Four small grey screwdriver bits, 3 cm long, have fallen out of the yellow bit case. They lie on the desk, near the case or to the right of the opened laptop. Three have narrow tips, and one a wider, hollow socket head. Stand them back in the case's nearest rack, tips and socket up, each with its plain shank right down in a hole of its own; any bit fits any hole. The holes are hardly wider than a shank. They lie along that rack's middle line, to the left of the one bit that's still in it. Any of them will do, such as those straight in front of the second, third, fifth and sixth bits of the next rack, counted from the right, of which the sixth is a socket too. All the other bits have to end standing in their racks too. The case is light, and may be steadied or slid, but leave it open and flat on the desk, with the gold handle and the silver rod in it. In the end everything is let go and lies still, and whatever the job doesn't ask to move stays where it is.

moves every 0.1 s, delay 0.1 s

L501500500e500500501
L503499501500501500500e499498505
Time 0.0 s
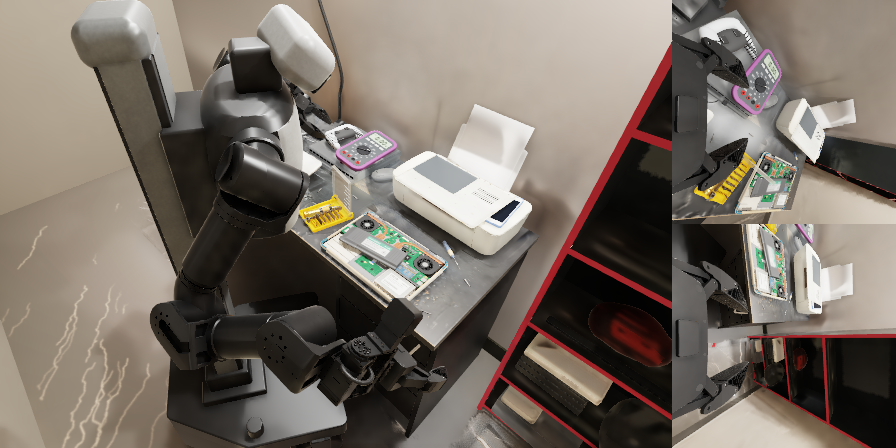C543 R551683357566557548559500419092e437667364 L501686569579558483479500402093e400666515

L506497502501502500500e498496512
L508496503501503501500e497494517
L511495502501505501500e498492523
L514494503502506501500e498490528
L516494502502506502500e498486532
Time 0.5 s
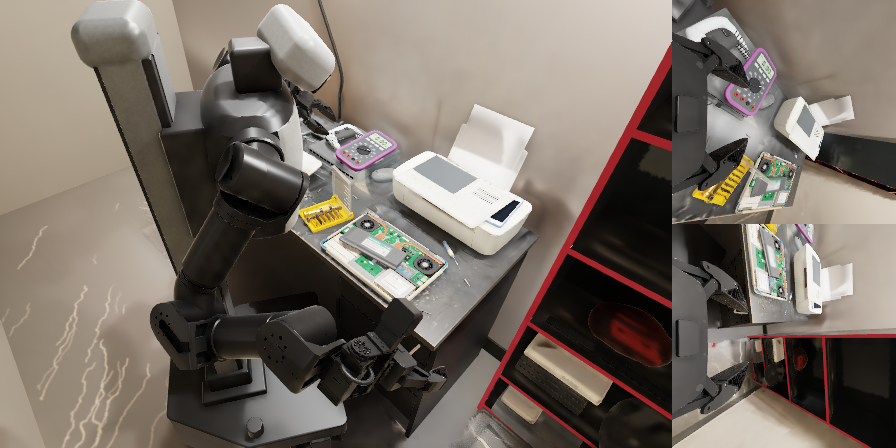C543 R551683357566557548559500419092e437667364 L505683570578559479474501403093e400663523

L518493501502507502500e499483536
L520493499502508503500e501480539
L521495498502508504500e504477542
L522496496502509505500e507473544
L522497494502509506500e511469545
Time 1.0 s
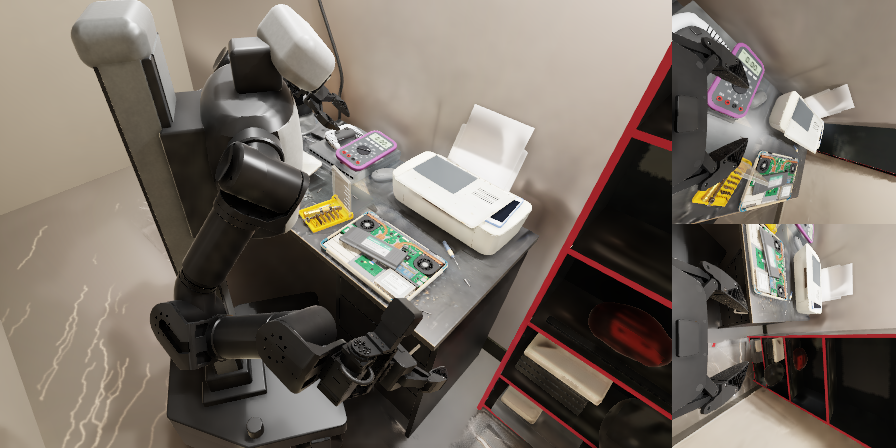C543 R551683357566557548559500419092e437667364 L516679569573562471461503408093e401653543

L522499492502509508500e515466545
L521502489503509509500e520462544
L521503487503509510500e524459542
L519506485503509511500e530457540
L517509485504509512500e534455535
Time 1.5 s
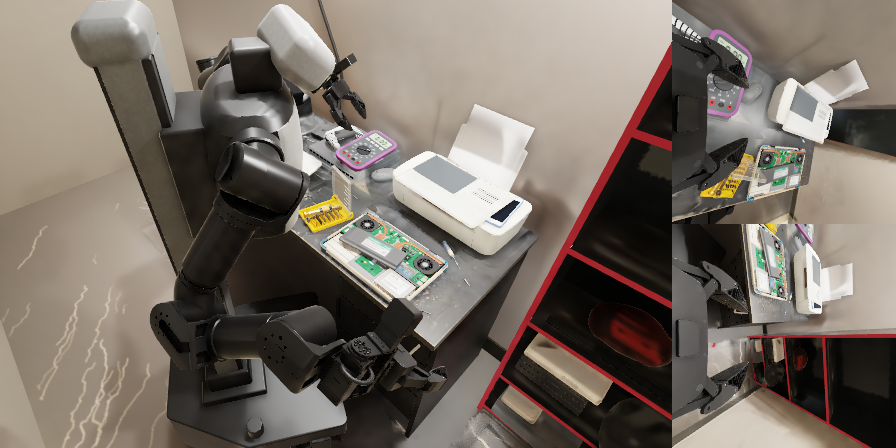C543 R551683357566557548559500419092e437667364 L528679563558573463447499415093e411635565

L514512484505509513500e539454531
L512513484506508513500e543454526
L509515484507507514500e547454520
L506516484508507515500e552455514
L504517484509507515500e555456508
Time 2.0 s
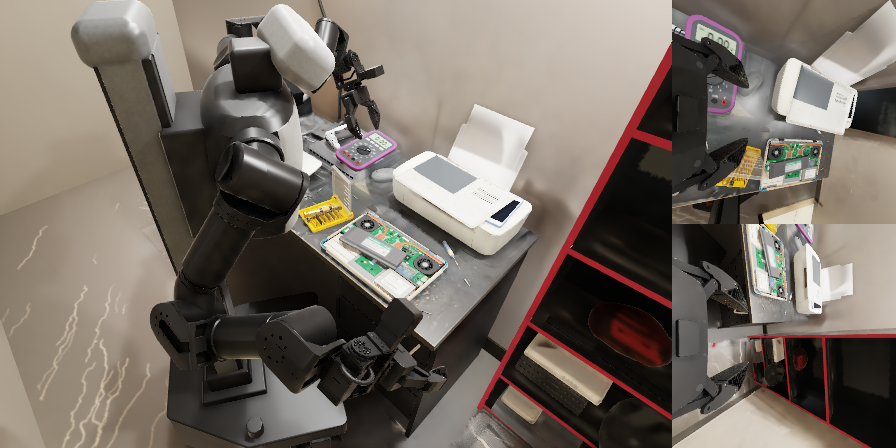C543 R551683357566557548559500419092e437667364 L534684554535587464437493422093e433612578

L502517485509506515500e556459501
L499516488510506514500e556461495
L499515490512506513500e556464489
L497514491513505513500e556468483
L495514491513505513500e555473479
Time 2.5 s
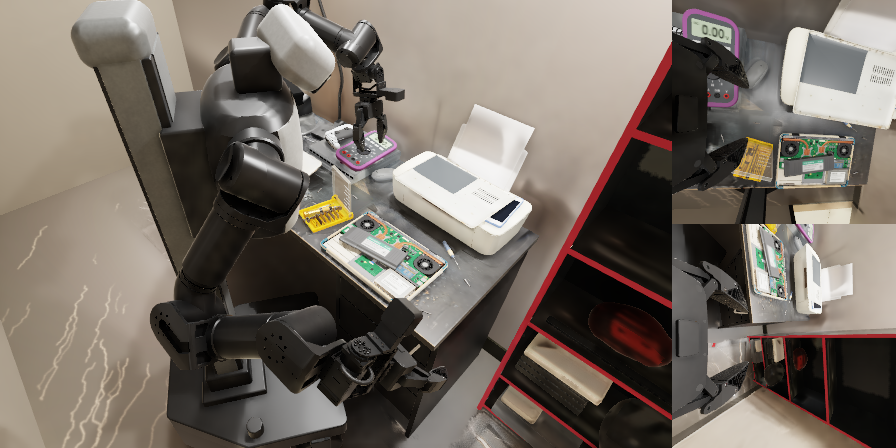C543 R551683357566557548559500419092e437667364 L535692547509597478432490427093e461592576

L494513493513506512500e552477475
L494511493513506511500e548480471
L494510494513505510500e544483469
L494508495512505508500e540486468
L494507496512505507500e536489467
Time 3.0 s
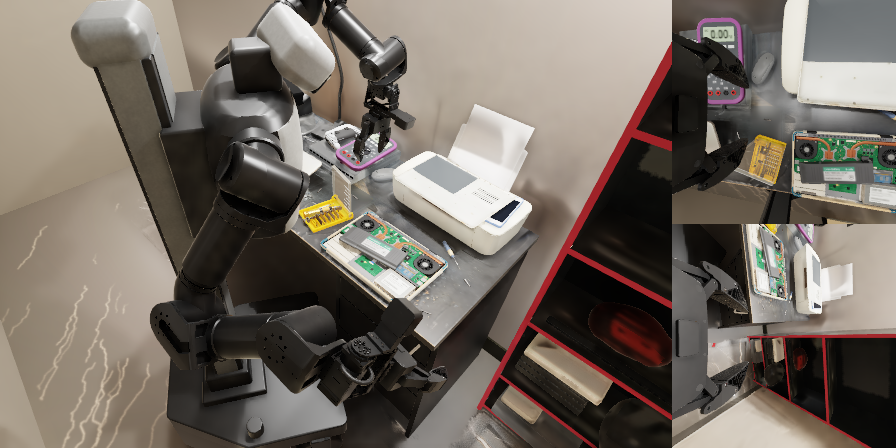C543 R551683357566557548559500419092e437667364 L532697542489599501427493432093e486581562

L495505497512505507500e533493468
L496504497511504506500e529495469
L497503497509504504500e524496471
L497502498509504504500e520498474
L498502498507503503500e517500478
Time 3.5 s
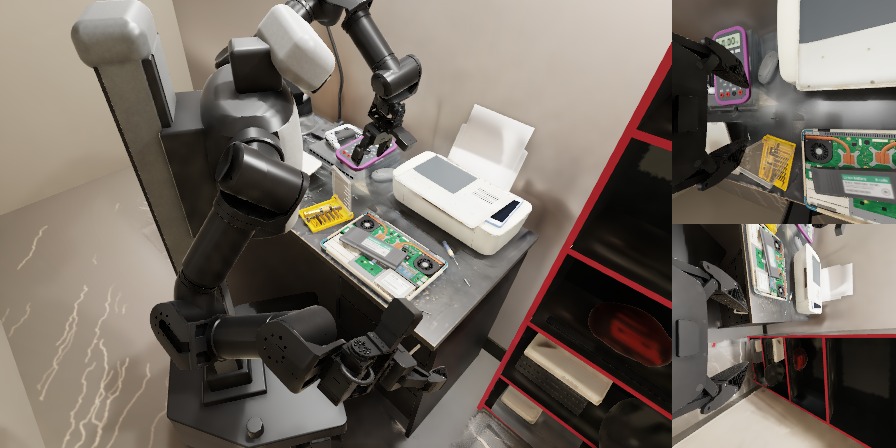C543 R551683357566557548559500419092e437667364 L529699540480596520423498436093e500577547

L498502497505503502500e512500482
L499501499504502502500e509500487
L499501500503501501500e506501492
Le502501497
hold
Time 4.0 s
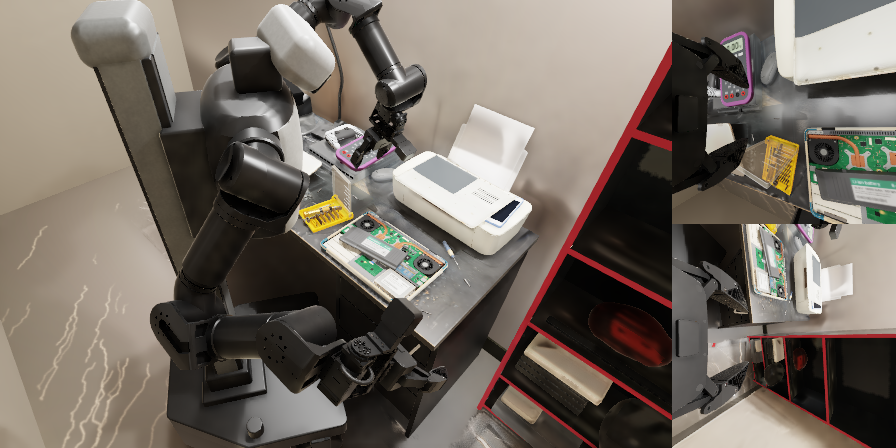C543 R551683357566557548559500419092e437667364 L529700539479594528421500439093e505577539

hold
hold
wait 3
L499505499500499500460
L498510499500499500460
L497513498500499501460
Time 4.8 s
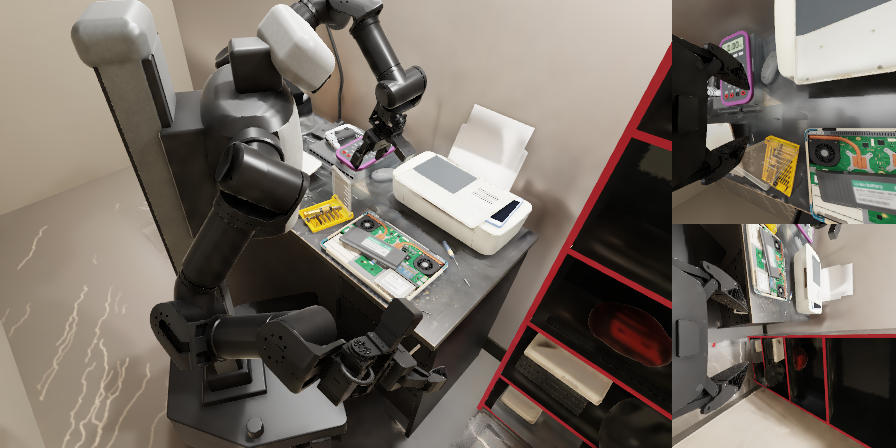C543 R551683357566557548559500419092e437667364 L528701539478593529421501438078e505578539

L497514497500500500460
L497514497499500500463
L496509498499500500473
L498510498500500500487
L498513497500500500495e503514504
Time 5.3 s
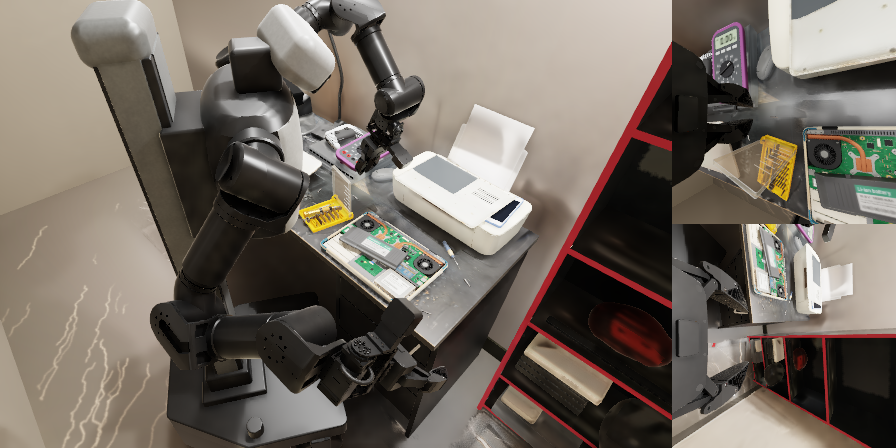C543 R551683357566557548559500419092e437667364 L527707538478593528421500438020e507582539

L497515497e503516505
L497515496
L499511497
L499511498
L500513498
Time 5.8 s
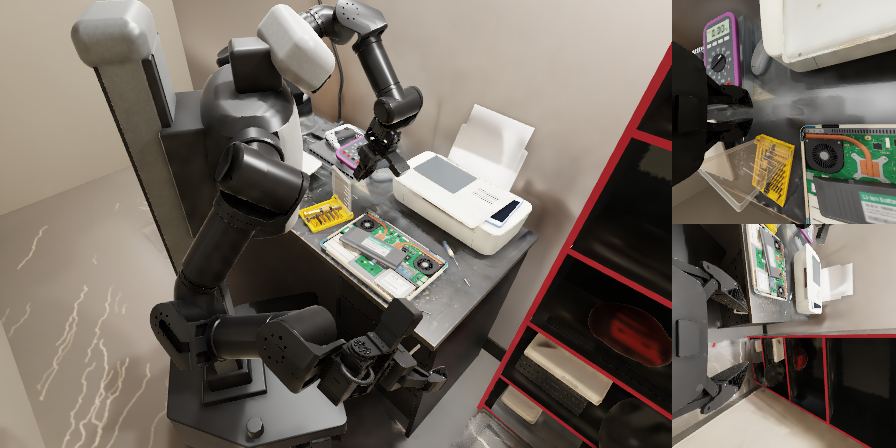C543 R551683357566557548559500419092e437667364 L525714537478593529421500438018e508588540

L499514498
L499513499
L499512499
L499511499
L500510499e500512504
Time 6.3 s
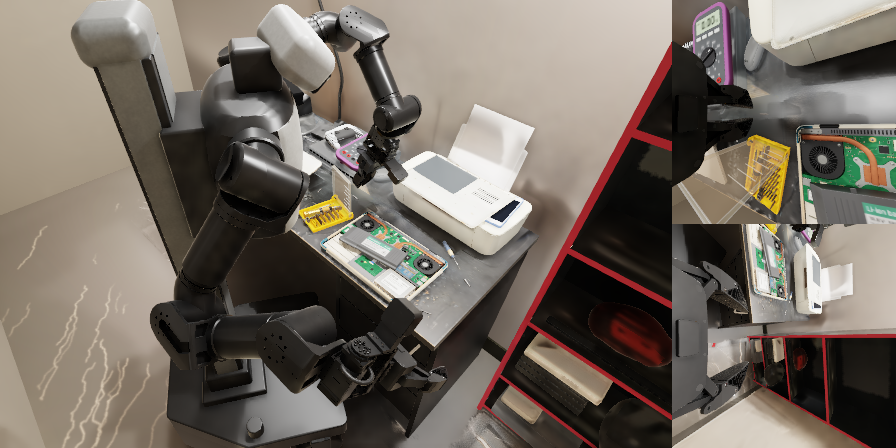C543 R551683357566557548559500419092e437667364 L525720537478593528421500438018e510592539

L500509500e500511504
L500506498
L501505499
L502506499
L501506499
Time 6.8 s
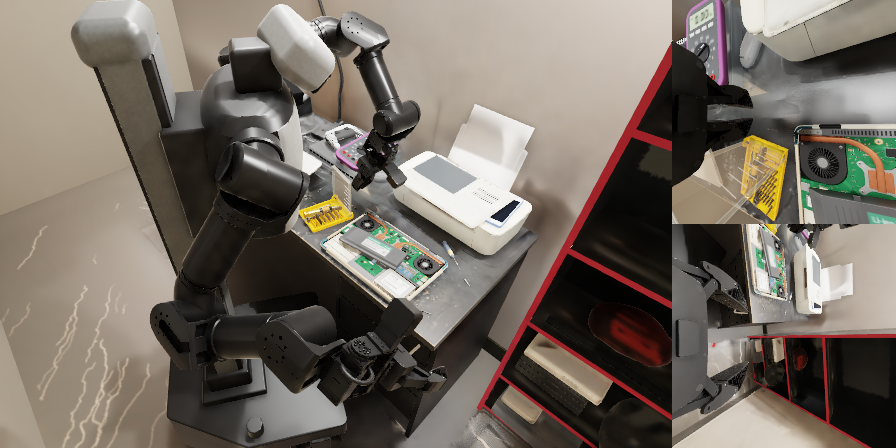C543 R551683357566557548559500419092e437667364 L524724537478593529421500438018e510596540

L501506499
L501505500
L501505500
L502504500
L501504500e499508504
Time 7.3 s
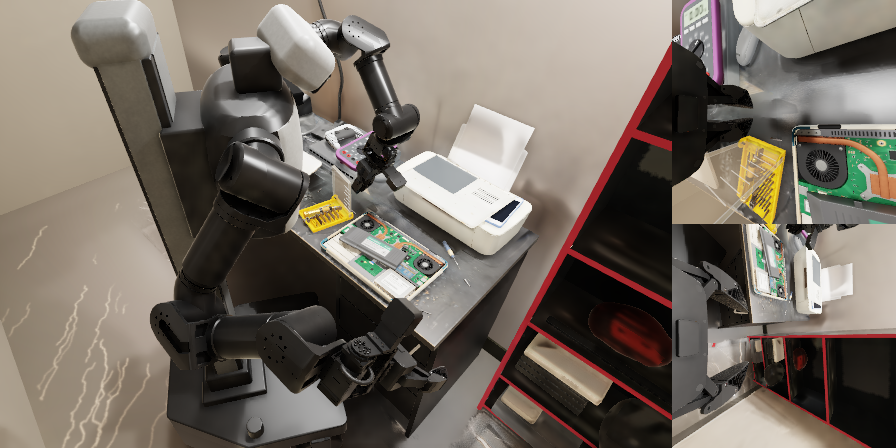C543 R551683357566557548559500419092e437667364 L524726537478593528421500438018e511598540

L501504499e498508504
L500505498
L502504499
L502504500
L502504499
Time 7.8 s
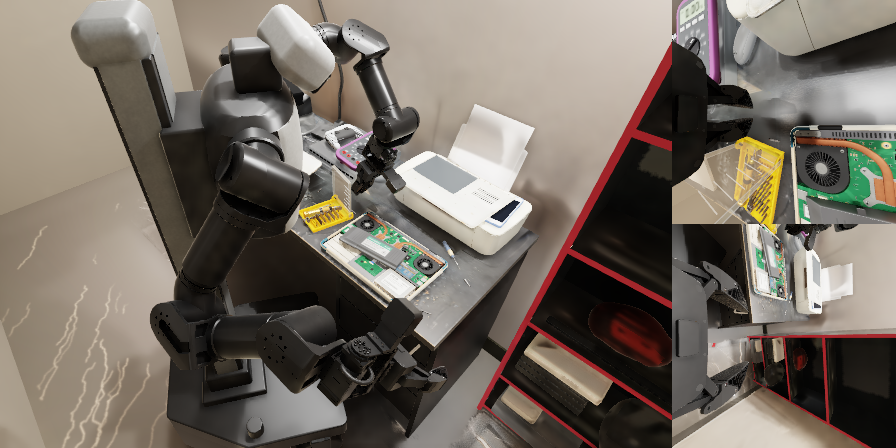C543 R551683357566557548559500419092e437667364 L524728537478593529421500438018e510601541

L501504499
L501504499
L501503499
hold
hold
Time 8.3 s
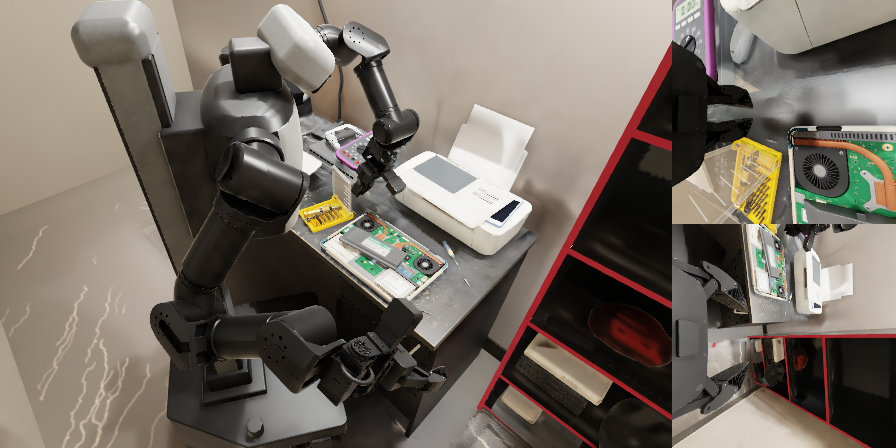C543 R551683357566557548559500419092e437667364 L524730536478593529421500438018e511602540

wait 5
L508495490501500499500e504499493
L525483468502500496500e511497478
L536474446503501493500e516496466
L530477450502502494500e513496470
L515489475e506498485
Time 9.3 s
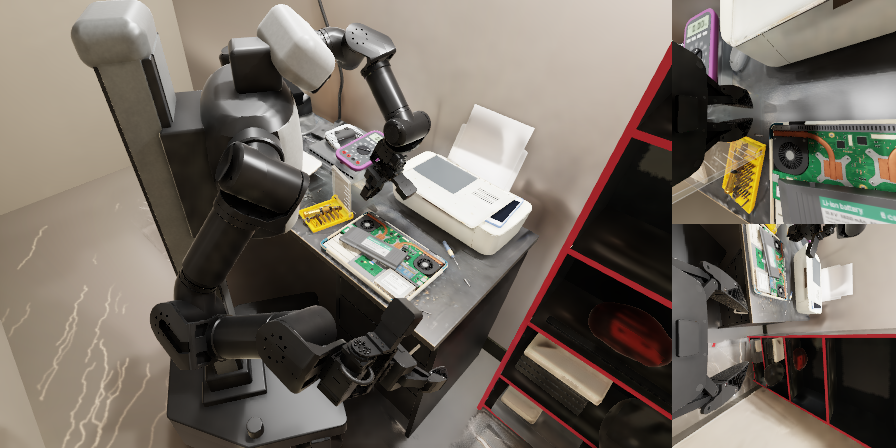C543 R551683357566557548559500419092e437667364 L533723523483593532422507438018e514601532

L504497496
hold
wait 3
L489504489499501502500e501501497
L464514467497502504500e504503490
L443520455496503506500e505505484
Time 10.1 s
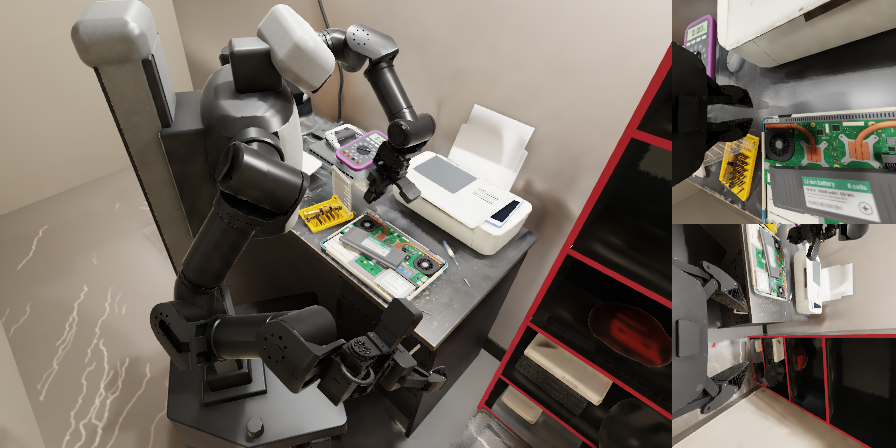C543 R551683357566557548559500419092e437667364 L534722518484593532421507439018e516601528

L447514468498503506500e504504487
L475505489500502503500e502502494
L495501499
hold
hold
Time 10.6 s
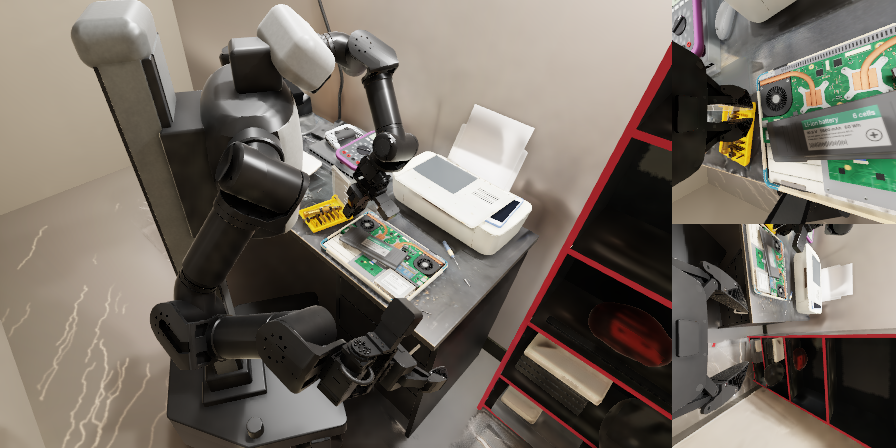C543 R551683357566557548559500419092e437667364 L516727505479593529419500441018e517603524

hold
L500506502
L498512504
L496510503e497519511
L495508503e495520514
L496510500
L495507503
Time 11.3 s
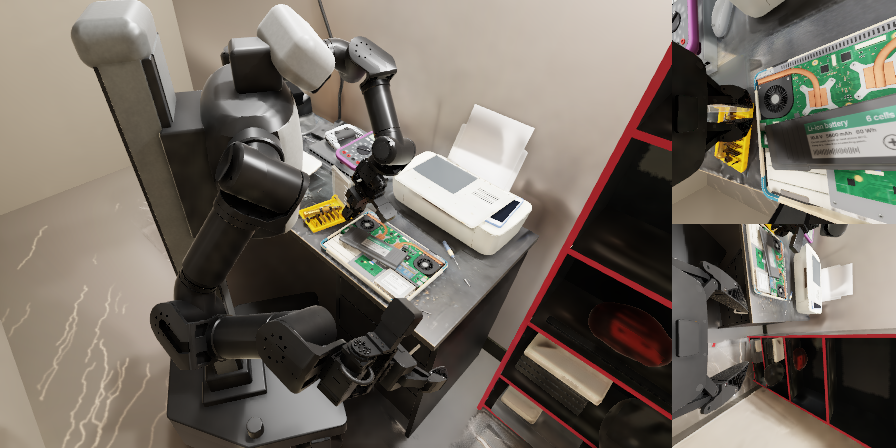C543 R551683357566557548559500419092e437667364 L515731507479593529419500442018e516608528

L494503506
L493500508e493509516
L492500510e492510518
L491501506
L492500507
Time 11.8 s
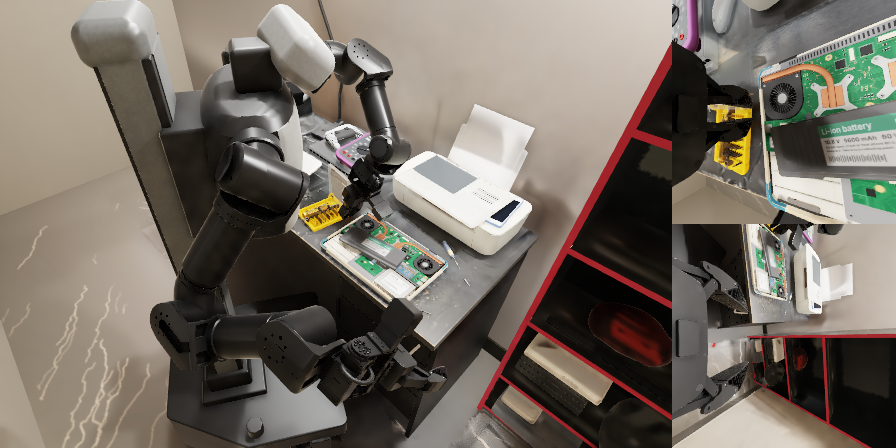C543 R551683357566557548559500419092e437667364 L513733511479593529419500441018e514611533

L493500507
L494500506
L496499505
L498499504e496505507
L503497498e498505502
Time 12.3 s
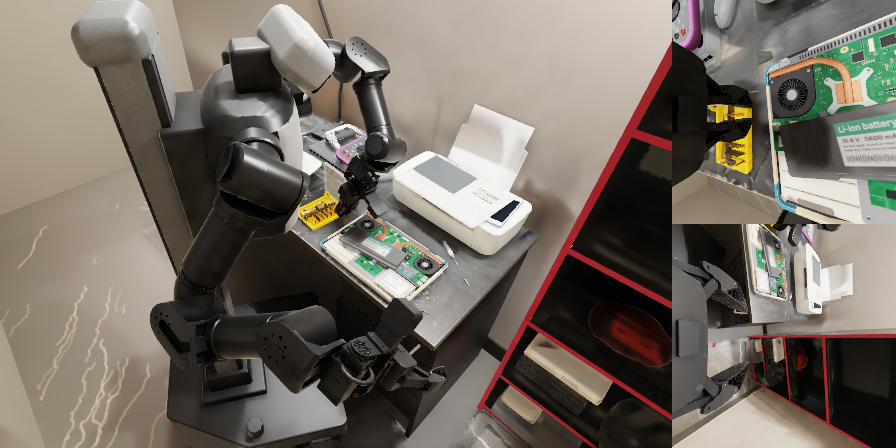C543 R551683357566557548559500419092e437667364 L510733513479593529419500441018e512612536

L505496491
L509496494
L510497501
L510497503
L510497502
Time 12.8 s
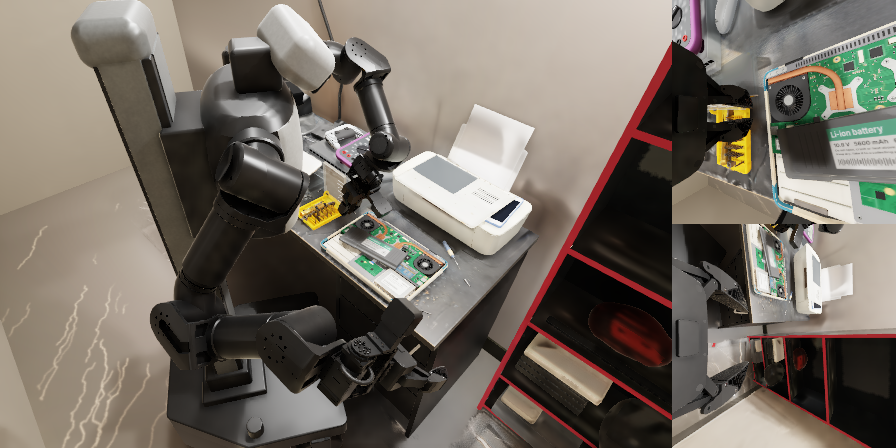C543 R551683357566557548559500419092e437667364 L513731513479593529419500441018e513612536

L509497501
L508497501
L507498501
L507498501
L506498501
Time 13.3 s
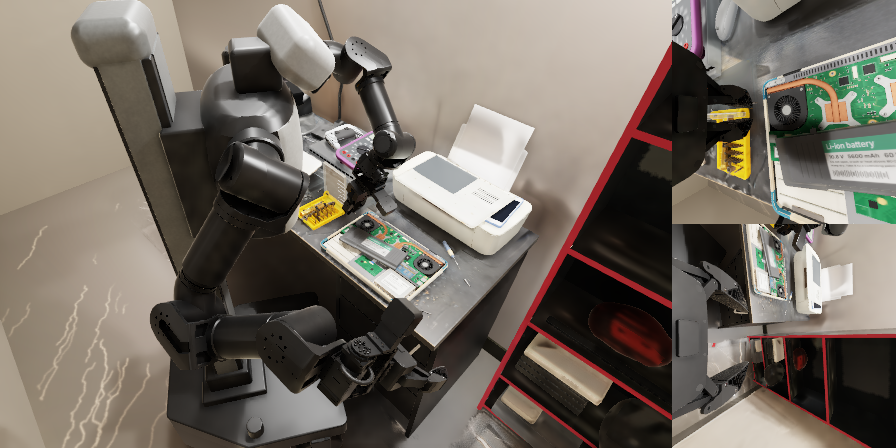C543 R551683357566557548559500419092e437667364 L517731514479593529419500441018e513612536

L505499502
L505499502
L504499501
L504499501
L504499501
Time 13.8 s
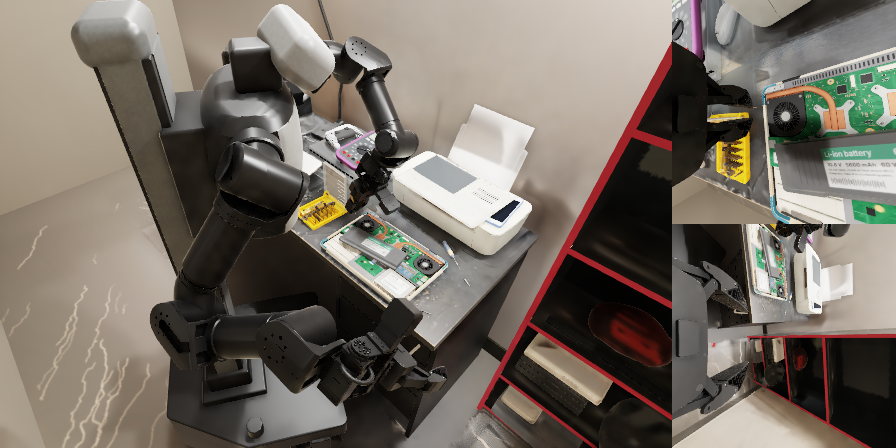C543 R551683357566557548559500419092e437667364 L519730515479593529419500441018e513612535

L504499501e502494497
L503499501e502494496
L504498503
L503499502
L504499502
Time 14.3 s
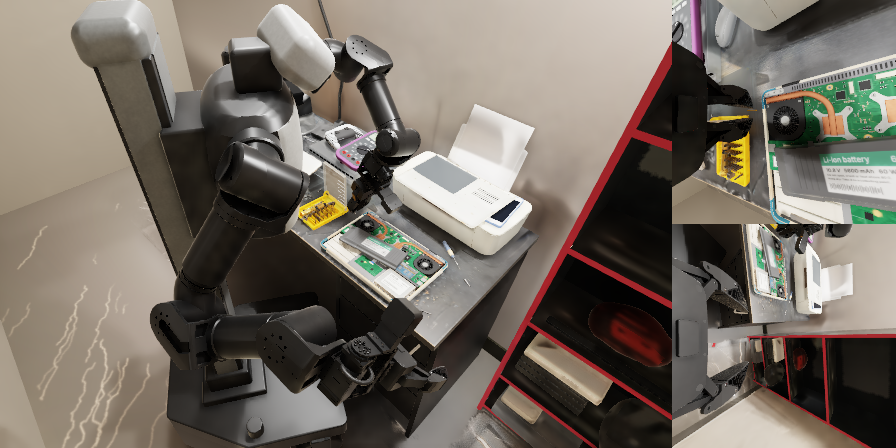C543 R551683357566557548559500419092e437667364 L520730516479593529419500441018e513610535

L504499502
L503499501
L502499500
L501499499
L501499499
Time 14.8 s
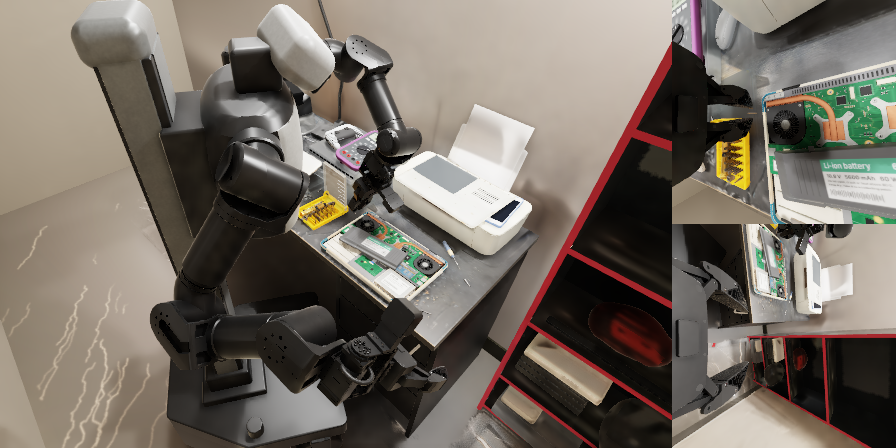C543 R551683357566557548559500419092e437667364 L521730517479593529419500441018e513610535

L501499499
L501499499
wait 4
L500502500
L500504500
L499505500
L498506499
L498505499
L497505500
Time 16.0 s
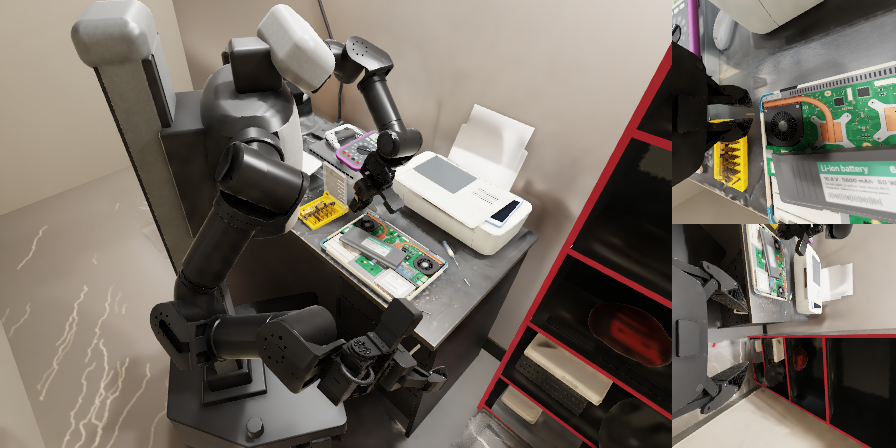C543 R551683357566557548559500419092e437667364 L522731517479593529419500441018e514611534

L498505500
L497505501
L497505502
L496505502
L496504502
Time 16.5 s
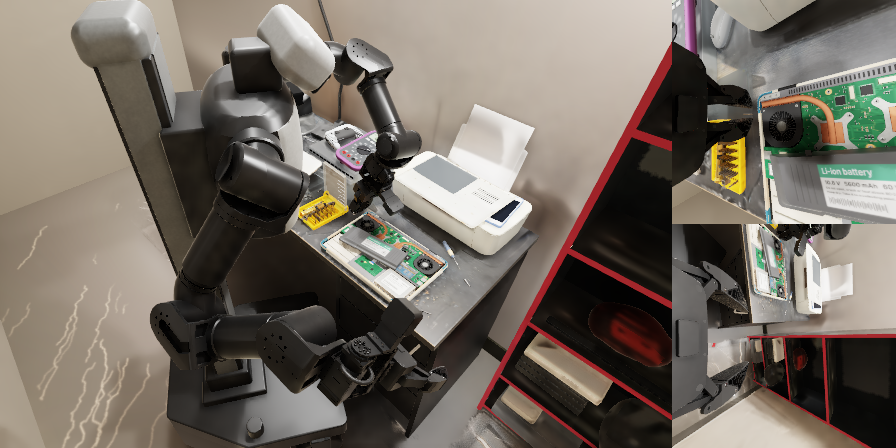C543 R551683357566557548559500419092e437667364 L522733517479593529419500441018e513612534

L496503502
L496503502
L496504502
L497504502
L497503501
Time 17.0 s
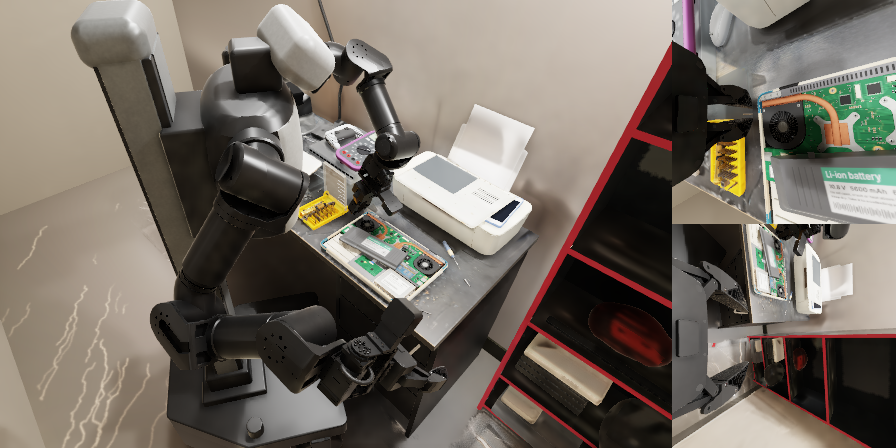C543 R551683357566557548559500419092e437667364 L521734518479593529419500441018e513613535

L497502500
L497502500
L497502500
L497502500
L497502500
L497502500
L497502500
L497502500
L497502500
L497502500
L497502500
L497502500
L497502501
L497502501
L497502501500500500495
L497502500500500500495
L498502501500500501492
L499502501500500501493
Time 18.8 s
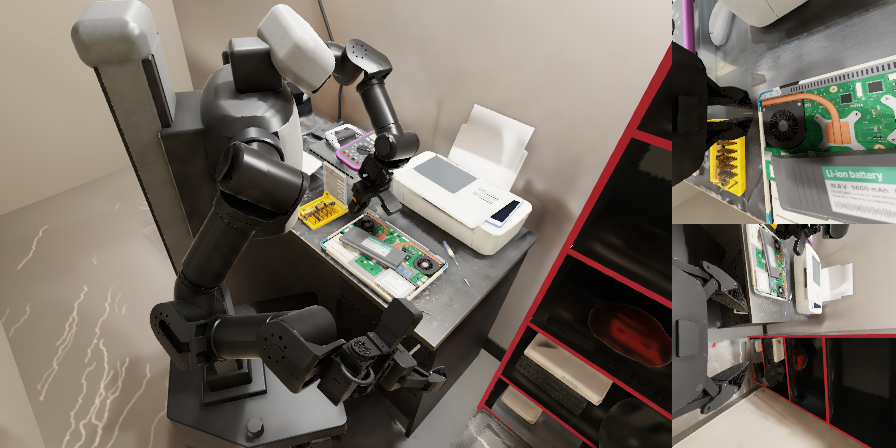C543 R551683357566557548559500419092e437667364 L521734518479594529419500441013e513613535

L498502501500500500495
L497502500500500500495
L497502500500500501495
L497501500
L497501500
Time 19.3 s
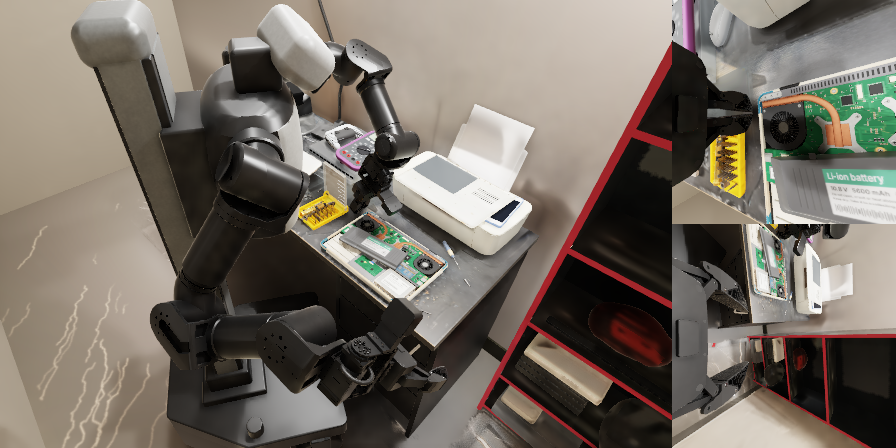C543 R551683357566557548559500419092e437667364 L521734518479593529419500441003e513613535

L497502500
L497499500500500500505
L497497500
L498491500
L502485500
L502483500
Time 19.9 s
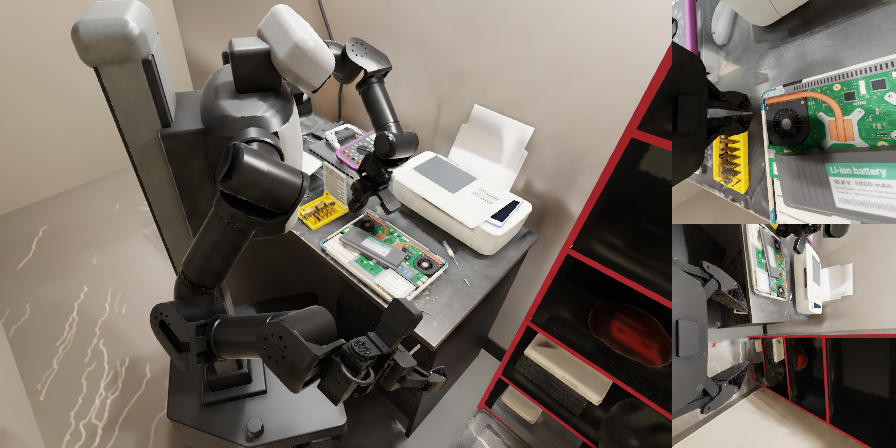C543 R551683357566557548559500419092e437667364 L520732518479593529419500441003e513612536

L502485500
L502491500
L502496500
hold
hold
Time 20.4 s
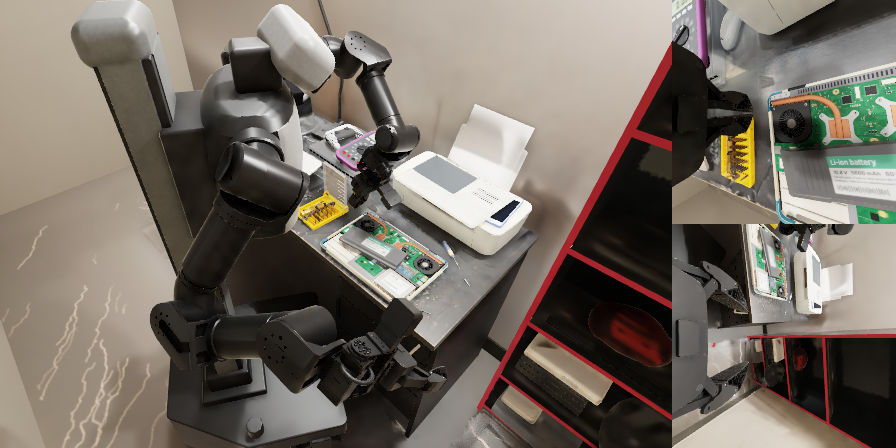C543 R551683357566557548559500419092e437667364 L520728518479593529419500441003e512608537

hold
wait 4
L501500500500501499500e500499500
L503501500498503497500e498493504
L505502498495506494500e495486510
L502501495493509492500e492480515
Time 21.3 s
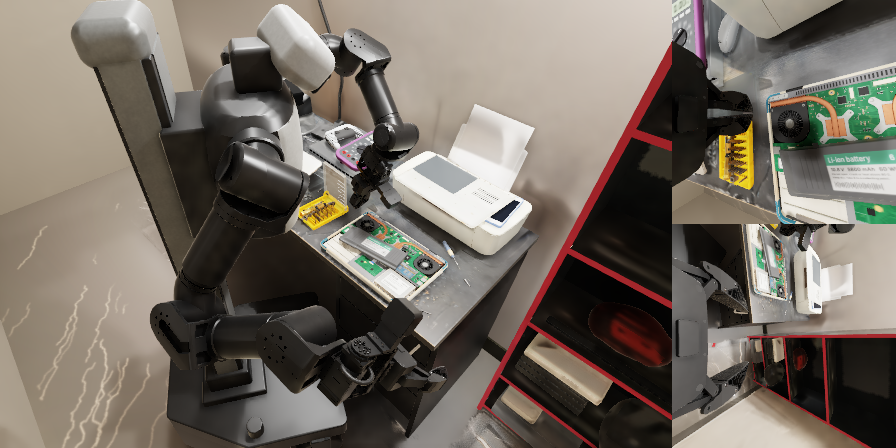C543 R551683357566557548559500419092e437667364 L521728518482594528418501443003e512607537

L496498488490511491500e489476517
L488495479486512492500e486474520
L478490470484512493500e483473520
L469486463482512495500e482475518
L464482459482511497500e482477517
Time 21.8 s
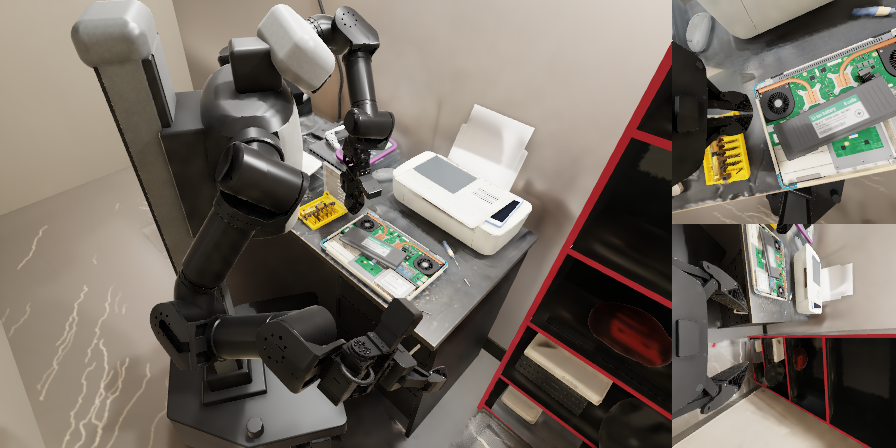C543 R551683357566557548559500419092e437667364 L518726506503600504408504461003e506595547

L462480460483509499500e484482514
L468482466486507500500e487486510
L478488480492503500500e492491506
L491495493497501500500e496496503
L498499499
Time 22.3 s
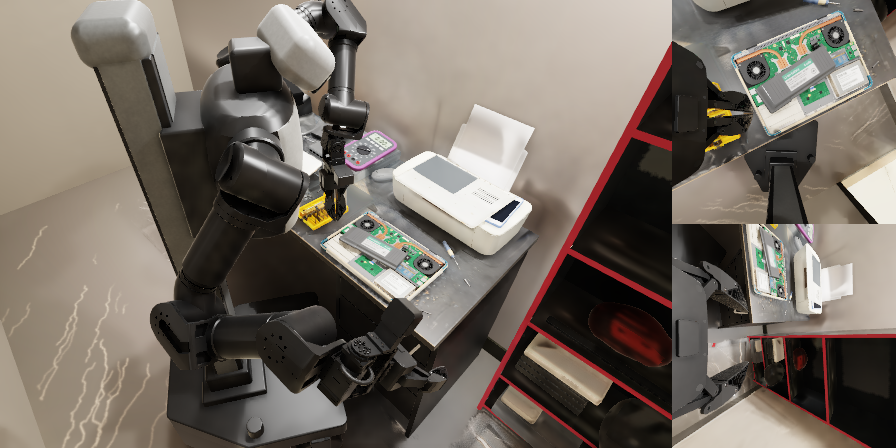C543 R551683357566557548559500419092e437667364 L504718490504598481404498472003e499587553

hold
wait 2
L500501500499499500500e498501503
L502504501497497498500e493505510
L503508502494493496500e485511518
L501511504491488496500e477518527
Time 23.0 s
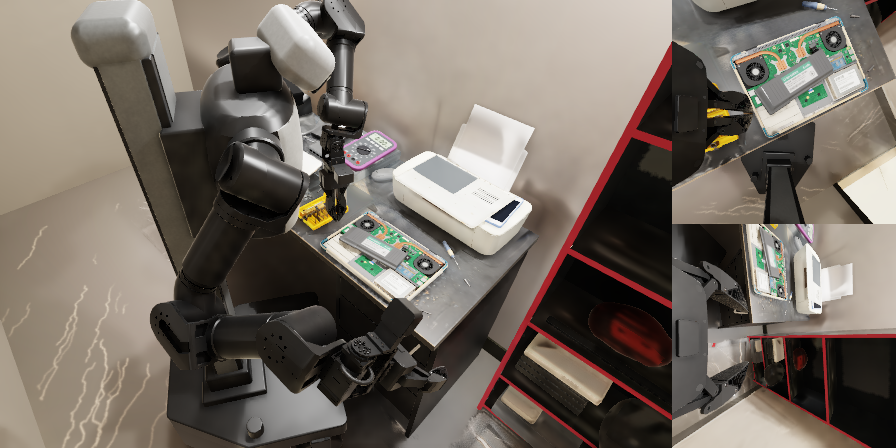C543 R551683357566557548559500419092e437667364 L505719490508597477405500470003e496589556

L498513507489485495500e468523532
L496514508488482494500e459527534
L489514509487479495500e451530534
L483511508486477495500e443531531
L476507507485476495500e435531526
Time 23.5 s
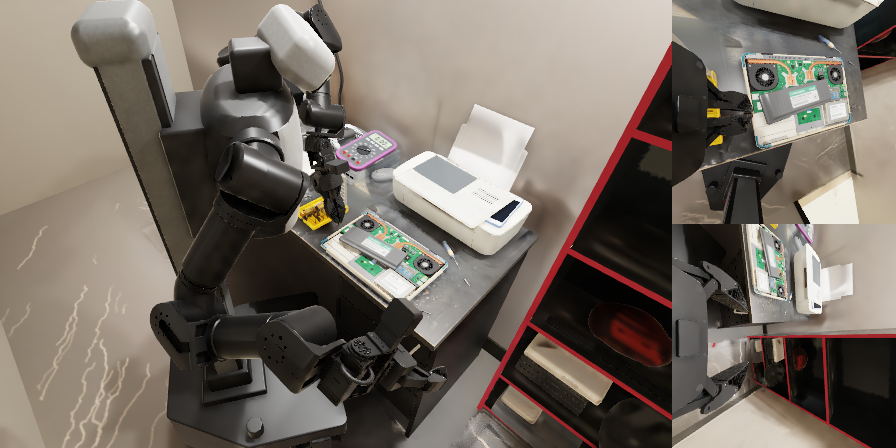C543 R551683357566557548559500419092e437667364 L506724492529588462418502443002e477601571

L471502504485475495500e429529520
L468497502486473495500e427527512
L467491499486473496500e426523504
L466486497486474497500e427518497
L470482497487474497500e432513490
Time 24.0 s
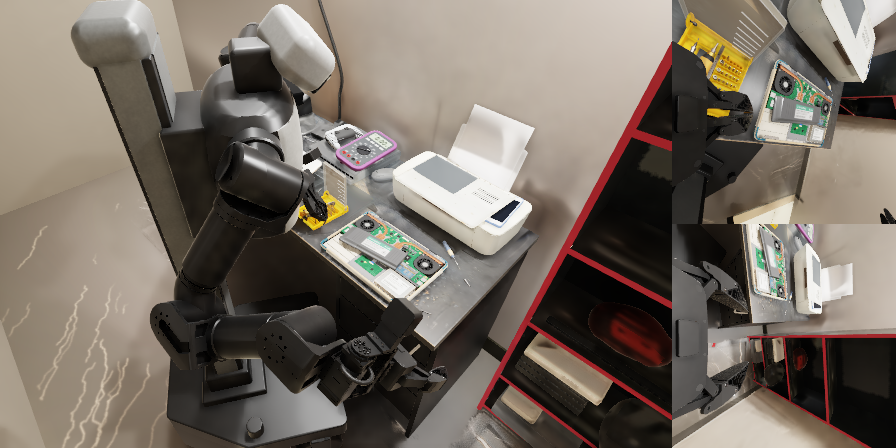C543 R551683357566557548559500419092e437667364 L495721494557572460451491413002e442614579

L473480496488476498500e437510486
L480476494489477496500e443508483
L481480499491480498500e454503483
L485486499493486499500e469501487
L492492500497492500500e482500492
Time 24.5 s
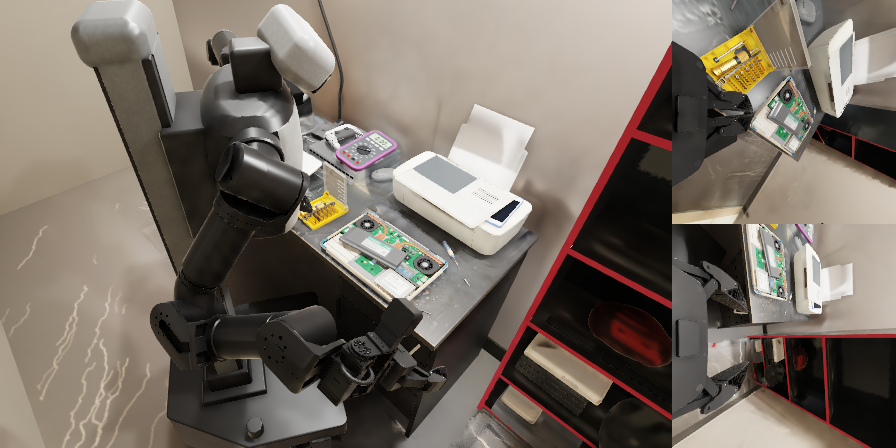C543 R551683357566557548559500419092e437667364 L485710492575561472484476404002e416618573

L495498500499497501500e492499496
hold
hold
hold
hold
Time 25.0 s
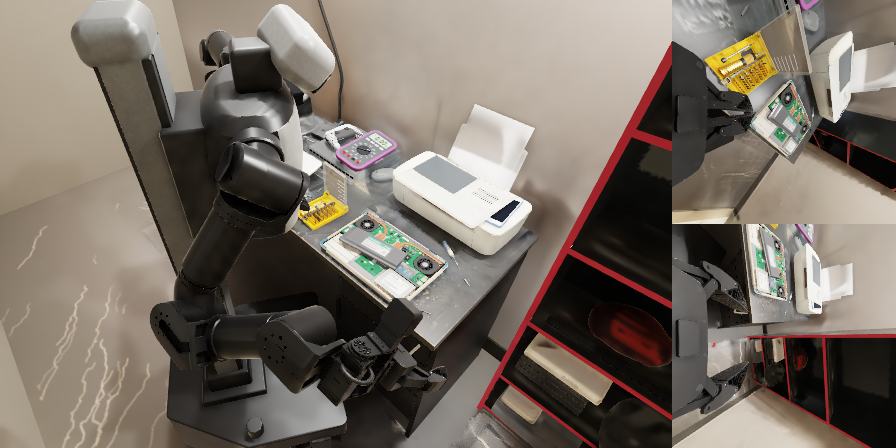C543 R551683357566557548559500419092e437667364 L483709492575561475489474404002e410618570

L498504507502498499500e492502495
L493516525509493496500e477508486
L484529538515488494500e463517473
L475535532516486494500e457527461
L473532512513487493500e461534455
L478524492508491494500e472534458
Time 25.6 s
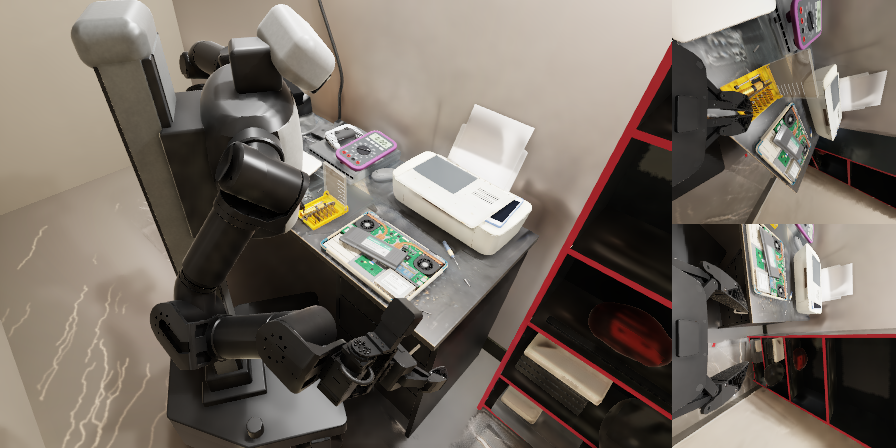C543 R551683357566557548559500419092e437667364 L477718505584554500503495400002e398624560

L487516486504495497500e485524471
L495507493501498499500e495511487
L499502499
hold
hold
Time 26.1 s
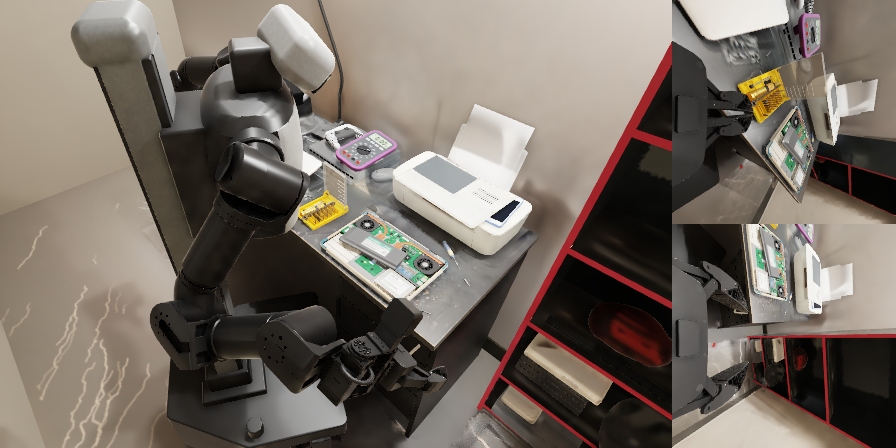C543 R551683357566557548559500419092e437667364 L472724501586551508509500400002e391633550

hold
L506500501
L512499501
L516498501
L516498501
L514498501
L510498501
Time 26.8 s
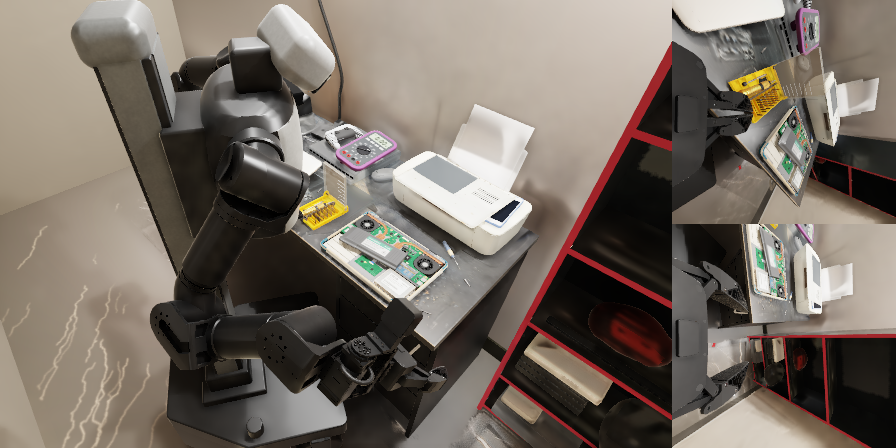C543 R551683357566557548559500419092e437667364 L478723501586551508509500400002e392634550

L509499501
L509501501
L510501502
L509501502
L508500501
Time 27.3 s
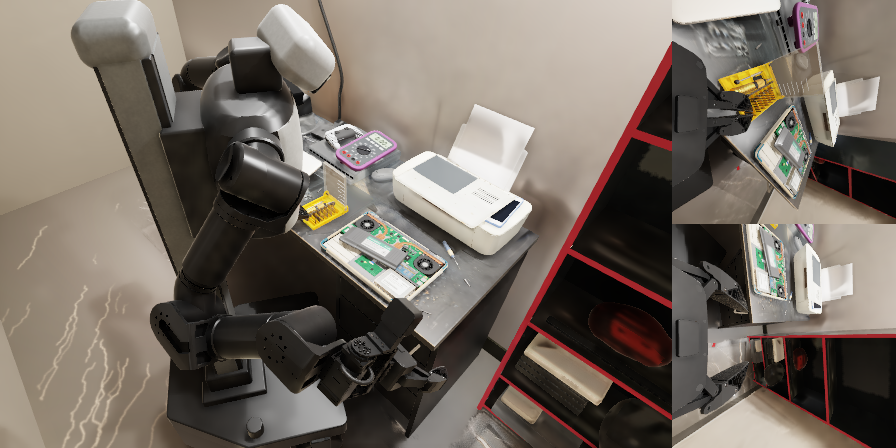C543 R551683357566557548559500419092e437667364 L482724502586551508509500400002e393635551

L507500501
L506501501
L506501501
L506501500
L505501500
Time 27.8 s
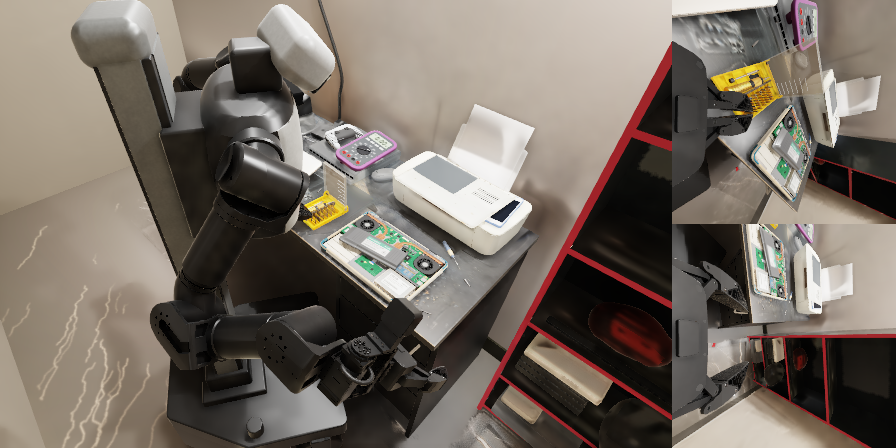C543 R551683357566557548559500419092e437667364 L485724502586551507509500400002e394637551

L503502500
L502503501
L502503501
L502503501
L502504500
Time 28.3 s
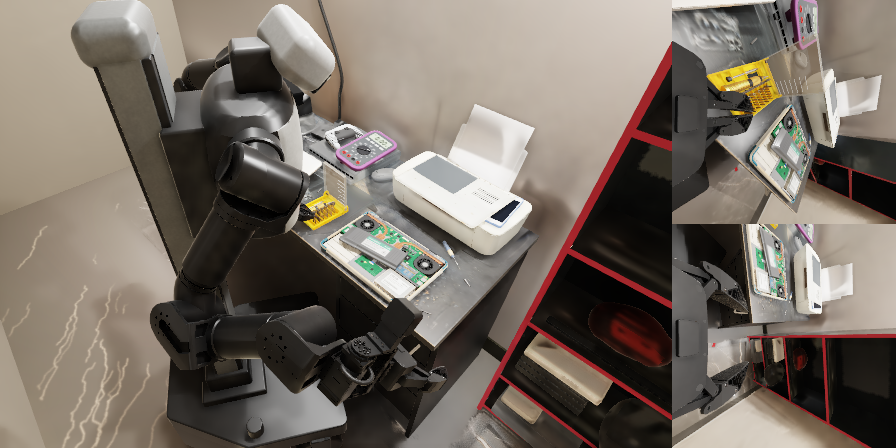C543 R551683357566557548559500419092e437667364 L486725502586550507509500400002e394638550

L501503500
L501502500
L501502500
L501503500
L501503500
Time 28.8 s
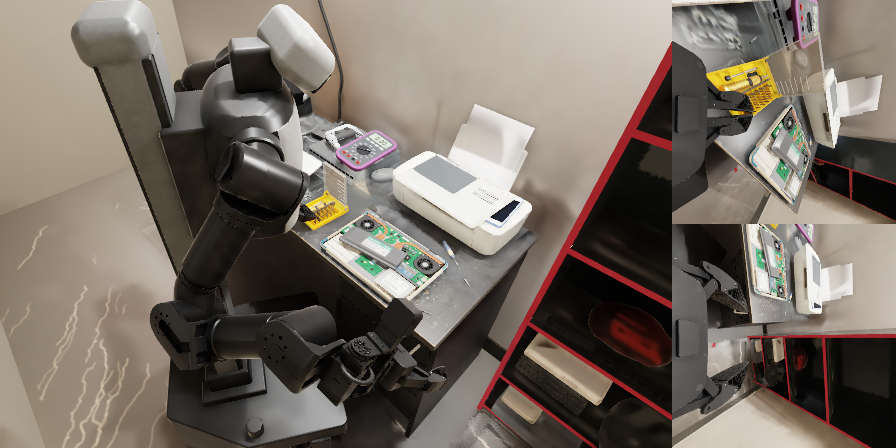C543 R551683357566557548559500419092e437667364 L487726502586550508509500400002e394639549

L501503500
L501503500
L500503500
L500503500
L500503500
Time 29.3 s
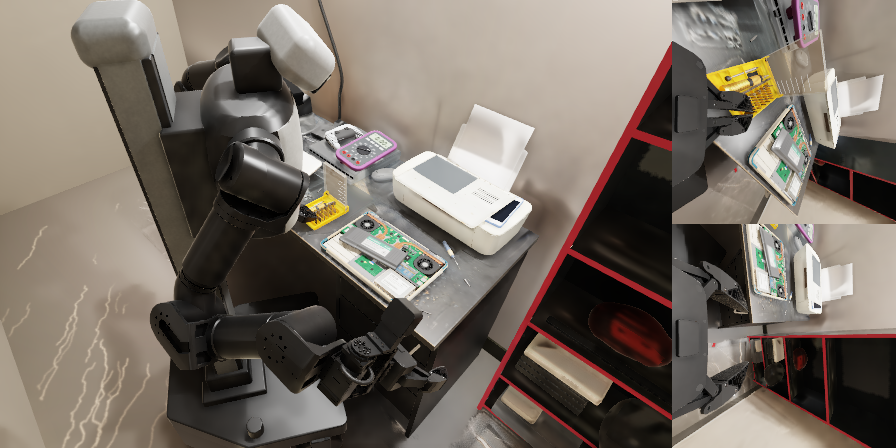C543 R551683357566557548559500419092e437667364 L488727503586550508509500400002e394640549

L499502500
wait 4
L500502500
hold
hold
hold
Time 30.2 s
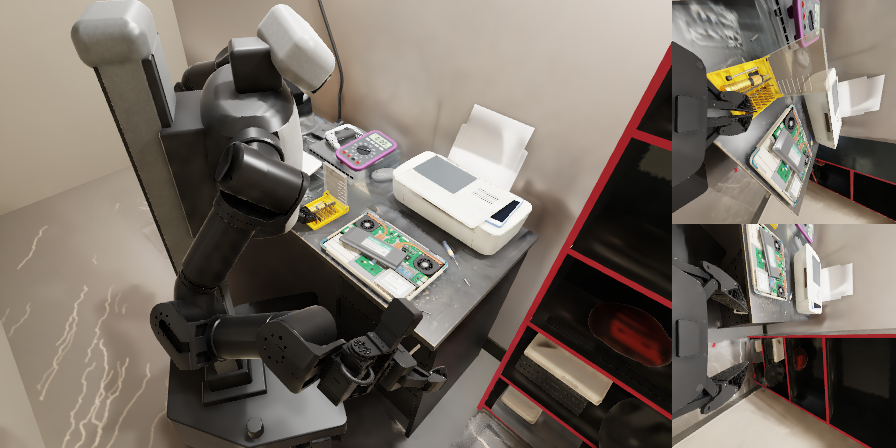C543 R551683357566557548559500419092e437667364 L488728502586550508509500400002e394640548

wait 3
L499500500501500498500
L498500500501500497500
L498501500500499497500
L499500500500500496500
L500499499500500496500
L500499499501500496500
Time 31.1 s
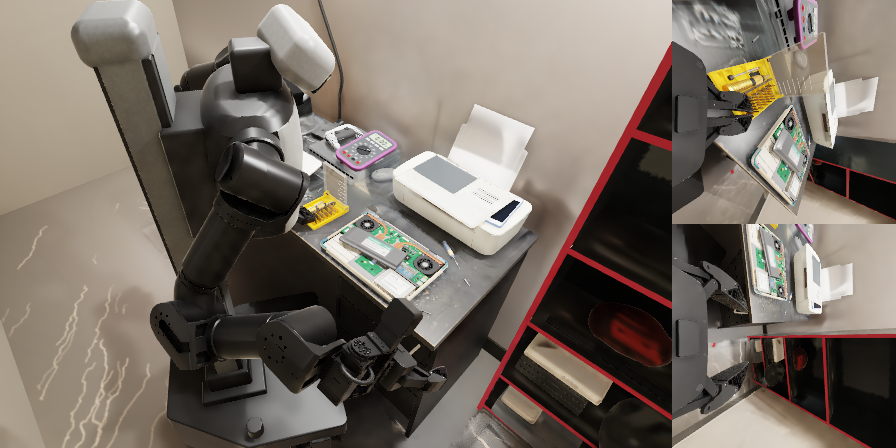C543 R551683357566557548559500419092e437667364 L487729503588546508509500400002e393642546

L501499499501500496500
L501499500500500496500
L501498499500500497514
L501498499500500498507
L502498499
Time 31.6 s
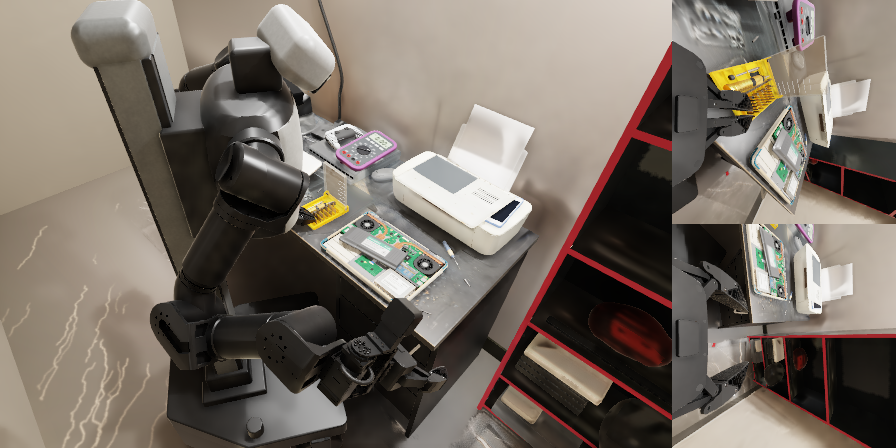C543 R551683357566557548559500419092e437667364 L487729503590542509510500400007e392643544

L502497499
L501498499
hold
L496495500
L492491499
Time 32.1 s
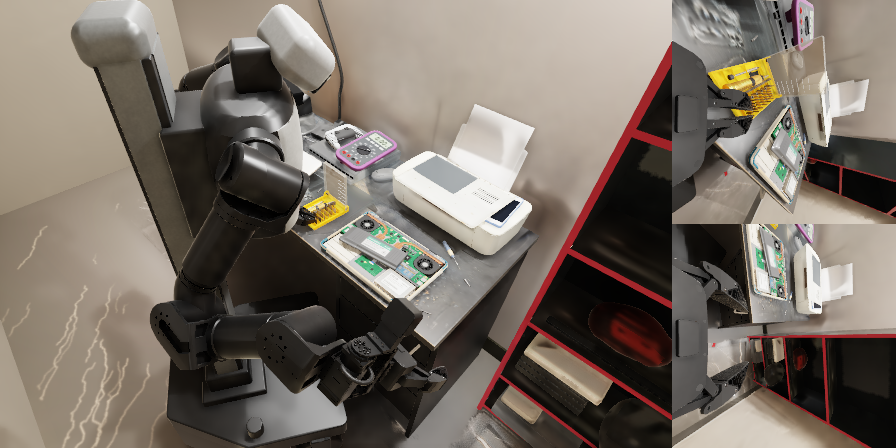C543 R551683357566557548559500419092e437667364 L487728502591541509510500400008e392643544

L493494499
L495493500500500501509
L495488501500500500509
L494486500500500500507
L496492500
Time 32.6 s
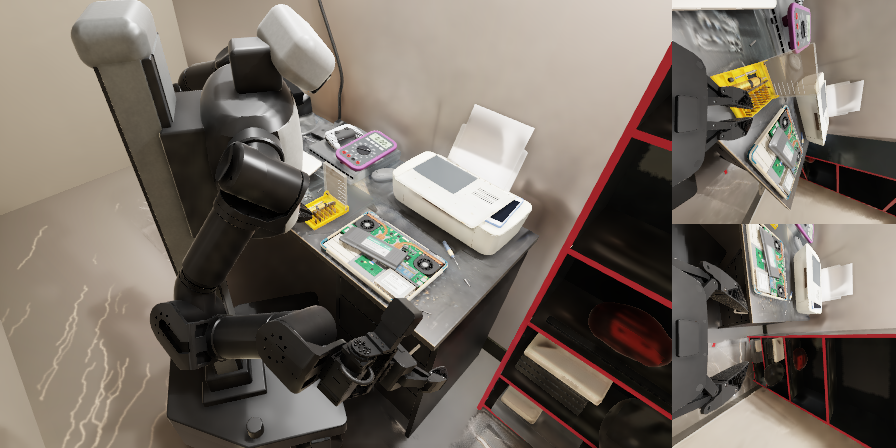C543 R551683357566557548559500419092e437667364 L484723502591541509509500400015e391640546

L498498500
hold
hold
L501500502500499501500e502499503
L504498506497496502500e506499508
L509496508493493505500e511499515
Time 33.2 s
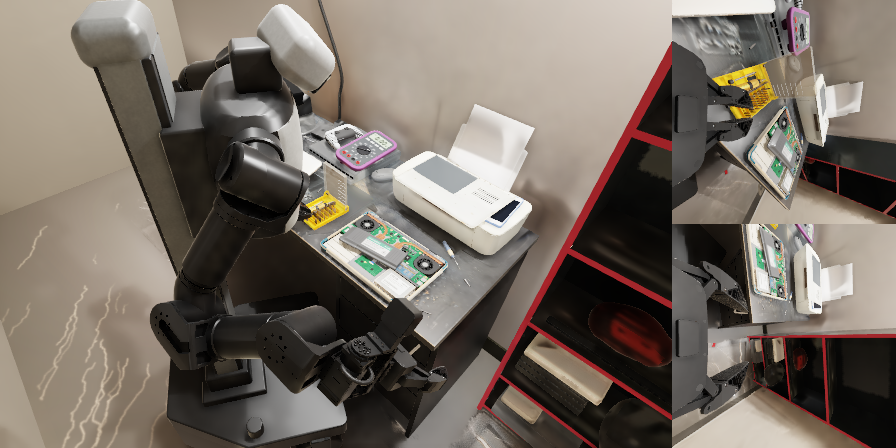C543 R551683357566557548559500419092e437667364 L484722503590543510511499401016e392638548

L510496508490491508500e517497520
L507496505488490511500e521496524
L499498500487490515500e524494525
L491498495488492517500e525492526
L484498490489494519500e525490524
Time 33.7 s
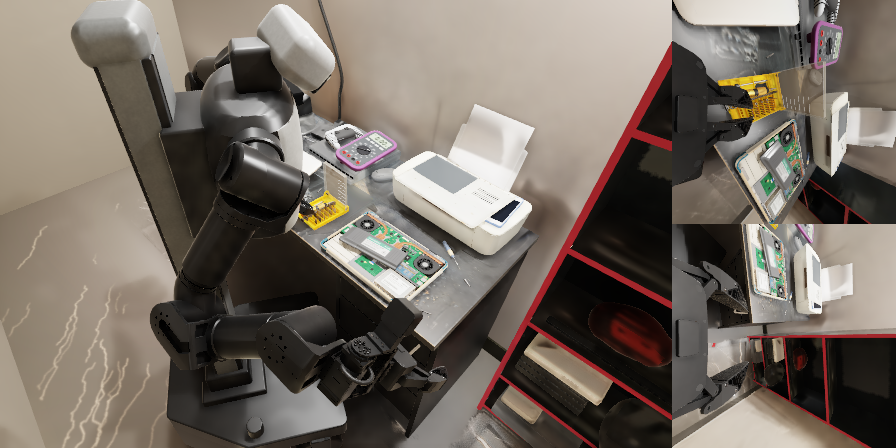C543 R551683357566557548559500419092e437667364 L485722507578561516530487406016e400637557

L478497488490496520500e523489521
L476495487492498518500e520488518
L479495490494499514500e515490513
L487496493496500508500e509493508
L495497497499501503500e504497503
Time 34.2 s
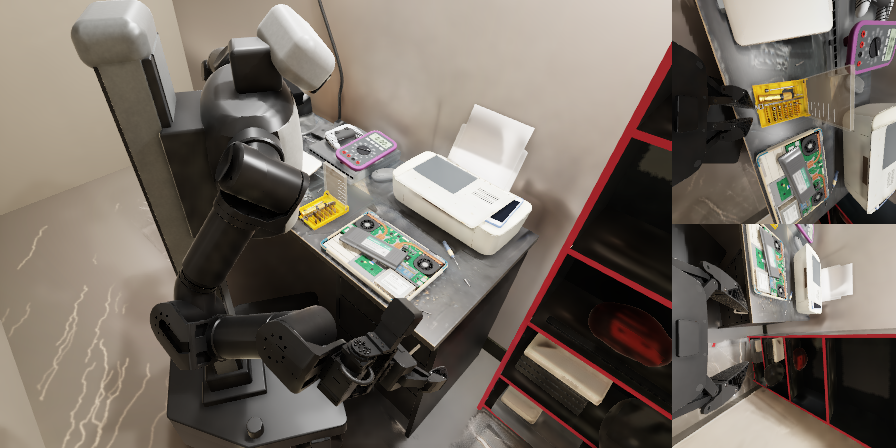C543 R551683357566557548559500419092e437667364 L474722502551585510543485411016e411632567

hold
hold
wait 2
L501501501500499501500e501501500
L502504502499497503500e504504501
L503507503498495505500e508506502
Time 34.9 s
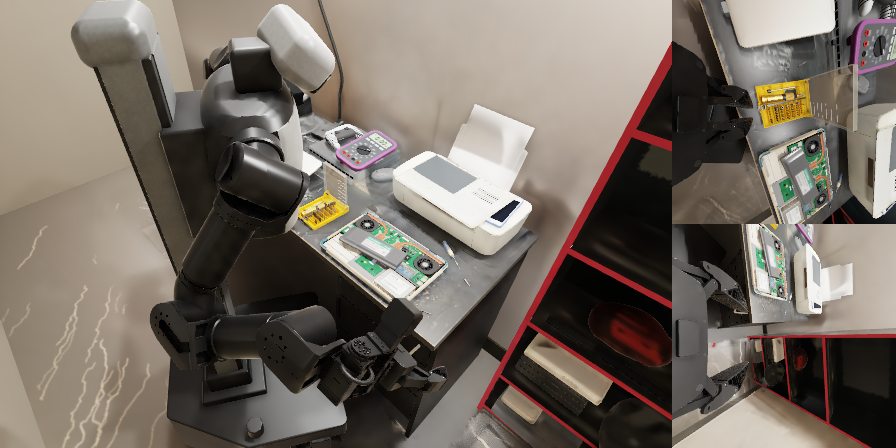C543 R551683357566557548559500419092e437667364 L472722502547588509544486411016e413631568

L504509505498493507500e512509502
L505509505498493509500e516510503
L506508504497493510500e519509504
L505507503497493510500e521508504
L504505503498494510500e521507504
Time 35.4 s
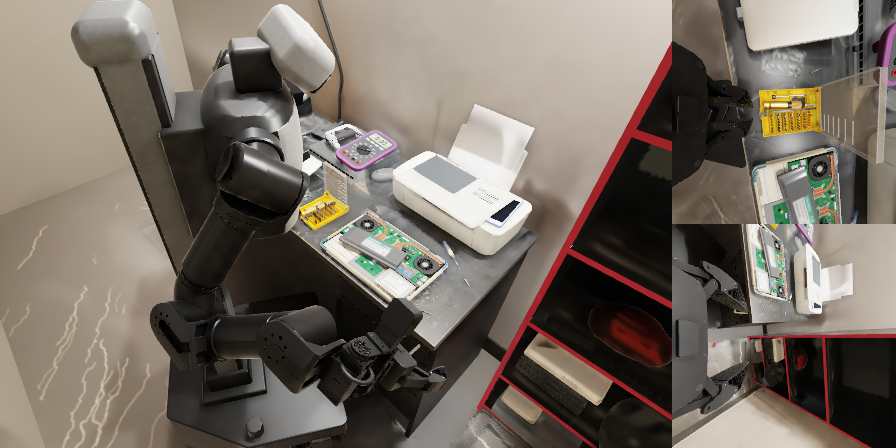C543 R551683357566557548559500419092e437667364 L472727504529595510557491418016e420635569

L502503502498495510500e520505504
L502501502499496508500e517503504
L502499503500497506500e513502503
L501499501499498504500e508501502
L502499500e503500501
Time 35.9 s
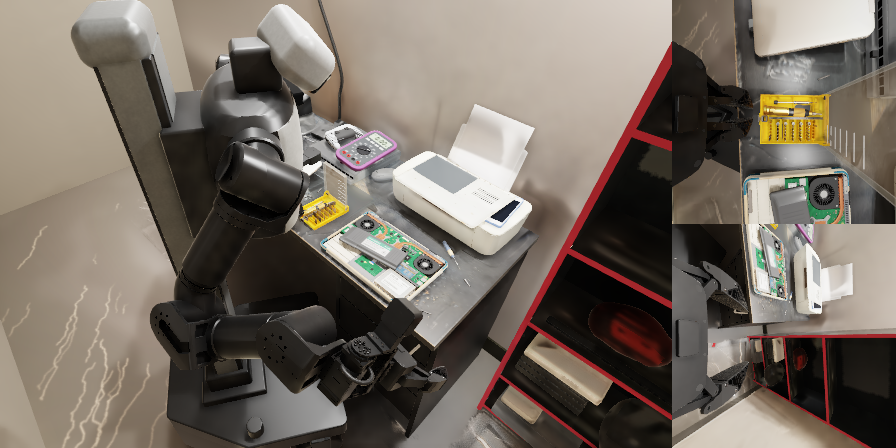C543 R551683357566557548559500419092e437667364 L472729506512599510564500423016e428637571

hold
hold
hold
hold
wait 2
L500502500500500500540
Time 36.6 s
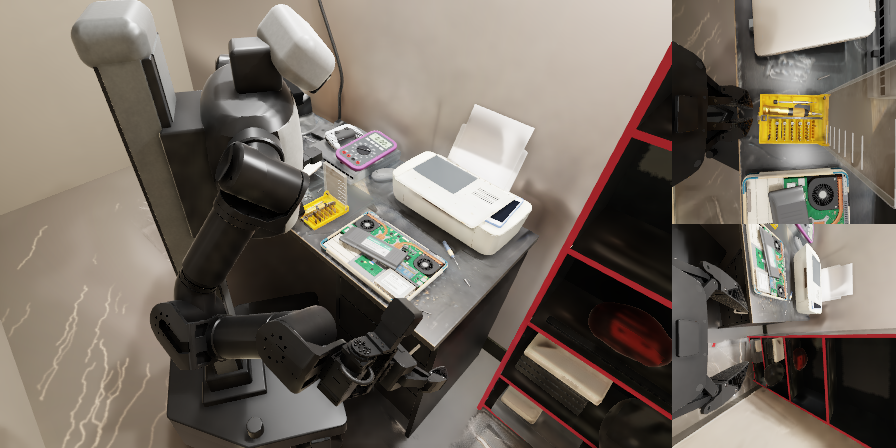C543 R551683357566557548559500419092e437667364 L472729506512599510564500423016e429637571

L501504500500500500540
L501509501501500500540
L502512501500500500525
L503512502500500500514
L504511504501500499506
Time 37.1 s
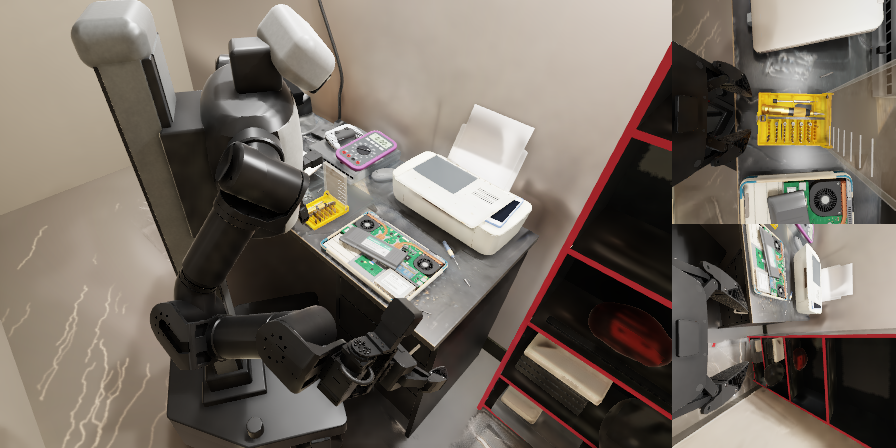C543 R551683357566557548559500419092e437667364 L472732506511599510564500424066e429638570

L506507504
L505503505
L507501504
L507501505
L508500504
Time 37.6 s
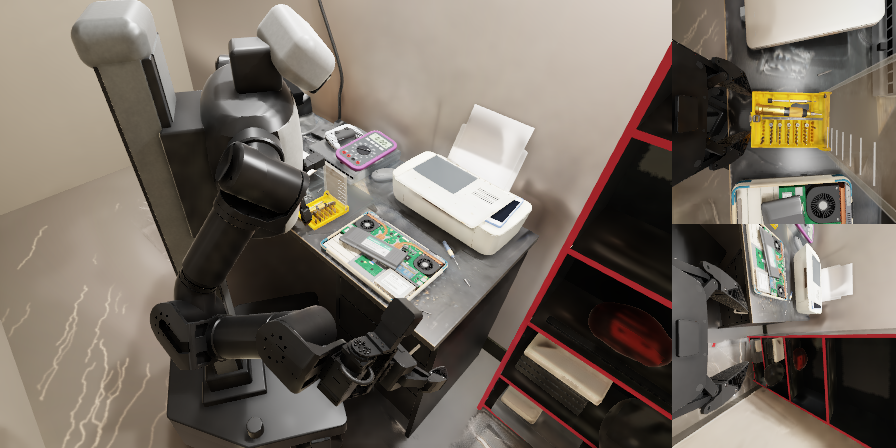C543 R551683357566557548559500419092e437667364 L474735507512599510564500424070e429639570

L509500504500499500500
L512500504
L515500505501498499500
L517500505
L517500505500498499500
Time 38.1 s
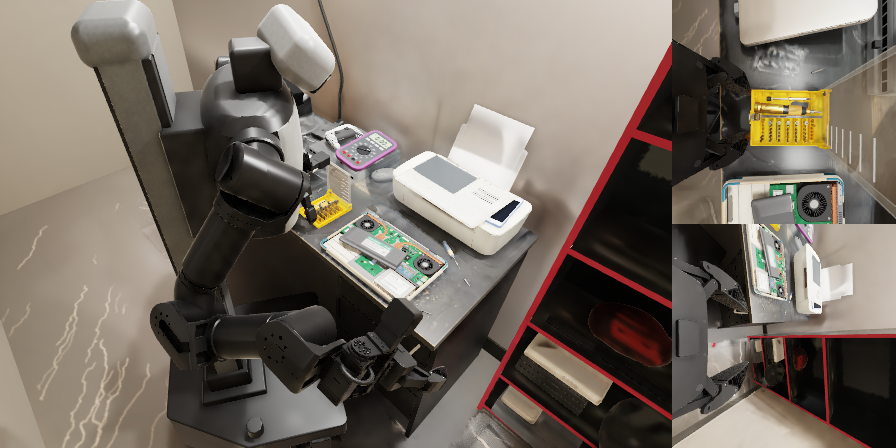C543 R551683357566557548559500419092e437667364 L479735509511599510566500425070e431639570

L514499505
L514499505501498499500
L515500504
L516500505500498499500
L516500506500497499500
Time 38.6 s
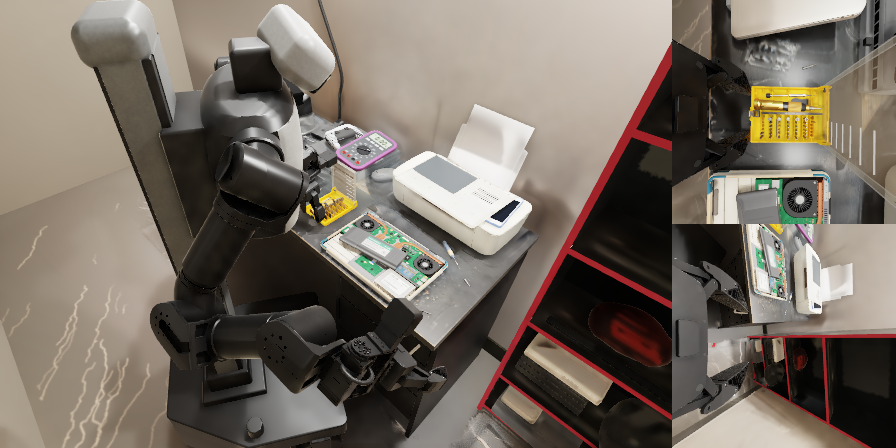C543 R551683357566557548559500419092e437667364 L484735510511599510568500427070e433641570

L517500505
L516499505501498500500
L516499505
L517500505501498499500
L514500505
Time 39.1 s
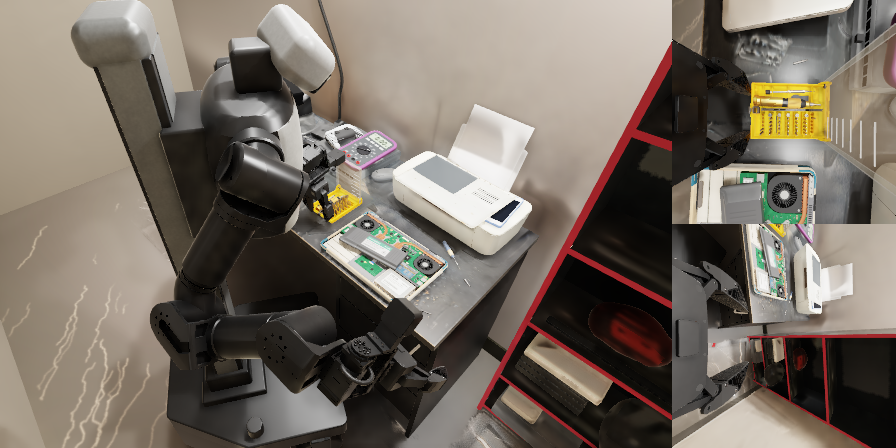C543 R551683357566557548559500419092e437667364 L491735512510599510570500429070e436643569

L512499504500498499500e510499502
L513499505e511499502
L512500505501499500500
L510500504
L503498499
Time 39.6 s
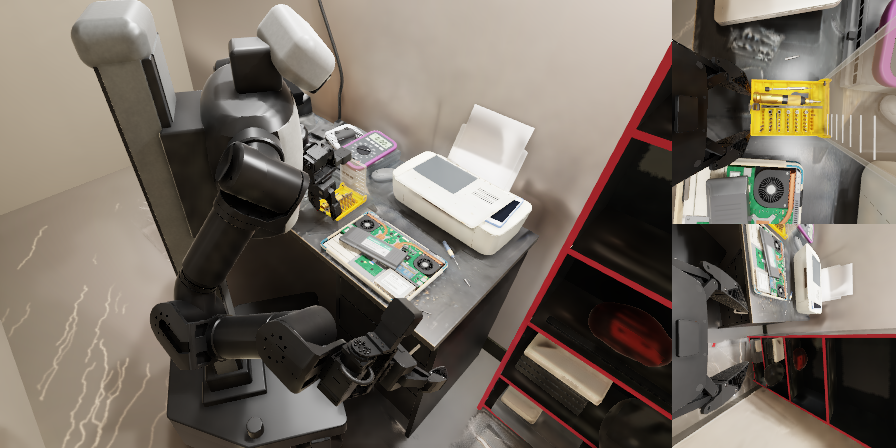C543 R551683357566557548559500419092e437667364 L496735513510599511572500431070e439643569

L498496496
L496491494
L495488495
L497486496
L498488498
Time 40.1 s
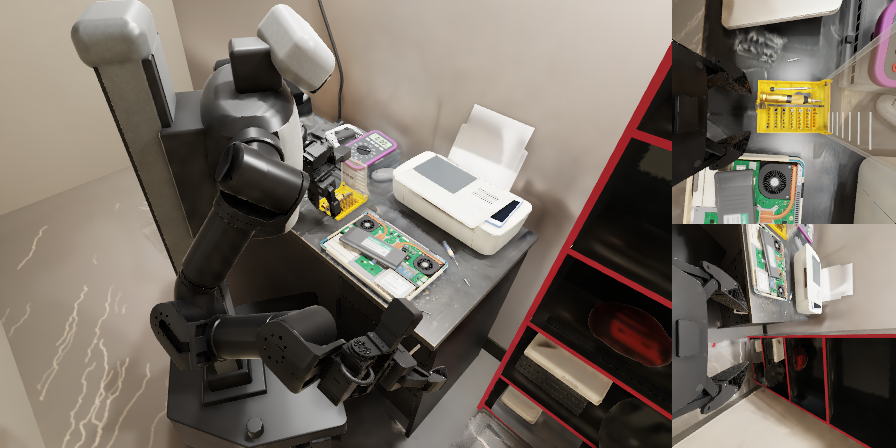C543 R551683357566557548559500419092e437667364 L496731512510599511573500431070e440643569

L497489502500499499495e503489506
L495488506500499499495e502485508
L493488506500500500490
L494488505500500500490
L497492504500500500490
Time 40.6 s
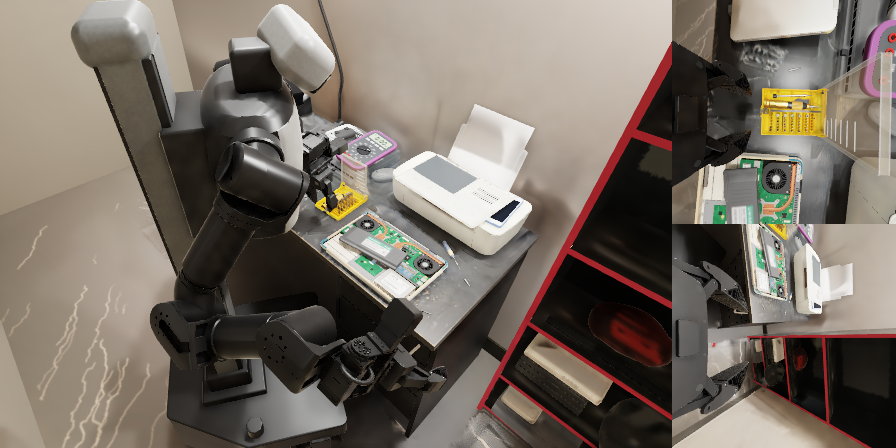C543 R551683357566557548559500419092e437667364 L493725513511599511573500432062e439638572

L500497502500500500490
L501500500501500500490
L501500500501500500490
L501500500500500500490
L501500501500500500490
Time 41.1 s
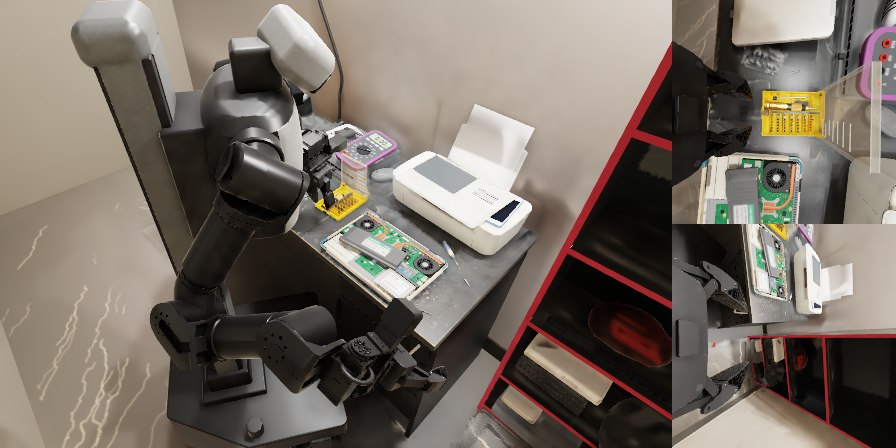C543 R551683357566557548559500419092e437667364 L493723513510599511573500432047e439636573

L501500501500500500490
L500500500500500500490
L500500500500500500490
L500500500500500500490
L500500500500500500490
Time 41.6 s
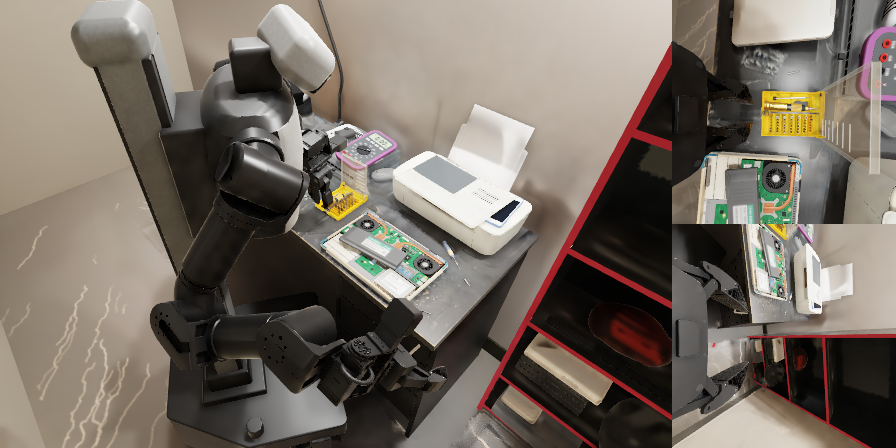C543 R551683357566557548559500419092e437667364 L493723514510599511573500432031e439636573

L500500500500500500490
L500500500500500500491
L500500500500500500494
hold
hold
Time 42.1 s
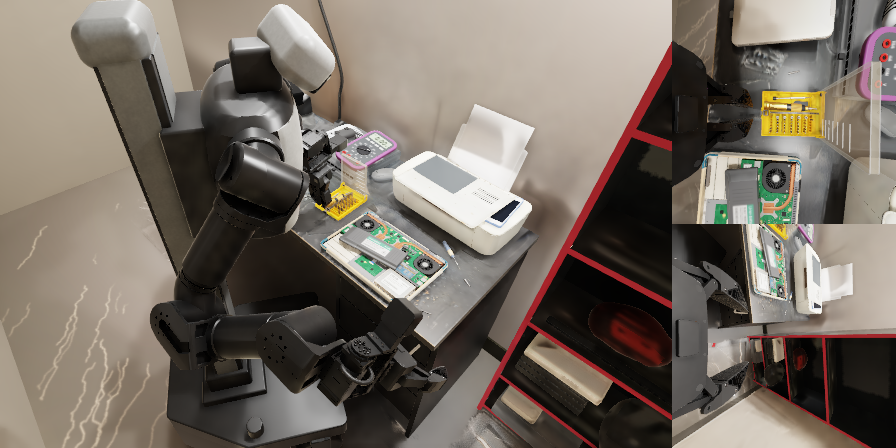C543 R551683357566557548559500419092e437667364 L493723514510599511573500432018e439636573

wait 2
L498501505501501501500e499496502
L492504517502504505500e497485506
L486506532502506509500e495472510
L483502544502505510500e493461512
L480496547501504511500e492454511
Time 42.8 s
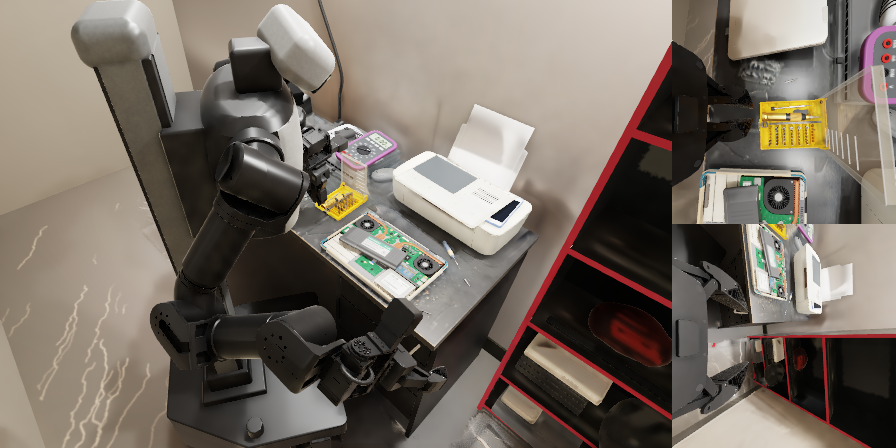C543 R551683357566557548559500419092e437667364 L488725521501599512568508427018e438628575

L479489543499504512500e492453508
L483484536497502510500e492456505
L489483526496500506500e493464502
L495487517498499503500e497475501
L498494508e500490500
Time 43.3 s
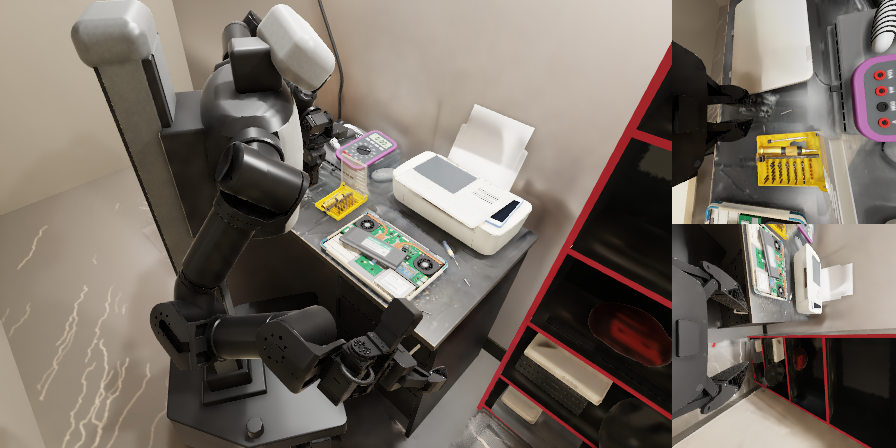C543 R551683357566557548559500419092e437667364 L478719537484599506563515424018e434609579

hold
hold
hold
hold
R500500500500500500460
R500500500500500500460
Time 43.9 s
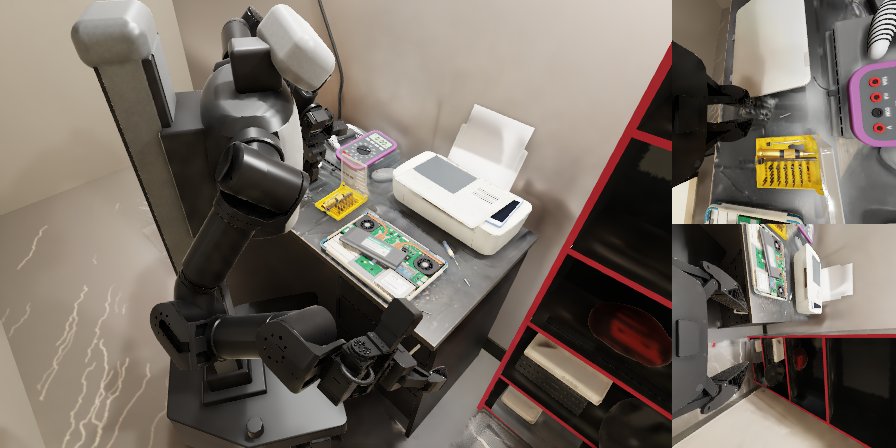C543 R551683357566557548559500419090e437667364 L478718539483598506563516424018e434606579

R500500500500500500460
R500500500500500500460
R500500500500500500462
R500500500500500500473
R500500500500500500486
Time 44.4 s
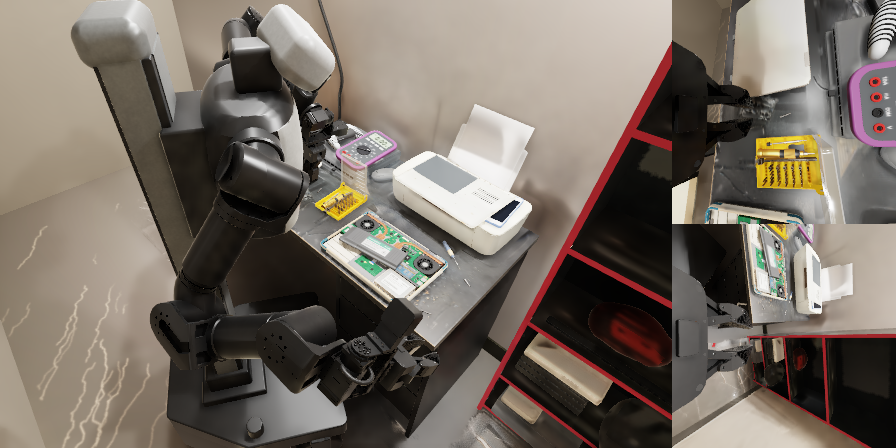C543 R551683357566557548559500419026e437667364 L478718539483598506563516424018e434606579

hold
hold
hold
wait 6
R502502502e503502501
R509509507503499501500e510506502
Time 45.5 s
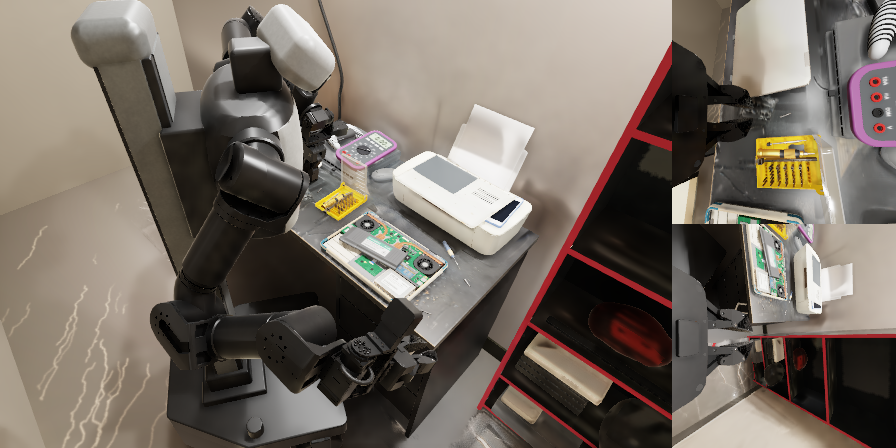C543 R551683357566557548559499419017e438667364 L478718539483598506563516424018e434606579

R518519516506497502500e521512504
R528528525507495503500e532516507
R536533538508492504500e541519509
R541536552508489505500e549518512
R544537565506486506500e556516514
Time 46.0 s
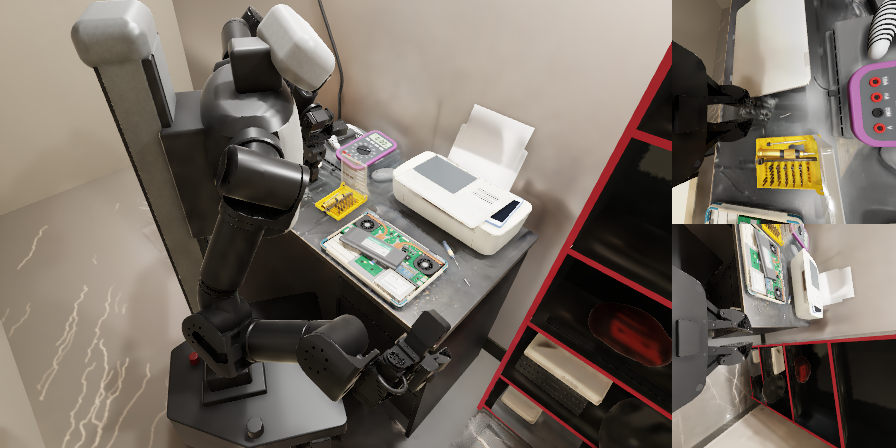C543 R563697369559556559565511425017e452673367 L478718539483598506563516424018e434606579

R545536576504483507500e562512516
R542532581500480507500e566507518
R537527582496478507500e567500519
R532523577492477507500e566494518
R527519566487478506500e564488518
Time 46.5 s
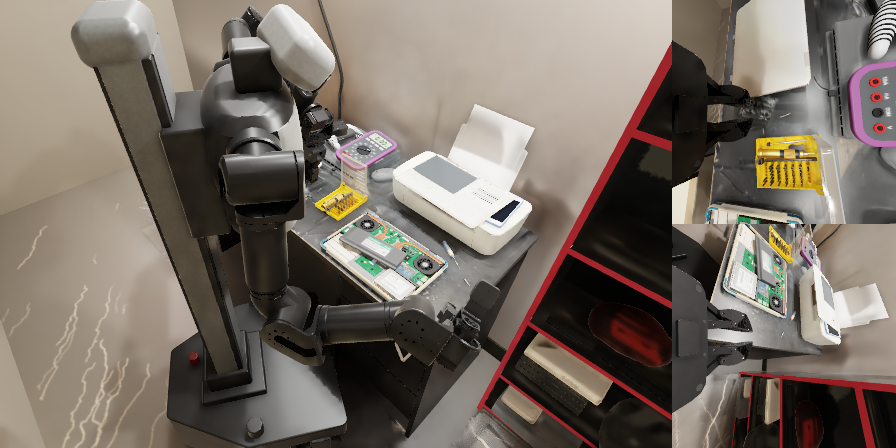C543 R584715406528563572583522449017e483677375 L478718539483598506563516424018e434606579

R522515552483479504500e559483517
R519511537481480503500e553480515
R518508521480483503500e547478513
R517504509481487501500e539478511
R515501501484490500500e530481509
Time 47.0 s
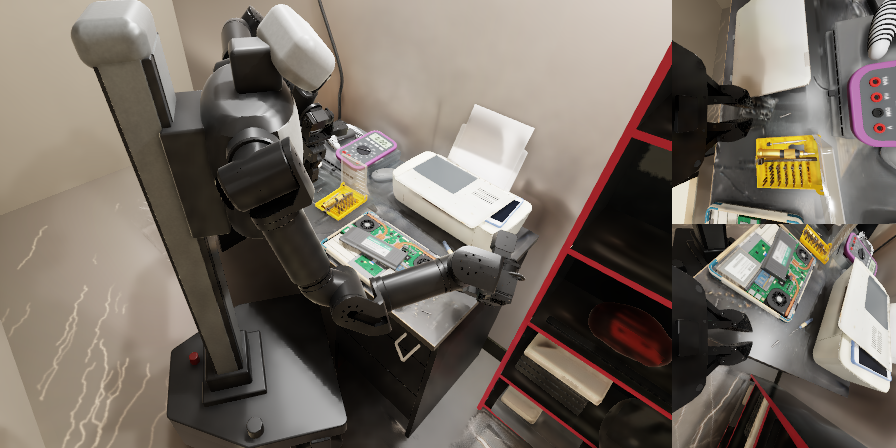C543 R594723425500585553595517473017e510669383 L478718539483598506563516424018e434606579

R511500496487493500500e521485506
R508499496492496500500e513490504
R503499498497498500500e506496502
hold
hold
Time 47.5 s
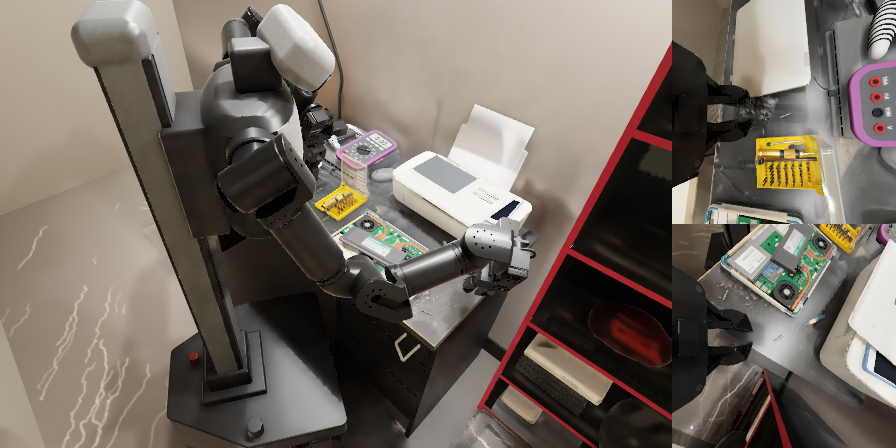C543 R598723424496592539597514479017e518663385 L478718539483598506563516424018e434606579

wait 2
R500501503499499500500e501499502
R498503511497497500500e504497506
R496505523495493500500e507495511
R494508532493489500500e510492516
R493509535491486499500e512490520
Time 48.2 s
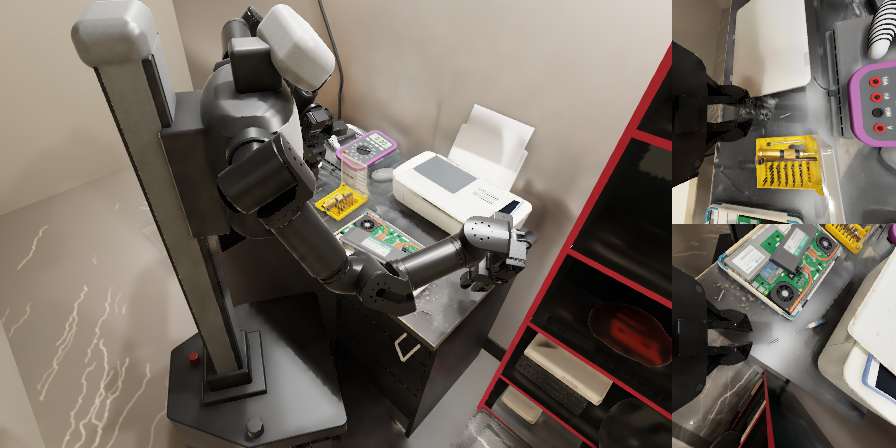C543 R596725430493594533598513485017e520662388 L478718539483598506563516424018e434606579

R492510535488484498500e513488522
R494510532486484497500e513486524
R497509525484484495500e513484524
R501506517483484494500e512484523
R505504510483485493500e510484522
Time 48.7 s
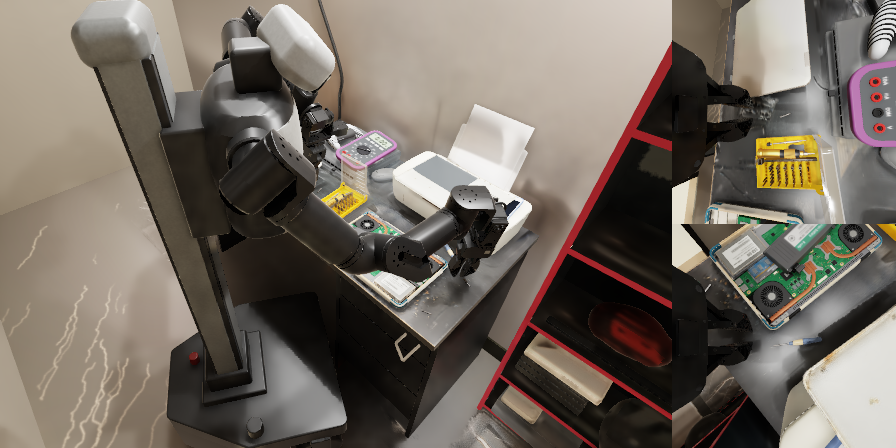C543 R593731445491599507599508510017e526655399 L478718539483598506563516424018e434606579

R510501503484487492500e509485520
R513498498484489492500e507486517
R514496496486491493500e506487514
R513494496490493494500e504491510
R509496496494496496500e502495504
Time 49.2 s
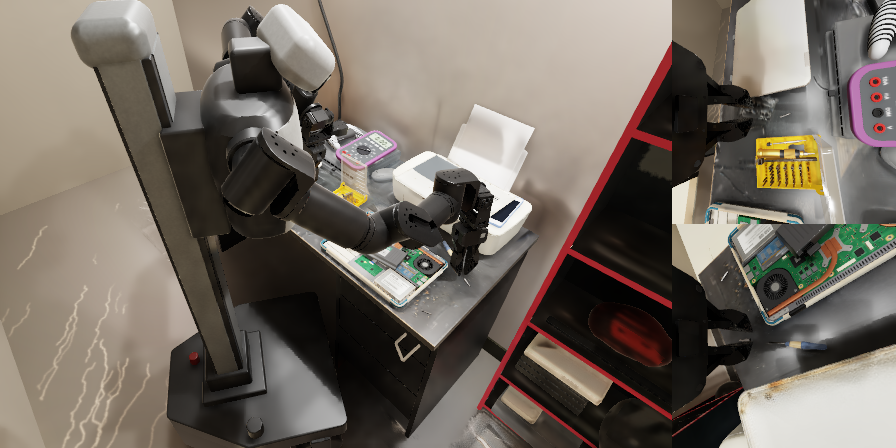C543 R598731445504598480596501528017e530648408 L478718539483598506563516424018e434606579

R504498498498498498500e501498501
hold
hold
hold
hold
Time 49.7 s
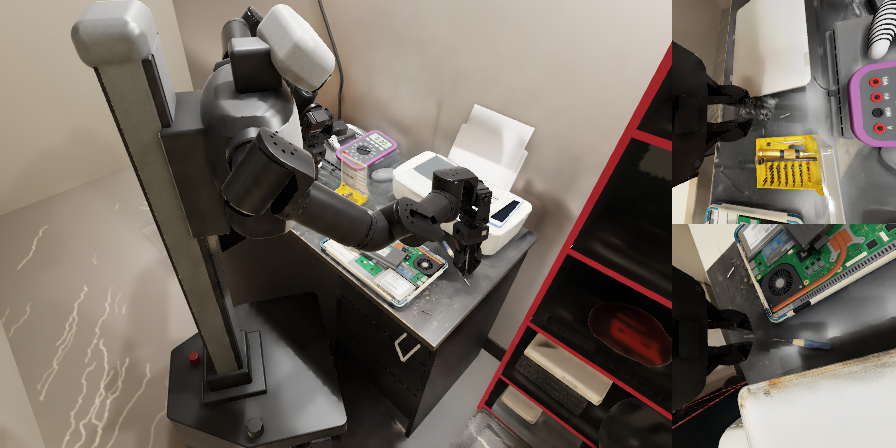C543 R600730444508597477595500531017e531647409 L478718539483598506563516424018e434606579

R499503499499499500500
R500504499
R500505499498499499500
R499504500498498499500
R499504500
R500504499499498500500e503496500
R500503499e504494499
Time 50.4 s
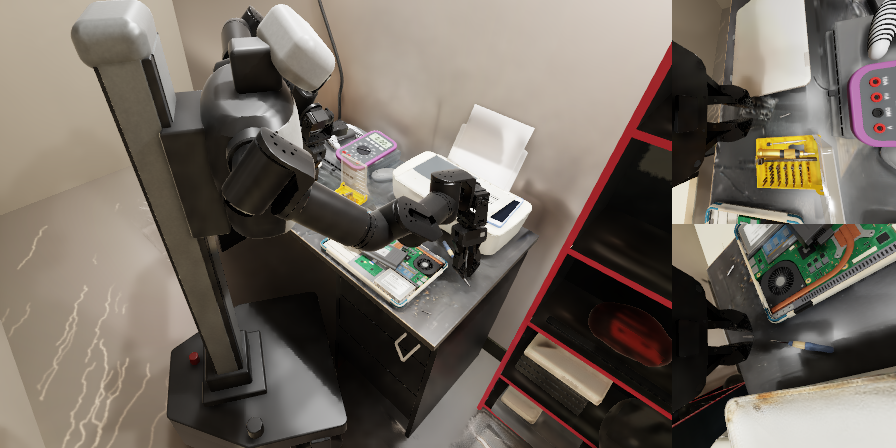C543 R600732444509596475594500534017e530648410 L478718539483598506563516424018e434606579

R504500497
R504500497
R502502498
R501502498
R501503498
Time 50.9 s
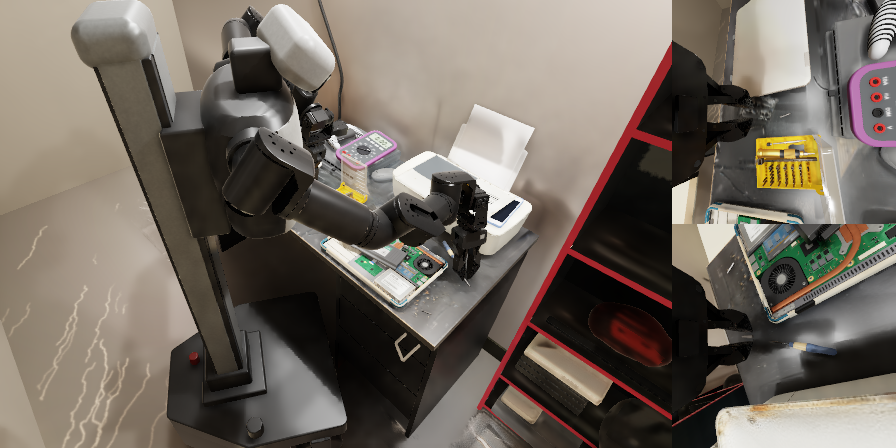C543 R600733443509596474594500534017e531646409 L478718539483598506563516424018e434606579

R501503498
R500502499
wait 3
R500501500
hold
R500501499500500500495
R500501499500500500495
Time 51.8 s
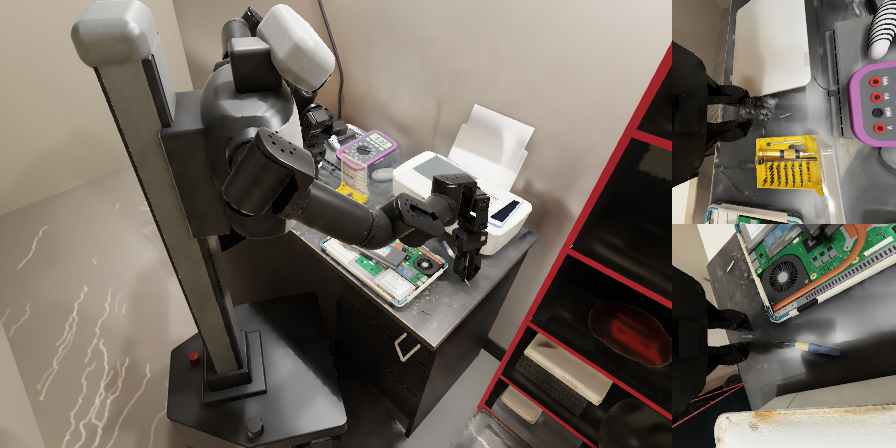C543 R601734442509596474594500534016e531647409 L478718539483598506563516424018e434606579

R499501500500500500492
R499501499500500500493
R499501499500500500494
R499501499500500500495
R499501499500501500495
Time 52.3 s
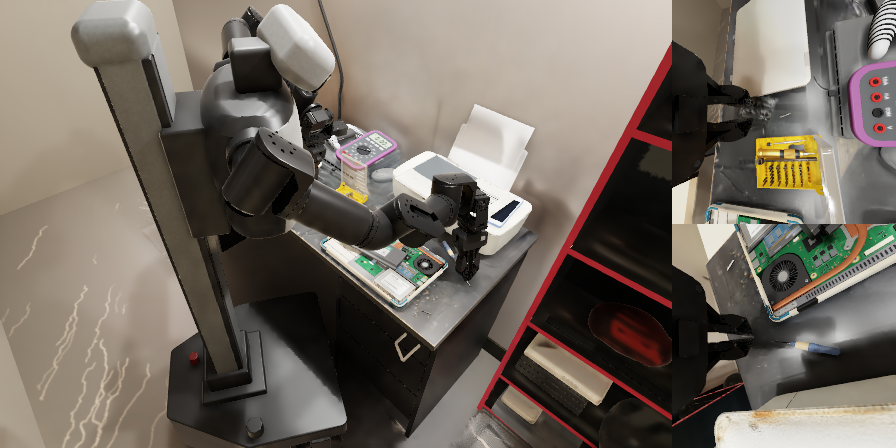C543 R601734442510596474594499535004e531647409 L478718539483598506563516424018e434606579

hold
hold
hold
R499498500499500500505
R499495500
R501490501
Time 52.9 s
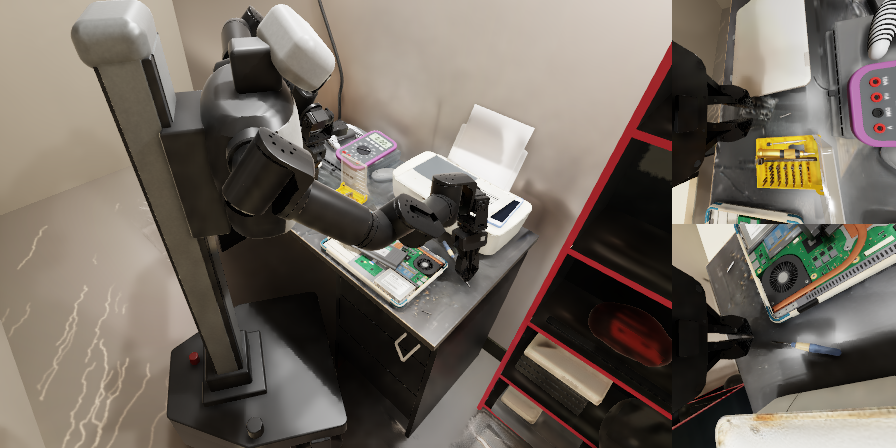C543 R601734442509596474594500534002e531647409 L478718539483598506563516424018e434606579

R503485501
R504482501e509490490
R505482502e509489491
R507486501
R505493501
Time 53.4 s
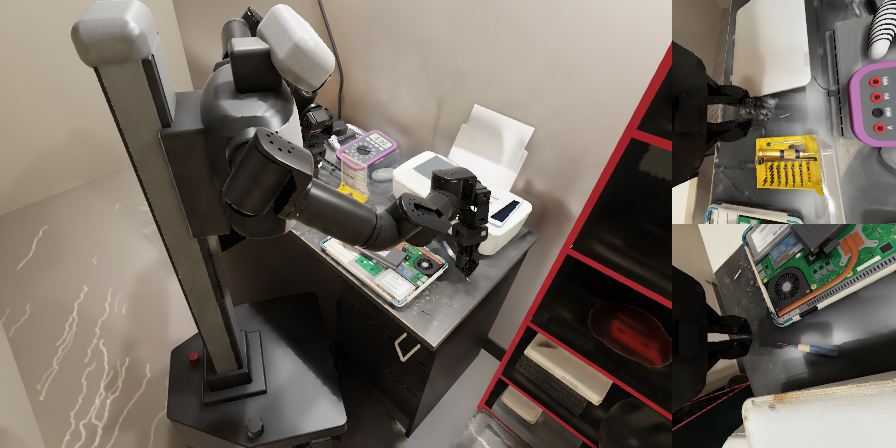C543 R600729442509596474594501534002e533645405 L478718539483598506563516424018e434606579

R503496501
R504496501
R504497501
R504496501
R502497501
R501498501
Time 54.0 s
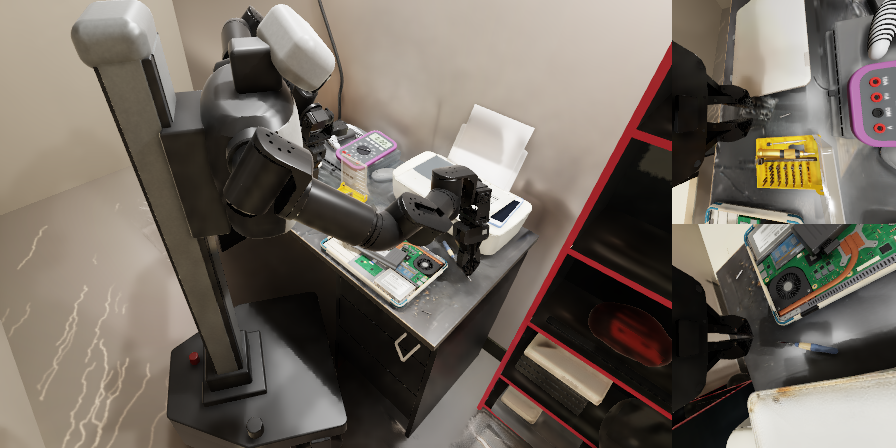C543 R600728442509596474594500534002e534644405 L478718539483598506563516424018e434606579

hold
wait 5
R501500501501499500500e501500498
R502501505504496500500e502499491
R501501511508491501500e504499482
R499498516511487501500e504498474
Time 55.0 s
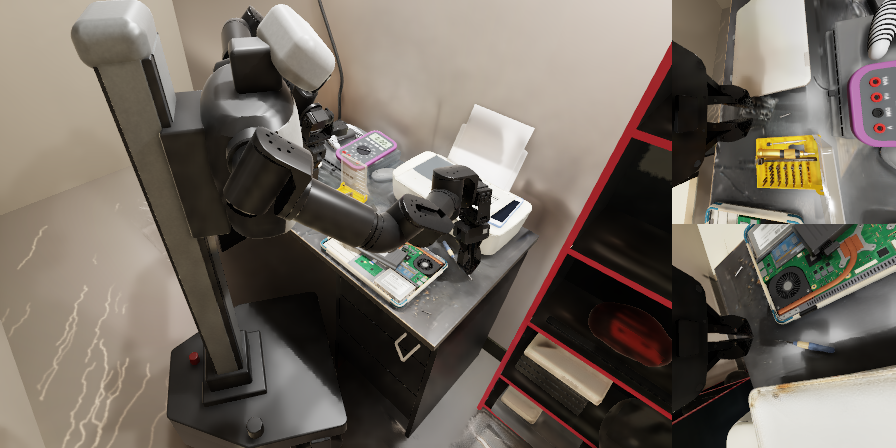C543 R601727443511597478592499538002e534644402 L478718539483598506563516424018e434606579

R495495522514484500500e504497467
R488491527516481500500e503496462
R477487530518480501500e502494458
R466481531521480502500e500492455
R455474531522479503500e497490454
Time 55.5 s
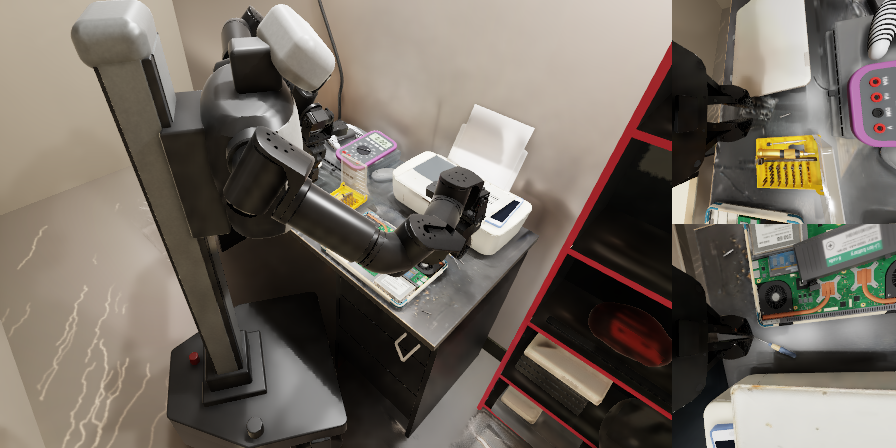C543 R594723457511599511576484563002e535641384 L478718539483598506563516424018e434606579

R446468529522480504500e495489456
R439464526521482504500e493488458
R436462521520484505500e491488462
R436461516518486506500e490489466
R445465510515490505500e490490472
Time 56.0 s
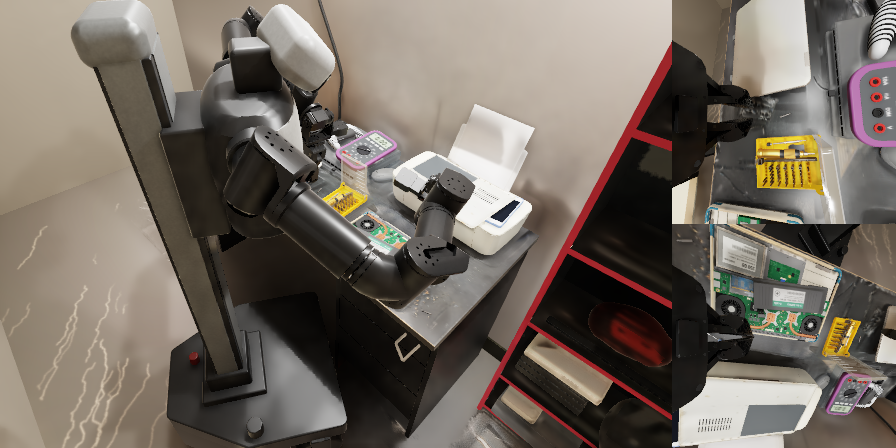C543 R564706471494587549555462574002e532636363 L478718539483598506563516424018e434606579

R457472507512492504500e492492479
R473483503507495503500e495495488
R490493501502498501500e498498496
R497498501
R499499501
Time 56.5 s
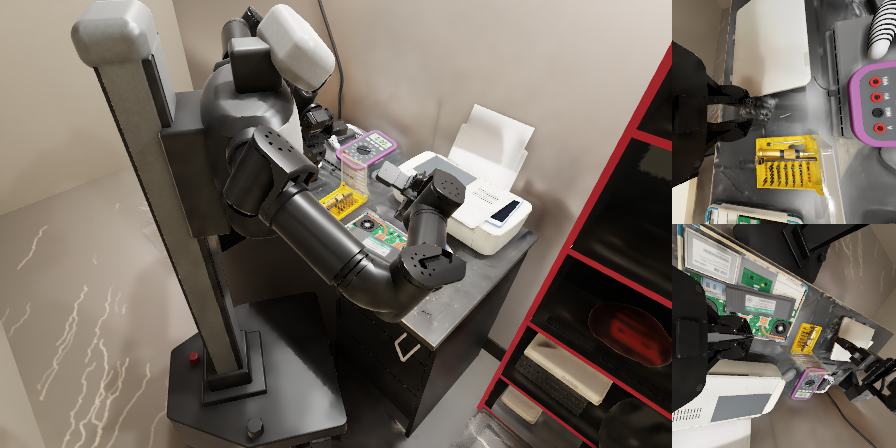C543 R550696474485579560550454573002e529633355 L478718539483598506563516424018e434606579

R499499502
R499498502
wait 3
R496502503502501501500e498503500
R487507512505503505500e496511501
R474515522508505510500e491521504
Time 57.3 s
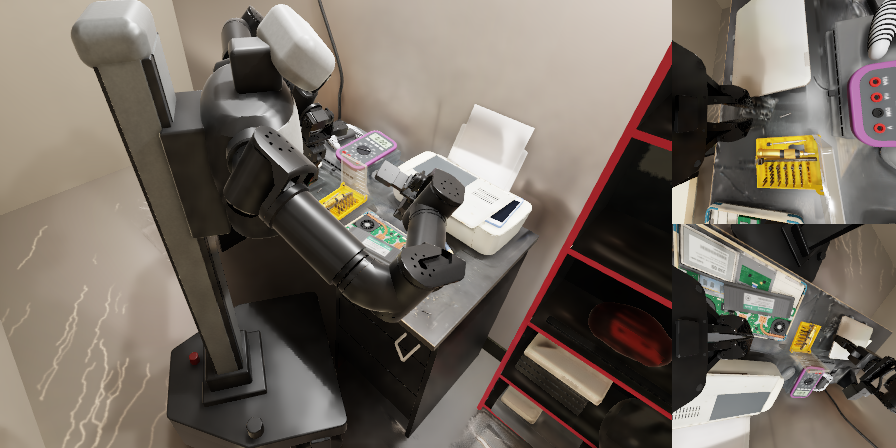C543 R549696476485577562551452571002e528635355 L478718539483598506563516424018e434606579

R463521530510508514500e486531507
R455525534512512517500e479538507
R449526537513515520500e472543508
R446527535512517523500e465545508
R447526531511520523500e458544507
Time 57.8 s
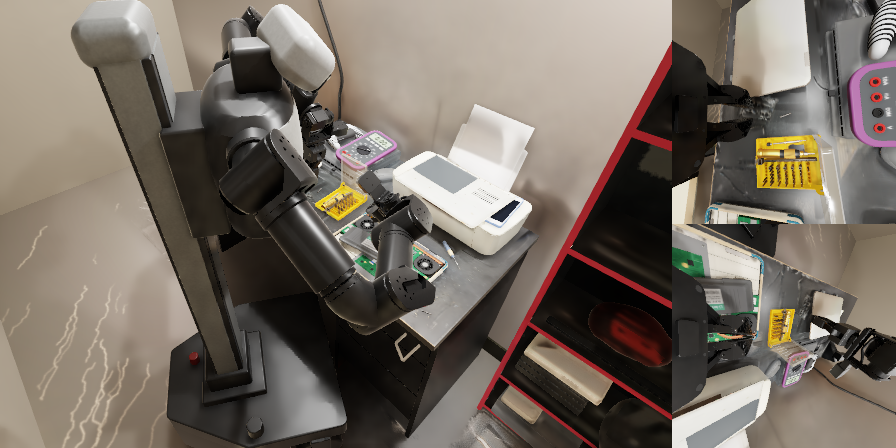C543 R530706493482556581577456547002e519651359 L478718539483598506563516424018e434606579

R450527525508522523500e453540506
R452527518505522523500e450535505
R457525512503521521500e449529505
R462524506501520518500e451523503
R468521502499517515500e457516503
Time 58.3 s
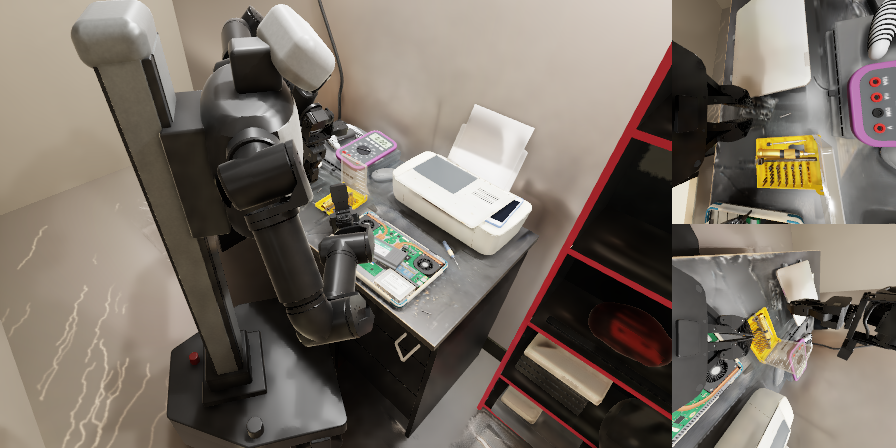C543 R509718505500541591599486507002e497669362 L478718539483598506563516424018e434606579

R474516500499512512500e467510502
R485509499499507507500e480505501
R493505499499503503500e492502500
R499502499
R499501500
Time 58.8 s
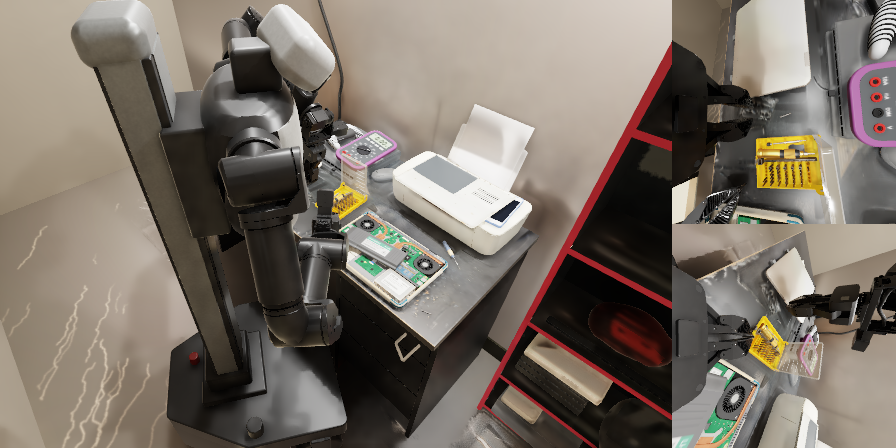C543 R500724505508542590600499491002e485673363 L478718539483598506563516424018e434606579

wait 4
R500500505
R500498511
R502497514
R503497513
R502499510
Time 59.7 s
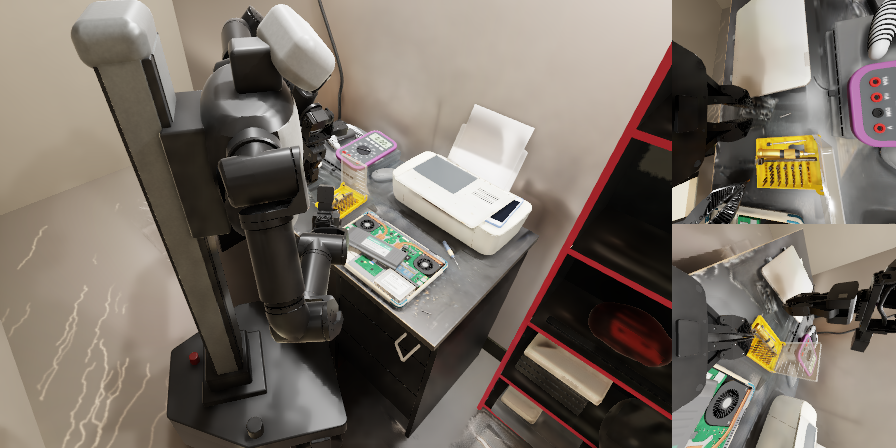C543 R501723509508542590600500491002e485675367 L478718539483598506563516424018e434606579

R501500510
R501502509
R502501509
R502502508
R501501507
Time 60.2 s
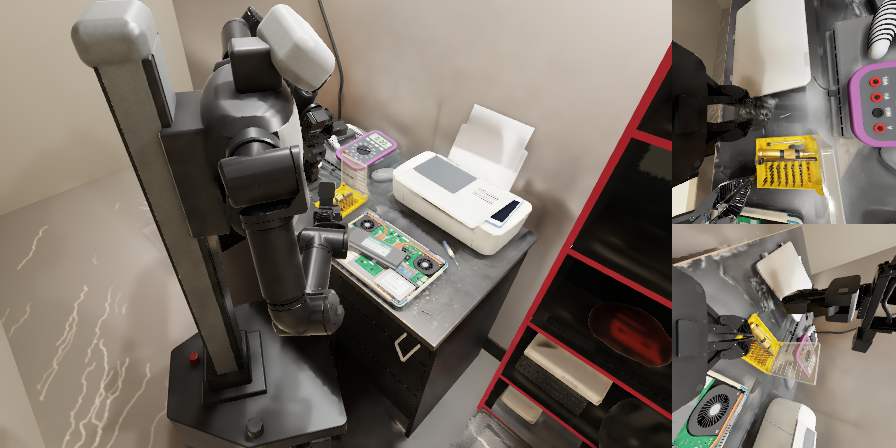C543 R501723514508542590600500491002e485676371 L478718539483598506563516424018e434606579

R500502506
R501502505
R501502505
R501502504
R500502503
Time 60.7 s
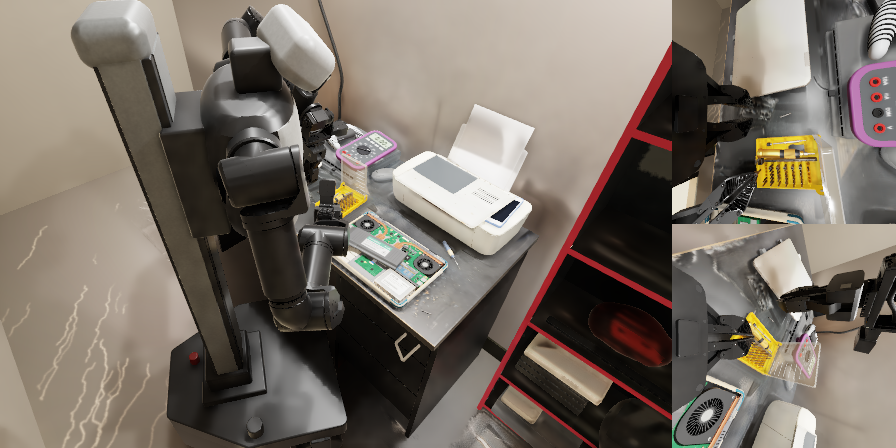C543 R501724517508542590600500491002e486677374 L478718539483598506563516424018e434606579

R501502502
R501502503
R501502503
R500502502
R500502502
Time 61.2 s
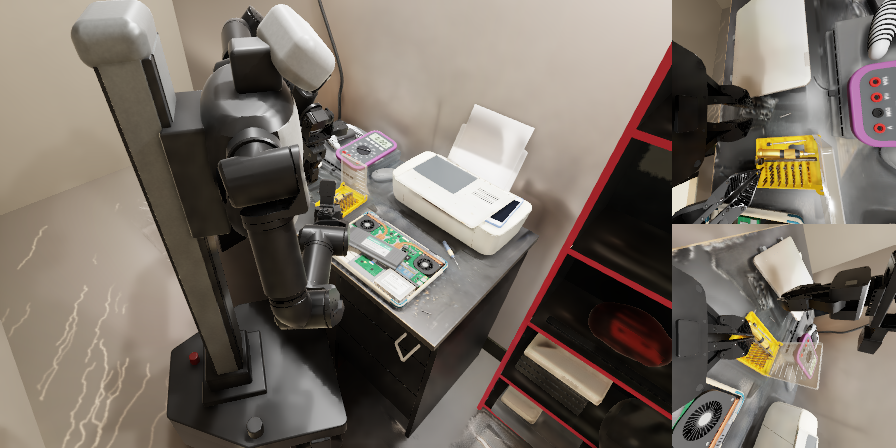C543 R502725518508543590600500491002e486677376 L478718539483598506563516424018e434606579

R500501502
R500501502
R500501502
R500502502
R501502502
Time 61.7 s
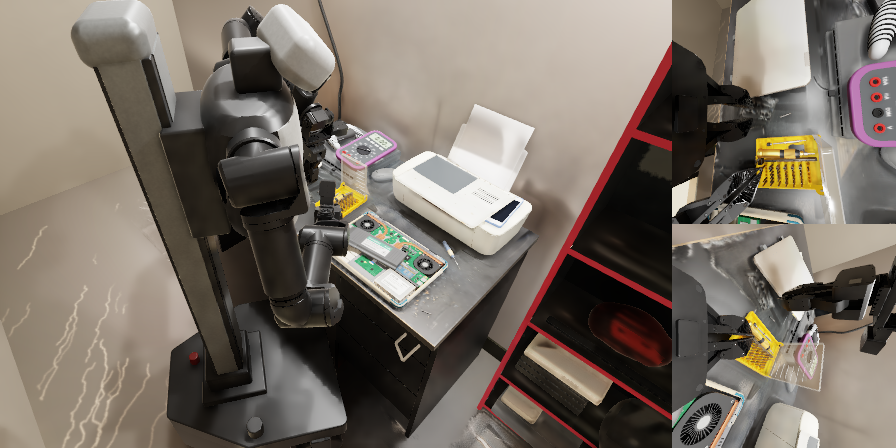C543 R502726519508543590600500491002e485677377 L478718539483598506563516424018e434606579

R501501502
R500502501
R500503500
R500503500
hold
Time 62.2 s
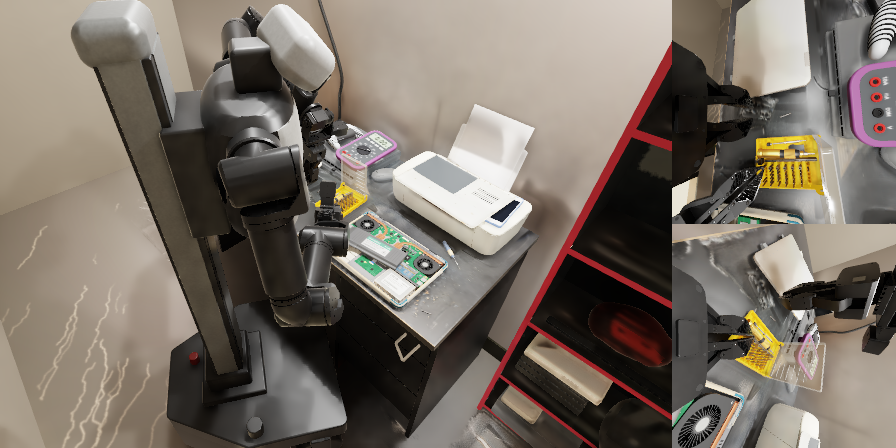C543 R502727519508543590600500491002e485678377 L478718539483598506563516424018e434606579

hold
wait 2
R499499500502499500500
R500500499503499500500
R501503497502500500500
R500502497503500500500
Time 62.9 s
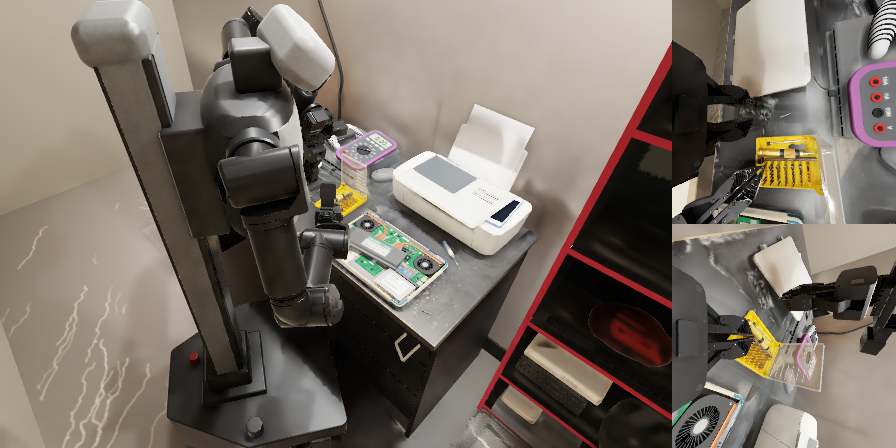C543 R502727520508540591600500492002e485677377 L478718539483598506563516424018e434606579

R499501497504500500500
R500503497503500500500
R500503498503500500500
R500502499503500499500
R499502499501500500514
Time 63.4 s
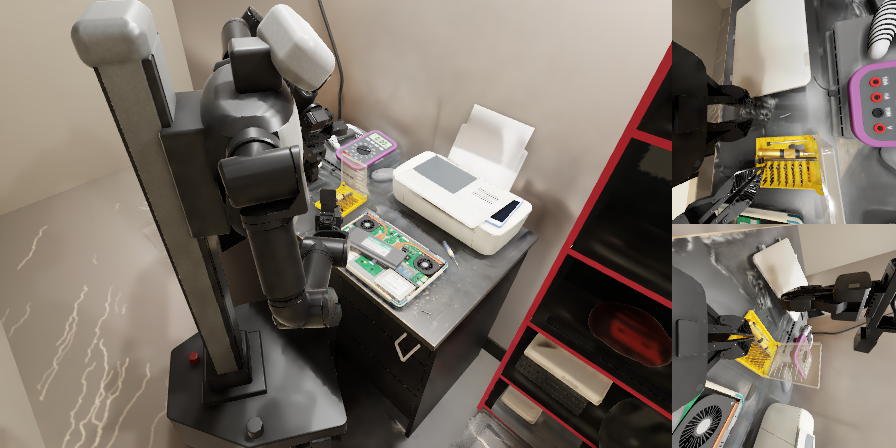C543 R502727519508534594600500492002e484677376 L478718539483598506563516424018e434606579

R499502499500501500506
hold
hold
hold
hold
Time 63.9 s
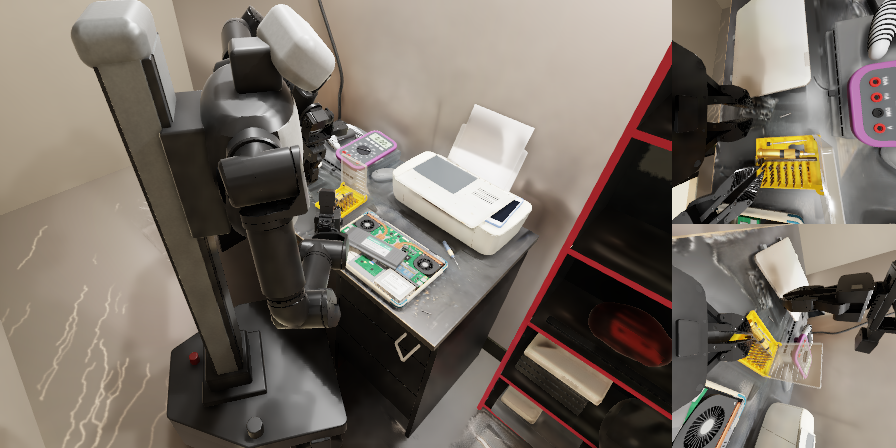C543 R502728519508534594600500491007e484677376 L478718539483598506563516424018e434606579

hold
R500496496
R500492492
R500489491500500500509
R501488492500500501509
R501487494500500500507
R502493496
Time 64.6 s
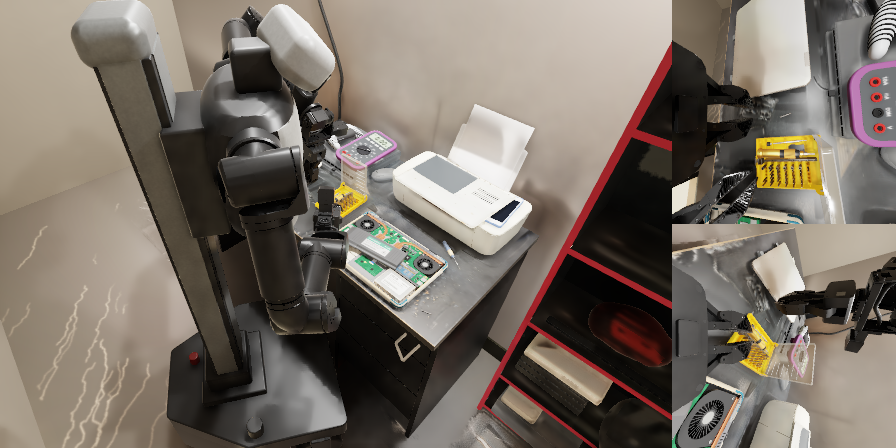C543 R501723516508533594600500491014e484677372 L478718539483598506563516424018e434606579

R501498498
R502501498
hold
hold
hold
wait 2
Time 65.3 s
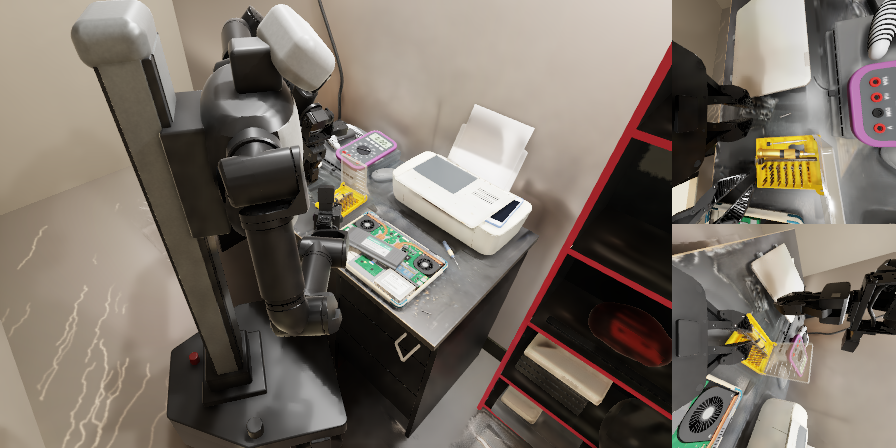C543 R501721515508533594600500491016e485676371 L478718539483598506563516424018e434606579

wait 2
R502500500e501500500
R507500498500502501500e504499499
R515499495499504503500e508497497
R522498493499505503500e512496495
R528497491499507503500e515494493
R534498487498508504500e518492491
R537497484498509505500e521490490
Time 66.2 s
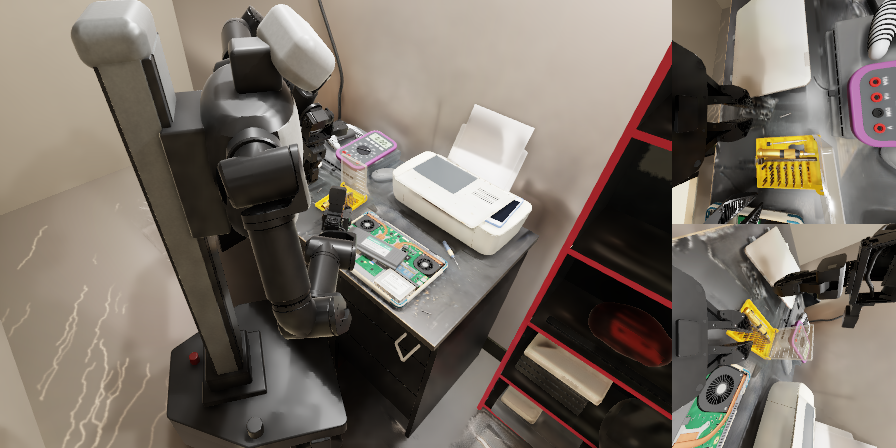C543 R512721511516536592598506481016e490674368 L478718539483598506563516424018e434606579

R542496481497511506500e523488489
R543497479496511506500e524486489
R544496477495512506500e524484488
R544496473494512507500e524482487
R542495471494512507500e524480486
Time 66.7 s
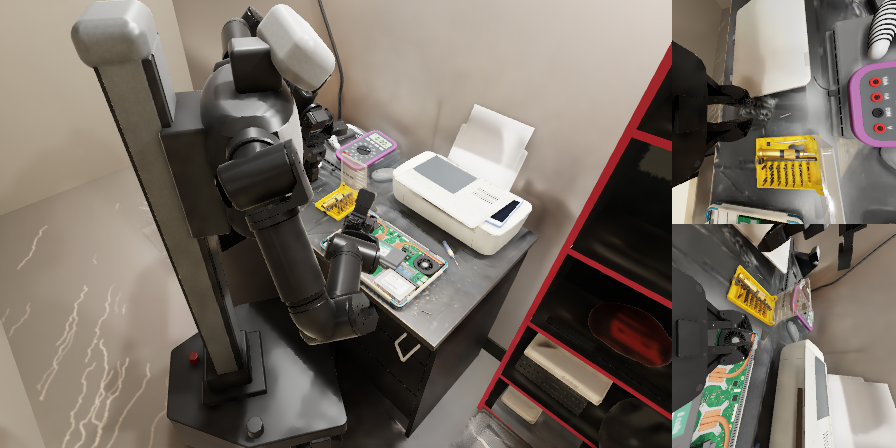C543 R533721499529546584590517459016e501667362 L478718539483598506563516424018e434606579

R542495467494513507500e523478485
R537494466493512507500e522477485
R534494464492512507500e520476486
R530491464492512507500e518475486
R525491463491511508500e516475486
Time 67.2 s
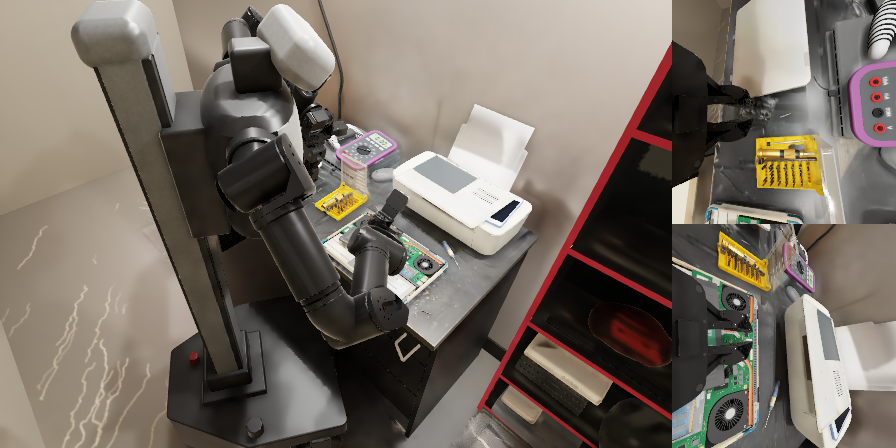C543 R552719480540562568574523436016e511655354 L478718539483598506563516424018e434606579

R521490464492510507500e514475487
R518488465492510506500e511476487
R513488466492509507500e509477488
R509488469493507506500e507478489
R508488471494507505500e505480489
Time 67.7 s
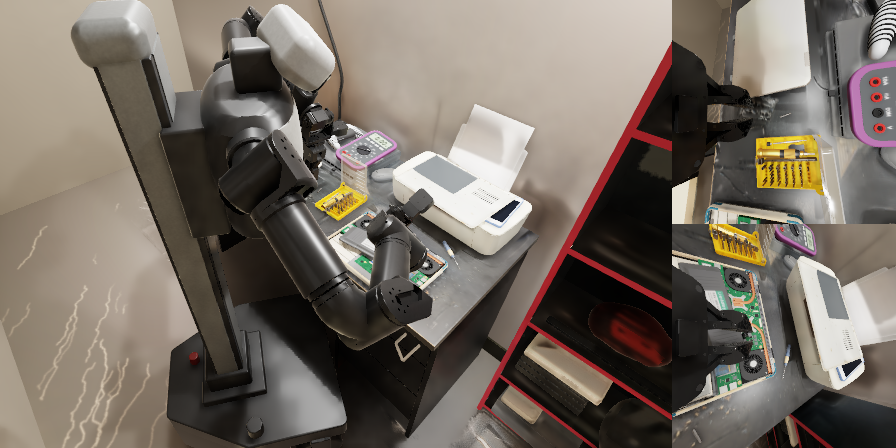C543 R560715461540577550557522421016e517644348 L478718539483598506563516424018e434606579

R503489475494506505500e504483491
R501490479495504505500e503486493
R501492483496503504500e502488494
R502493487497503502500e502491496
R501495494e501495498
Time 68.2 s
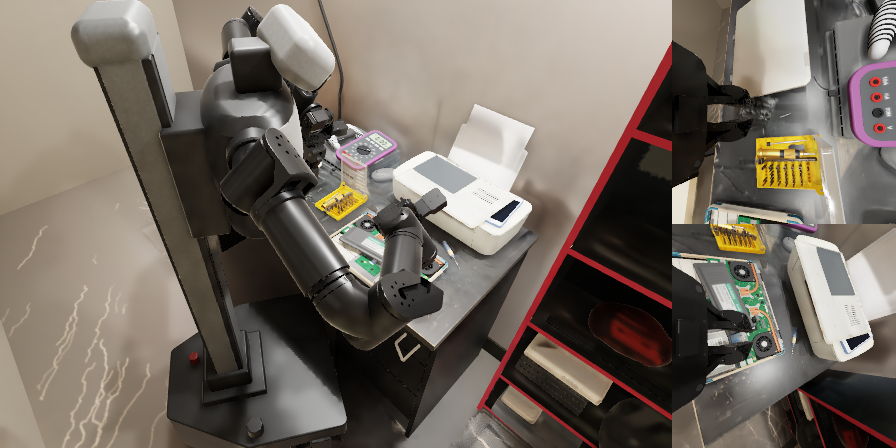C543 R561710449537585539547519414016e519636344 L478718539483598506563516424018e434606579

R500499498e500498499
hold
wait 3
R502503498499501501500e501500501
R508510490497506504500e502501503
R516518479495511509500e503503505
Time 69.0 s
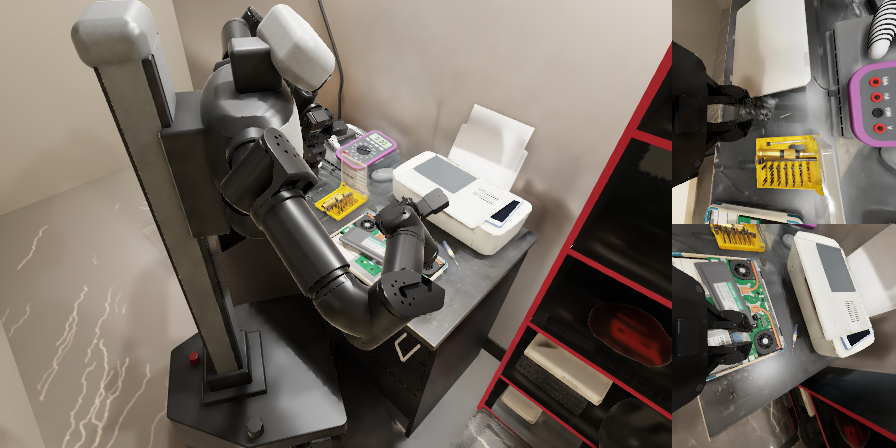C543 R562711447536586536544518412016e519635343 L478718539483598506563516424018e434606579

R521525470493516513500e504505507
R524527463492520515500e505506509
R519529460492522518500e506506511
R516527459493524521500e506506512
R511522462494525523500e507507513
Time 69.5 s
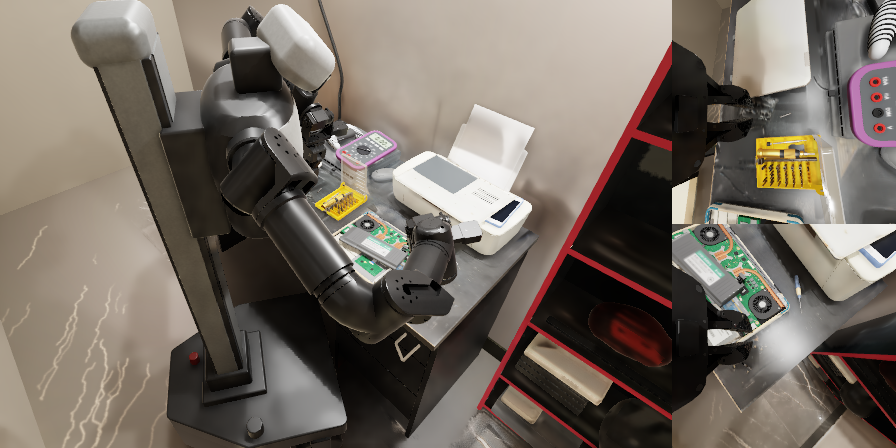C543 R570724429517597515508514401016e521637347 L478718539483598506563516424018e434606579

R508515467496525523500e506506513
R504510473498524522500e506506512
R501505479500522520500e505505511
R500501486501519518500e504505511
R500499490502515515500e504504510
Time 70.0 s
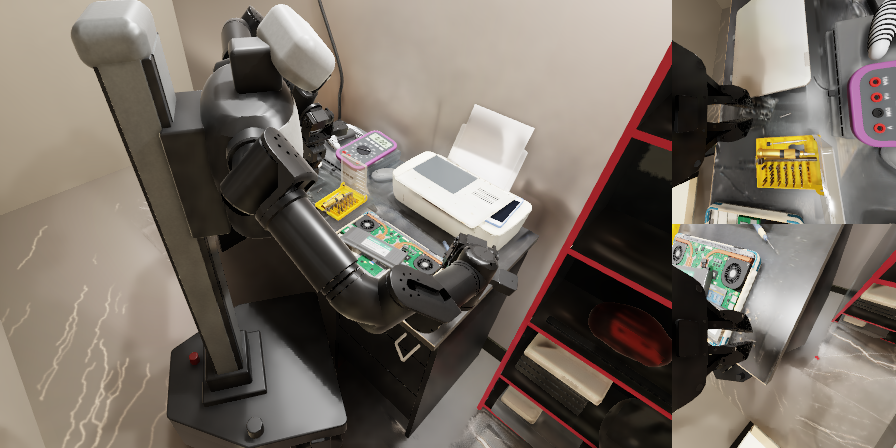C543 R570730415481597512462504407016e524640353 L478718539483598506563516424018e434606579

R499499495503511512500e503503508
R500499497501507507500e502502505
R501499500500502502500e501501502
R501499501
hold
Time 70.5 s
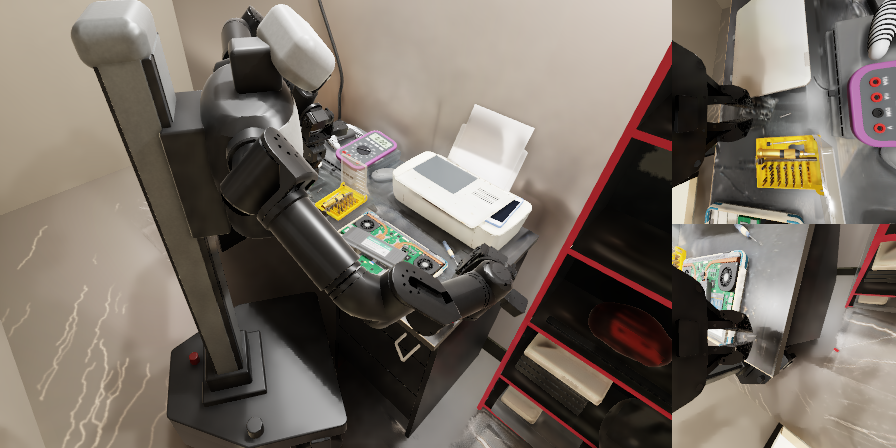C543 R570730412469593518450500414016e526641356 L478718539483598506563516424018e434606579

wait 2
R500502501
R500504501
R500505501
R499505501500499500500
R499505501
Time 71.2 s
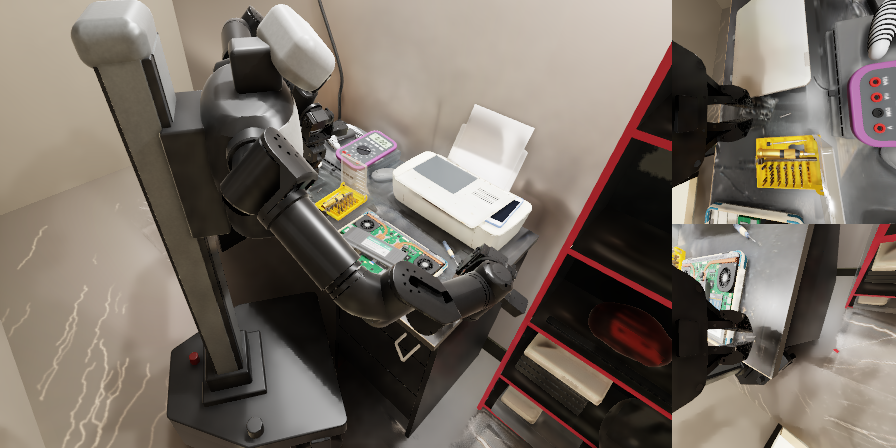C543 R570730413469593518450500413016e526642357 L478718539483598506563516424018e434606579

R499506501
R499505500500499500500
R498504500
R498503500
R497504501
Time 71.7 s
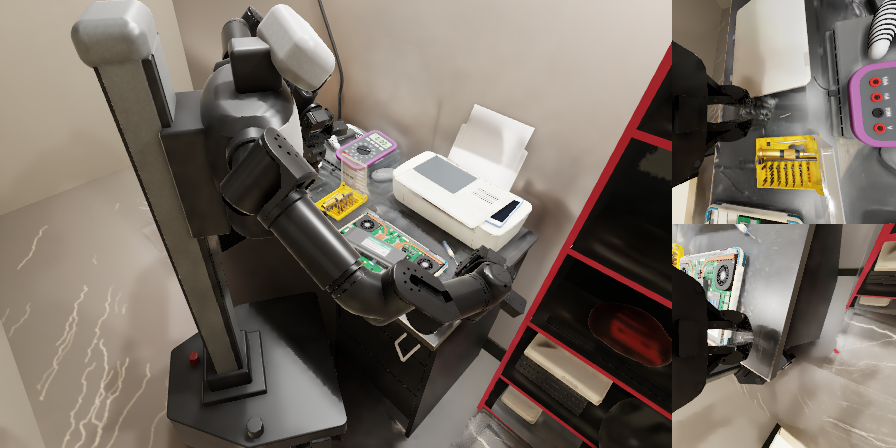C543 R570732413469593518451500413016e526642358 L478718539483598506563516424018e434606579

R496505501
R496504501
R496504501
R496504501
R496505501
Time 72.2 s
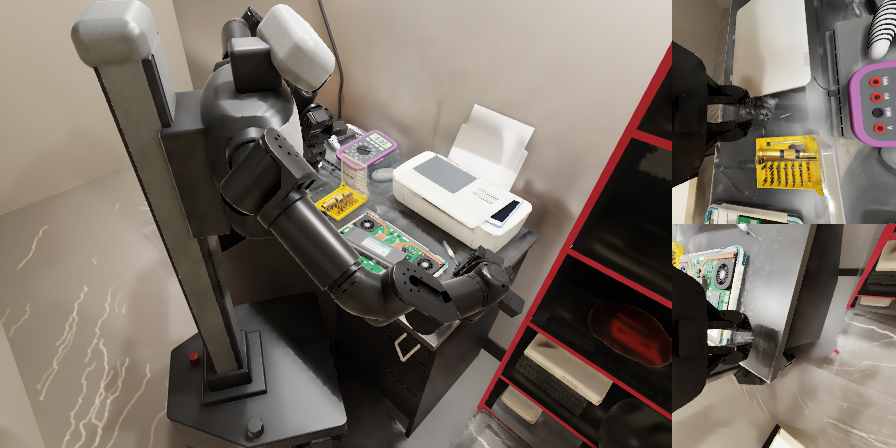C543 R569733414469593518451500413016e526643358 L478718539483598506563516424018e434606579

R497504501
R498502500
R498502500
R498502500
R498502499
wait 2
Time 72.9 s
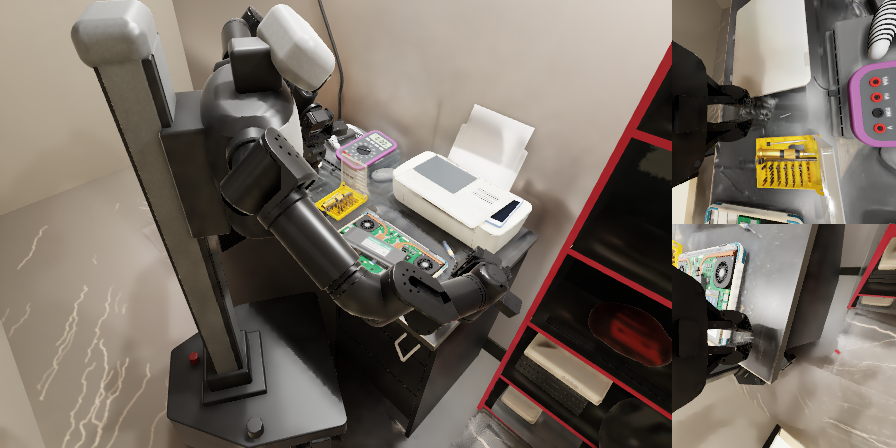C543 R569734414469593518451500413016e526643358 L478718539483598506563516424018e434606579

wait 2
R499501500
R499501500500500500495
R499501500500500500495
R499501500500500500493
R499501500500500500493
R499501500500500500495
R499501500500500500495
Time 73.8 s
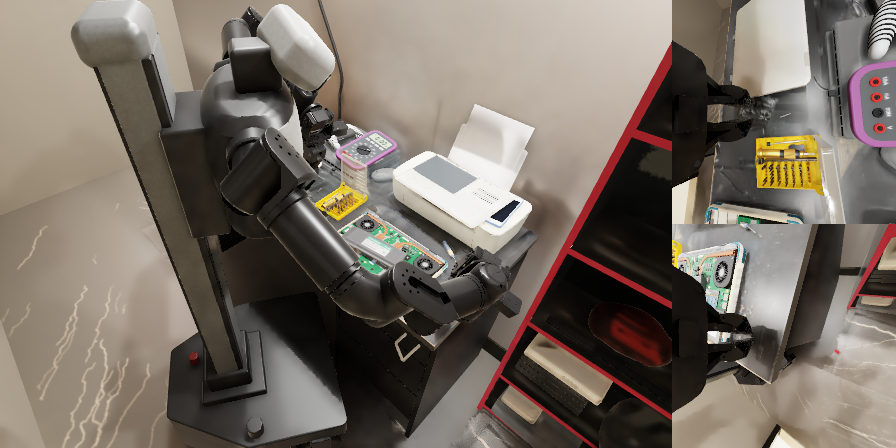C543 R568734414469593518451500413006e525643358 L478718539483598506563516424018e434606579

R500501500500500501495
hold
hold
hold
R500498501500500500505
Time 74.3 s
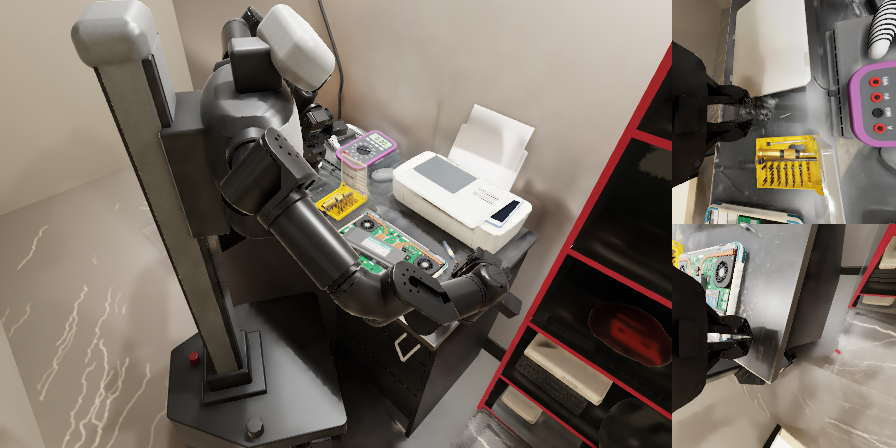C543 R568734414468593518451500413002e526643358 L478718539483598506563516424018e434606579

R500496501
R499490501
R500485500
R502483501
R503483501
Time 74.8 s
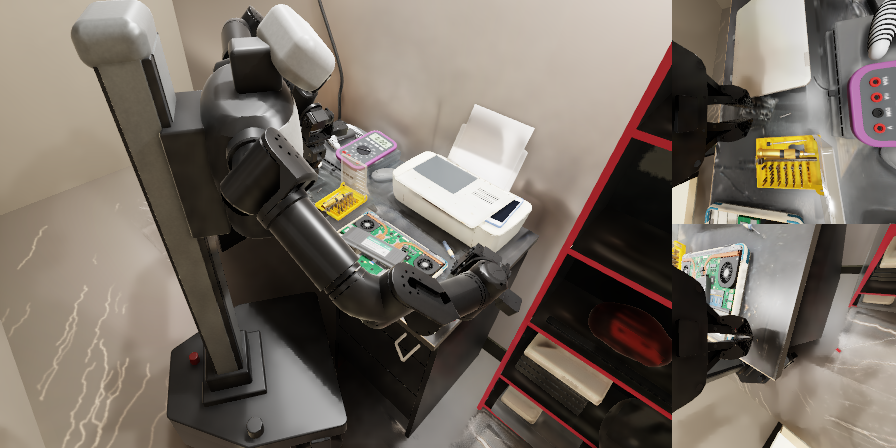C543 R567731414468593517451499413002e525642356 L478718539483598506563516424018e434606579

R504489501
R503494501
R502496501
R502497501
R503497501
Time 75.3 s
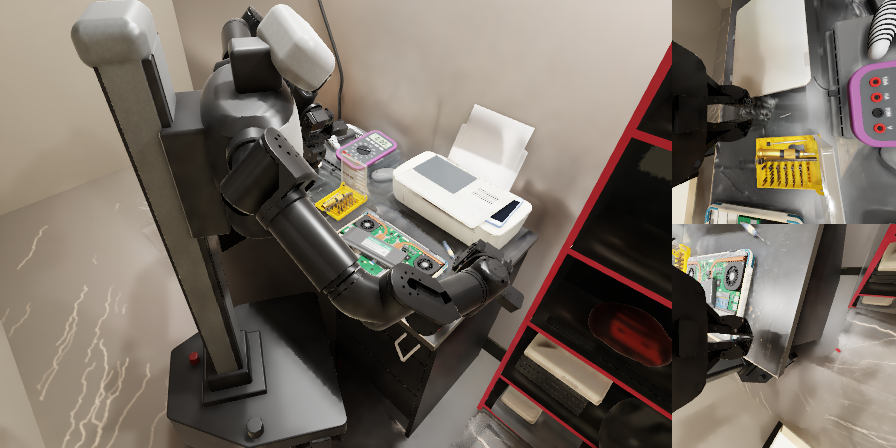C543 R567728414468593517451499413002e525641355 L478718539483598506563516424018e434606579

R503497501
R502497501
R501498501
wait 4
R501500501500499498500e500499500
R503499504499496495500e501498499
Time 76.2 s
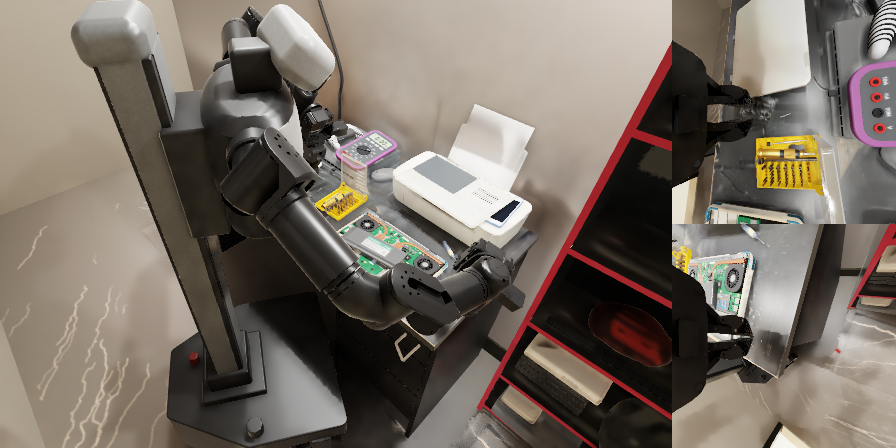C543 R568727414469593518452500413002e525641355 L478718539483598506563516424018e434606579

R506498508499492491500e503496500
R509497515499487487500e504493500
R511494519499483484500e505491500
R511490526501480481500e505490499
R510486532502477478500e505488497
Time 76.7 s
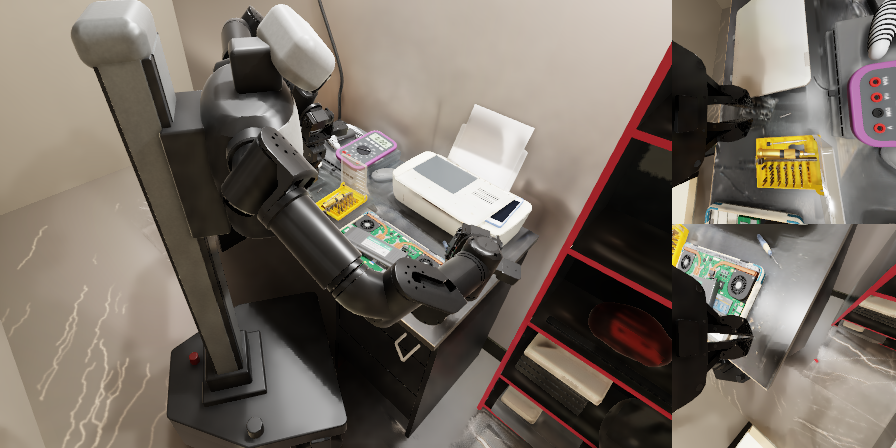C543 R573725421487599511471507404002e527638355 L478718539483598506563516424018e434606579

R505482537502473476500e505486497
R499478543503471476500e506485497
R492475547505469477500e505485497
R483472549506467477500e504484496
R473469550507466478500e504484495
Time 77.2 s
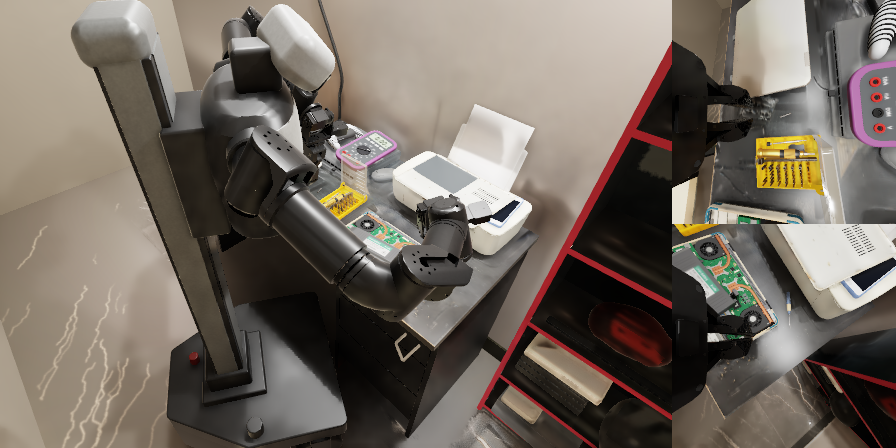C543 R575714443524595521527514405002e530631354 L478718539483598506563516424018e434606579

R462468549508466480500e503484495
R453468545508466481500e502484495
R445469540507466483500e502485496
R441470534507468486500e502486496
R440472527507471488500e501487496
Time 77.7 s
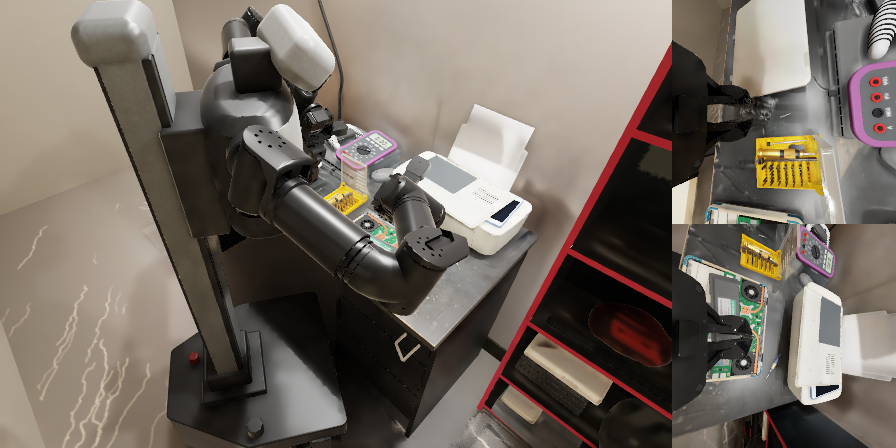C543 R554697467533579552580506440002e531623352 L478718539483598506563516424018e434606579

R442476519506474490500e500489496
R446480513505477492500e500490496
R455484508504482493500e500492497
R465489504503487495500e500494498
R478494502502492498500e500497498
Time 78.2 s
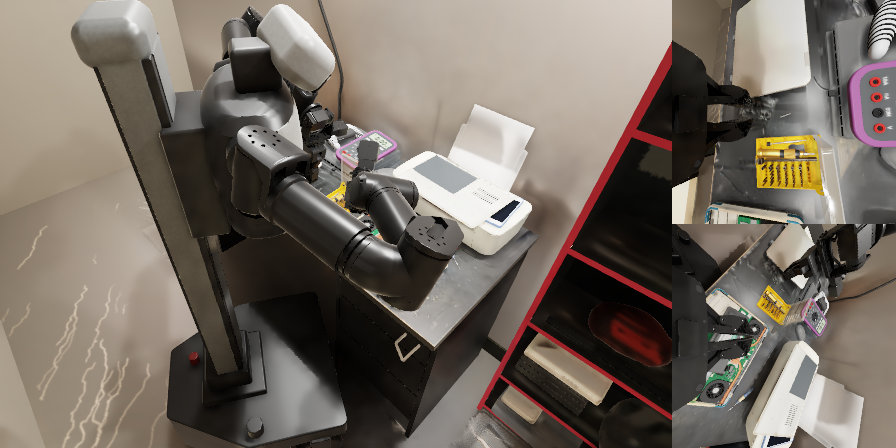C543 R529686476521568571597495477002e532618350 L478718539483598506563516424018e434606579

R491498500500497500500e500499499
R498499500
hold
R498500500
hold
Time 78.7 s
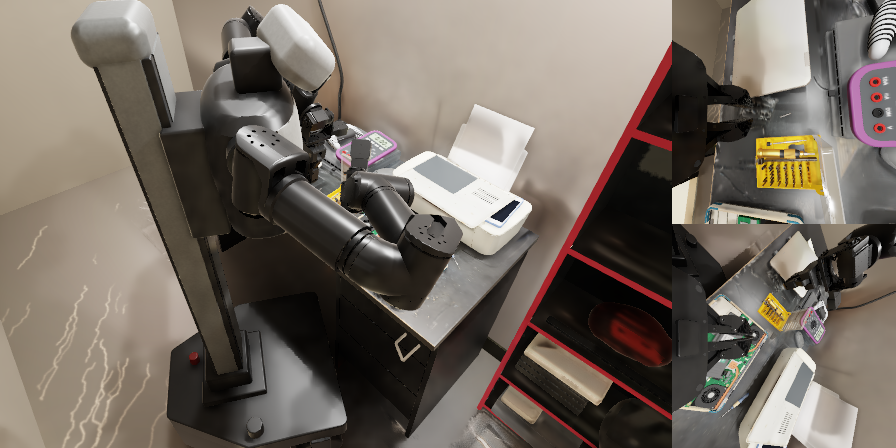C543 R526685476518567572598494481002e532619351 L478718539483598506563516424018e434606579

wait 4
R500505504501500500500e500505502
R502517513503501500500e502516510
R501535524504503502500e504531519
R492553530505503503500e501546528
R479563535506502503500e494556532
R462567534506500503500e486560534
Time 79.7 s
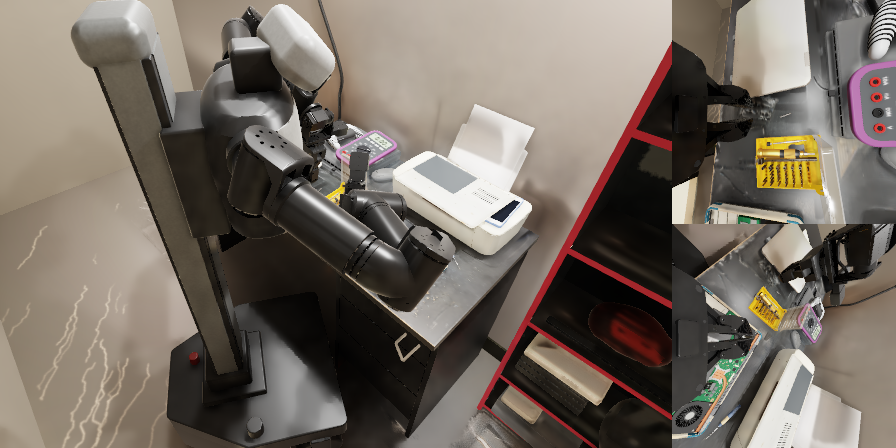C543 R526699488521561577597495478002e532631359 L478718539483598506563516424018e434606579

R448561532507498503500e478558532
R441550526507498503500e473551528
R446536520506498502500e475540522
R462522511503498502500e482524513
R485510503e492510505
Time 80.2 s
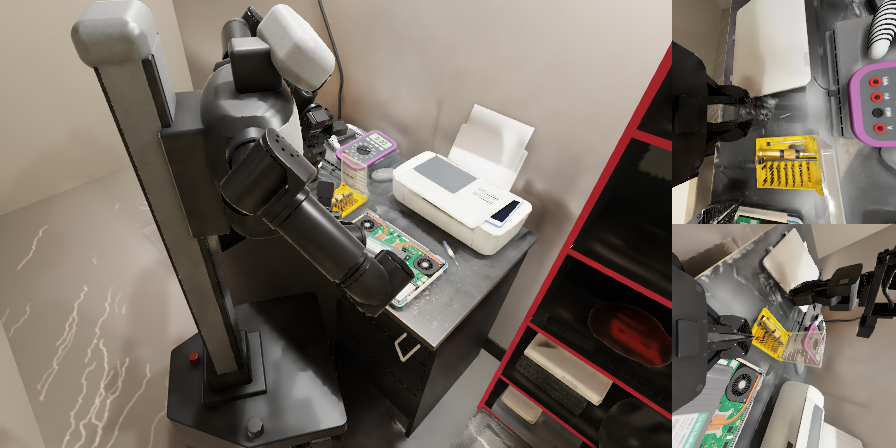C543 R502722503517551585598499481002e523656373 L478718539483598506563516424018e434606579

R498502501
hold
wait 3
R502499506
R503499512
R503500515
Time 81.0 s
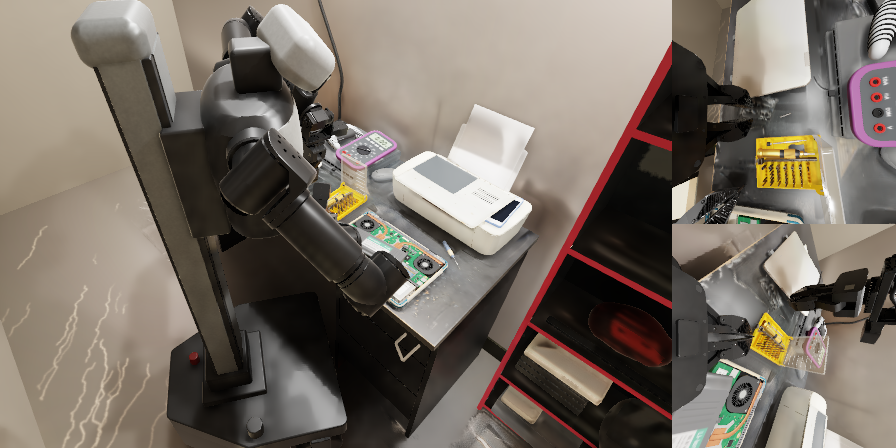C543 R501723505516550585598500481002e521658375 L478718539483598506563516424018e434606579

R502501513
R502501511
R502502510
R502502509
R501502508
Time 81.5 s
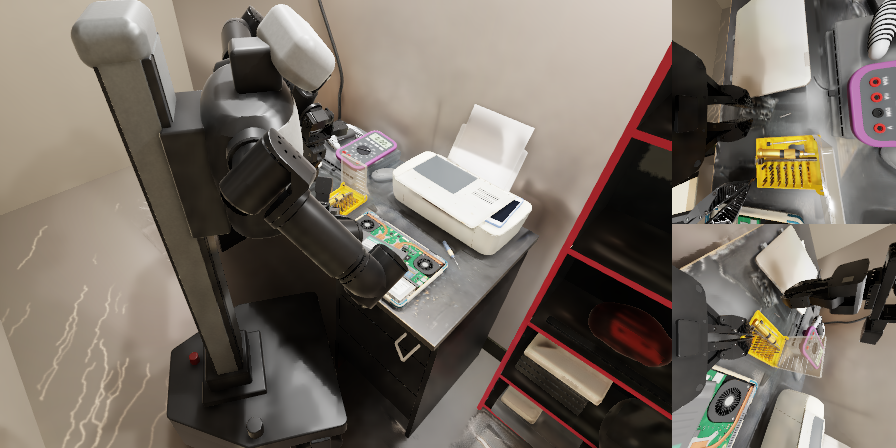C543 R502723512517550585598500481002e522659381 L478718539483598506563516424018e434606579

R501502507
R501503507
R500503505
R500503504
R500503504
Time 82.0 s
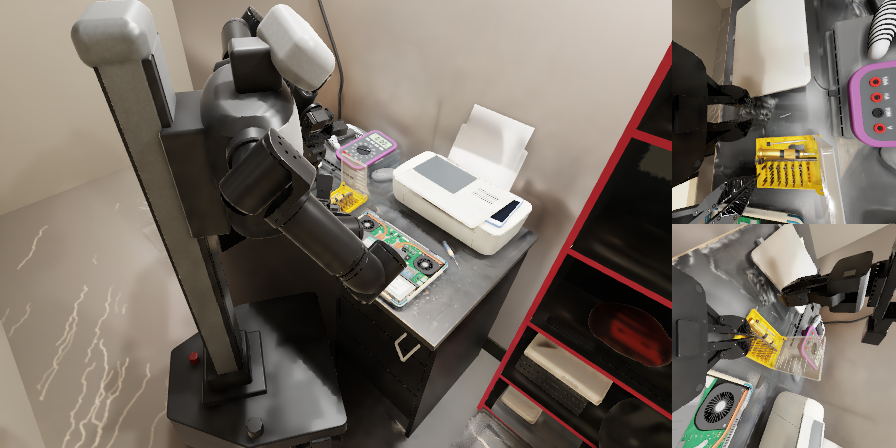C543 R503724515517550585598500481002e521660384 L478718539483598506563516424018e434606579

R501503504
R500503503
R500503502
R499503502
R500503502
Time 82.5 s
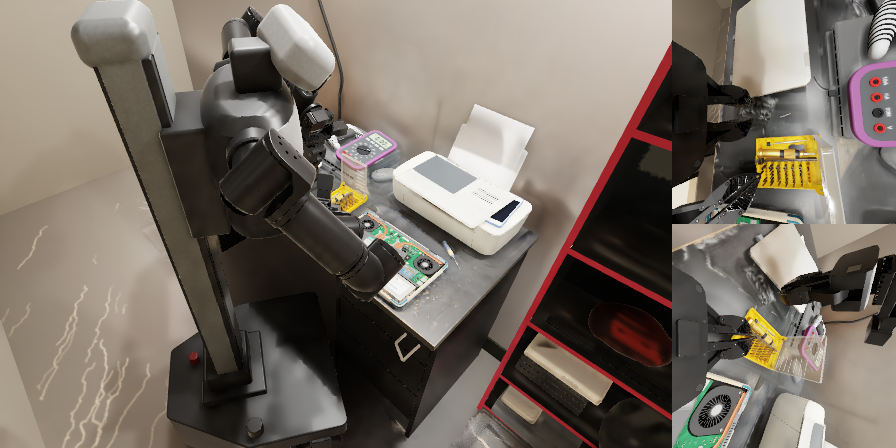C543 R503725517517550585598500481002e521661386 L478718539483598506563516424018e434606579

R500504501
R500504501
R500502501
R499501501
R499502502
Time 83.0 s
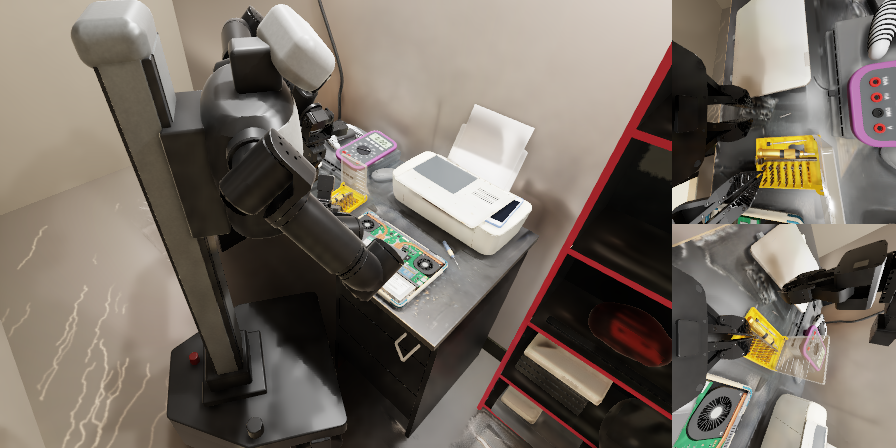C543 R503727518517550585598500481002e521661387 L478718539483598506563516424018e434606579

R500503502
R500502501
R500502501
R500502502
R500502501e495504498
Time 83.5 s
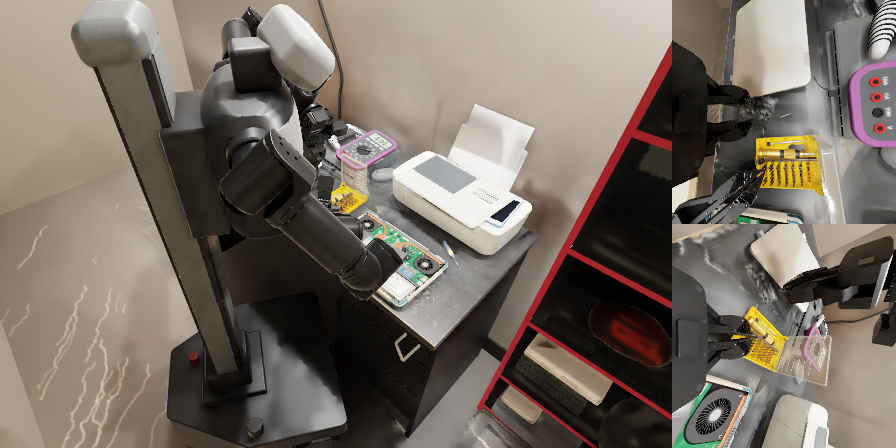C543 R503728518516551585598500481002e520662387 L478718539483598506563516424018e434606579

R500502500e494505497
R500503499
R500503499
hold
hold
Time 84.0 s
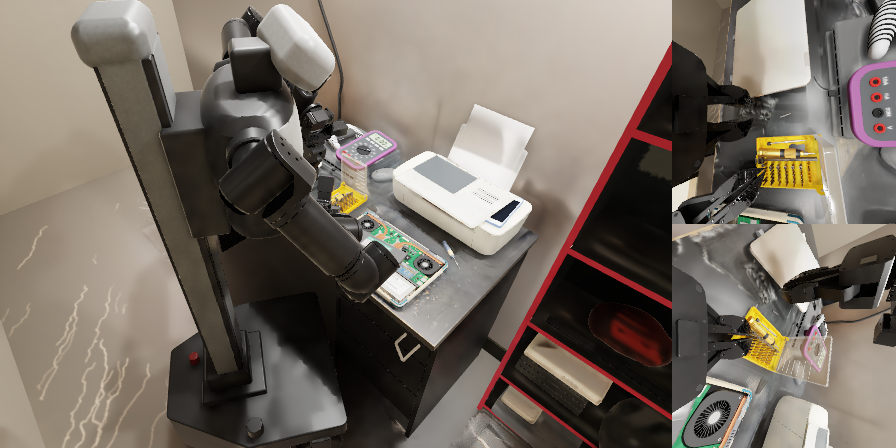C543 R503728519516550585598500481002e518663387 L478718539483598506563516424018e434606579

hold
R500501498501500499500
R500500498503500499500
R499502497503500500500
R499502497503500500500
R499502498503500499500
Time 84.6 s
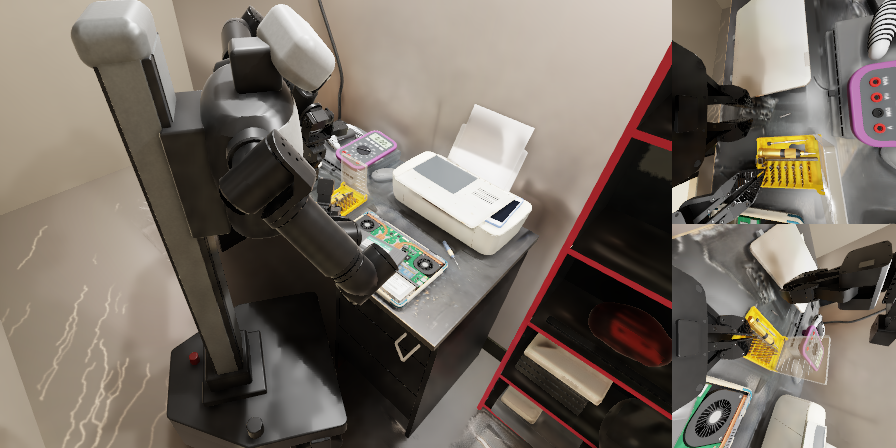C543 R503728518517547587598500481002e517664386 L478718539483598506563516424018e434606579

R499502498503500499500
R499502499503500499500
R499502499503500499500
R499501499502500500514
R499501499501500500506
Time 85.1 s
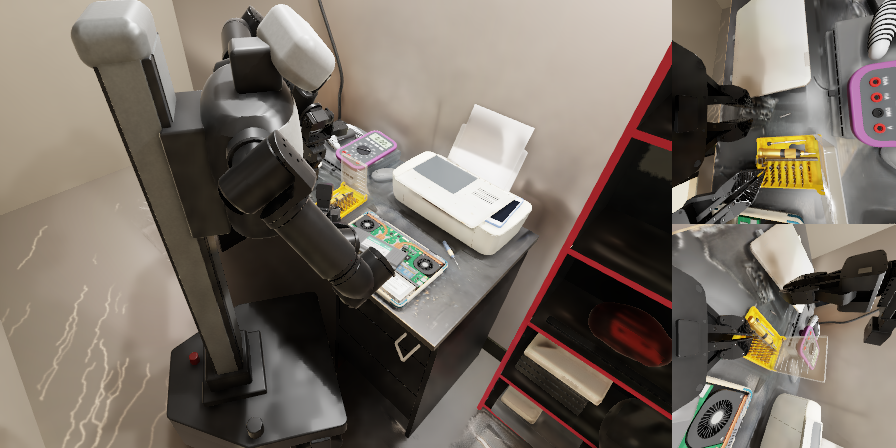C543 R503728518518542589598500481004e516665385 L478718539483598506563516424018e434606579

hold
hold
hold
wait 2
R499496496
R499492492
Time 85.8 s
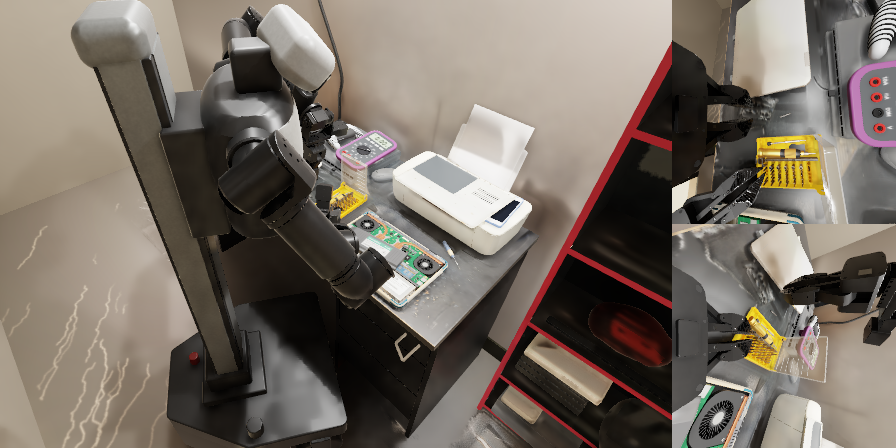C543 R503728518518541589598500481007e515665384 L478718539483598506563516424018e434606579

R499493495
R500491497500500500509
R500488496500500500509
R500486495500500500507
R501491497
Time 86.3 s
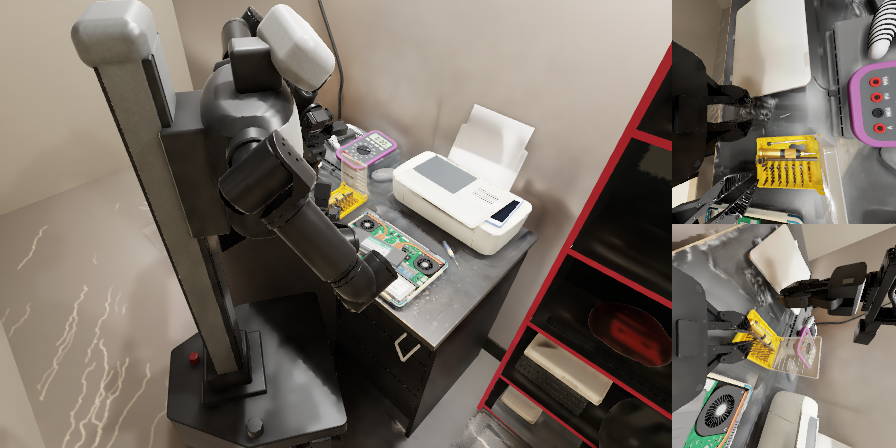C543 R502724515518541589598500481013e517664381 L478718539483598506563516424018e434606579

R501496500
hold
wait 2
R503499498e501499497
R507498492500498501500e500497487
R514496483500496502500e498495474
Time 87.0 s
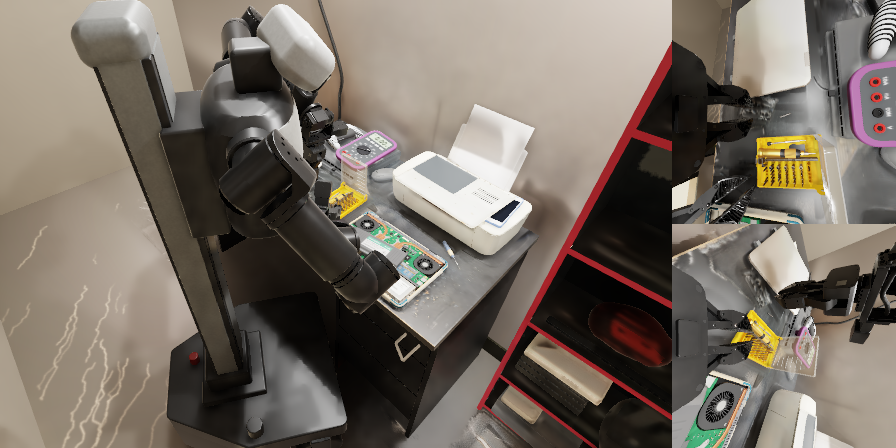C543 R502722514516541590598501482015e517662378 L478718539483598506563516424018e434606579

R522494474499496502500e495492463
R525492465499495501500e492488456
R527490457498493500500e490483451
R527491448496492500500e487478449
R526489443495492499500e486474450
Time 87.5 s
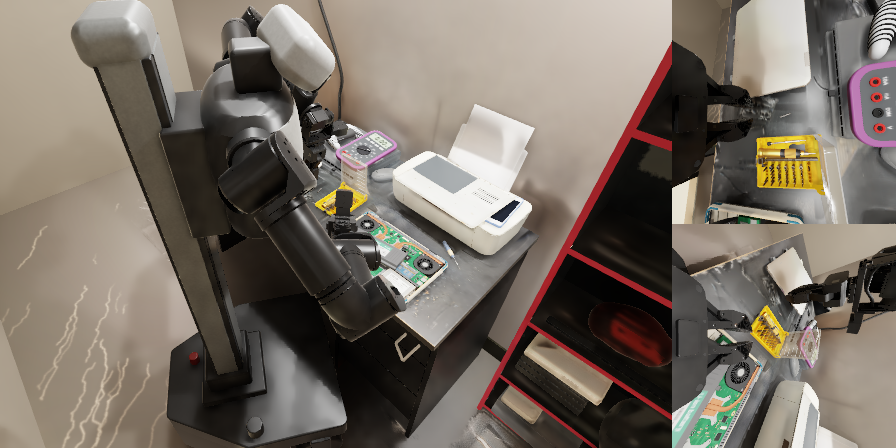C543 R512719496504545589600503495015e514656358 L478718539483598506563516424018e434606579

R522491441494492498500e485471454
R516491444493492497500e486471461
R511493450492493497500e487473469
R507494461494494498500e490478478
R504496476497496499500e494487487
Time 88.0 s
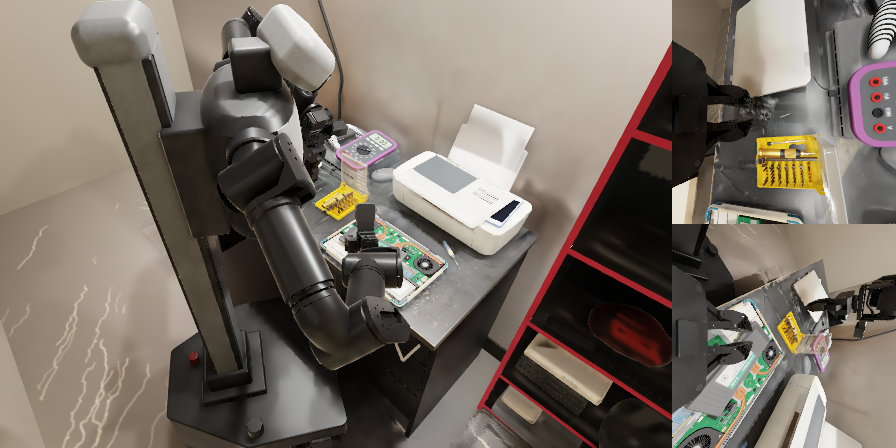C543 R520716468492556583600500510015e507642338 L478718539483598506563516424017e434606579

R502498491e497495495
hold
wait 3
L500502501e500501500
L501508505497497502500e501504500
L503515510494492504500e503508500
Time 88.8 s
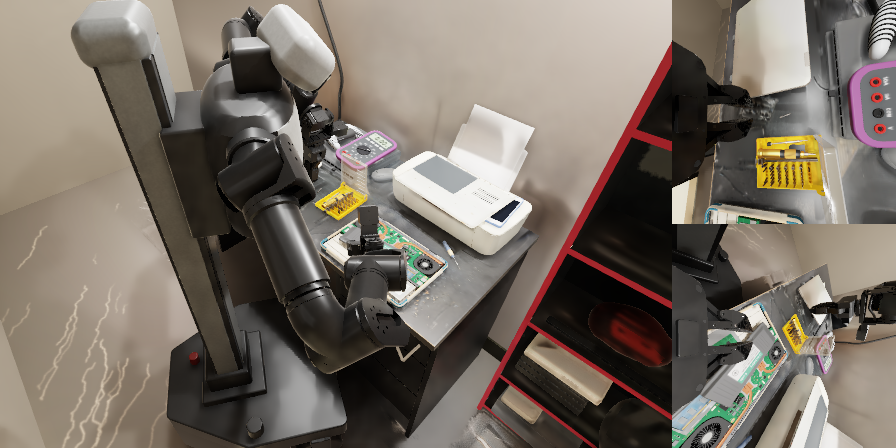C543 R520715463490557581599500512015e506639335 L478719539482598505563515424017e434607579

L508518515492487504500e504511500
L511518515490485504500e504512500
L516516515489484502500e504514500
L520513514489483500500e504513499
L521509514489483499500e503512499
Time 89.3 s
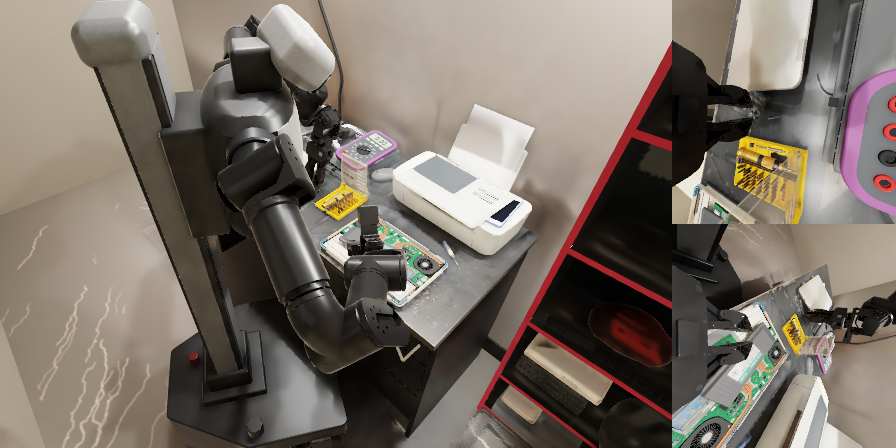C543 R520715463490557581599500512015e506639335 L483727544477596482579507439017e436612579

L519505512491486498500e502510499
L512503509496492499500e501507499
L504502503499497500500e500504500
hold
hold
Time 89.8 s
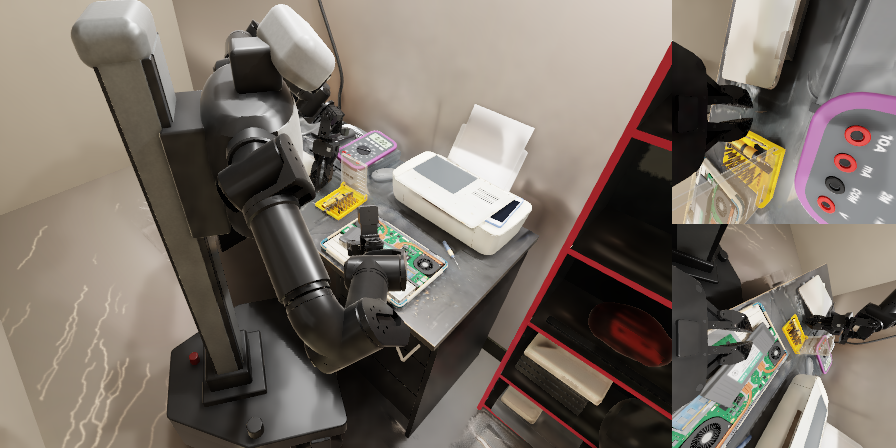C543 R520715463490557581599500512015e506639335 L489729547483593469588500452017e437616578

hold
hold
L501502503500500500495
L502504505500500500495
L503504506
L503504506
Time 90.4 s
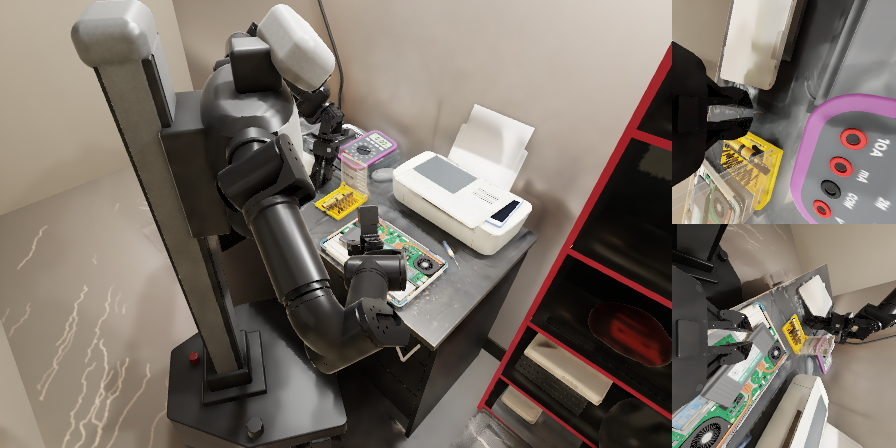C543 R520715463490557581599500512015e506639335 L489730548483593468588500453014e437617578

L503502505
L503502504
L503502504
L503502504
L502502504
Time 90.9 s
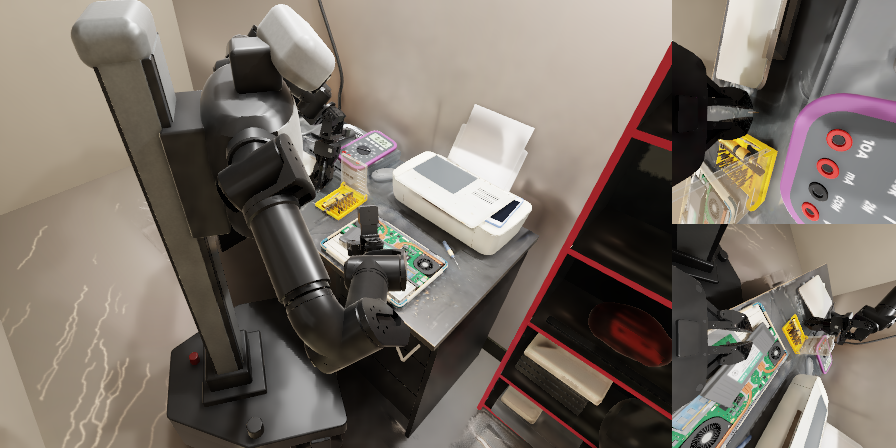C543 R520715463490557581599500512015e506639335 L490732550483593468588500453013e437619578

L502502504
L502502504
L503502504
L502501503
L501501501
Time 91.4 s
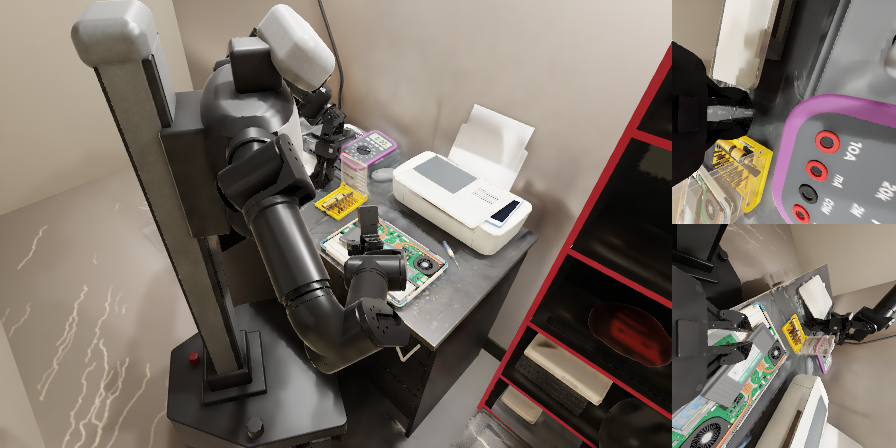C543 R520715463490557581599500512015e506639335 L491733552483593468588500453013e438621578

L500502499
L500503498
L499503498
L498503497
L497503497
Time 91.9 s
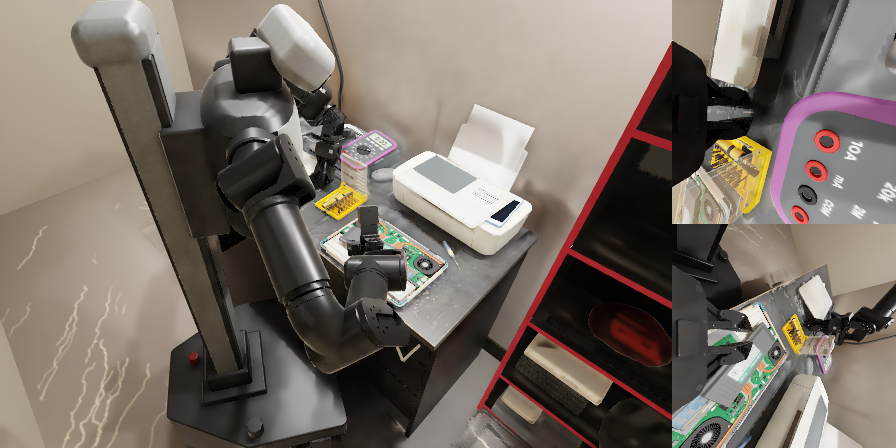C543 R520715463490557581599500512015e506639335 L491734551483593469588500453013e438622578

L498502498
L499502499
L499502500
L499502500
L499502499
L499502499
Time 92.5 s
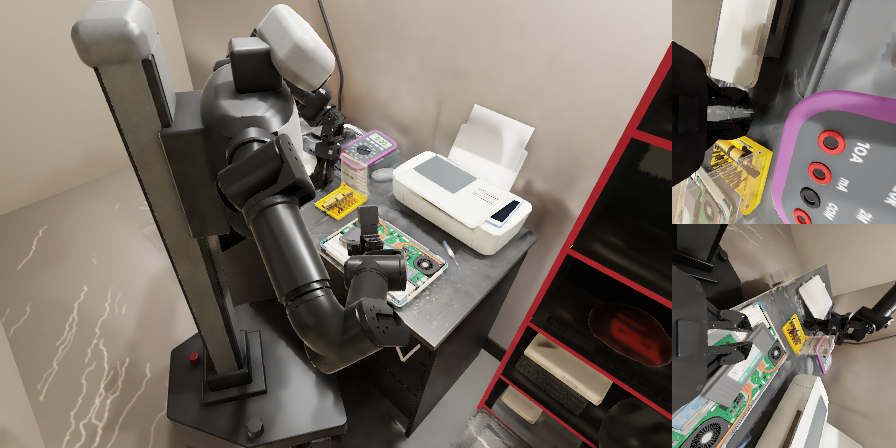C543 R520715463490557581599500512015e506639335 L491734551483593468588500453013e438622578

L498502500
L498502500
L499502499
L499502499
L499502500
L498502500
L498502499
L498502499
L498502500
L498502500500500500495
L498502500500500500495
L498499499500500500495
L498497499500500500495
L499491498500500500495
L500486498
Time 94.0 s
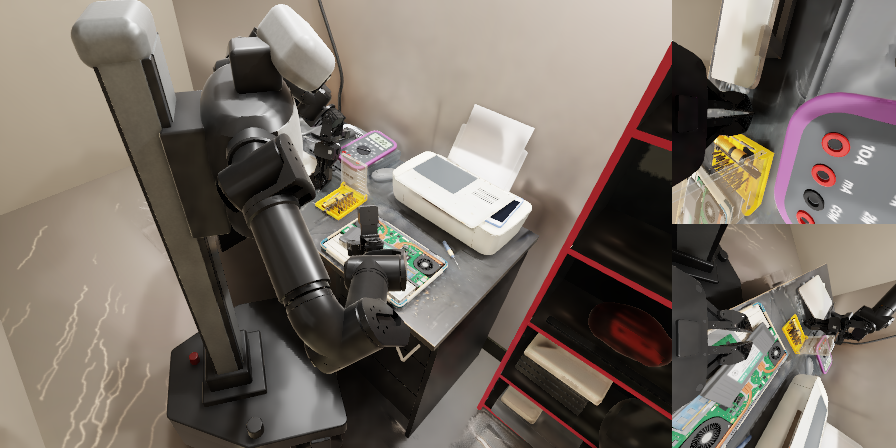C543 R520715463490557581599500512015e506639335 L490733551483593468588500453002e438621578

L500485498
L500485499
L500491500500500500505
L500497501
L501499501
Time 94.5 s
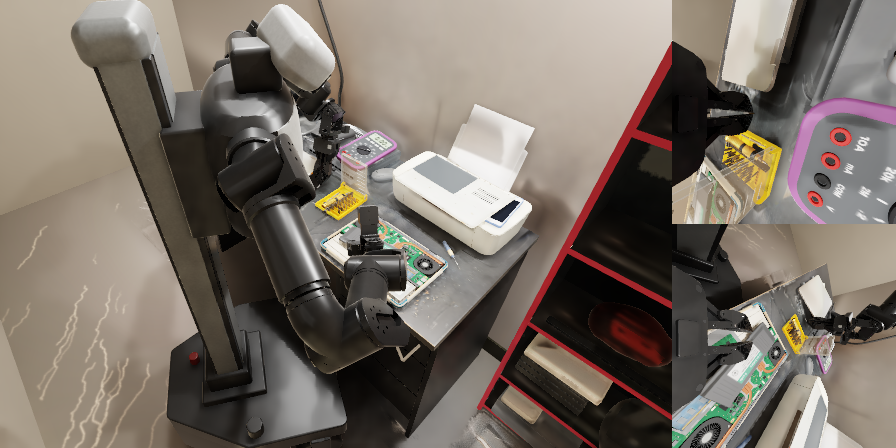C543 R520715463490557581599500512015e506639335 L490728550483593468588500453002e437616579

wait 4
L499500499501502500500e500499500
L494502496503506499500e499497500
L489504491505512498500e498495500
L486504487507517497500e498494500
L487502482508521494500e497492501
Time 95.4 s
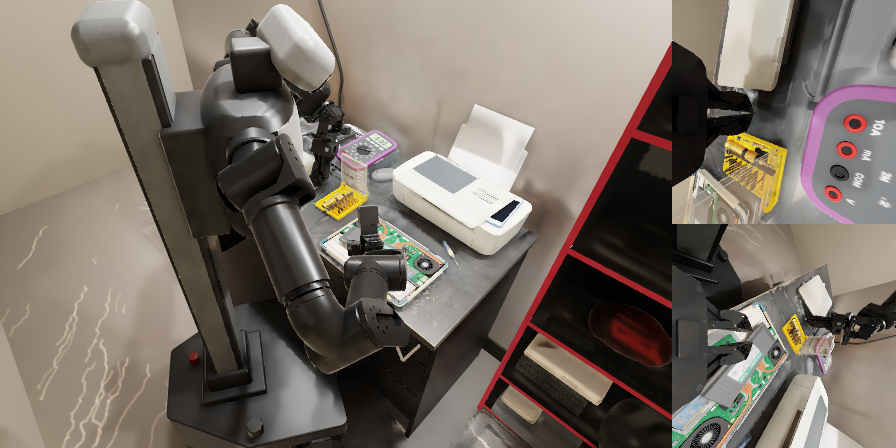C543 R520715463490557581599500512015e506639335 L488729549482595475583501445002e437615579

L491499477508524491500e497490501
L495494472507524490500e497491500
L498490466505524488500e498491500
L503486462503523486500e498490500
L504483460501520487500e498491500
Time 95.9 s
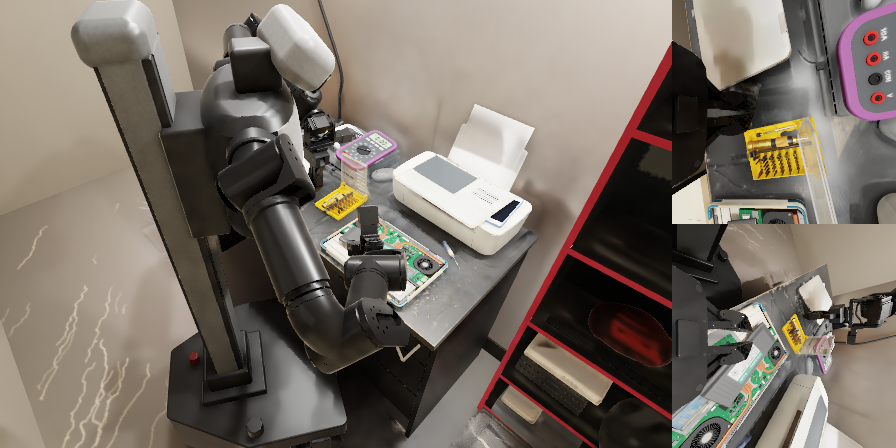C543 R520715463490557581599500512015e506639335 L486727537496600497550499413002e435610579

L505482463500516488500e499493500
L505484469499512490500e499494500
L501490480499507494500e499496500
L499496491499503498500e500498500
L498499497
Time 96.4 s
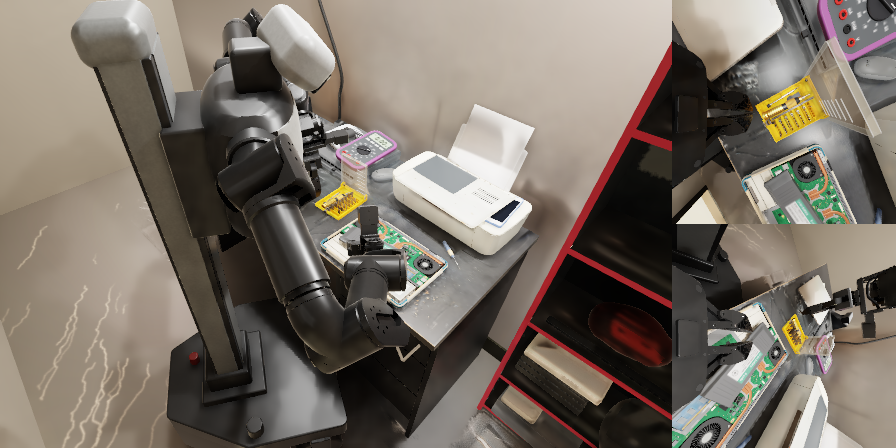C543 R520715463490557581599500512015e506639335 L488720523513599496529493405002e435607579

hold
hold
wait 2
L500502500e500501500
L501507500501498498500e500504500
L501512500502496495500e500508500
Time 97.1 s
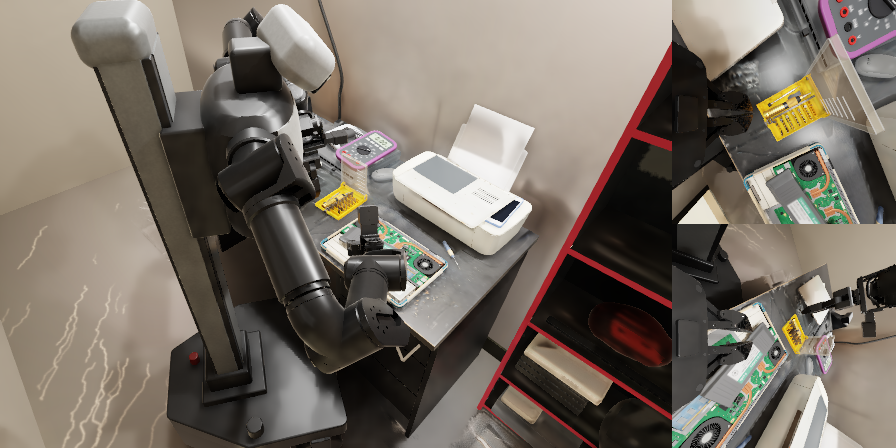C543 R520715463490557581599500512015e506639335 L488720523514599496529493405002e434607579

L498515496502495493500e498510499
L495515492501495492500e497512499
L493511487499494491500e496513498
L493506484498493490500e494513498
L491500482497492490500e493512497
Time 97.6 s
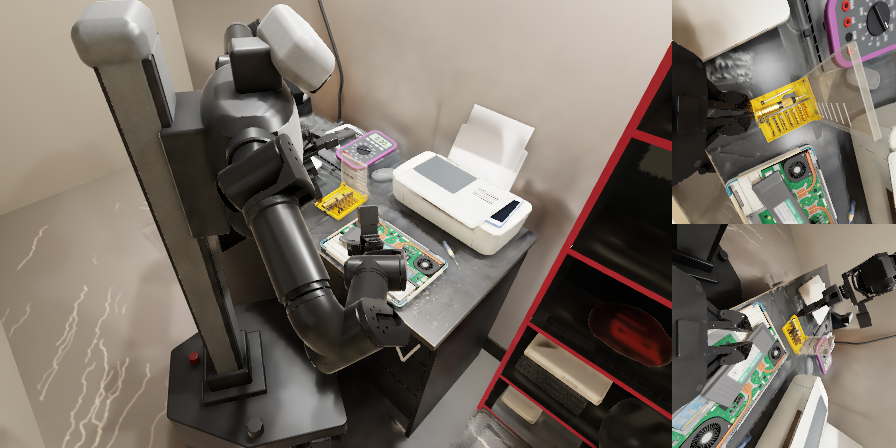C543 R520715463490557581599500512015e506639335 L491725521532595502536489407002e433612578

L490495482496492490500e492510497
L490492484495493492500e492507497
L491493487495494495500e493505498
L494495492497497497500e495503498
L496498496e497502499
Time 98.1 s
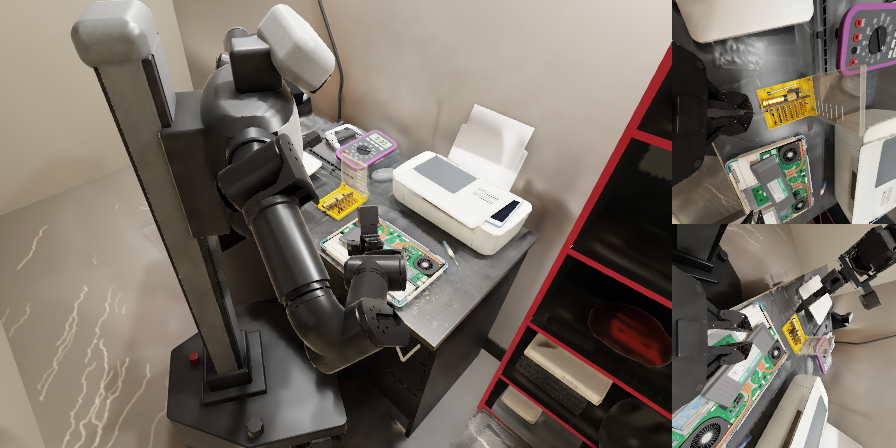C543 R520715463490557581599500512015e506639335 L489722514547588500544477413002e429617577

L498500498
hold
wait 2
L501501499500500499500e499503499
L504502497501501497500e497510498
L508504495503502495500e494518495
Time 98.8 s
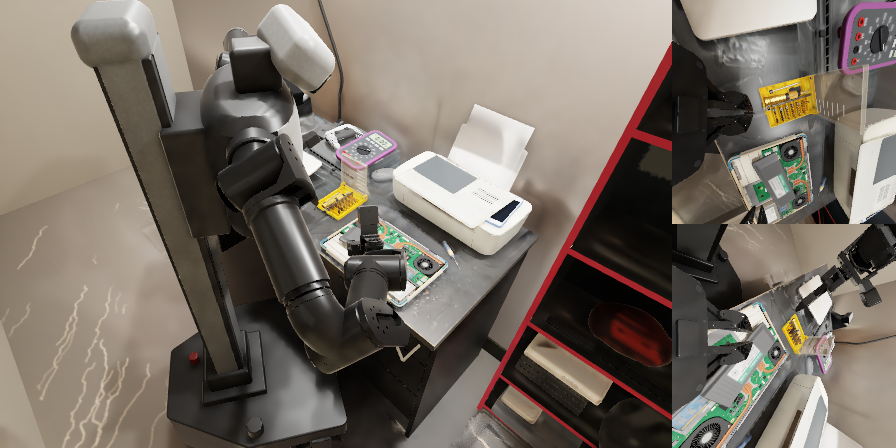C543 R520715463490557581599500512015e506639335 L489722513549587500544475414002e428619577

L511506492504502492500e490526492
L512507491505502490500e486532488
L511508491507501489500e482535483
L510506493509499489500e478536479
L507506494510498489500e475535474
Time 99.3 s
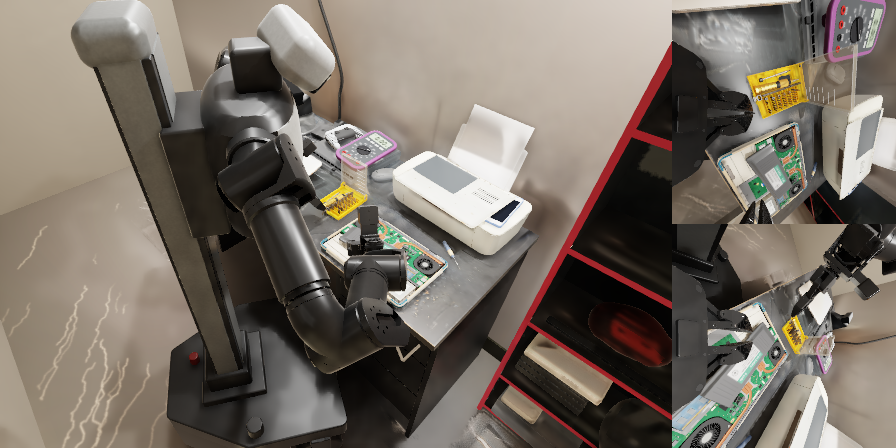C543 R520715463490557581599500512015e506639335 L495723509564577506536477409002e422632571

L504505496511497489500e473532471
L498505499511495490500e472528468
L494503501512494492500e472524467
L490502503512494494500e473519467
L489501503511494495500e475514469
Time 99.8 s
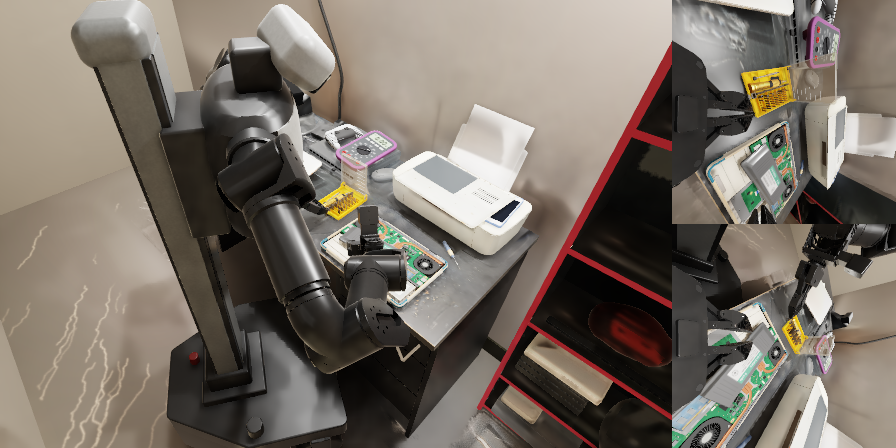C543 R520715463490557581599500512015e506639335 L497723508577559525538490408002e409647556

L488502504510494496500e480511472
L490501503508496498500e485507478
L493501501505497499500e491503487
L497501501e497502494
hold
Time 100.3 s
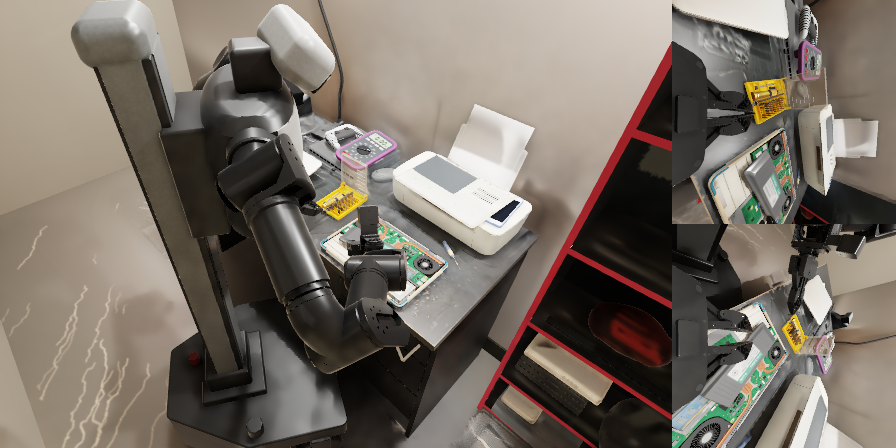C543 R520715463490557581599500512015e506639335 L492723510578550539545500411002e400651546

hold
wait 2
L506499503
L511499506
L514498507
L514498506
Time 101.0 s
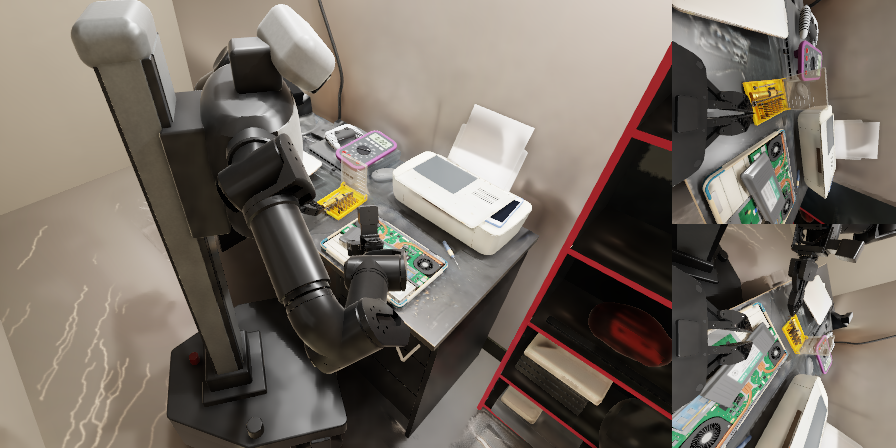C543 R520715463490557581599500512015e506639335 L495724511577550539545500411002e401652546

L512498506
L511499505
L510500505e499500499
L509500504e499500499
L507501504
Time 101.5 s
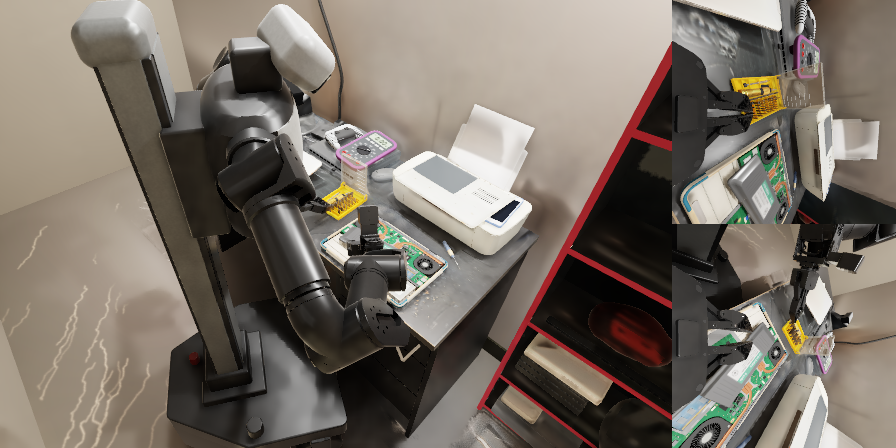C543 R520715463490557581599500512015e506639335 L500724514578550539545500411002e403652547

L507501503
L507500503
L506501502
L506502502
L505502502
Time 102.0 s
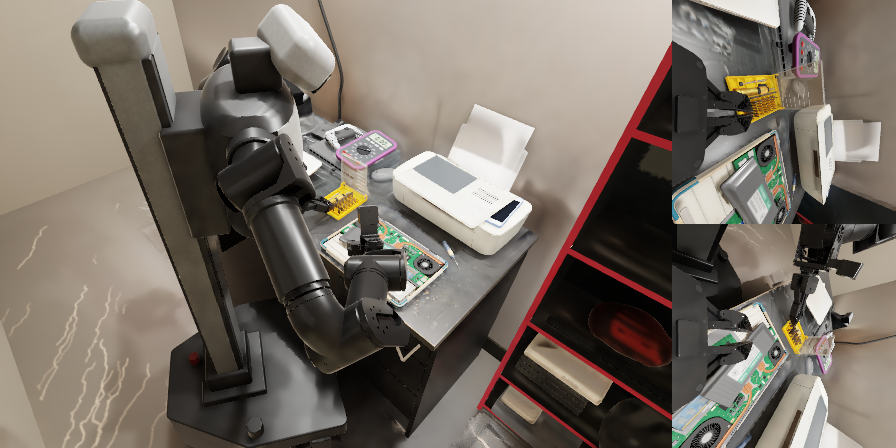C543 R520715463490557581599500512015e506639335 L503724515577550539545500411002e404653547

L504501502
L503502502
L503503501
L502503501
L502503501
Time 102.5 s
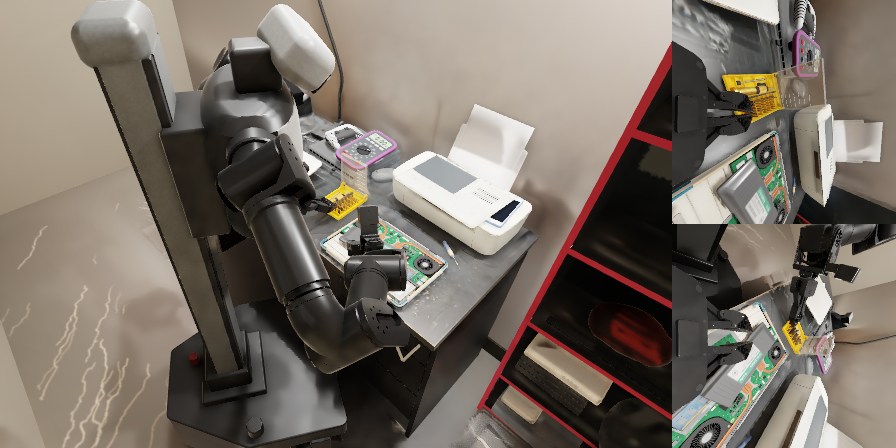C543 R520715463490557581599500512015e506639335 L504725516577550539545500411002e404654547

L503503501
L503503501
L503502501
L502502501
L502502501
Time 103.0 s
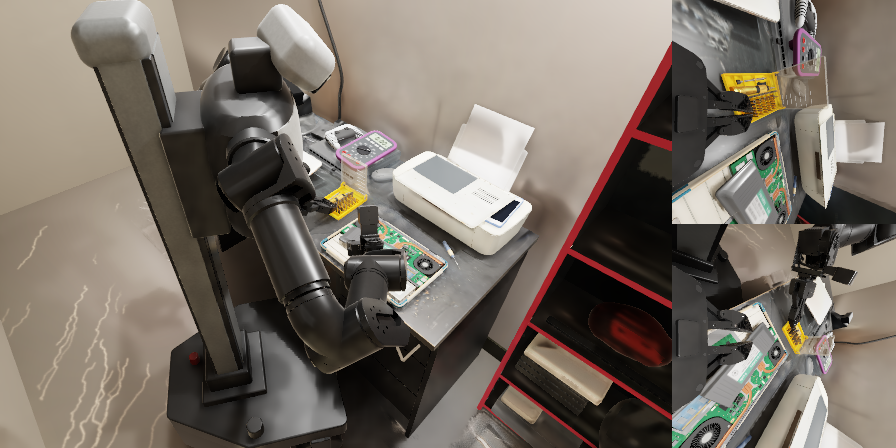C543 R520715463490557581599500512015e506639335 L505727516577550539545500411002e405654546

L502503501
L502502501
L502502500
L501503500
L501502500
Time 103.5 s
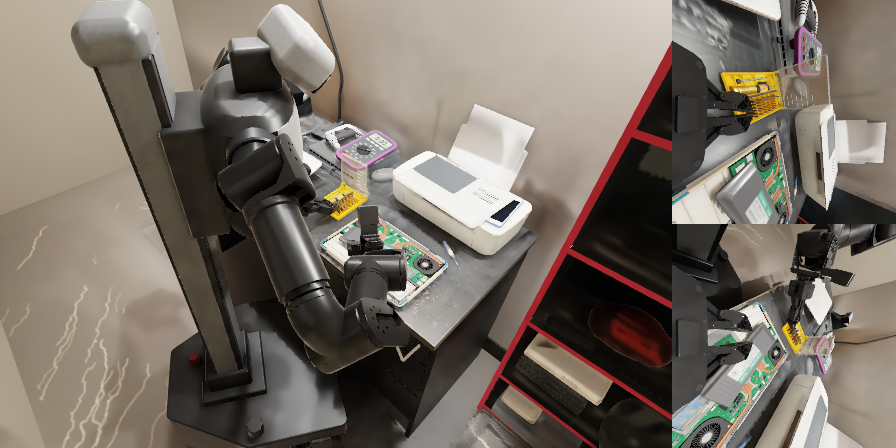C543 R520715463490557581599500512015e506639335 L505728516577550539545500411002e405655546

hold
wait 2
L500500499500501499500
L499500499501501498500
L498500499502500497500
L498501499502500497500
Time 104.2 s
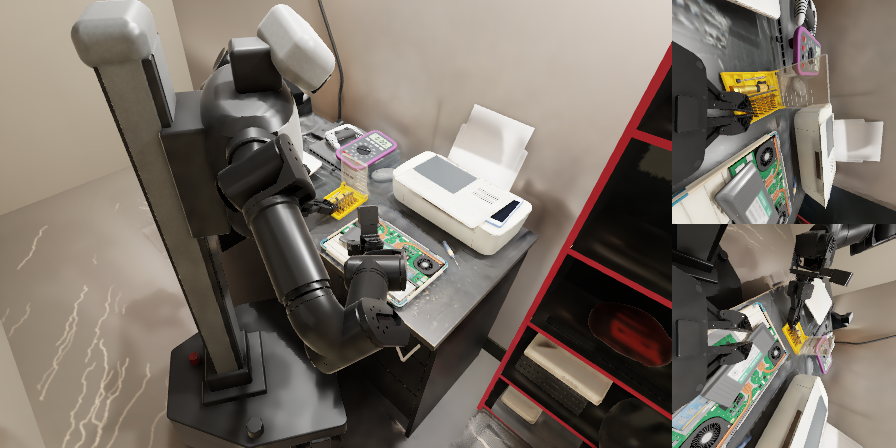C543 R520715463490557581599500512015e506639335 L506728516578548539544500410002e405655545

L497502499501500498500
L498501499501500498500
L499501499501500497500
L499502499501500497500
L499502499501500499514
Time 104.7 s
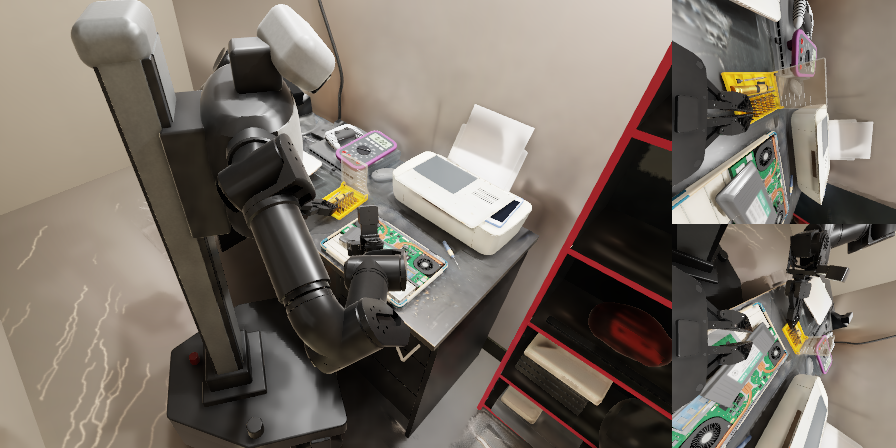C543 R520715463490557581599500512015e506639335 L506728516581543541545500411002e404657543

L499500499501500500508
hold
hold
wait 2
L496496498
L493491496
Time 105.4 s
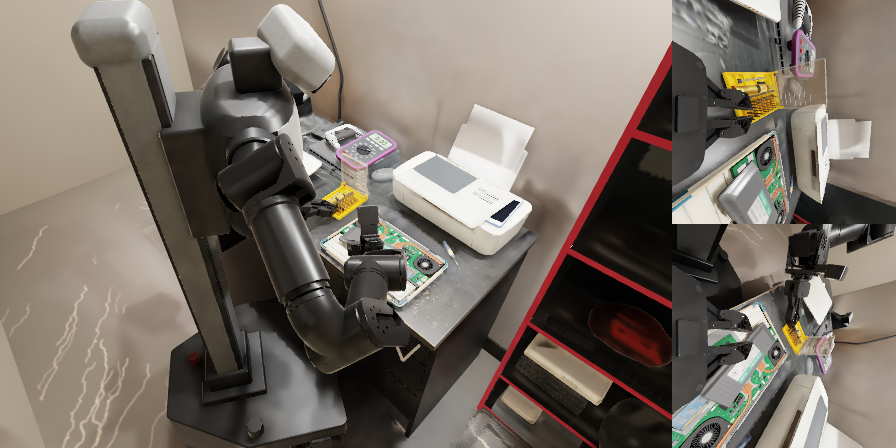C543 R520715463490557581599500512015e506639335 L505728516581541541545501411009e404657542

L492489496499501500509
L493488497499501500509
L494487498500500500507
L497492498
L498498499
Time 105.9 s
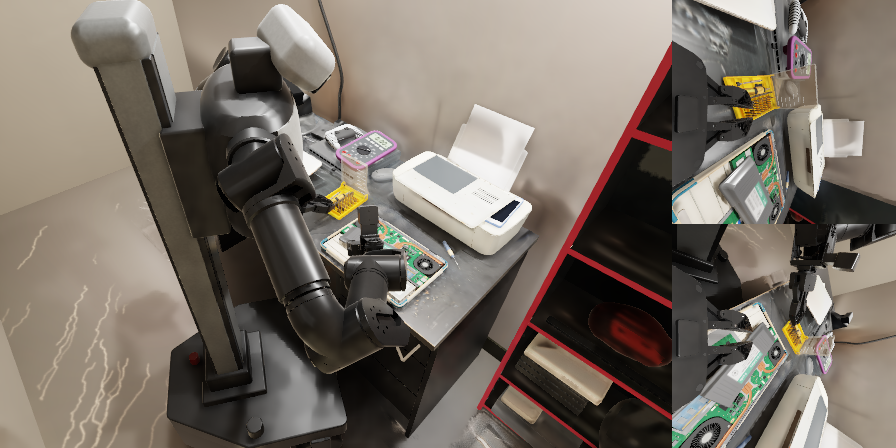C543 R520715463490557581599500512015e506639335 L502722515582541541545500411016e402654544

hold
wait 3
L492502501499501504500e500492509
L474503500495505512500e501474528
L460502495491508518500e504459541
L465499492493507515500e506465534
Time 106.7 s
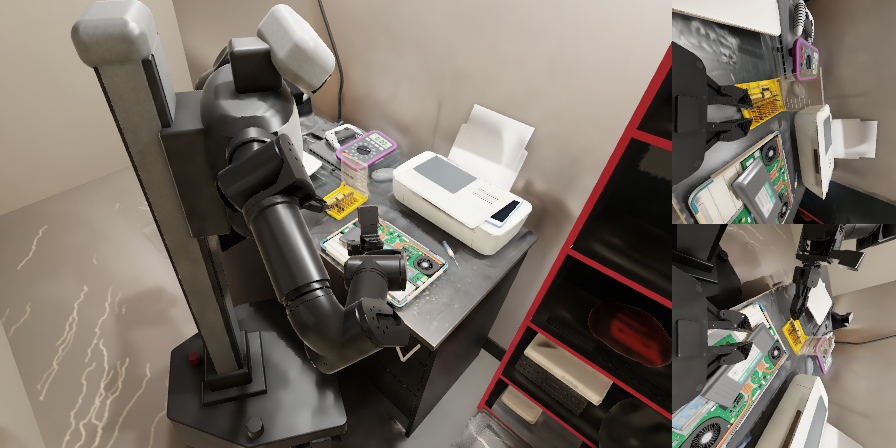C543 R520715463490557581599500512015e506639335 L495723515577553535541500409017e402648550

L484497494497504507500e504483515
L496499498
hold
hold
hold
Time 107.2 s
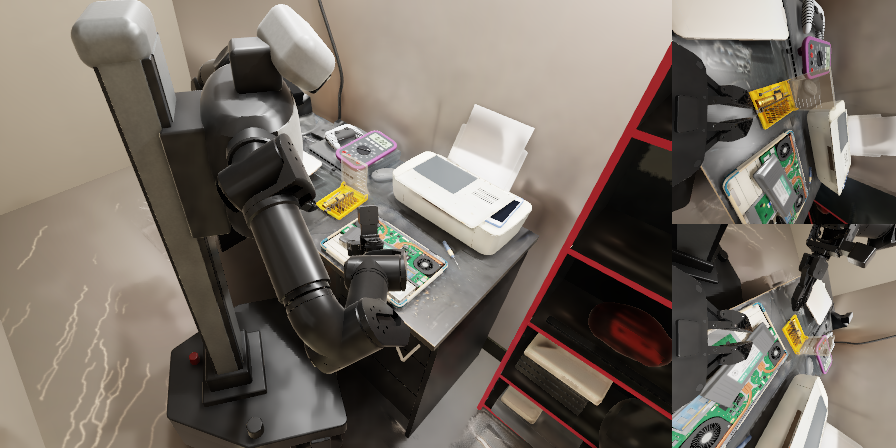C543 R520715463490557581599500512015e506639335 L488723513573562529537500407017e404641558

hold
hold
hold
hold
hold
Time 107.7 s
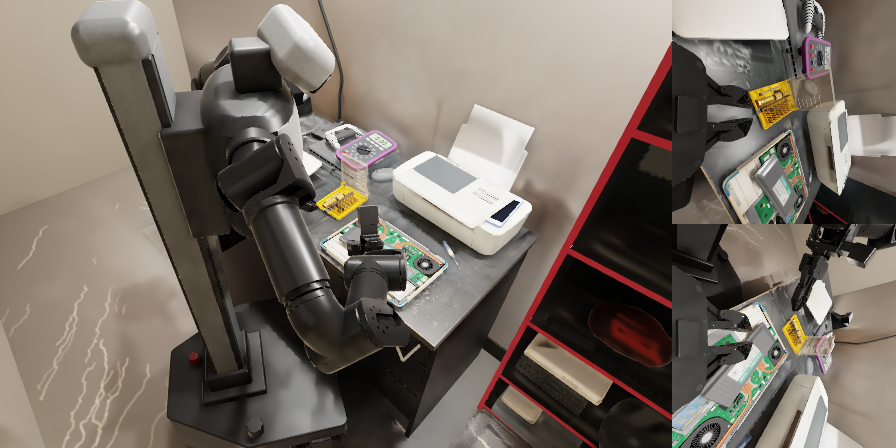C543 R520715463490557581599500512015e506639335 L488723513573562529537500407017e404641558

hold
hold
hold
hold
hold
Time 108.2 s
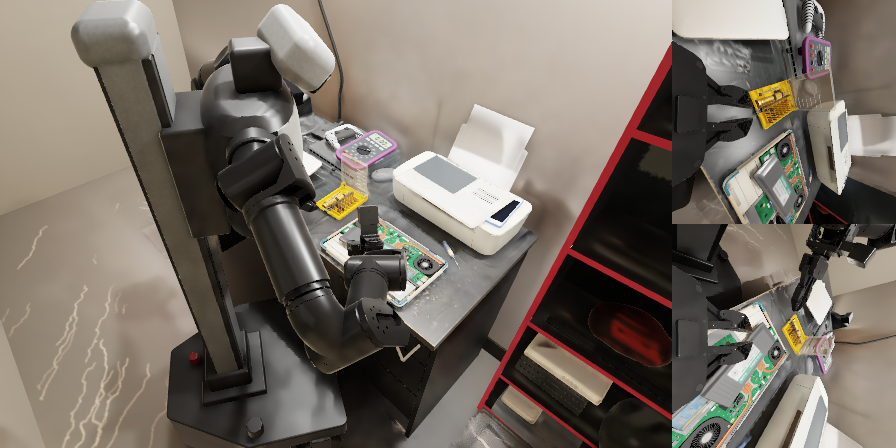C543 R520715463490557581599500512015e506639335 L488723513573562529537500407017e404641558

done
